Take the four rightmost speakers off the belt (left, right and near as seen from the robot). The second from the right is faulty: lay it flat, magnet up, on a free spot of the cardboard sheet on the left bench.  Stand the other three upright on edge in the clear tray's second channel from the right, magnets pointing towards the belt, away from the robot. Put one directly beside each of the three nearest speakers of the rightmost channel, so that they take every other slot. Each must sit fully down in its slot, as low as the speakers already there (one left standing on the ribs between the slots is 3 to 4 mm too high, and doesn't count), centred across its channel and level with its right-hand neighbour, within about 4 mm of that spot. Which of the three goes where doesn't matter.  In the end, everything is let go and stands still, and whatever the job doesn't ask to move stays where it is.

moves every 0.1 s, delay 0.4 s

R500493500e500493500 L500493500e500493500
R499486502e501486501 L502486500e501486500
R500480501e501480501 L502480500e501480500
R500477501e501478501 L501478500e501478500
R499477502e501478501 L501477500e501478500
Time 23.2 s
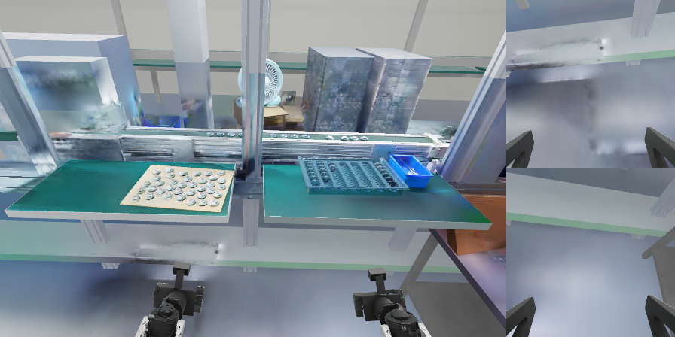C533 R595688366513562578598483498090e581655215 L448686369496560580599512496089e452656217 E500533

R500477502e501477501 L500477500e500478500
R500476502e501477501 L500477500e500477500
R500476501e501477501 L501477500e500477500
R499477501e501477501 L501477500e500477500
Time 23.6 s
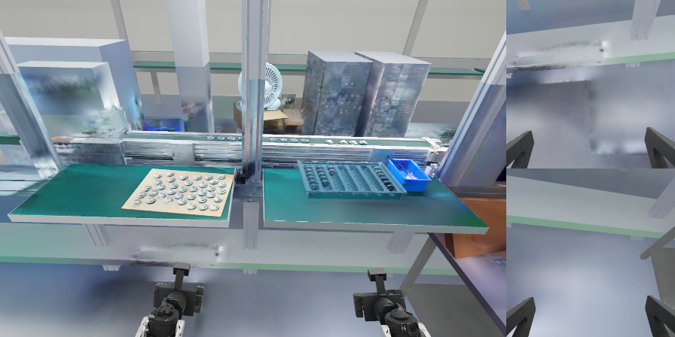C533 R598692362513562578598483498090e584659211 L451690364496560580599512496089e455660212 E500533

R499477502e501477501 L501477500e501478500
R500477502e501477501 L500477500e501478500
R501476501e501477501 L501477500e500478500
R500476501e501477501 L500477500e500477500
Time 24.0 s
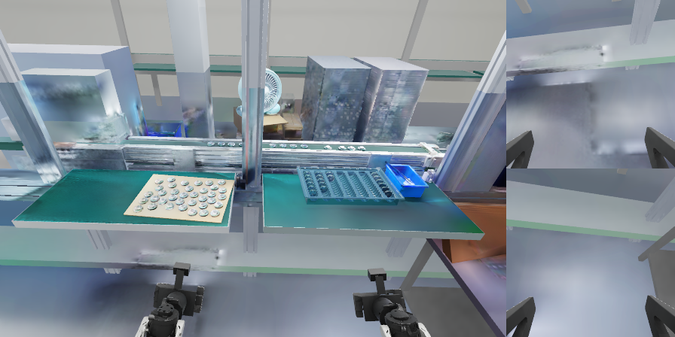C533 R596689365512562578598483498090e582656214 L449686366496560580599512496089e454656214 E500533

R499477502e501477501 L500477500e500477500
R500476502e501477501 L501477500e501477500
R500476501e501477501 L501477500e501478500
R499477501e501477501 L501477500e500478500
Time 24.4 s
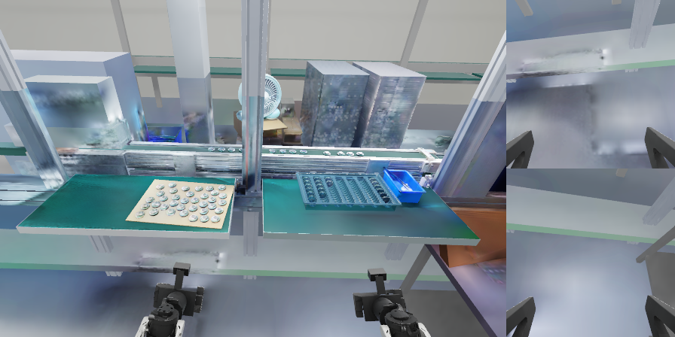C533 R595688359513562578598483498090e580655209 L448686362496560580599512496089e451656210 E500533

R500477502e501477501 L500477500e500478500
R500477502e501477501 L500477500e500477500
R499476501e501477501 L501477500e501477500
R499476501e501477501 L501477500e500477500
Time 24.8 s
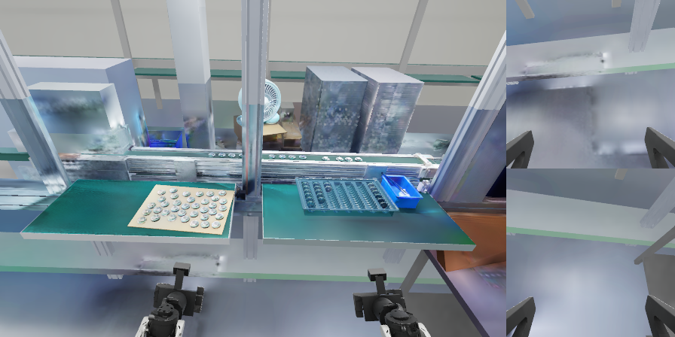C533 R595688364512562578598483498090e581655213 L447686366495560580599512497089e452656214 E500533

R500477502e501477501 L501478500e500478500
R500477502e501478501 L500477500e500478500
R499477501e501478501 L500477500e501478500
R499476501e501477501 L501477500e501477500
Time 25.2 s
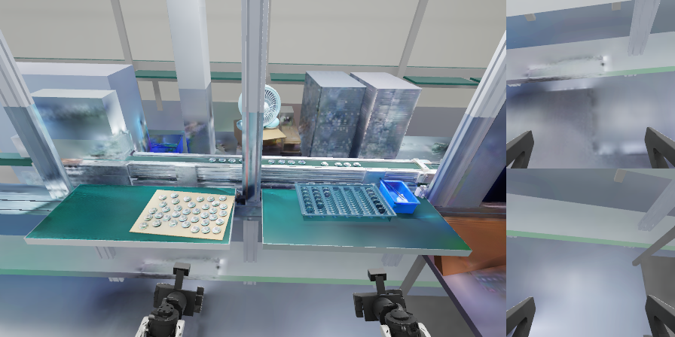C532 R598686364513562578598483498090e583654214 L451684367496560580599512496089e454654215 E500533

R500476502e501477501 L501477500e500477500
R500476502e501477501 L500477500e500477500
R500477502e501477501 L500477500e500477500
R499477501e501477501 L501477500e501477500
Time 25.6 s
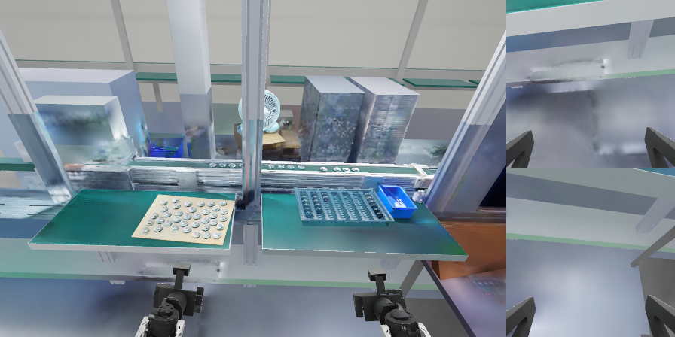C532 R597687363512562578598483498090e583655213 L449685365496560580599512496089e454655213 E500533

R500476501e501477501 L501477500e501478500
R500482501e501483501 L501483500e500483500
R499489502e501490501 L500490500e500490500
R500496501e501495501 L500496500e500495500
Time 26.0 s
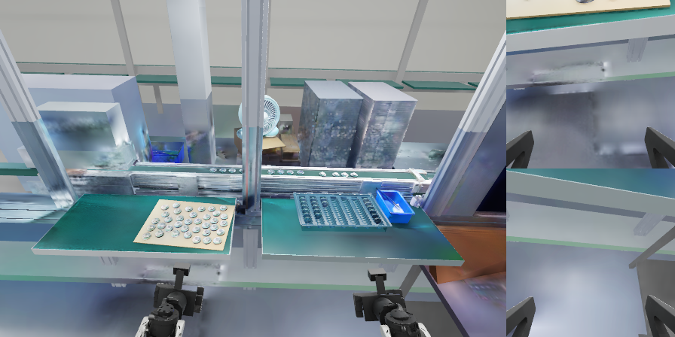C533 R596693361513562578598483498090e582661210 L449691364496560580599512496089e453661211 E500533

R500498501e501497501 L501498500e501497500
R499499501e501497501 Le501497500
R500499501e501497501 Le501497500
hold
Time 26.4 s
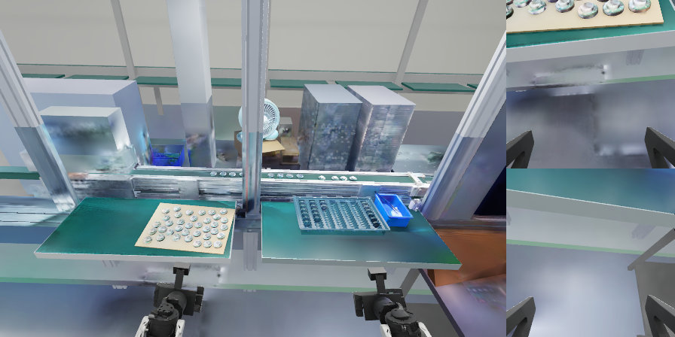C532 R598686363513561578598483497090e582654213 L451684367497560580599512495089e453655215 E500533

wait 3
R499492500501494499460 L500493503500502499460
R498485500501489498460 L501487506500504499460
R503477500502484495465 L501479511500506499469
R504471501503480494486 L501473514501508499490
R503467501504476493500 L502469516501510498500
R502464500504474492500e567475504 L502467517500510498500
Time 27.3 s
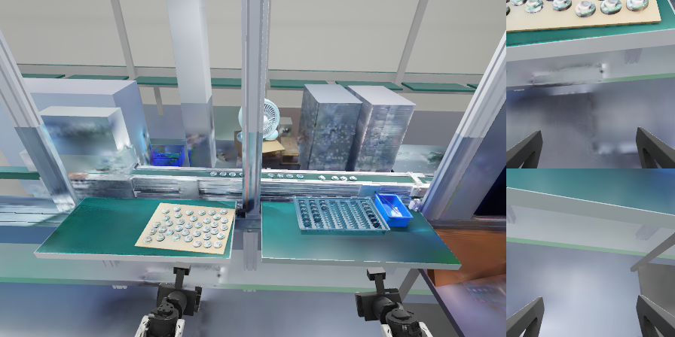C532 R595685363507562578598483505055e587653212 L451683368499561579599511492054e451655216 E500533

R500463500504472492500e568471508 L501464519500510498500
R499461500504470492500e566467512 L504462520501511497500
R496460500504469491500e564464516 L509462519501512497500
R494459501505468491500e560462521 L512464517500511498500
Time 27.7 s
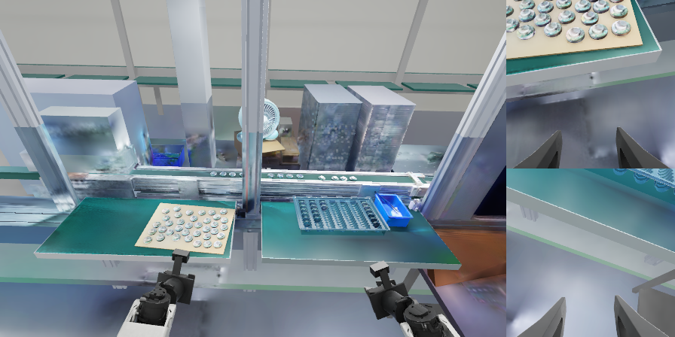C532 R596676364492559580593477527039e603649212 L452675372510561578598508482043e444653222 E500533

R490460501505467491500e553462524 L520468515500509498500
R488463500505468491500e545464527 L524470514500508498500
R488466502505470492500e535468529 L531475511500507498500
R489470504505474493500 L533477509500505499500
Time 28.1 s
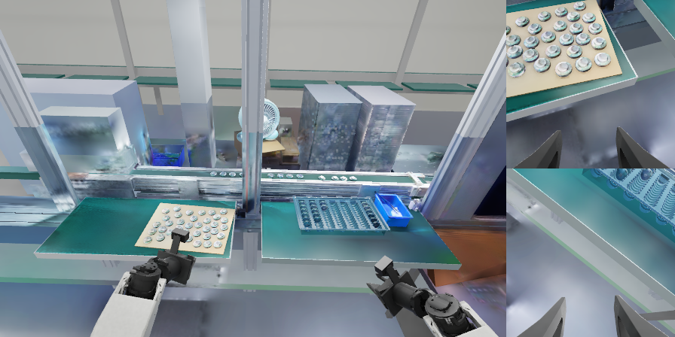C532 R593667363470558575578469555039e623640214 L455662379524561575594504467043e435651231 E500533

R486475504504476494500 L534479507499501500500
R480477501504475494500 L538480506499499500500e471483523
R479476502505476494500 L542483505499499500500e448472527
R479475503505476494500 L538485502e441467531
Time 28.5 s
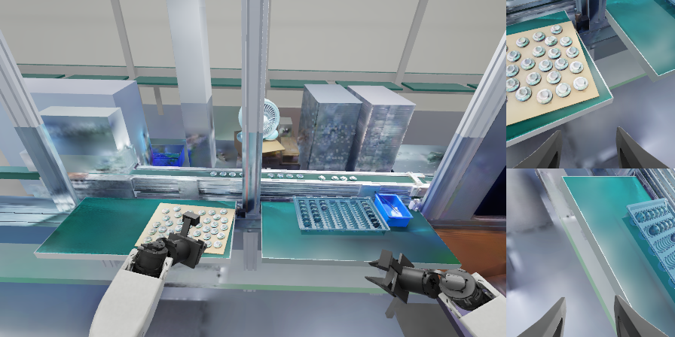C532 R586654362445559559544460580039e639629223 L465652383533561572590501457043e432648241 E500533

R477476503505475495500 L529483505498497504500e455468535
R475477504505475495500 L535481505499498503500e473473536
R474477504504476495500 L540481504e491481533
R471477503504475495500 L538481505500500501500
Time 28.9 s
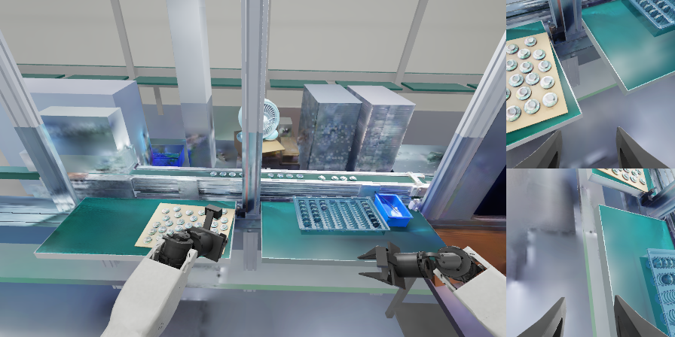C532 R576647360431563536505454589039e642623236 L481647384534563570590499457043e428644249 E500533

R471477503505475496500 L530483506
R471477504505476496500 L533486503e509491522
R472479503504477496500 L531491501499500500500e507491520
R473480503504479497500 L524491503
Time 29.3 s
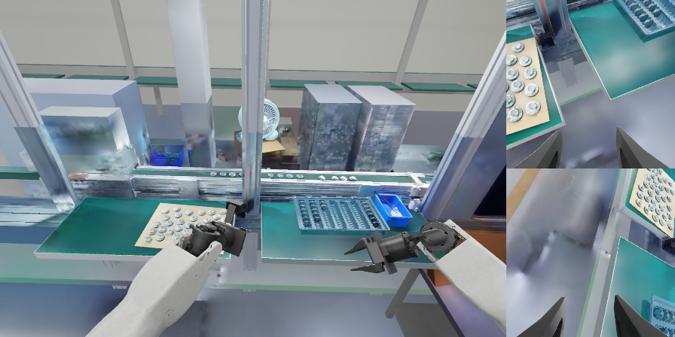C532 R567642360428567515473452584039e640620248 L494642385531565570591501459043e420637259 E500533

R479482504504484498500e494480530 L515490505
R483485503503487498500e501477525 L516493502
R496489503502493498500 L510497500e496491510
R503489507 L504500500e492490508
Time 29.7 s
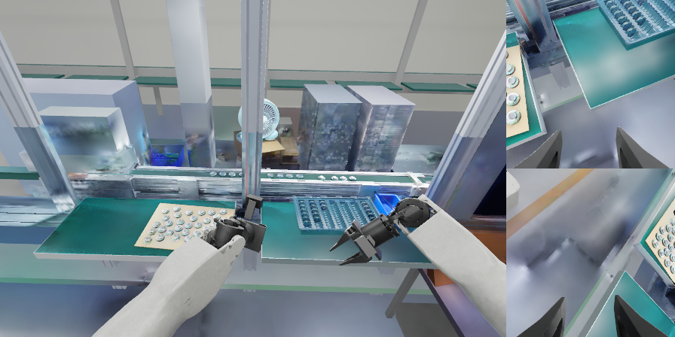C532 R557636359431572493443452567039e634617262 L506639384530566569591501459043e424635266 E500533

R502495503 L497497502
L493495505
R499501498
hold
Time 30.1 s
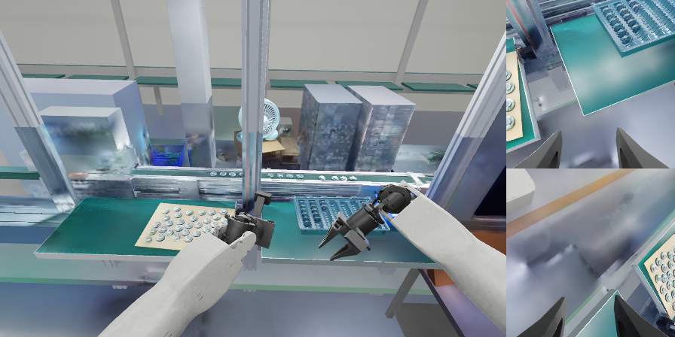C532 R551632360435574485433452557039e632612271 L512637384531566569591500459043e427634269 E500533

hold
hold
hold
B505500497
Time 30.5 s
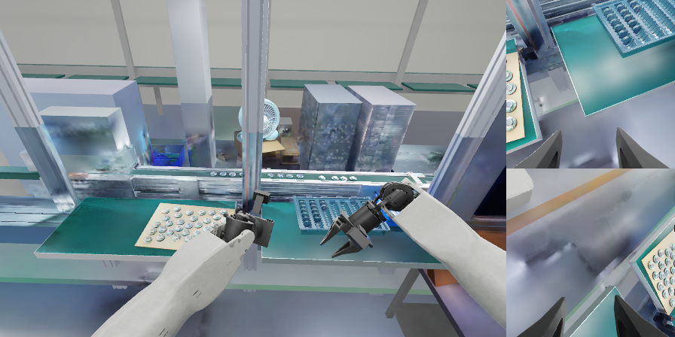C532 R552632360435574486433452557039e633611271 L511637385530565570592501460043e425633271 E500533

B510499494
B515499493
B518498492
B520498492
B520497492
B520497492
B520497492
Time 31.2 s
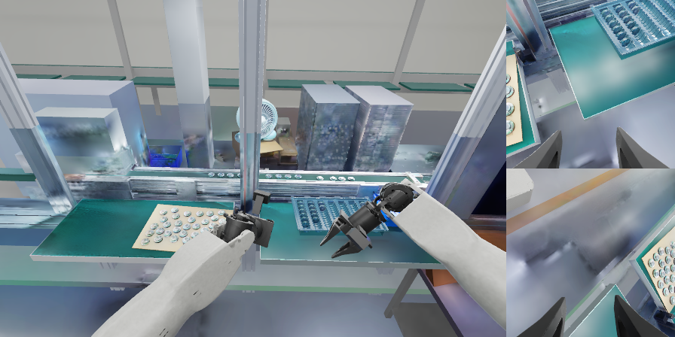C532 R552632361435574486433452557039e633612271 L511637386530565569592501460043e426633271 E500533

B520497492
B520497492
B520497492
B520498492
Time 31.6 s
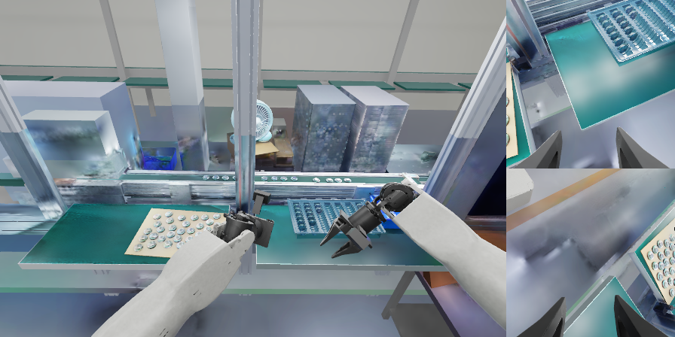C533 R548633360434574486433452557039e629613270 L508638386530565569591501459043e422634271 E500533

B520498492
B520498491
B520497492
B520497492
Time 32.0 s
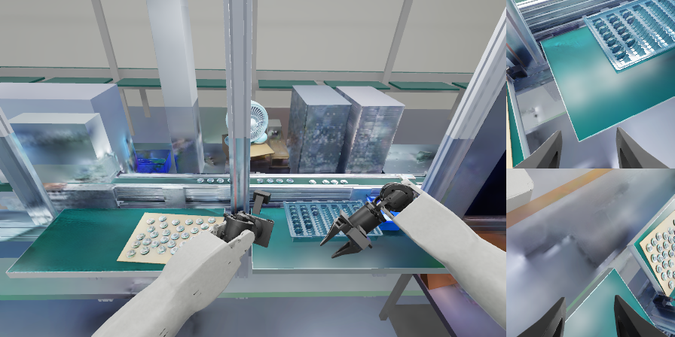C533 R549636360434574486433452557039e629615270 L508641385530565569591501459043e422637270 E500533

B520497492
B520497492
B520498492
B520498492
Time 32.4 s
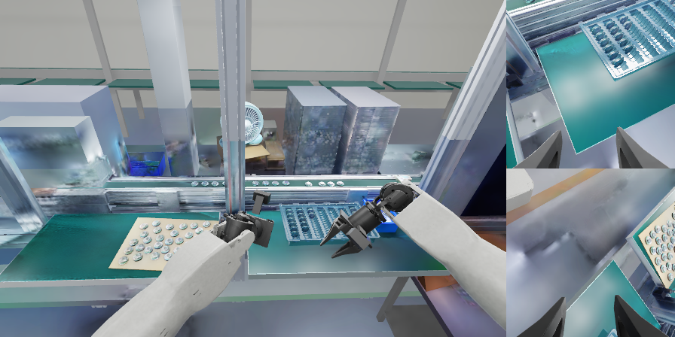C533 R555633361435574485432452556039e637613272 L514638386529565570592501461043e430634269 E500533

B520498492
B520497492
B520497492
B520497491
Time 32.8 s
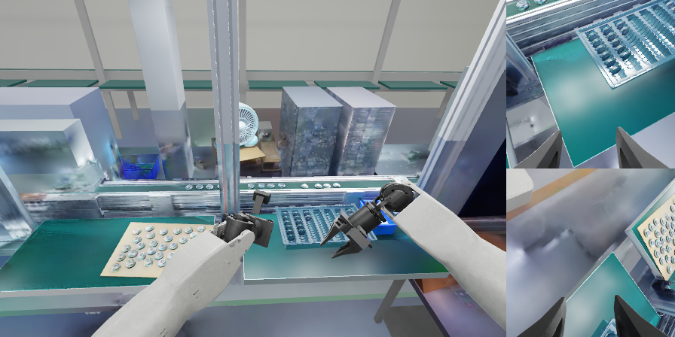C533 R551636355435574486433452557039e632616266 L510641381530565570592501460043e425637265 E500533

B520497492
B520498492
B520498492
B520498492
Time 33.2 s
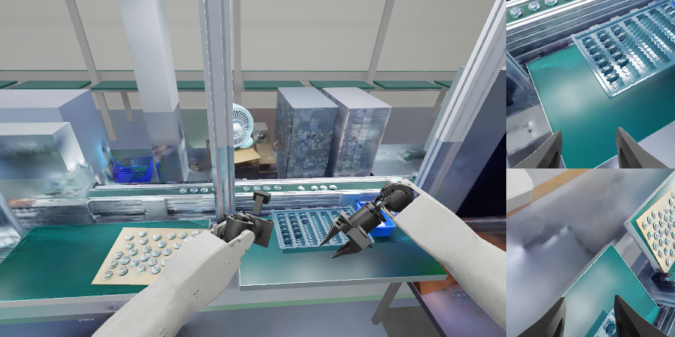C533 R551634359435574485433452556039e632614270 L510639384530565570592501460043e425635269 E500533

B520497492
B520497492
B520497492
B520497492
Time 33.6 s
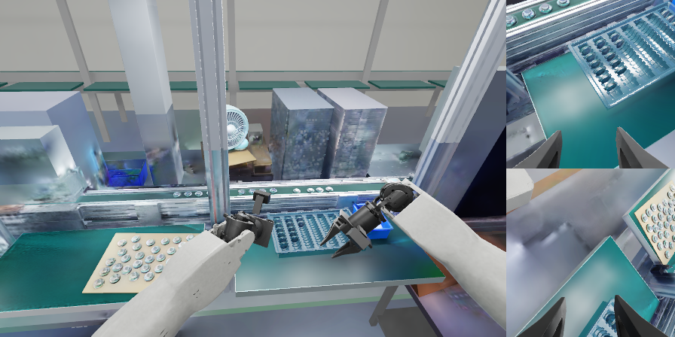C533 R550635359435574485433452556039e631615270 L508640384529565570592501461043e424636268 E500533

B520498492
B520498491
B520498491
B521497492
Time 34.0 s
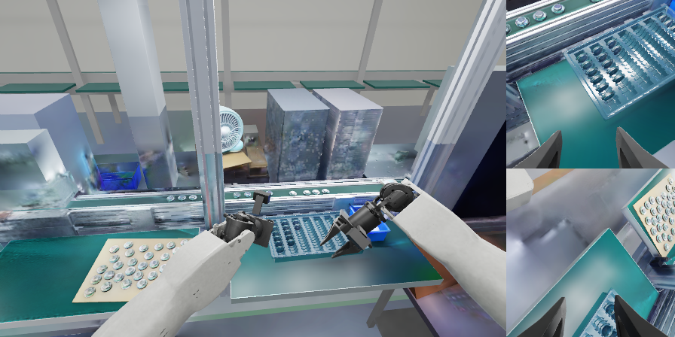C533 R552635360435574486433452557039e633614270 L511639385530565570592501460043e425635269 E500533

B521497492
B521497492
B520498492
B520498492
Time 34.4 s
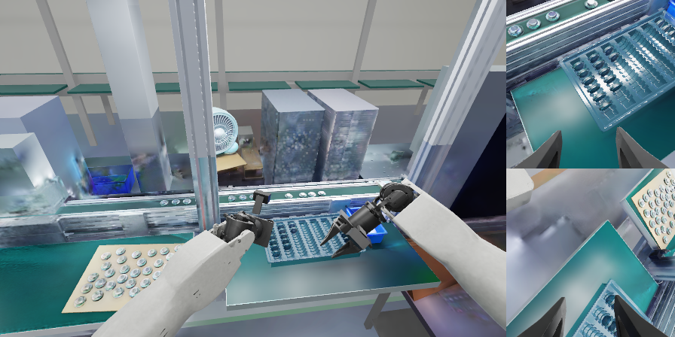C532 R551629361435574485433452556039e632609272 L510634386529565570592501460043e425630270 E500533

B520498492
B520497492
B520497492
B520497492
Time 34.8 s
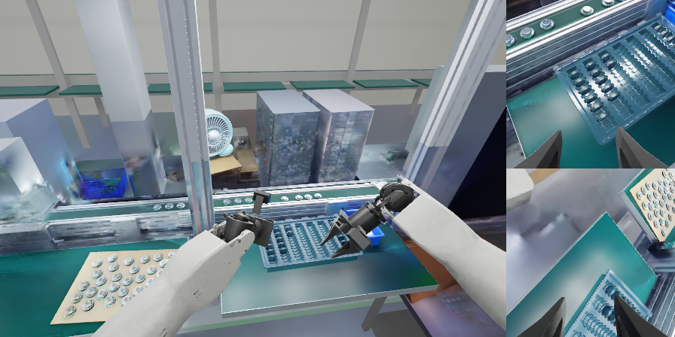C533 R550635358435574485433452556039e632614270 L509640383529565570592501461043e424636267 E500533

B520498491
B520498491
B520498492
B520498492
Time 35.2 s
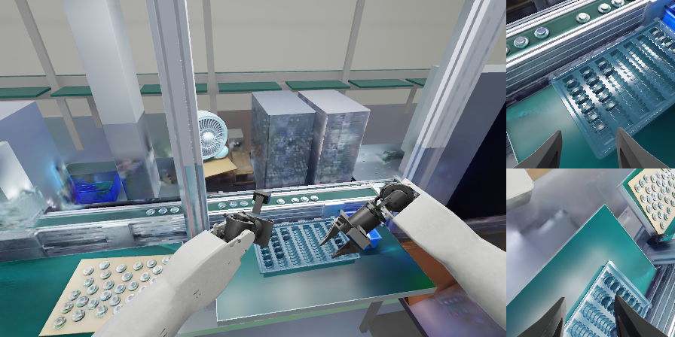C533 R550636358435574486433452557039e631615268 L509641384530565569591501460043e424637269 E500533

B520497492
B520497492
B520497492
B520498492
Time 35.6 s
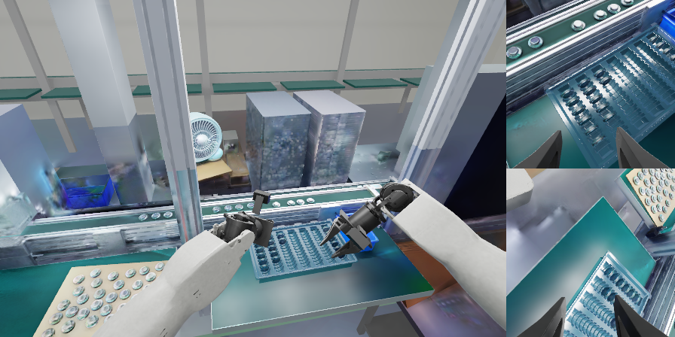C532 R549631360435574486433452557039e630611270 L508636385530565570592501460043e423632270 E500533

B520498492
B520498492
B520498492
B520498492
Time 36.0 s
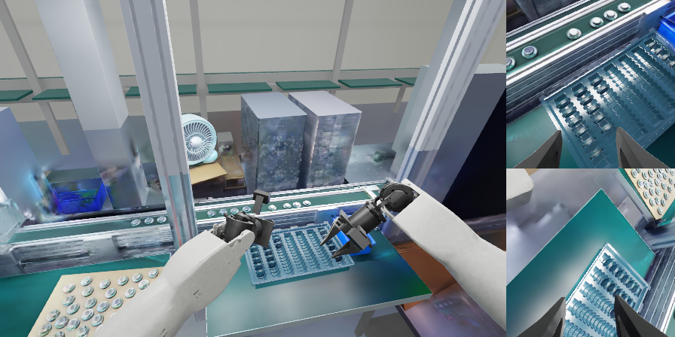C533 R553638362435574485432452556039e635618273 L512643387529565570592501461043e428639270 E500533

B520498492
B520497492
B521497492
B521497491
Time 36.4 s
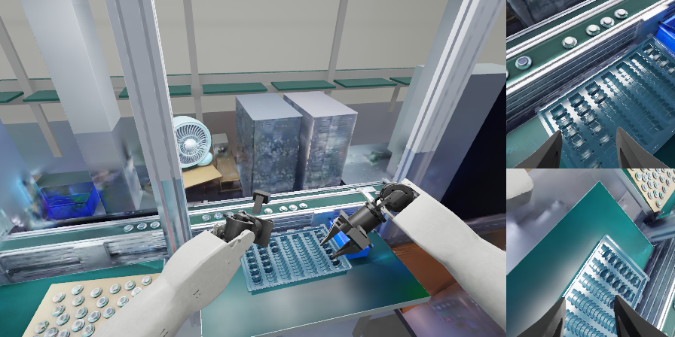C533 R552635358435574485432452556039e634615270 L511640383529565570592501461043e427636266 E500533

B521498491
B520498491
B520498492
B520498492
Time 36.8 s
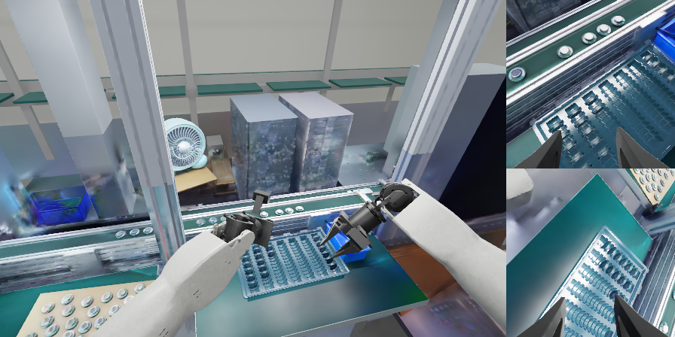C533 R550636363435574485433452556039e631615274 L509641388529565570592501460043e424637272 E500533

B520498492
B520498492
B520498492
B520498492
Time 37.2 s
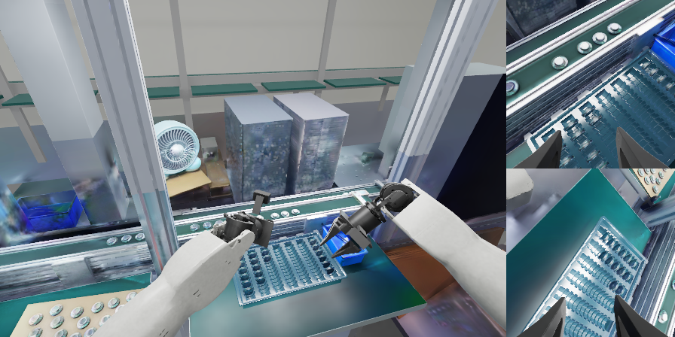C533 R551633360435574484432452555039e633612272 L509638385529565570592501462043e426634268 E500533

B520497492
B520497492
B520497492
B520498492
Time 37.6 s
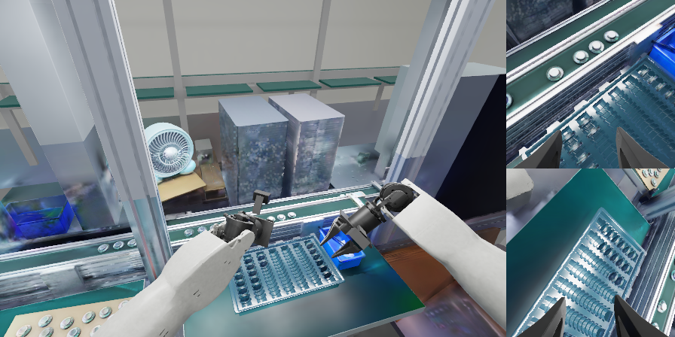C533 R552637360435574485433452556039e634617272 L511642385529565570592501461043e427638269 E500533

B520498492
B520498492
B520498492
B520498492
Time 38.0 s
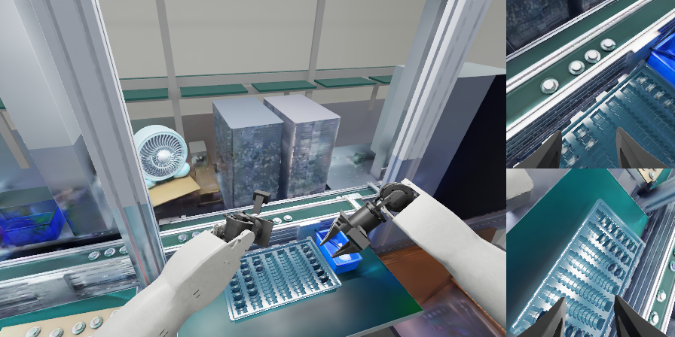C533 R550635359434574486433452557039e630615269 L509640385530565569591501459043e423636270 E500533

B515498494
B511499497
B506499499
hold
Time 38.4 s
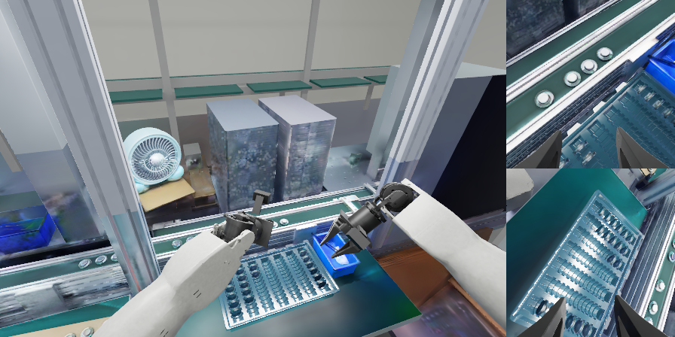C534 R552635363435574484431452555039e635615276 L510640387528565570593501463043e428636269 E500533

hold
hold
hold
L506504509498500500507
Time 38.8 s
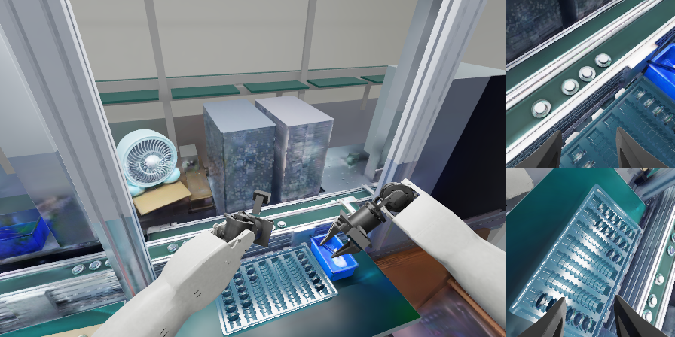C532 R549632362435574484432452555039e632611274 L508637386528565570592501462043e425633270 E500533

L511509518497500501507
L520513530497501501500e510480533
L527513536497502501500e512473540
L527514545496502501500e520469546
L524513554497501502500
L528512552497502501500
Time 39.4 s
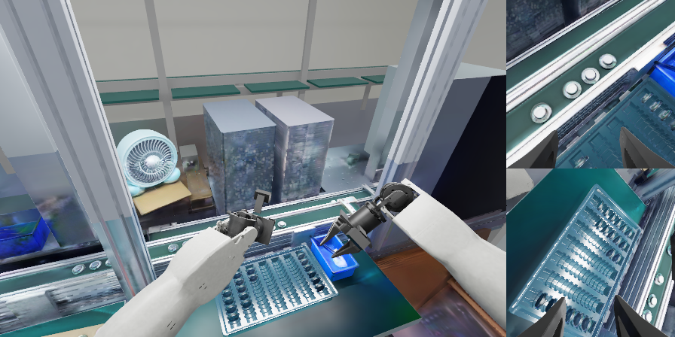C532 R549632362435574484432452555039e632611274 L510640391527568569593501463049e428631274 E500533

L530513546497502501500
L526513535497501501500e531471532
L520515526497501501500e526474526
L509513517
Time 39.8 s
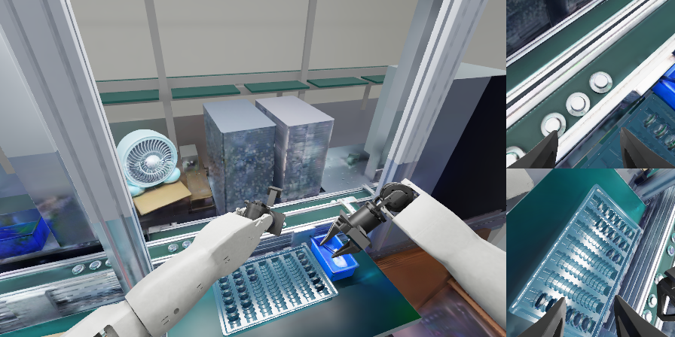C532 R549632362435574484432452555039e632611274 L519649407527572563592501460049e436622288 E500533

L501512512
L500510503
L501507498
L502502498
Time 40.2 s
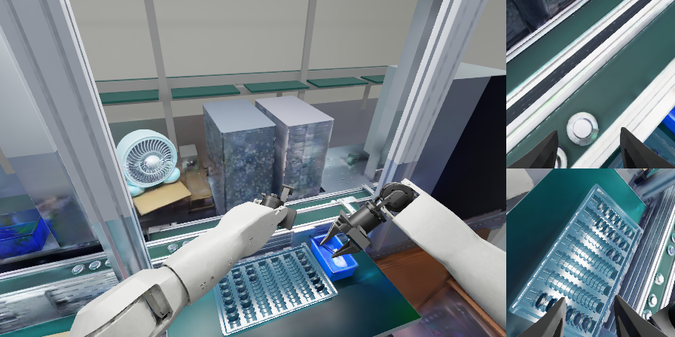C532 R550632362435574484432452555039e632611274 L529657418529575559590500457049e448613299 E500533

L503500498
L503500498
L502500499
hold
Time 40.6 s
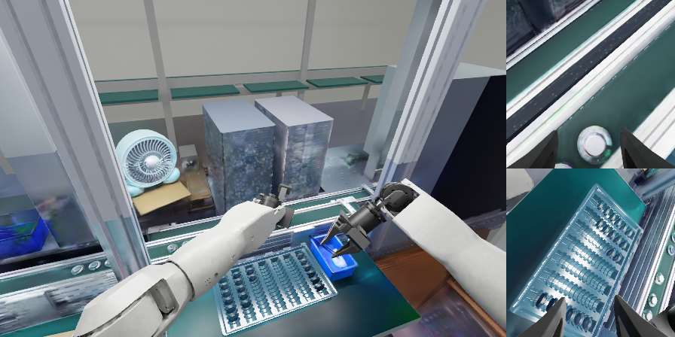C532 R549632362435574484432452555039e632611274 L528660421527575560591501458049e450612300 E500533

hold
hold
hold
L501504497
L501509495
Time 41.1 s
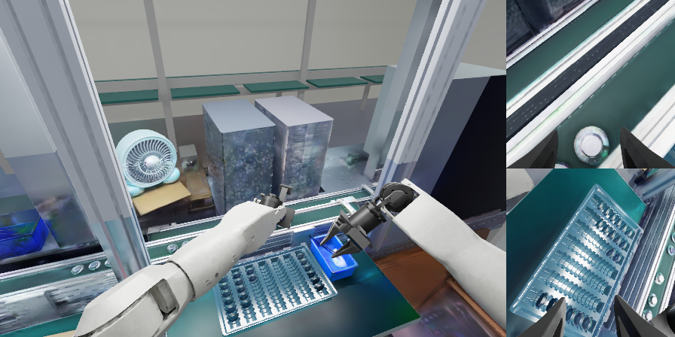C532 R549632362435574484432452555039e632611274 L528660421528575560591500458049e450613300 E500533

L501512495
L500512497
L500506499
L500503501e496494504
L499503501e496493504
L497502502
L497500503
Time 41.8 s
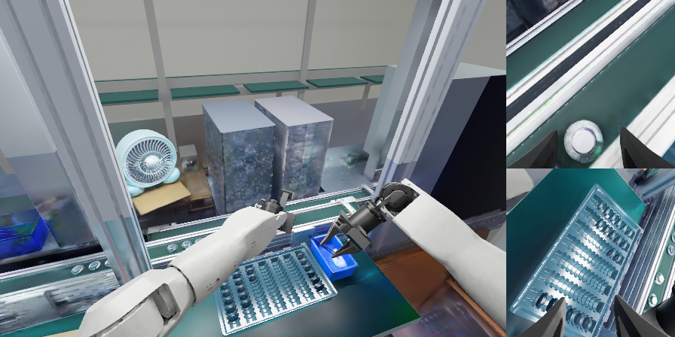C532 R549632362435574484432452555039e632611274 L529664419528575560590500457049e450613299 E500533

L498502501
L497503501
L496504501
L495505501e496494503
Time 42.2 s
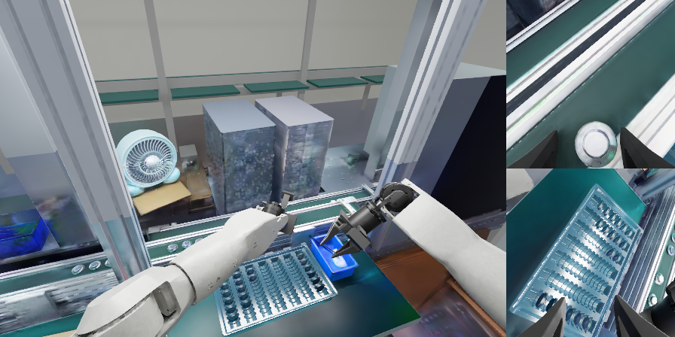C532 R549632362435574484432452555039e632611274 L531665419529575560590500457049e450613300 E500533

L496506501e496494503
L496507500
L495506500
L495506499
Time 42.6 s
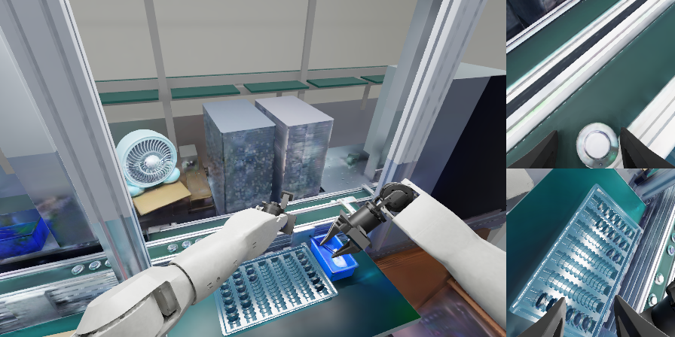C532 R549632362435574484432452555039e632611274 L531665419529574561590500457049e450612300 E500533

L495506499
L495506499
L495506499
L495506499
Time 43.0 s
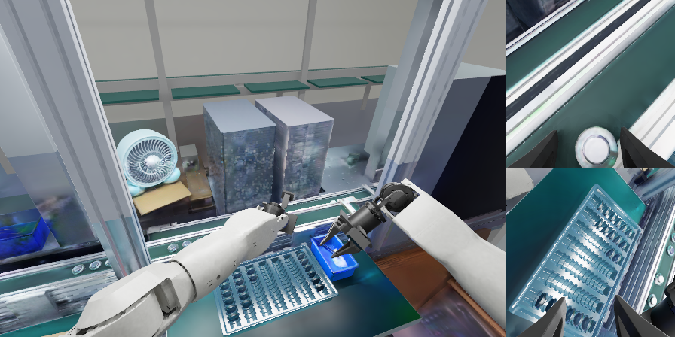C532 R549632362435574484432452555039e632611274 L531665420529574561590500457049e450611301 E500533

L495506499
L495507499
L496506499499499501475
L495506499499499501475
L498506497499500500486
L499506496499500500493
L500506496499500500493
L501506496499500500493
L500506496
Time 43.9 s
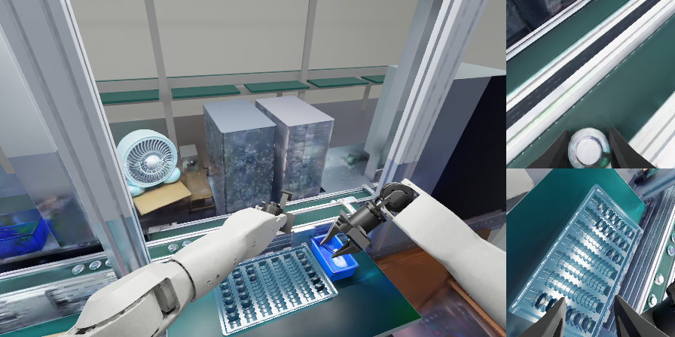C532 R549632362435574484432452555039e632611274 L529665421528573562591501458032e449611301 E500533

L499506496
L500506496
L500506496
L500506496
L499506496
L499506496
L500506496
L500506496
L500497496
L500487496
Re509487503 L501477495498502498490
Re511484504 L501468497499504496490
R505497502 L499463494500508491490
R504492505 L498462491501511486490
L496470481500514483504
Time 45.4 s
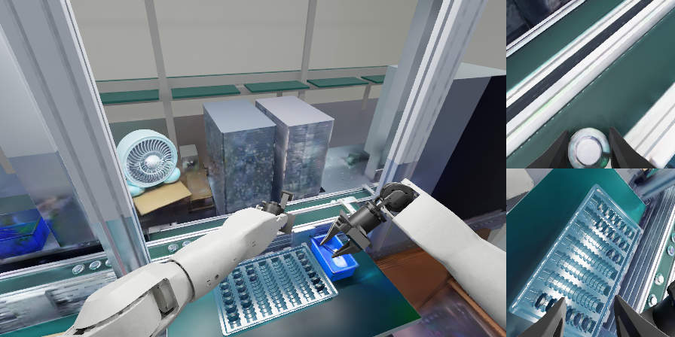C532 R549632361434574484432452555039e632611274 L530664419528575560590500457032e448611301 E500533

R497504497e509486502 L495479474500515482490e457492490
R498503498e510485503 L495486467500515482493e459496487
R504497502 L497491463499516483493
R503491505 L499493462499517482493
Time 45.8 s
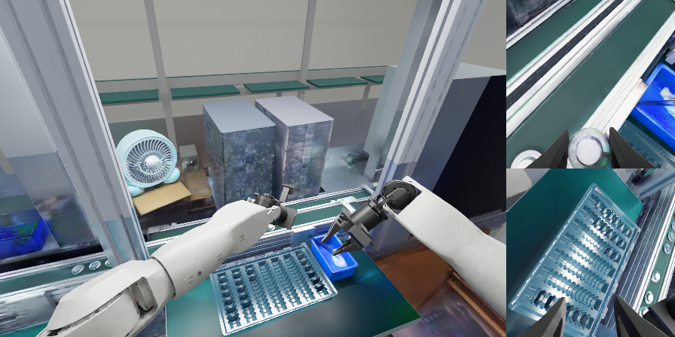C532 R550631362435574485432452555039e635608275 L534652411552569551579483442032e437609299 E500533

L500494461499517482490
R497504497 L501497459499516482490
R498503497e506490502 L501498459499516482490e491514482
R494504500e503492503 L502499459499516482490e496515484
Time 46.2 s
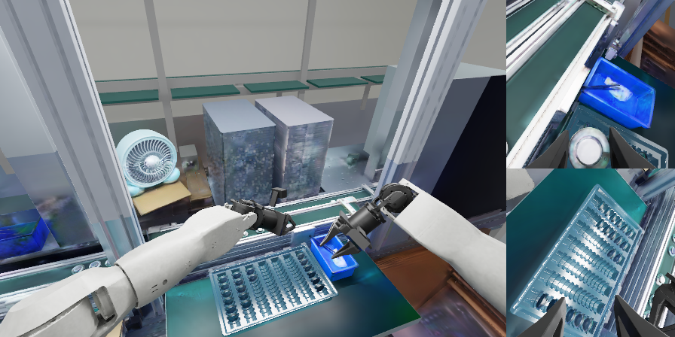C532 R550631362435574485432452555039e636605275 L533648399576554536559464428032e424608295 E500533

R493505503 L502499460498516481490
R490505502 L504498461498516481504
R488509498 L505495464499516482500
R490509497 L508493470499515483490
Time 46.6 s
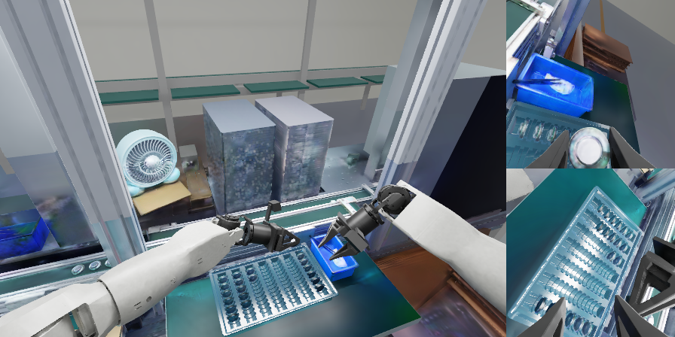C532 R548634361435574483432452555039e637604276 L535646381594531512527451417032e419612290 E500533

R491508497 L510492475499513485490
R493507497 L512489490499509488490
R494506497 L512487501499507491490e525505507
R495505498 L509490505500503496490
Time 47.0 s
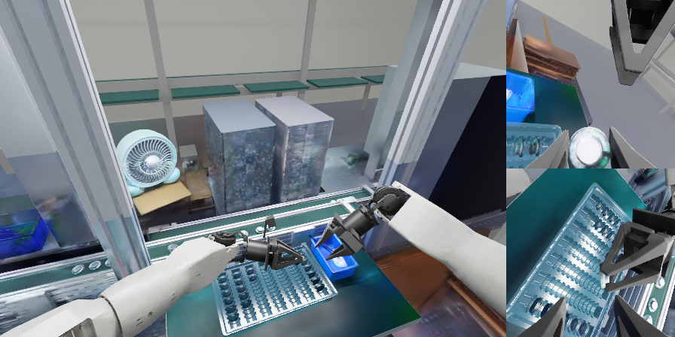C532 R546635362435574485432451555039e636604277 L536645365599505487492446416032e421617286 E500533

R495505498 L506492505501500498504
R496503498 L501495502
R498503498 L499496503501499500490
R498502499 L499496503
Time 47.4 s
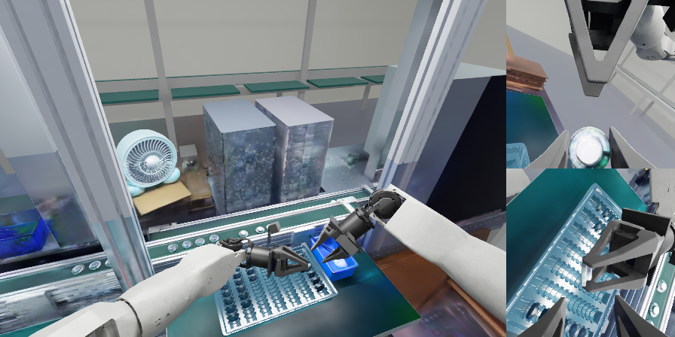C532 R544637361435574484432451554039e635605277 L540643360596490474473447420032e428620287 E500533

R498501499 L499496503
R498501499 L499496503500499500504
R498501499 L500497501500500500490
L500498501500500500493
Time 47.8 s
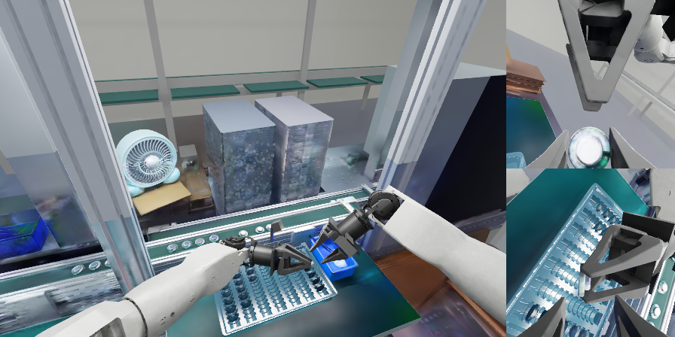C532 R543638361435574484432451554039e635606277 L541642360596489474472447420032e430620288 E500533

L500499500500500500493
L501498500500500500493
hold
hold
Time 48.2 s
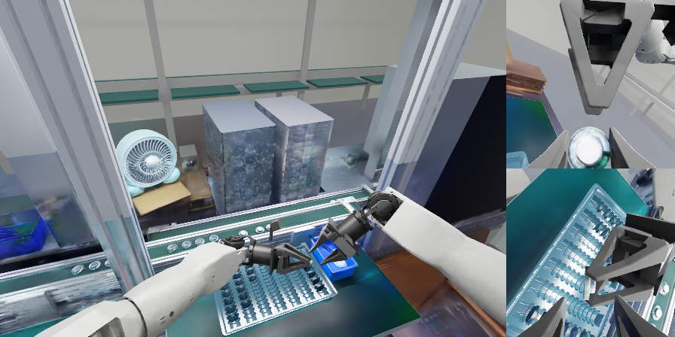C532 R543638361435574484432452554039e635606277 L540642360596489474472447420032e429620288 E500533

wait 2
R497504499
R494508499
R494506499
R494506498
R496505499
R496506499
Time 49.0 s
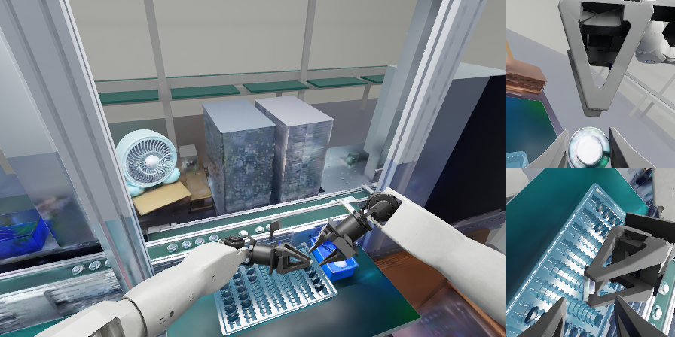C532 R542639361435574484432451555039e635606277 L540642360596489474472447420032e429620288 E500533

R497504498
R497504498
R497503499
R497503499
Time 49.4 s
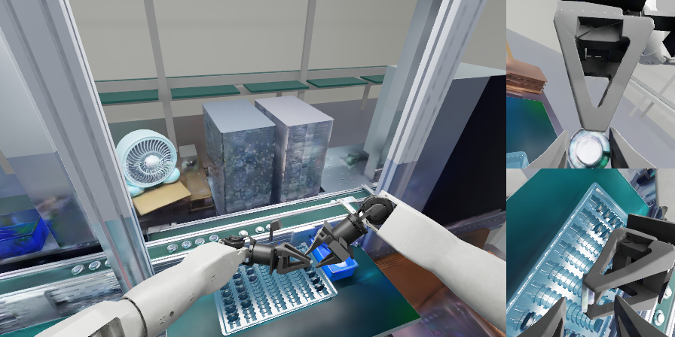C532 R540641361435574484432451555039e633607277 L540642360596489474472447420032e429620288 E500533

R497503498
R498502498500500500467
R499501499500500500467
R500500500500500500481
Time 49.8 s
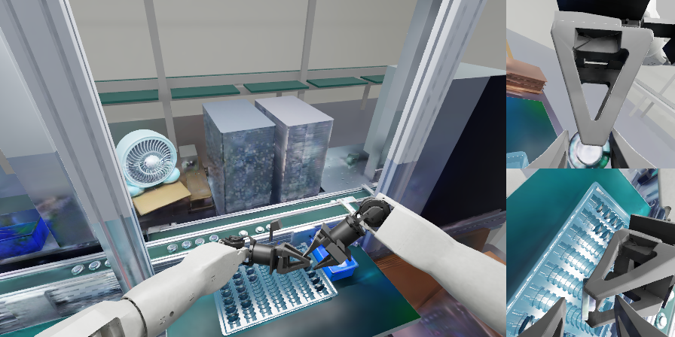C532 R539643361434574484432451555039e633608277 L540642360596489474472447420032e429620288 E500533

hold
hold
hold
hold
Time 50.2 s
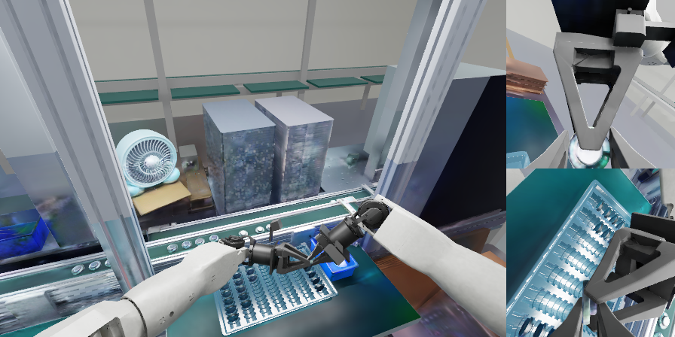C532 R538644361435574485433452556011e632609277 L540642361596489475473448419032e429620288 E500533

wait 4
L500499499500500500522
L500499500500500500522
L500499500501500500515
R500498501
R500498500
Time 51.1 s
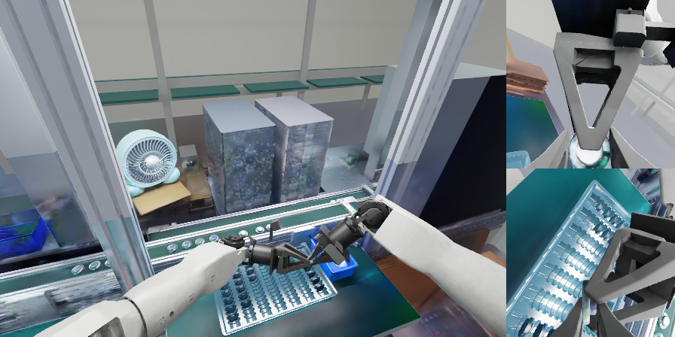C532 R539644361434574485432451555011e632609277 L540642361596489475473448419035e429620288 E500533

R500498500
R501498501
L488501503
L476502507
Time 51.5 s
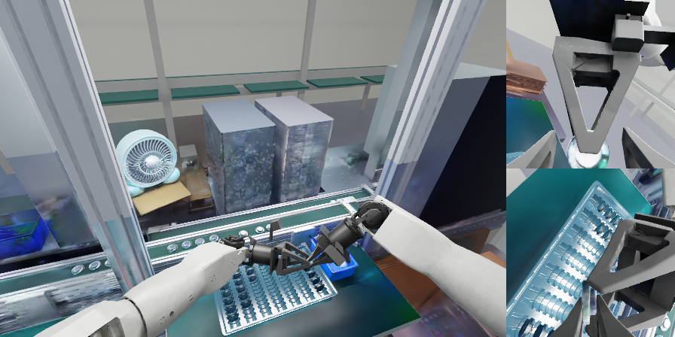C532 R538644360435574484432451555011e632609277 L540641360596489474472448419053e429620288 E500533

L469505516500493507500
L466508525500486514500
R500505504500505496490 L467506525501483517500
R500511508501509492490 L472505524501482518500
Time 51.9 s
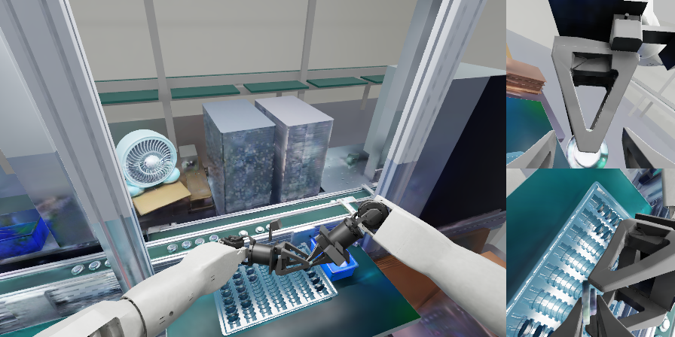C532 R538644360435574484432451555011e632609277 L539641360596488473471448420053e428619287 E500533

R500518511502514488490 L475505522500481518500
R498520514502517486490 L476505521500482518500e477496486
R497523515502519485490 L476506521500482518500e482498487
R496524516503519484490 L476510520500482518500
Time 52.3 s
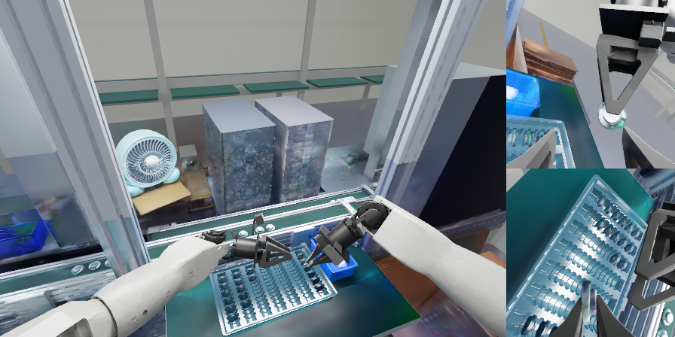C532 R540647363438578489433455560011e632609277 L526645372599511497504446416053e416616284 E500533

R496523516503519484490 L478510518499482518500
R495521517503519484490 L478508519500482518500
R495519518503518485490 L478504521500482518500
R497519518503518486490 L479505522500482518500
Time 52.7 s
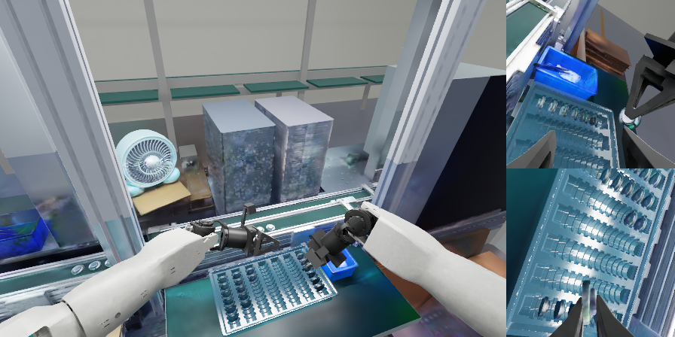C532 R541656368454589504442466574011e629610278 L517647382592533521536451420053e409614281 E500533

R497519514502515489490 L479506521500482518500
R497518510501511491490 L482506520500482517500
R497518505501506495490 L485505519500483516500
R497519502 L486506519499483516500
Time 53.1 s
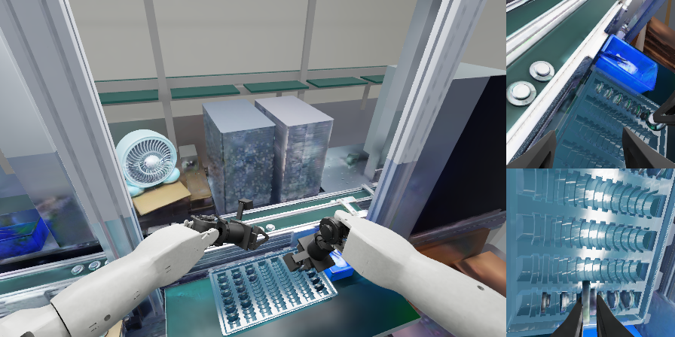C532 R540667374479596517457475587011e622613281 L507650391570556544568466435053e406613279 E500533

R499512500 L488508517499485514500
R501506499 L491510516500488511500e516497513
L496516509500493506500e508494511
L499518507500498503500
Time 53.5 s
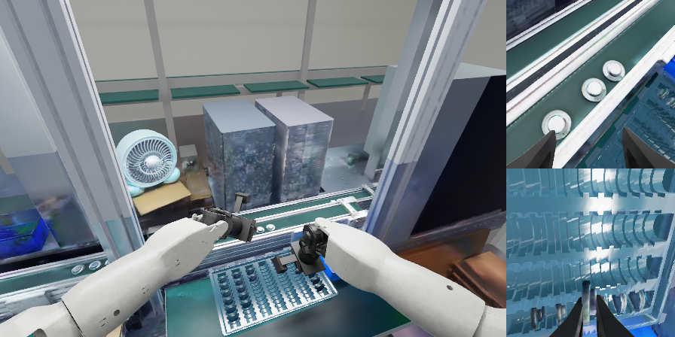C532 R539674378492597521467477592011e616615284 L497653401539570560589488457053e411614282 E500533

L497508506
L498503503
hold
hold
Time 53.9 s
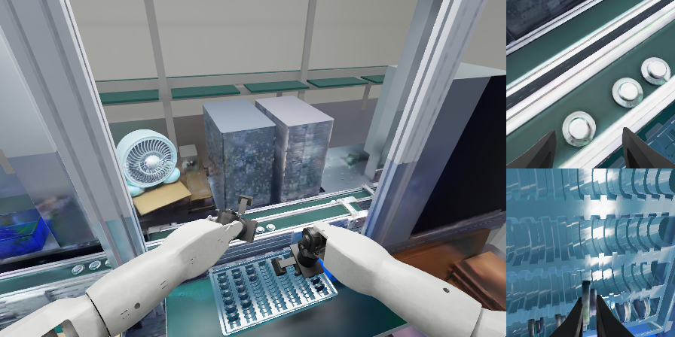C532 R539677377492597521467478592011e615616284 L495660405520575563595500469053e417615285 E500533

hold
hold
hold
R501502499 L502502501
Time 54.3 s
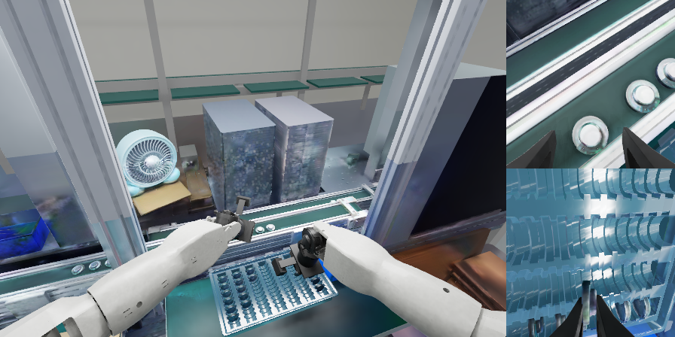C532 R539677377492597521467477592011e615616284 L493661407519575563596501471053e417615286 E500533

R503505499 L503505503
R503507499 L504506502
R502511498 L502506501
R501511499 L501504501e498493504
R500510499 L499504501e496491505
R498506499 L497500501
R499506498 L496499502
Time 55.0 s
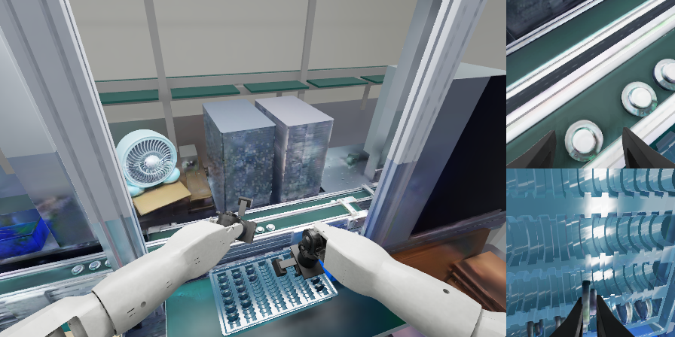C532 R540679378492597522468477592011e615616284 L495663407519575563595501470053e418615286 E500533

R500507499 L496502501
R500507499 L498504500
R500507499 L498504500
R501506498 L499505499e497494503
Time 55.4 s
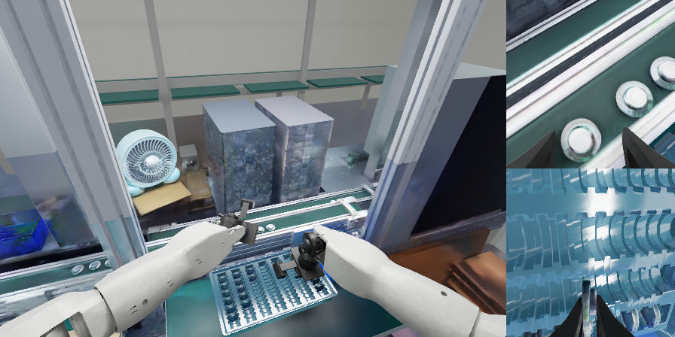C532 R540681378492597522468477592011e614617283 L496664407520575564595501470053e418614288 E500533

R501505499 L499505499e497493503
R500503499 L498504499
R500503499 L497504499
R501503499 L498504499
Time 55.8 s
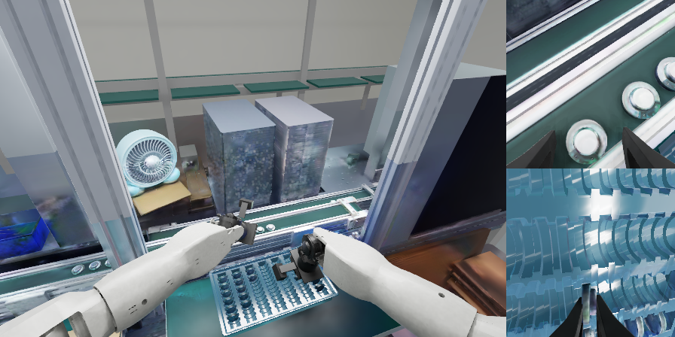C532 R540683378492597522468477592011e614618283 L495665408520574564595501470053e418613288 E500533

R501502499 L499503499
R501503499 L499503498
R501502499 L498503498
R501502499 L497503499
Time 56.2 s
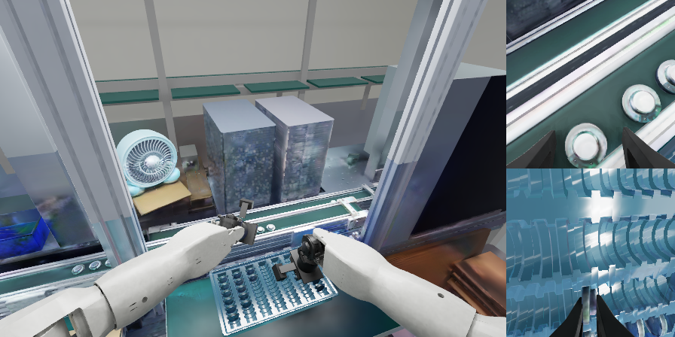C532 R540684378492597522468477592011e613618283 L495665408520574565595501470053e417612289 E500533

R501502499 L498503499
L499502499
R501501499 L499502499
R502501497 L499502499499499500472
R503501495 L499502499499499500472
R502501494 L502502497499501499484
R502502493 L504502496499501499493
R502502492 L504502496499501499493
R503503491 L504502496499501500493
R502503493491501497490 L503502497e498494502
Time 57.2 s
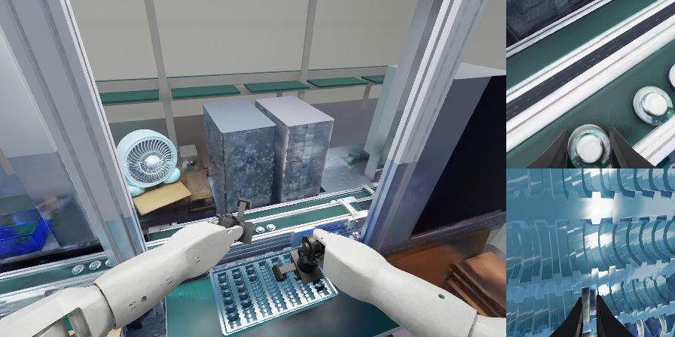C532 R540684378491597523467475591011e614618282 L494665409518574565596502472032e417612289 E500533

R502504495485501495490 L502502497e497494503
R501505498482500493491 L503501497
R499505500483500494490 L503501497
R499504499490500496491 L503502497
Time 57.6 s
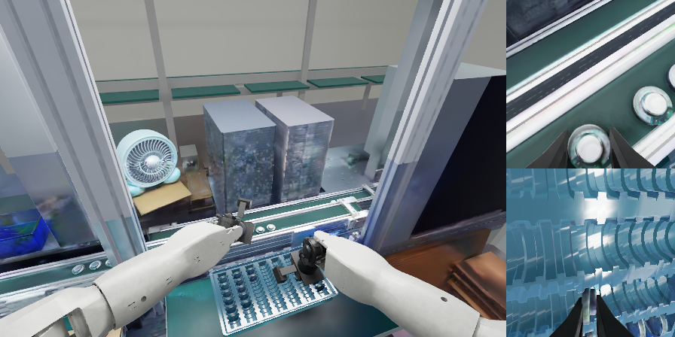C532 R540684377492597523467476591011e614618283 L494665409518573565596502472032e417612289 E500533

R499503498496500499490 L502501497
R500503497 L503501497
R500503497 L502502497
R500503497 L502502497
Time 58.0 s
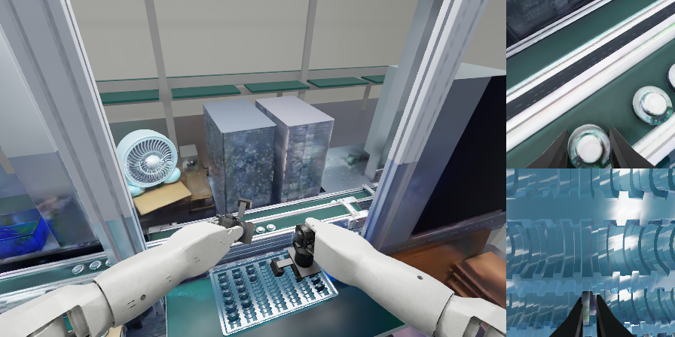C532 R540685377500600501467499594011e606615290 L494665409518573565596502472032e417611289 E500533

R500503497 L502502497
R500503497 L502502498
R500503497 L502502498
R500503497 L502501497
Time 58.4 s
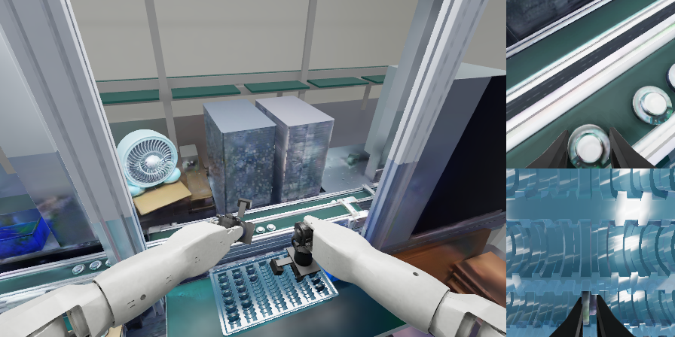C532 R540685377499600500467499594011e605615291 L494665409518573565596502472032e417611289 E500533

R499501499 L503492497
R499498500 L502484497
R500497501500500499515 L501474498500502498490
R499496502500500499515 L500464502502502497490
R498486502500500500512 L500459503503506493490
R497472503 L501457503503510489490
R499463501501497503500 L505462496503513486490
R502458502502495506500 L508469490503514485490
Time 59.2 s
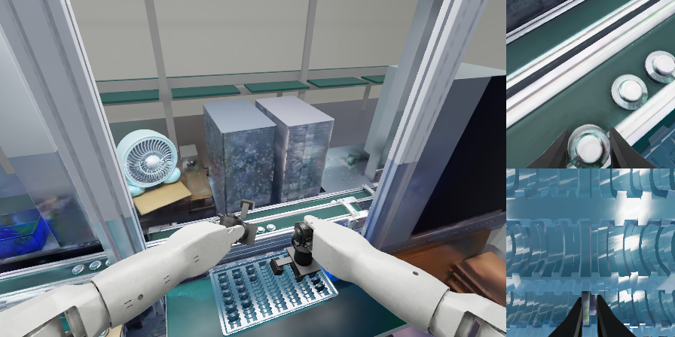C532 R541686377500600500467500594017e605614291 L497664405523576561595498468032e415610289 E500533

R509455497502491511517 L513477484503515484490
R513454492502487515517e542483489 L515483482503515484490
R517451488502485517509e546482485 L517488479503515484490
R521451487502484517500 L518491478503515484490
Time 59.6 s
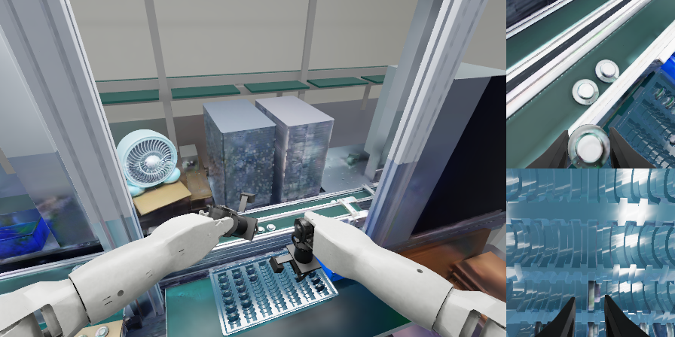C532 R540679376498600499464500593024e608612291 L503653400547570554585480451032e408606287 E500533

R519447488503484518500 L520491478502515484490
R517450486502484518500 L521492478502515484490
R515452484502484518500 L521493479503515484490
R514453484502484518500 L523493478503516484490
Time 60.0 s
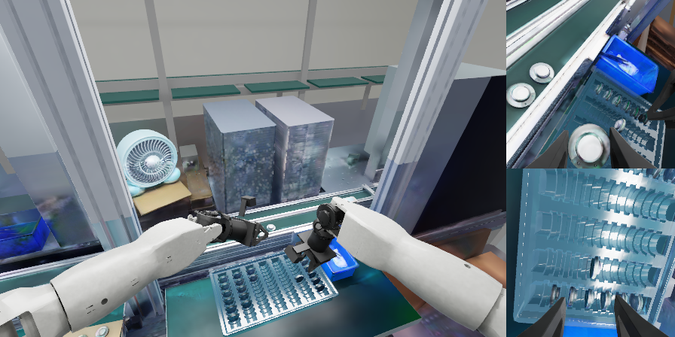C532 R543661373476597499448488585040e621607287 L512648389575554539563461433032e403605284 E500533

R511459485502485517500 L525494478502516484490
R510465488502486515500 L525493479502515483490
R501485490502489511500 L526492480502516483490e528517505
R492502493501491509500 L526493480502516484490
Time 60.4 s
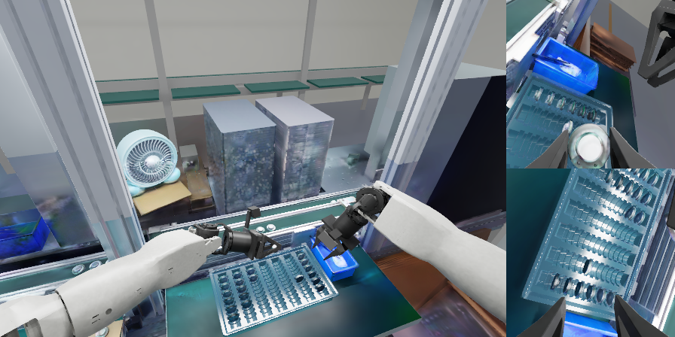C532 R548641368451587494436469571040e634603280 L522647376593533517533448421032e405608283 E500533

R486511493500494505500e497502501 L525492485502513485490
R485512495e497501502 L523489490502511487490
R489506497 L517486500502509490490
R491498501 L513484509502506492490
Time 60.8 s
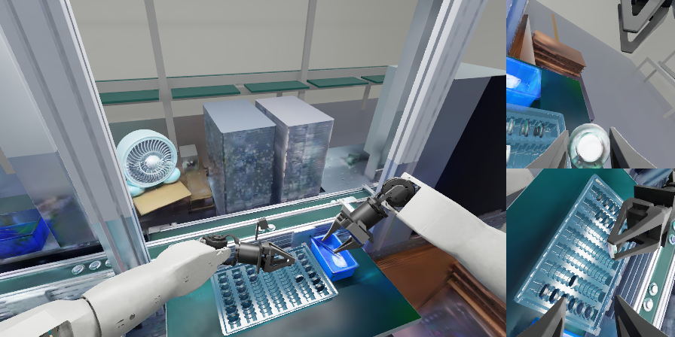C532 R551631364437576487432454557040e638601277 L531646364599508492498444417032e414614285 E500533

R492499500 L507486512503502496490
R492501499 L503488511503499499490
R493500498 L499491509503498500490
R494501497 L497493508503498501490
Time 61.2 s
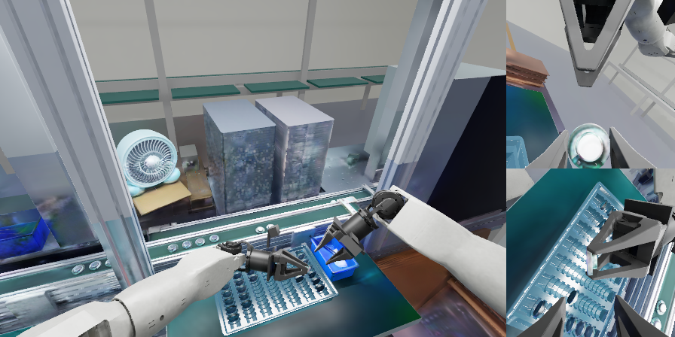C532 R546638362435574483432453556040e637603277 L539645357596491475474445421032e425618287 E500533

R495500498 L497493508503498501490
R495498499 L498493508503498500490
R496496500 L499493507
R497496500 L500496504
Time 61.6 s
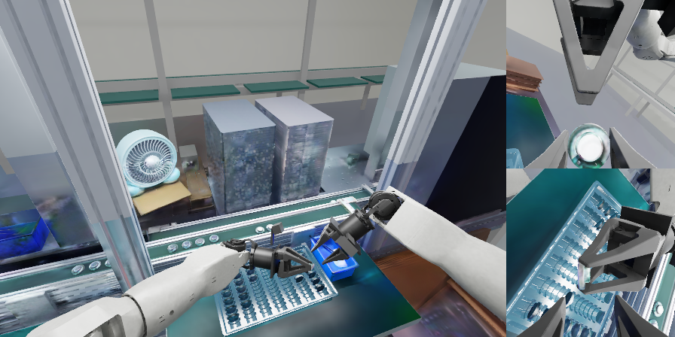C532 R544639362435574484432452555040e636604277 L541643358595488473471446421032e429618289 E500533

R498496500 L500498501
R498495499
R499496500
R499497500
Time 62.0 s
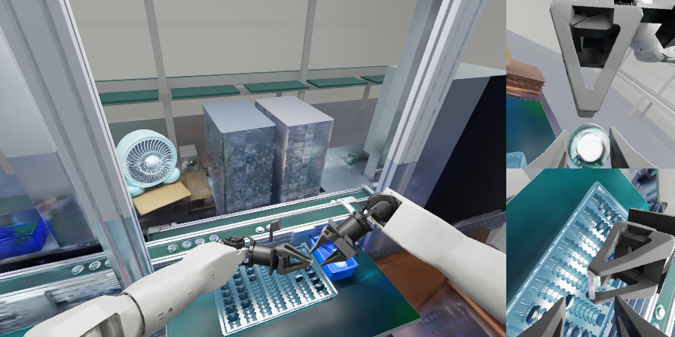C532 R543640361435574484432452555040e635605277 L540641360596488474472447420032e428618289 E500533

R500498500
hold
R496502499
R493505499
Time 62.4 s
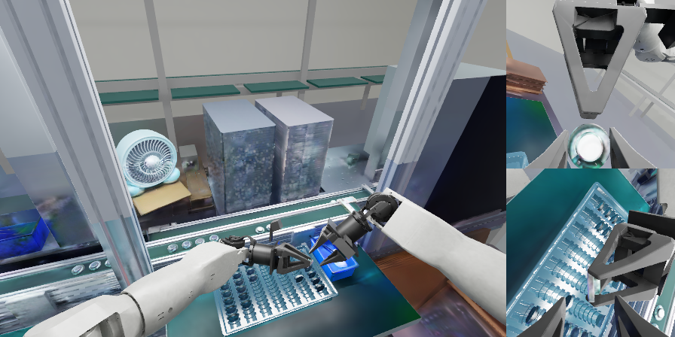C532 R543640361435574484432452555040e635605277 L540641360596489474472448419032e428617289 E500533

R493504499
R494504498
R495505498
R496505498
R496505498
R496505498
R497504499
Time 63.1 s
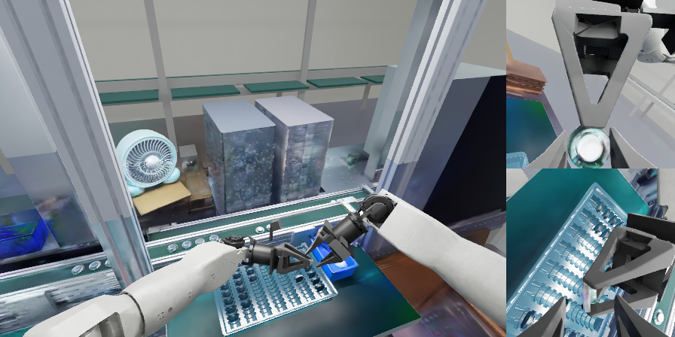C532 R541641361435574484432452555040e634606278 L540641360596489474472448419032e428617289 E500533

R497503499
R498502499500501500467
R499501499500501500467
R500501499500500500481
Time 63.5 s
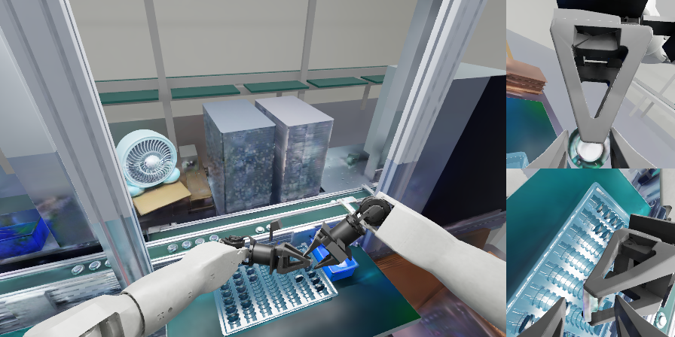C532 R539642361435574484432452555040e633606277 L540641360596489474472448419032e428617289 E500533

hold
hold
hold
hold
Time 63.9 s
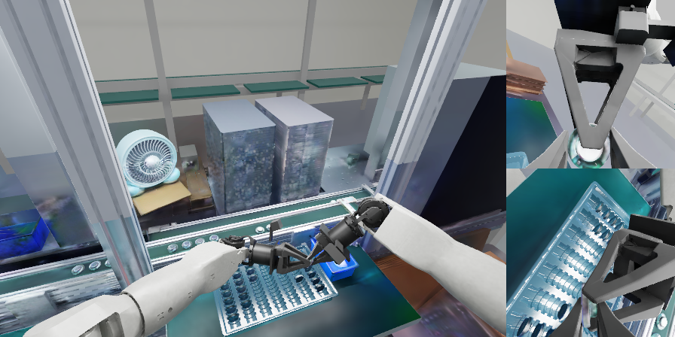C532 R538643361435574485432452555011e633607277 L540641360596489474472448419032e428617289 E500533

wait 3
L500499500500500500522
L500499500500500500522
L500499500500500500516
R501498501
R501497502
R500497501
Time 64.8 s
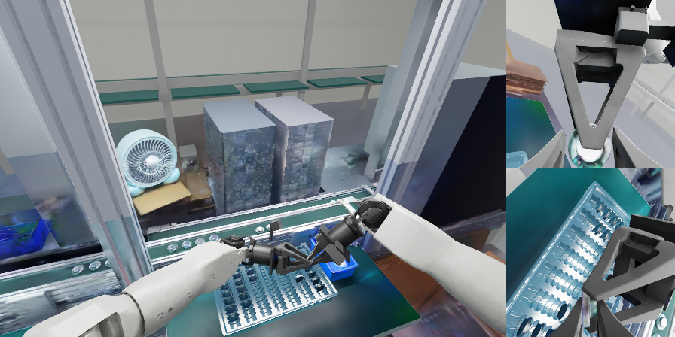C532 R538643360435574485432451555011e633607277 L540641360596489474472448419044e428617289 E500533

R500498501
L488501503
L476502506
L471505517501495507500
L471508529502489515500
R500505502500505496490 L475506534504485519500
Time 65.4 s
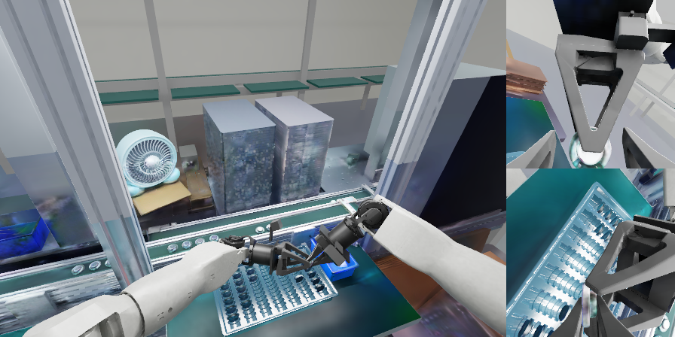C532 R538644360435574484432452555011e633607277 L540641360596489474472448419053e427617289 E500533

R501512505501510492490 L480502532504485519500
R502518507502514488490 L482504530504485520500
R502522508502517486490 L484505530504485520500e486490498
R503526508502519485490 L484503531504485520500e490492499
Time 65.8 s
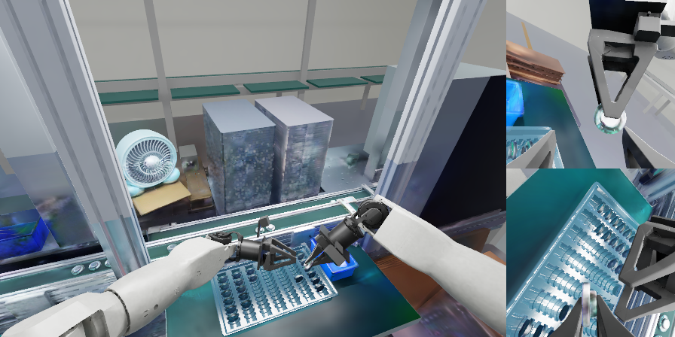C532 R538644361435575485432453556011e633607277 L531645368599502485488447416053e421614289 E500533

R502526509502520484490 L484504531504485520500
R500526509502520484490 L485507527503486520500
R498524509503519485490 L485506529504485520500
R498522509503518485490 L485504531504485520500
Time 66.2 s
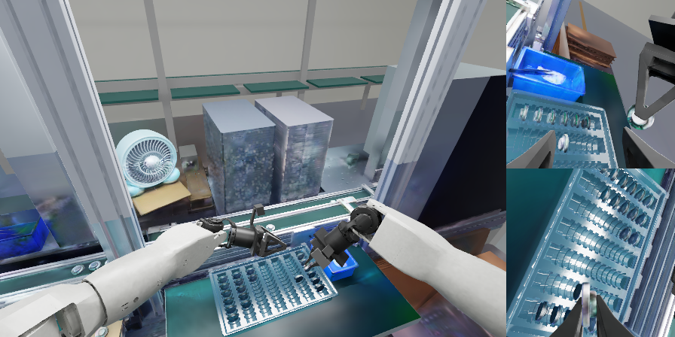C532 R541652365449586500438463569011e633608277 L524647382595530509523454414053e414609289 E500533

R499521510502518486490 L486504530504485520500
R498519509502515489490 L488503530504485520500
R498518508502511491490 L490502529503486519500
R498519504501506495490 L494504524503489516500
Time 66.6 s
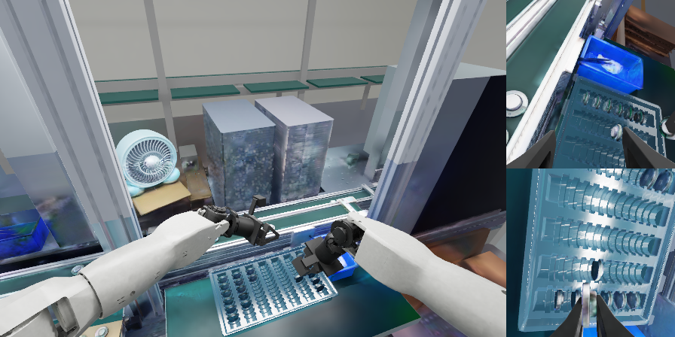C532 R543664368473595515453474584011e629611278 L517651395578555531553469421053e413606290 E500533

R499520502500503498491 L494507522503490513500
R500512500 L498515513501494507500
R500505499 L501521506500498503500
L502514502
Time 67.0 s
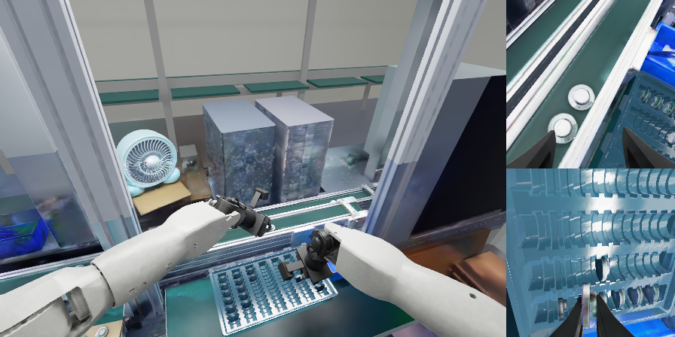C532 R542673371491597520466478591011e623613281 L511654407551571548575491434053e417605294 E500533

L500509498
L500502498
hold
hold
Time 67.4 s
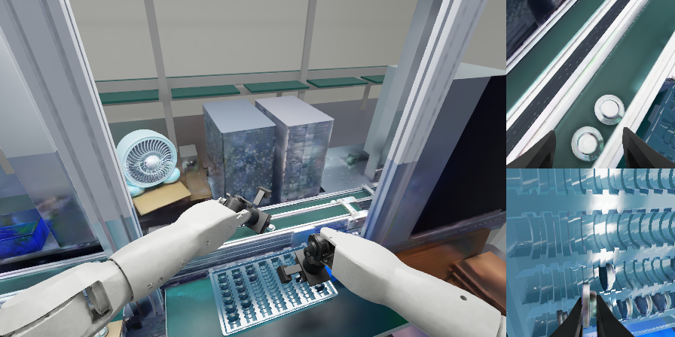C532 R543677371492598520468478592011e621614281 L510659413540575554580501440053e423606296 E500533

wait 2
R498502500 L499505500
R495505500 L498509500
R495508499 L499512499
R498510498 L499513498
R500512498 L501509499
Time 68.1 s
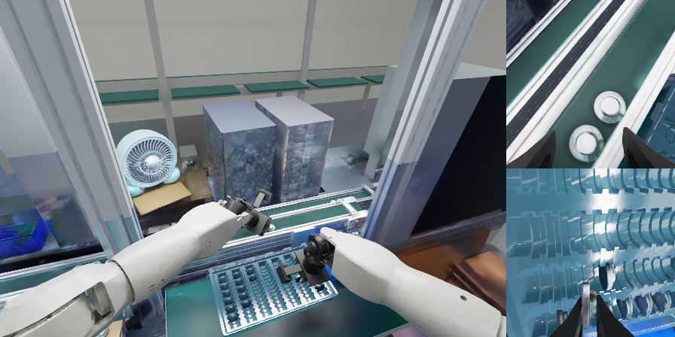C532 R543677371493598521468478592011e621615281 L510659412540575553580500440053e424606296 E500533

R500511499 L502506499e500495503
R500506499 L502502500e499493504
R499504498 L501500500
R499505499 L500500502
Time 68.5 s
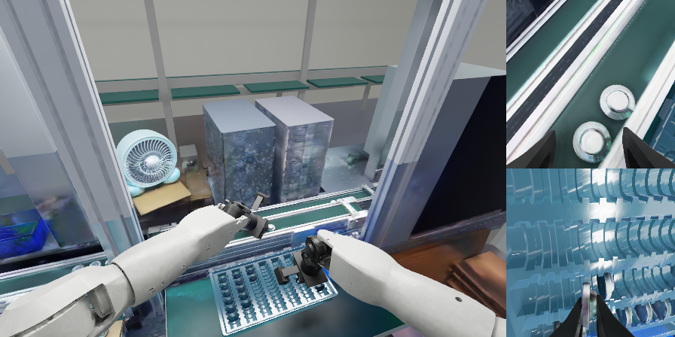C532 R541679372492597521468477592011e619616281 L508663412539575553580501440053e424607296 E500533

R499506499 L500502501
R499506499 L500504500
R499505498 L500504500
R499504499 L501505500
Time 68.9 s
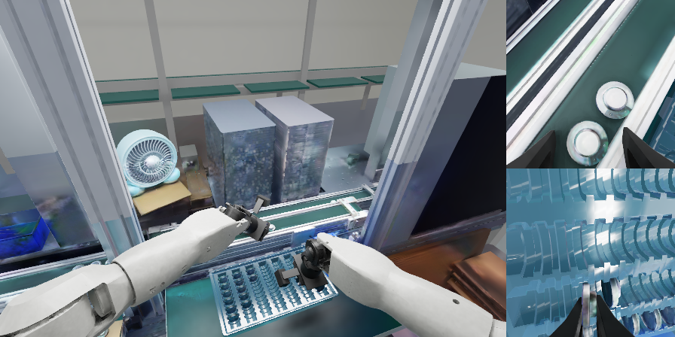C532 R542682372493597521469478592011e619616280 L509665412540575553580500440053e424606296 E500533

R499503499 L501505499
R499502499 L501507498e500495503
L500506498e499495503
R499501499 L499504498
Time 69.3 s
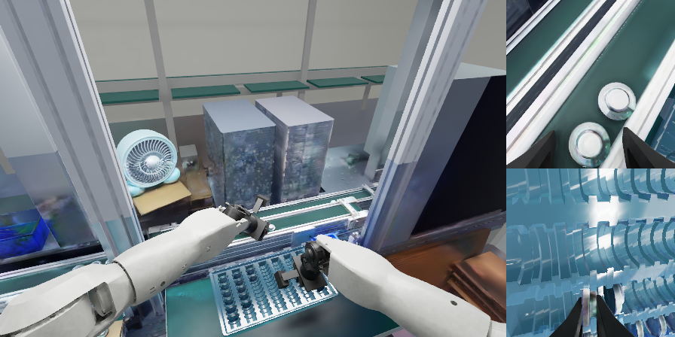C532 R542684372493597521469478592011e618617280 L509665412540574553580500440053e424606297 E500533

L500505497
L500505497
L499505497
L499505498
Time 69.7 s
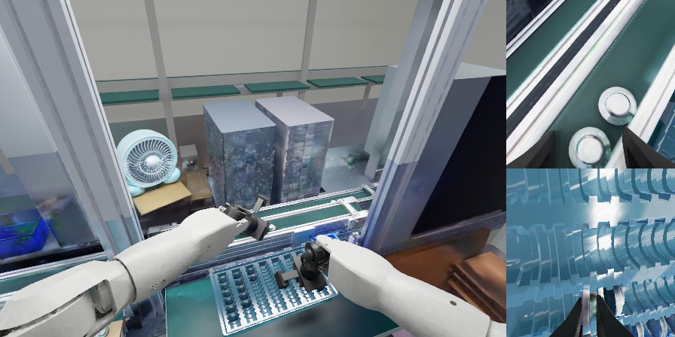C532 R542684372493597521469478592011e618617280 L509665413541573554580500440053e424605297 E500533

L499505498
L499504498
R500500497 L500504498499500501471
R501500495500499500490 L499504498499500501471
R502500493 L498504499500500501483
R503502493 L499504497499500500493
R503503492 L499504497499500500493
R503503492 L499503498499500500493
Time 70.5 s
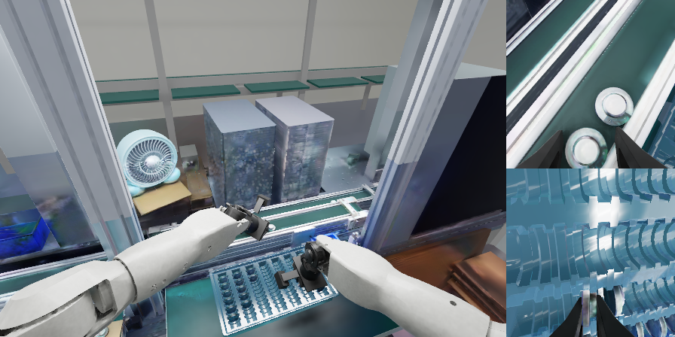C532 R542684372493597521468477592011e618617280 L510665413541573554580500440037e424605298 E500533

R502503493492500498490 L499503498
R501504495486500495490 L499504497
R499503498483500494490 L499504497e498495502
R499504500483500494490 L499503498e498494502
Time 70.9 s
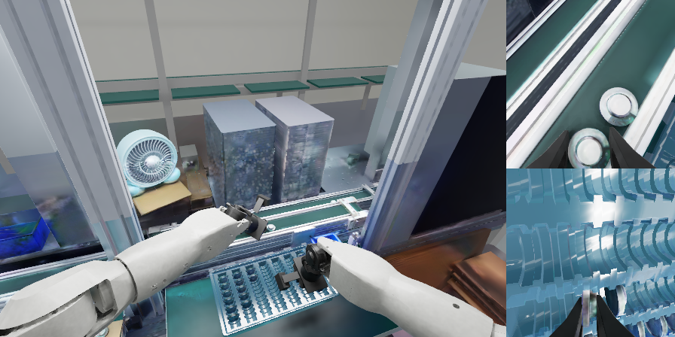C532 R542684371492597523468476591011e619617280 L509665413540573555580501440032e424605298 E500533

R499503499489500496490 L500503498
R499501498496500498490 L499503497
R500502497 L499503497
R500502497 L499504498
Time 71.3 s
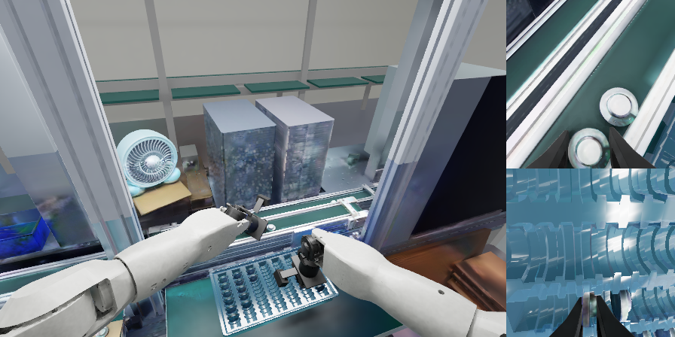C532 R542685371498600504466495594011e614615285 L509665413540573555580501440032e424604298 E500533

R500502497 L500503498
R500502497 L499503498
R500502497 L499503497
R500502497 L499504498
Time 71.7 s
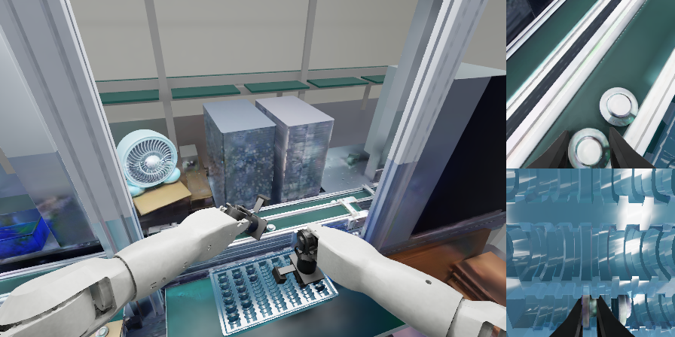C532 R542685371500600501466499594011e610614288 L509665413540573555580501440032e424604298 E500533

R500499498 L499496498
R499497500 L499488498
R499496501499500500514 L500479497
R498495502499500500514 L502470499500502498490
R499485502500500500512 L509463496499506492490
R499473503 L508459498500508488490
R502464503501498503500 L510461492500510485504
R505458505502496506500 L509466487500511484500
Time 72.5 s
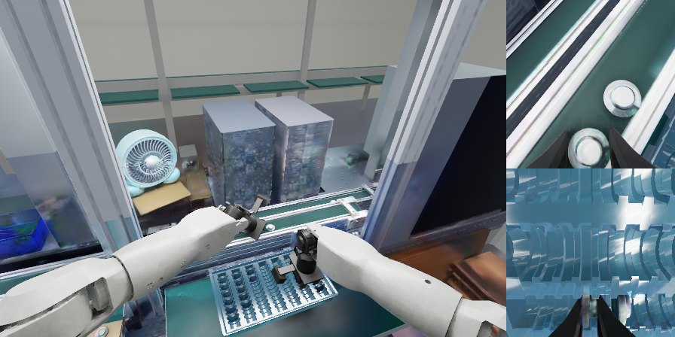C532 R542686371500600500466500594017e610614288 L508664411538576553580501440032e422603298 E500533

R512455502502492511517 L512475478499512482490
R516454498502488514517e538481490 L515480474498512481490
R519451496502486516510e541480487 L517486470498513482490
R521451494502485517500 L517489469498513482490
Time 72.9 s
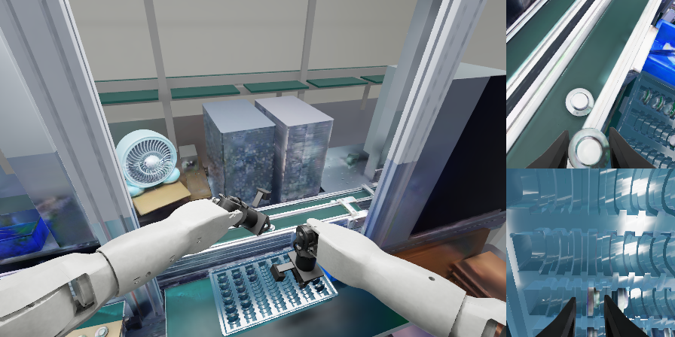C532 R540679370497600499464500593023e613612288 L513654406557570543570486430032e417600297 E500533

R520447497503485518500 L518489468498513482490
R519450494503484517500 L519490467498513481490
R518452493503484517500 L519491467498513481490
R517453492502484517500 L519493467497513482490
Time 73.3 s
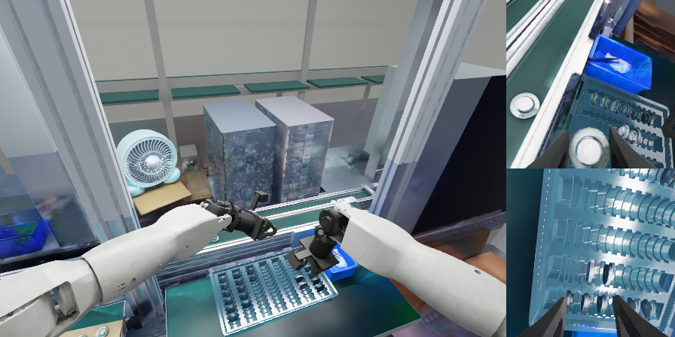C532 R543661368476597498448488585040e625607285 L519649394579555527550467420032e412601293 E500533

R514460493502486516500 L519493469498512482490e512519492
R511465495502487515500 L522491468498513481490e516521493
R503485495502490511500 L523491468497513481490
R495502496501492508500 L522493470497512483490
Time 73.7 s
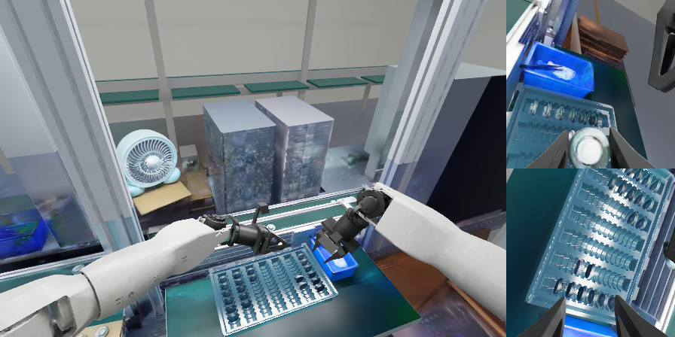C532 R548639365448585492434467568040e636602279 L526647378595531505520452414032e412607290 E500533

R490512495500495504500 L520488479498511484504
R488512496 L517486486499509486490
R491508498 L515484497500506489493
R493504499 L513482503500505491493
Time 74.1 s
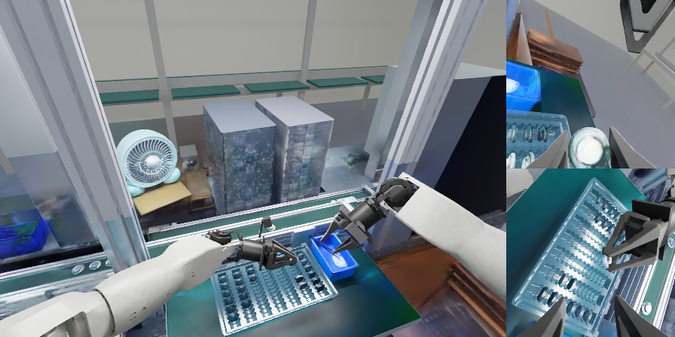C532 R550630363436576486432454557040e639600277 L533646365599509488494447416032e417613288 E500533

R495503500 L508485506501502495493
R495502500 L504488506
R496502500 L500488506
R497501500 L499488506
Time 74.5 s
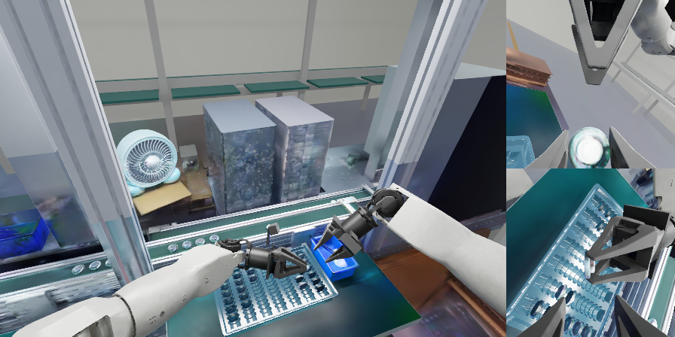C532 R545637361435574483432452555040e636604277 L539644359596491474474446420032e425617288 E500533

R498500500 L500488506
R499499501 L500491505
R500498501 L500495502
R500496501
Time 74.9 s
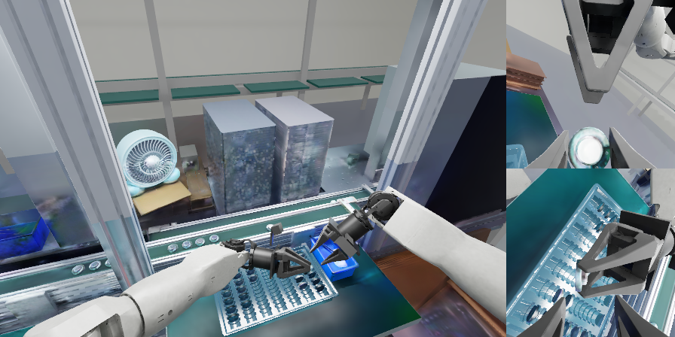C532 R543639361435574483432452555040e635605277 L541644359596490474472446421032e428617289 E500533

R501496501
R502496501
R502496502
R502497502
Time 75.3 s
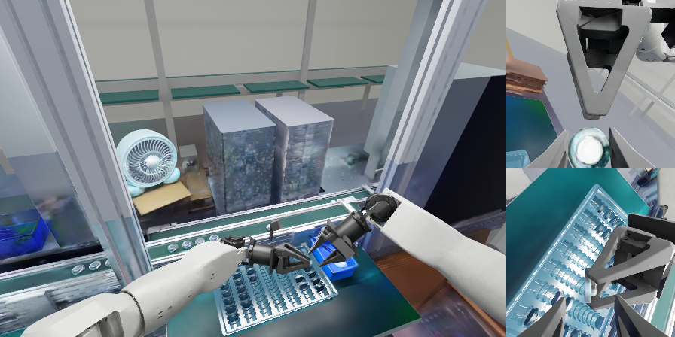C532 R542639361435574483432452555040e635605277 L540642360596489474472447420032e428617290 E500533

R501497501
R501498500
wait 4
R497502499
R494505499
R494505498
R493504498
R494506497
R494505498
R494505498
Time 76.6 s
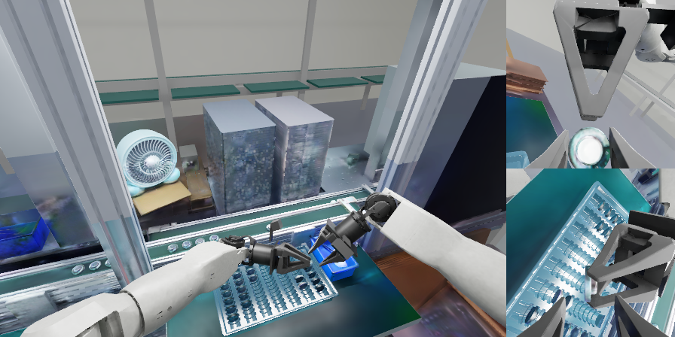C532 R542640361435575484431452555040e635605277 L540641360596489474472448419032e428617290 E500533

R495504498
R495504498
R496504498
R497503499500500501466
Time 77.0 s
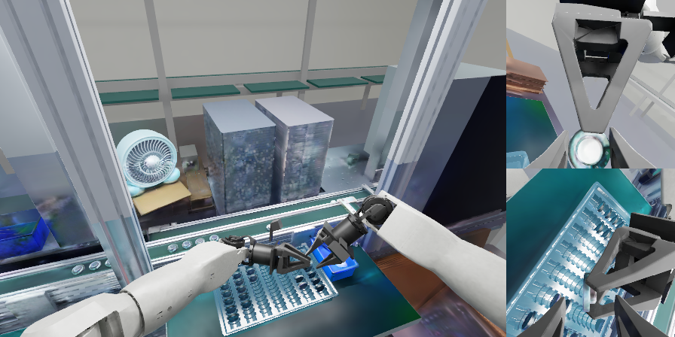C532 R540642361435574484431452555040e634606277 L540641360596489474472448419032e428617290 E500533

R498502499500500501466
R499501499500500500481
hold
hold
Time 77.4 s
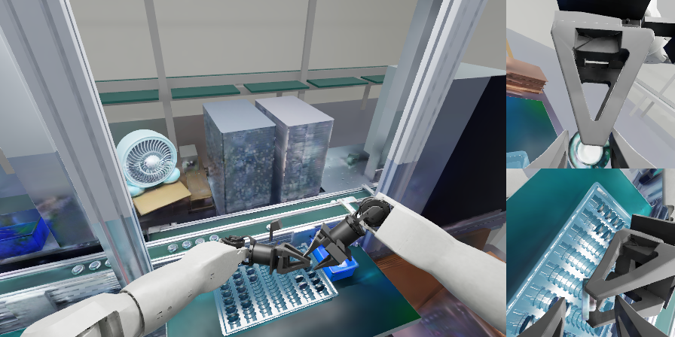C532 R539643360435574484432452555033e633607277 L540641360596489474472448419032e428617290 E500533

hold
hold
hold
hold
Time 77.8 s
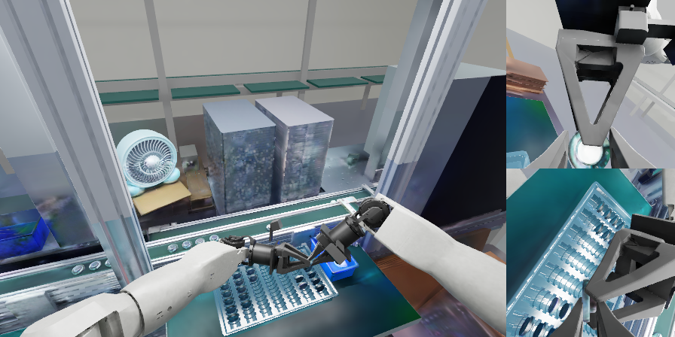C532 R539643360435574484432452555011e633607277 L540642360596489474473448419032e428617290 E500533

hold
L500499500500500500522
L500499501500500500522
L500499500500500500515
R500497501
R500497501
R500498501
hold
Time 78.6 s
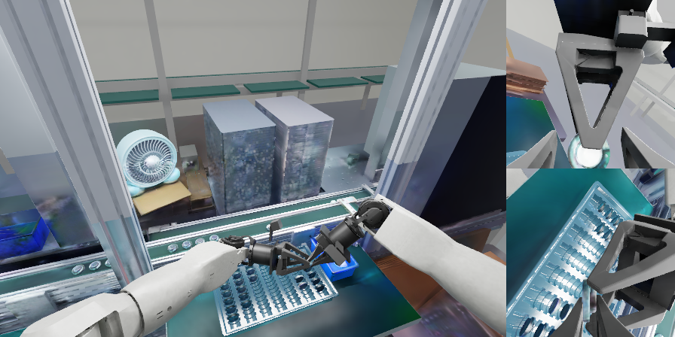C532 R539644360435574484432452555011e633607277 L540642360596489474473448419052e428617290 E500533

L488501504
L476502507
L473505518500493507500
L475507529500486514500
R501505501500505496490 L481504531501483517500
R503511502501510492490 L487501531501482518500
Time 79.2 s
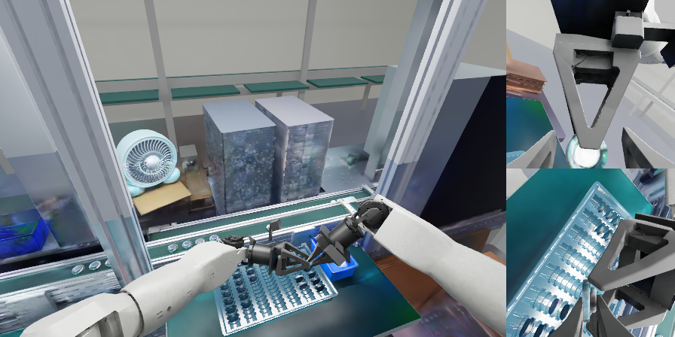C532 R539644360435574484432452555011e633607277 L538642360596488473471448420052e425616289 E500533

R504517503502514488491 L491502529501482519500
R506523502502517486490 L492503527501482518500e488497494
R506526503502519485490 L491503528501482518500e493499495
R506526503502520484491 L491504527500482518500
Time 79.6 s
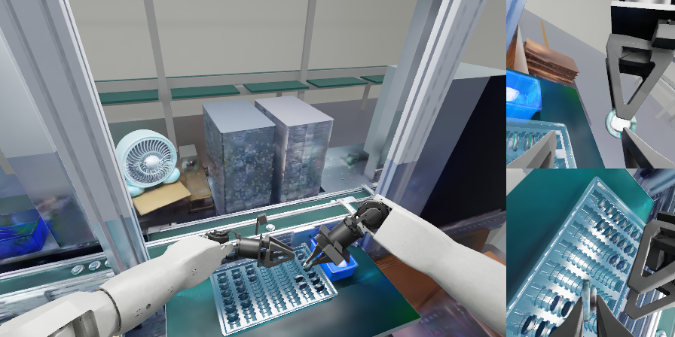C532 R539645361437577488433454558011e633608277 L530646372600507494499445417052e418613288 E500533

R505525503502520483491 L493510523499483519500
R503524503503520484490 L494505526500483518500
R501522503503519485490 L494502528501482517500
R502521503502518486491 L496498529501482517500
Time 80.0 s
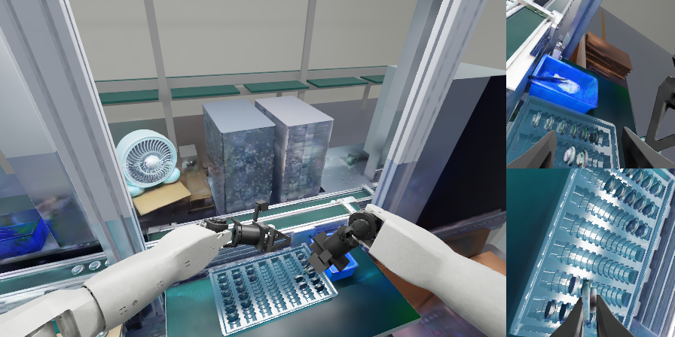C532 R542654363454588504441466573011e634609275 L527647385592534522537451421052e414611287 E500533

R501520502501514489491 L499500527501483517500
R499519502501511491490 L499502527501483517500
R501519503501506495491 L500501527500483517500
R500518502501502498490 L497502527500483517500
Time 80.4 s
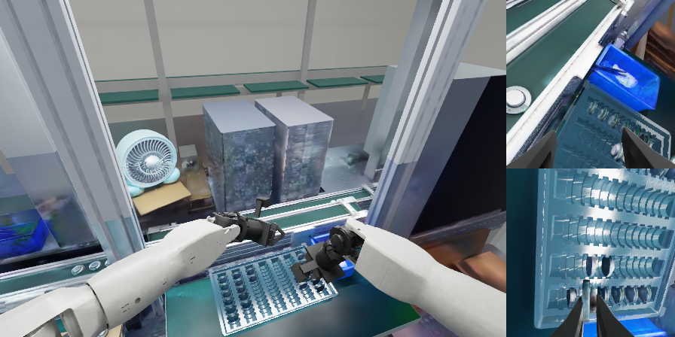C532 R545666364482597518460476588011e630612276 L521652398566559547572468439052e417611289 E500533

R500511500 L500503524500486514500
R501505499 L502505520500488511500
L502513513500493506500
L503518507500497502500
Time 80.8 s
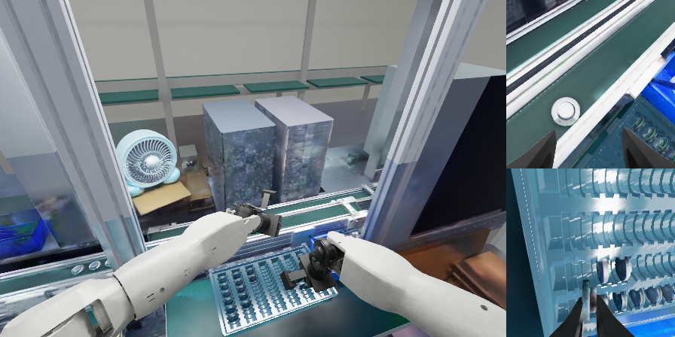C532 R544673365492597521467478592011e626614277 L518654408539571559589487457052e426612293 E500533

L500513503
L497506502e500496503
Le498495503
hold
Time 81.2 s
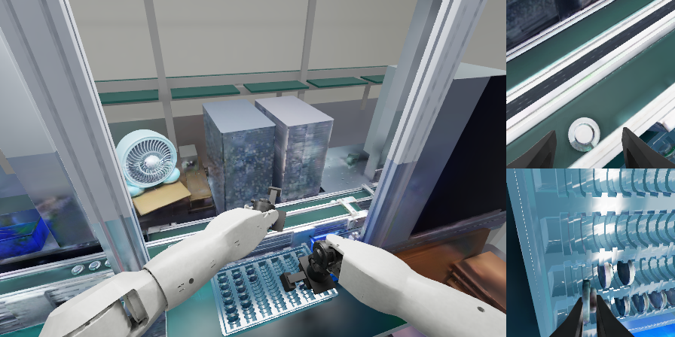C532 R544675365492597521467478592011e625615277 L520659414521575563595499470052e438613297 E500533

L498495503
L498496503
L499497501
hold
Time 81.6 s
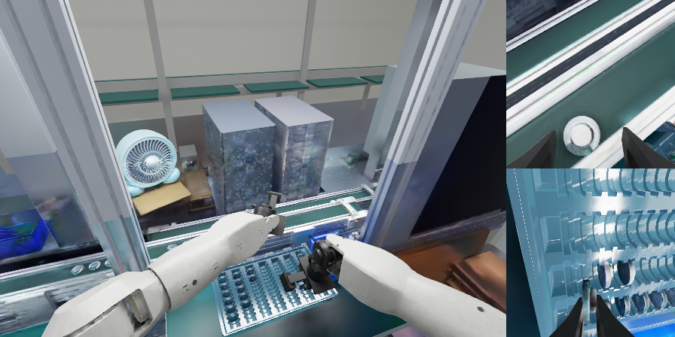C532 R544675365492597521467478592011e625615277 L519662414520575563595500470052e438613297 E500533

hold
hold
hold
hold
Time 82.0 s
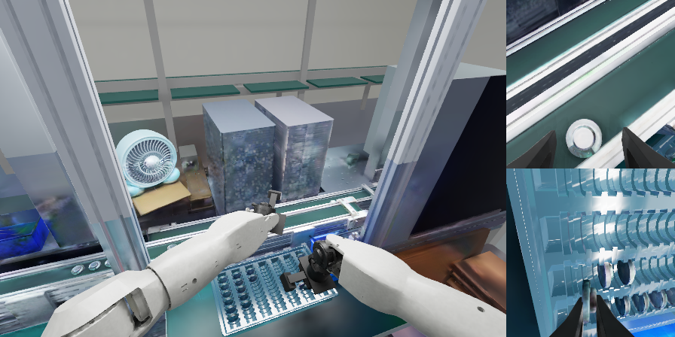C532 R544675365492597521467478592011e625615277 L519661415520575563596500471052e438612297 E500533

R500502501 L499503501
R499505501 L498506501
R499508500 L499507500
R499510499 L500508499
R499510499 L501507499
R500509499 L501506499e498495502
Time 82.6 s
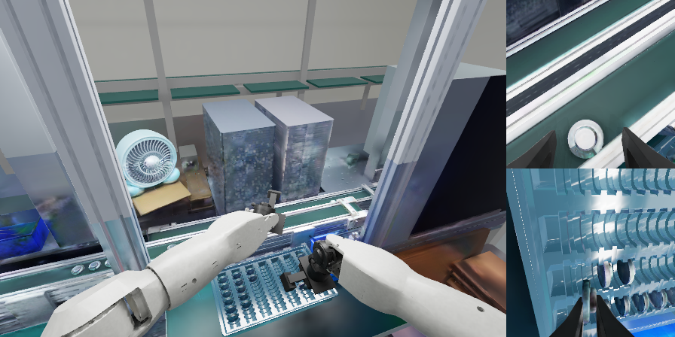C532 R545676365493597521467478592011e625615277 L518661415519575563596500471052e438612297 E500533

R499507499 L501506498e498495503
R499506499 L501504499
R499506499 L500502501
R500506499 L500503500
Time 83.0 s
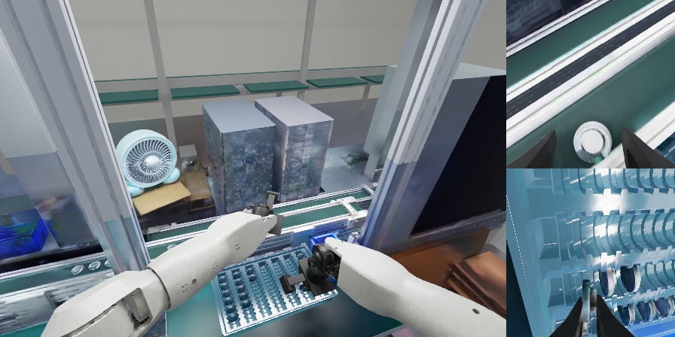C532 R545679366492597521468477592011e624616277 L517664416519575564596500471052e438612297 E500533

R500505499 L502504499
R500504499 L502505498
R500503499 L501506498
L501507498
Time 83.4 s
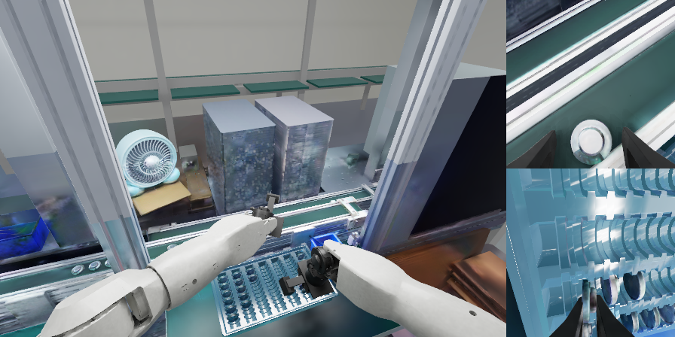C532 R544682366492597521468477592011e624617276 L517665416519575564596500471052e438612298 E500533

L501506498
L501505498
L501505497
L501505497
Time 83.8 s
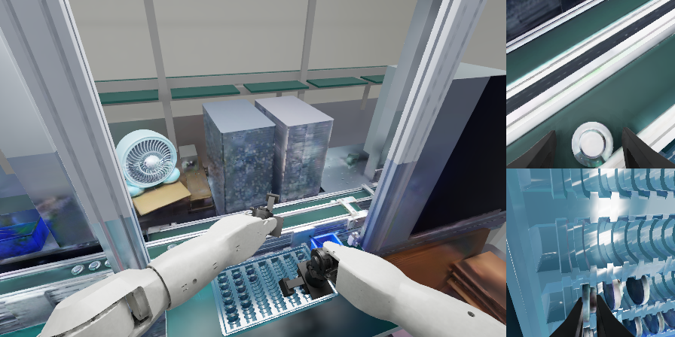C532 R544683366492597521468477592011e623617276 L517665416519574564596500471052e438612298 E500533

L500504497
L500504497
L500504498
L500504498
R502499498 L500504498499501501472
R502499495 L500503498499501501472
R502500494 L502503497499501499484
R503500494 L504503496499501499493
R502500494 L503503496499500499493
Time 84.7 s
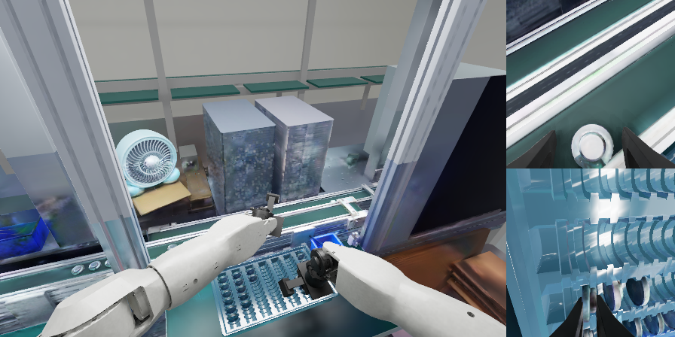C532 R544683366492597521467477592011e623617276 L517665417519574565596501471046e438611298 E500533

R502501493 L503503496499500500493
R501501496493500498491 L502503496
R500502498486500496491 L502502497
R500503500483500494491 L502503497e498496502
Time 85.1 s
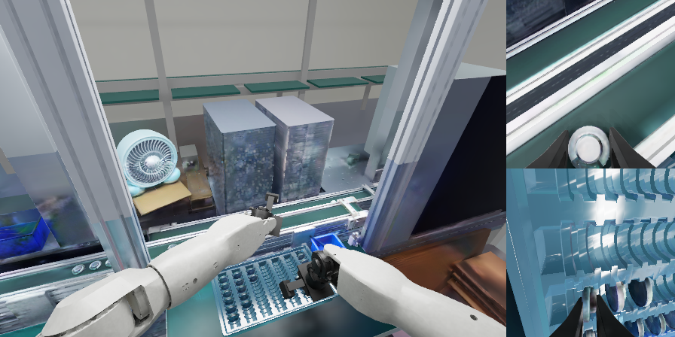C532 R544683365492597523467476591011e624617276 L517665417519574565596501472032e438611298 E500533

R499504502483500494491 L502502497e497495502
R499503501490500496491 L502502497
R499501500497500498491 L502502497
R500501498 L502502497
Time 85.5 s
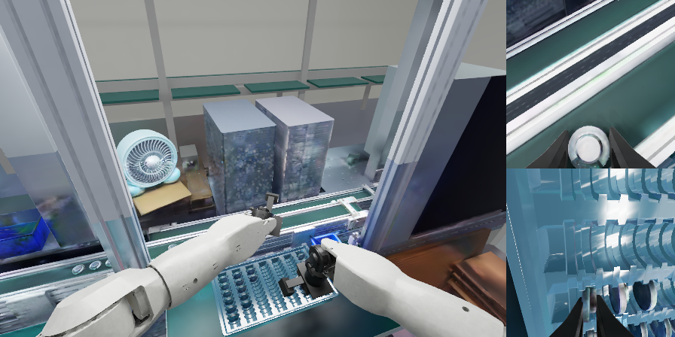C532 R544684365496599509466490594011e620616279 L517665417518573566596501472032e438611298 E500533

R500501498 L501502497
R499501498 L501502497
R499501498 L501502497
R499501498 L501502497
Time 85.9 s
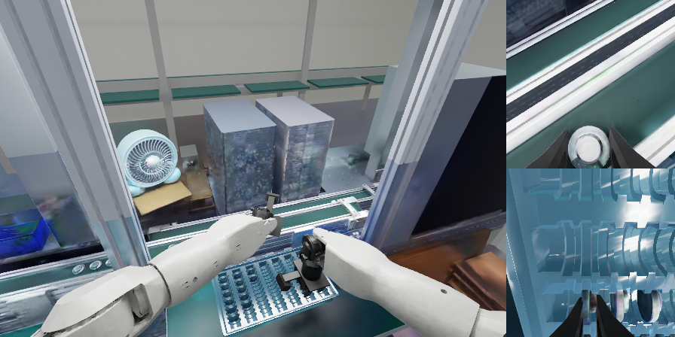C532 R544684365500600500466499594011e616615284 L517665417518573565596501472032e438610299 E500533

R500501498 L501502498
R499499500 L501493498
R498497501 L501483497
R498496502499500500515 L497475493
R499494503499501500515 L496468491
R499483504500501500513 L487473487504499500490
R498471504 L479482481505498500490
R502462502 L473492475504497500490
R507456501e521476506 L474496472503497500490
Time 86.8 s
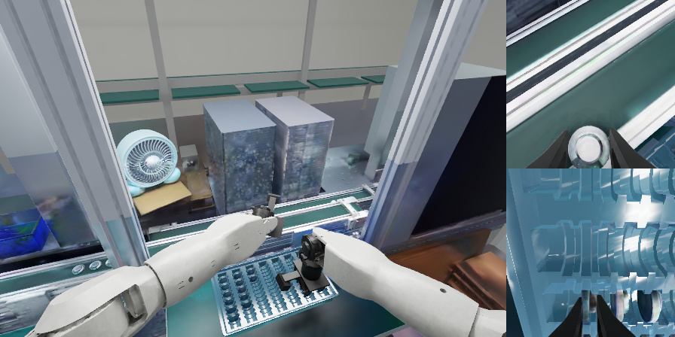C532 R544685365500600500466500594017e616615285 L519663412520576562595500470032e435610298 E500533

R516455496e529473502 L475493474503497500490
R523453494 L476488476504497500490
R521459495 L474488477505497500490
R516469494 L473488478505497500490
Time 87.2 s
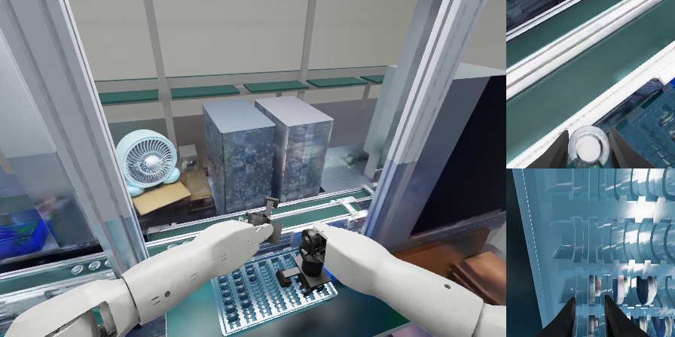C532 R544675364500600498466501594024e619611285 L513660399520575563595500470032e423613291 E500533

R508481497e515481501 L471491478504497501490
R501490499e509483504 L470491478504497501490
R500491503 L467490477504497500490
R499488506 L464491475504497500490
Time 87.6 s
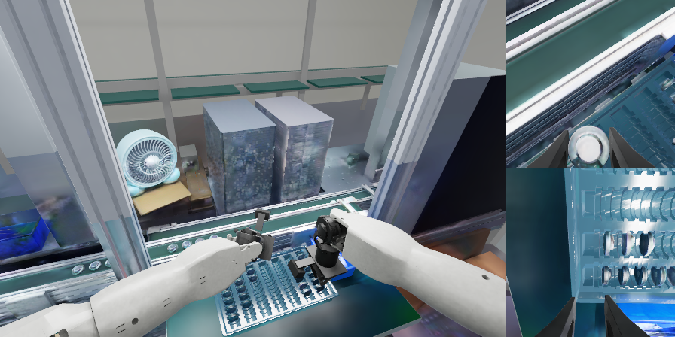C532 R552663361501600499466501594024e627604285 L508660388521573565596499470032e413614283 E500533

R498492503 L460493474504497501504e467497464
R499494502 L459493474505497501500e468496462
R499495501e504487505 L459495472505497501490
R500496501e505485505 L460498470503497501490
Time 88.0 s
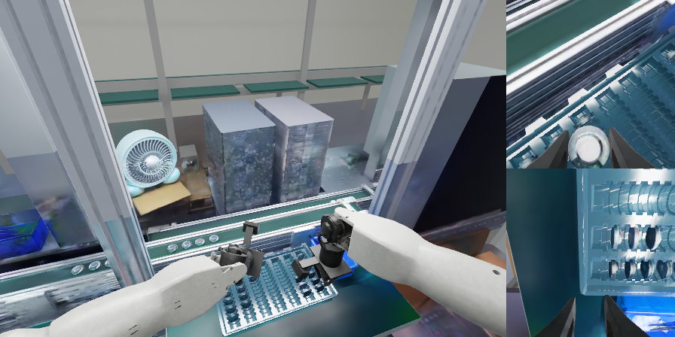C532 R553662360501600498466502594024e631600285 L499660376521572566596499471032e402614273 E500533

R502494503 L458495474504497501490
R501496503 L459493475505497501504
R500501498 L458493475505497501500
R499503497 L458494475505498501490e471476463
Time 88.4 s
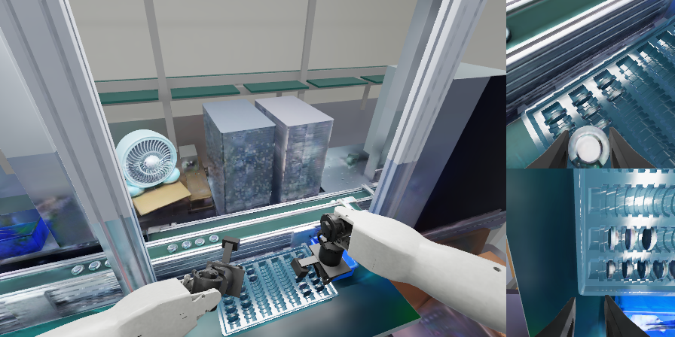C532 R552661359500600498466502594024e631598286 L484661361519571568596499473032e388611258 E500533

Re503489504 L457493476505498501490e472474463
Re503489504 L456494475505497501490
R502495503 L455496473503497502504
R501495504 L455494476502496502500
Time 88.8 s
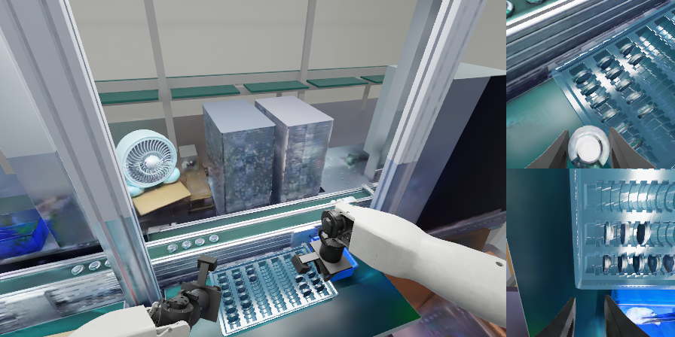C532 R553659361500600500466500594024e632597287 L473662350519568570597499475032e377604247 E500533

L454492477502496502490
R499503497 L454492476501496502490
R499501498 L452492476500496502490
Re502491503 L452492477500496502504
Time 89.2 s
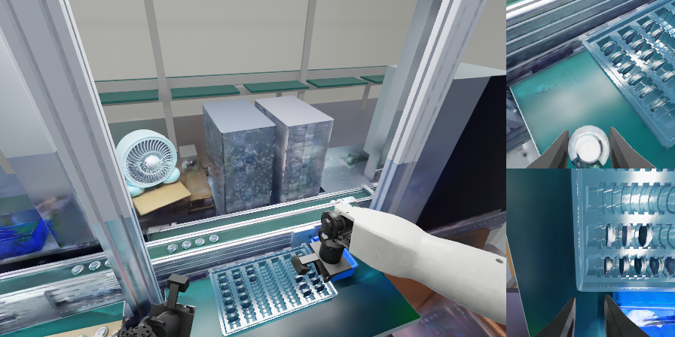C532 R552659361500600500466500594024e632595288 L458663338518567572597499477032e367593234 E500533

Re502490503 L451491479501496503500
R501497502 L451491479500496503490
R501495503 L452492479500496503490
L452491480500496503490
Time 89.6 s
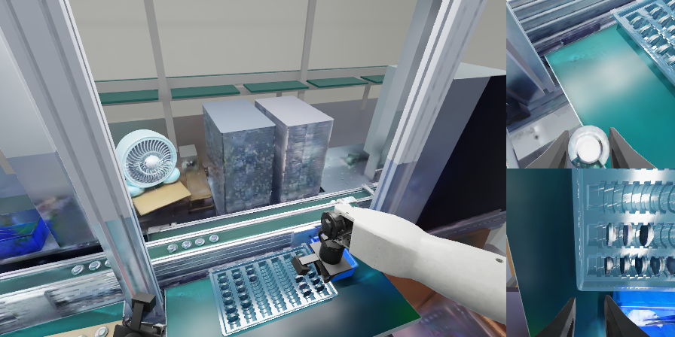C532 R552660360500600499466501594024e632594288 L443663326515568571598498481032e360577225 E500533

R501502498 L453493478500496503504
L454493477500496503500
L454495475500495502490
R499498501 L454497474500494502490
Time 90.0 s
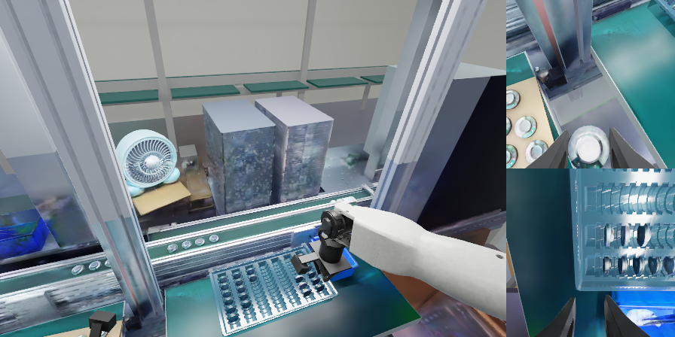C532 R553659361500600500466500594024e633593289 L424663314511571569599499486032e356556218 E500533

Re501492503 L455500470501494503490
Re502492503 L455502468502493503504e503468500
R501497501 L457505465501492502500e503474502
R501497501 L458508460500492502490e503479502
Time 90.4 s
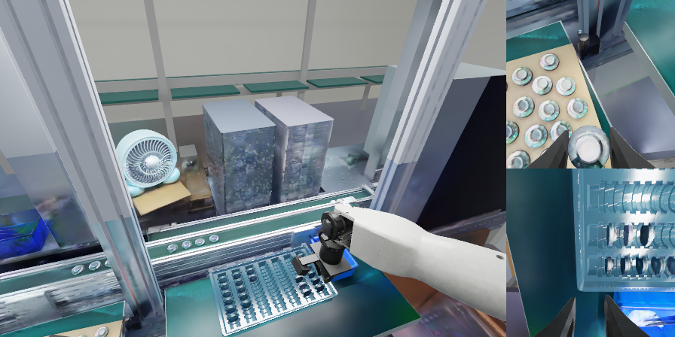C532 R553660360500600499466501594024e633592289 L410664303507574567600498491032e356543215 E500533

L460510460499492502490
L466508467501493502490
L474503480503495502490
L481502487502497501490
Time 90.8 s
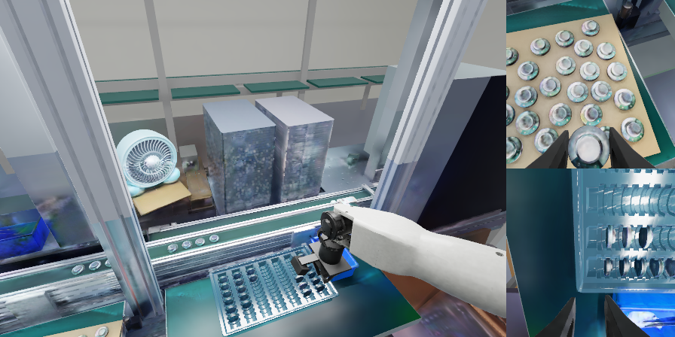C532 R552659361500600500466500594024e633591289 L395668288500574567600499501032e357533214 E500533

L489498498
L494495506
L498494510503500502490
L499493510503500502490
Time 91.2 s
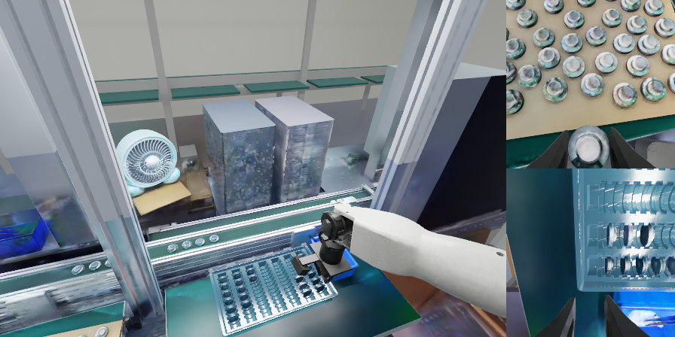C532 R553660360500600499466501594024e633591289 L382674271493576564599499511032e357530213 E500533

L499493510503500501490
L499495508
L499497505
L500497504
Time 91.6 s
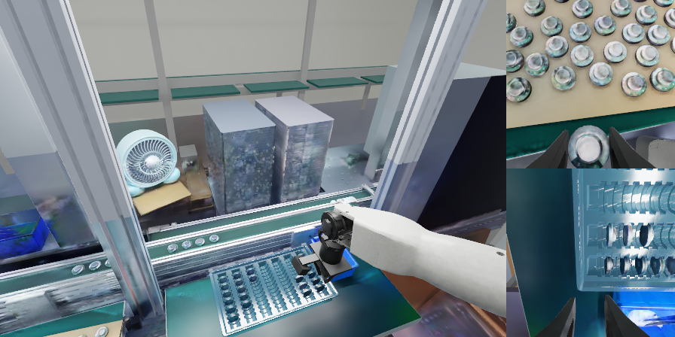C532 R553660360500600499466501594024e633590289 L380674270492576564599500512032e357529213 E500533

L500497503
L499498501
hold
hold
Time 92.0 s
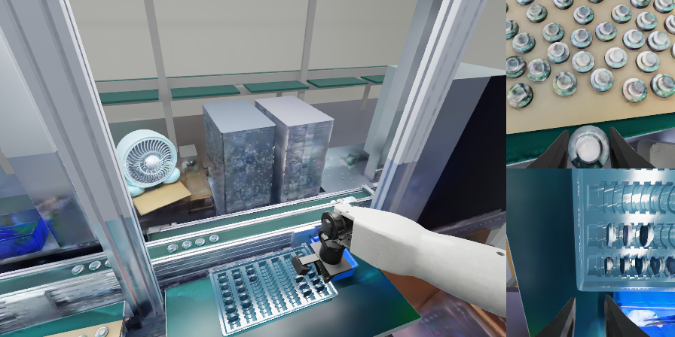C532 R553660360500600499466501594024e633590289 L380673271492575565599500512032e357529213 E500533

hold
L490505505
L480512509500501500504
L471516513500500501490
L474516512500500501493
L482512509500500500493
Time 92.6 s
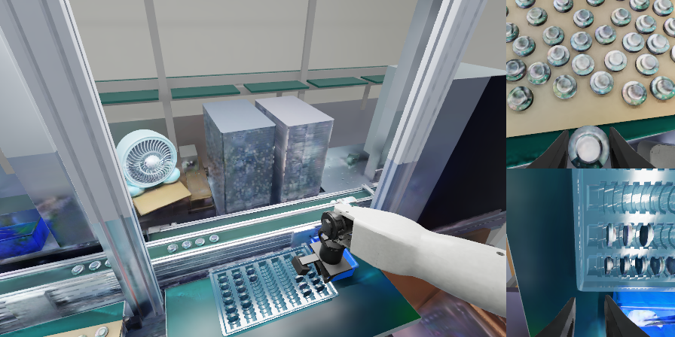C532 R553660360500600499466501594024e633590289 L380673272492575566599500511032e357530213 E500533

L488512506500500499493
L491513504
L495511503
L499510501
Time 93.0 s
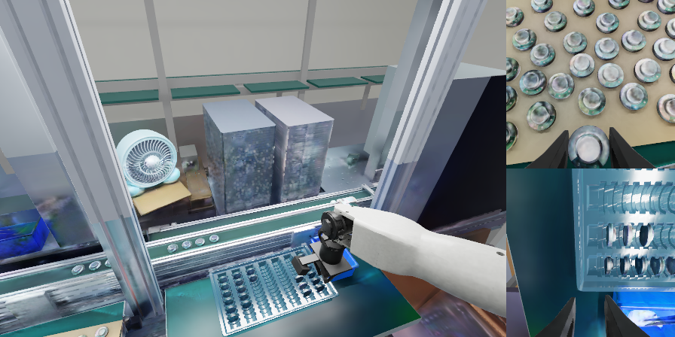C532 R553660360500600499466501594024e633590289 L370678277491574567599502511032e356534213 E500533

L501509500
L502509500
L501508500
L501508499
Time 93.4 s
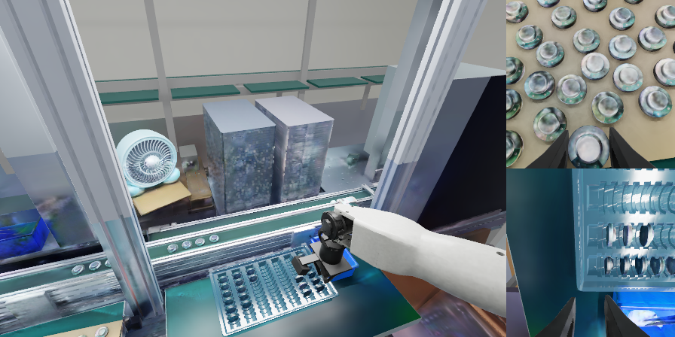C532 R553660360500600499466501594024e633590289 L366682278492574567599501511032e356538213 E500533

L501508499
L501505499
L502504499
L501503499
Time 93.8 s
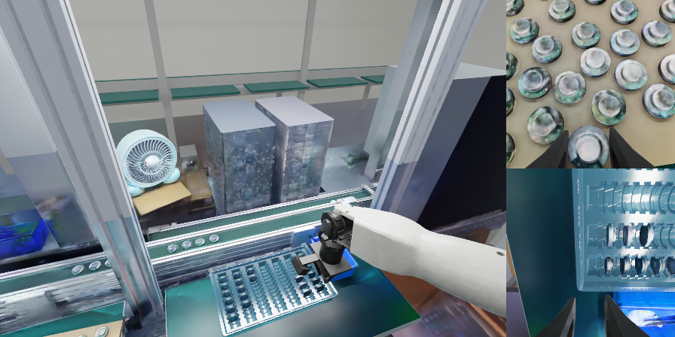C532 R553660360500600499466501594024e633590289 L366686279492574567599501512032e356541213 E500533

L500503499
L501502499
hold
hold
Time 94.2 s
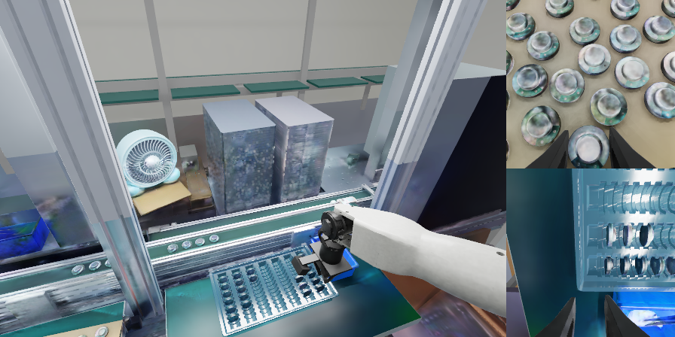C532 R553660360500600499466501594024e633590289 L366687279492574567599501512032e356543213 E500533

hold
L501500499500500500514
L501500499500500500509
L501500499500500500505
hold
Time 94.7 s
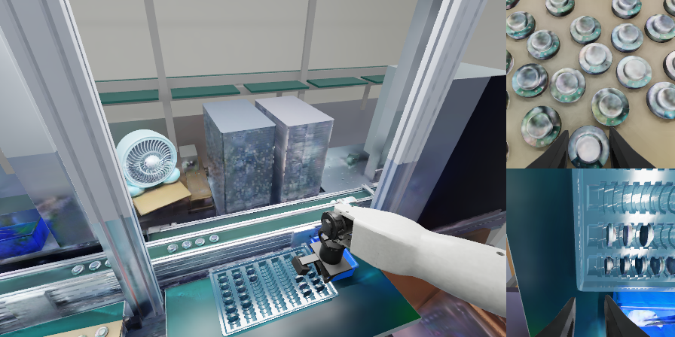C532 R553660360500600499466501594024e633590289 L366688279492574567599501512032e356544213 E500533

hold
hold
L500490500
L500480500
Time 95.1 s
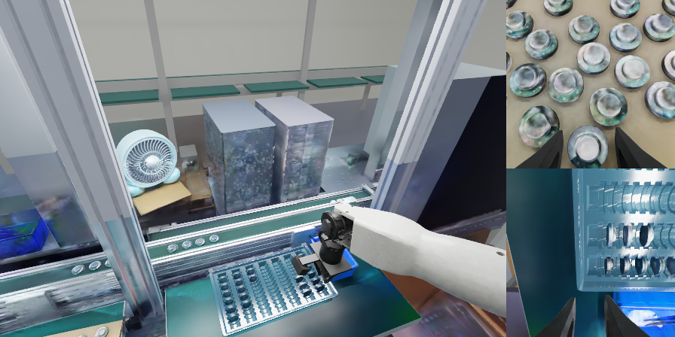C532 R553660360500600499466501594024e633590289 L367688279492574567599500511041e356543213 E500533

L499472497
L497470494
L498470488
L500470482
L500474482
L499479485
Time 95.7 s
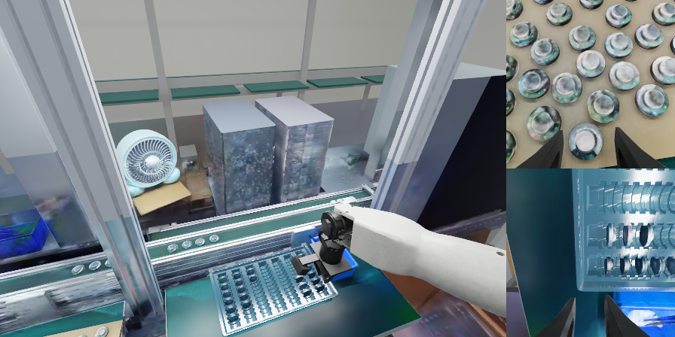C532 R553660360500600499466501594024e633590289 L367682278492574567599501511041e356537213 E500533

L499488493
L500495496
hold
hold
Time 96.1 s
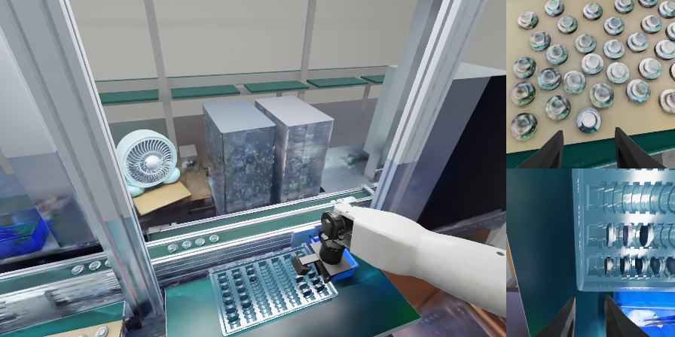C532 R553660360500600499466501594024e633590289 L367670272492574567599501511041e358526213 E500533

hold
hold
hold
hold
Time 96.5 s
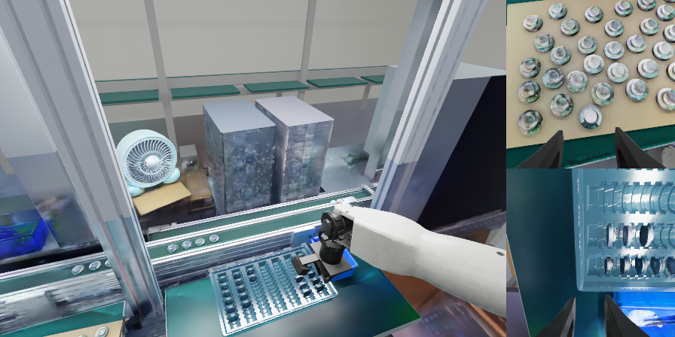C532 R553660360500600499466501594024e633590289 L367670271492574567599501511041e358523213 E500533

hold
hold
hold
hold
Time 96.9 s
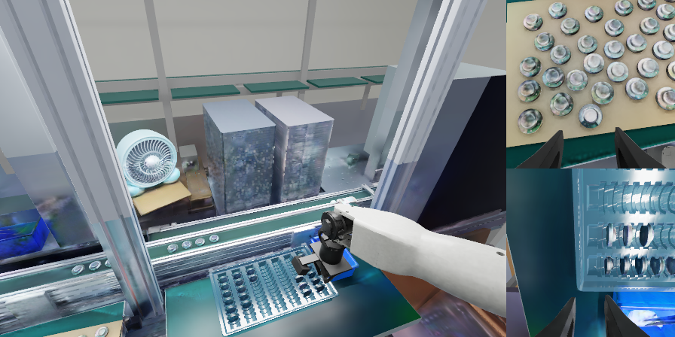C532 R553660360500600499466501594024e633590289 L367670271492574566599501511041e358523213 E500533

hold
hold
hold
hold
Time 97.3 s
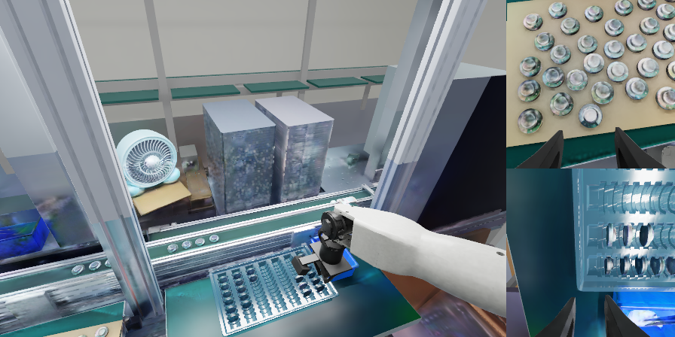C532 R553660360500600499466501594024e633590289 L367670271492574566599501511041e358523213 E500533

hold
hold
hold
hold
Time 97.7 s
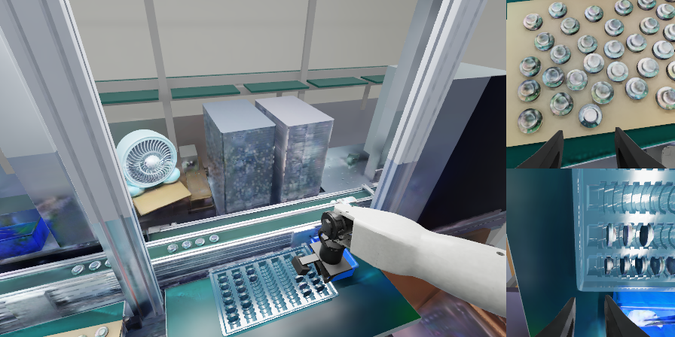C532 R553660360500600499466501594024e633590289 L367670271492574566599501511041e358523213 E500533

done
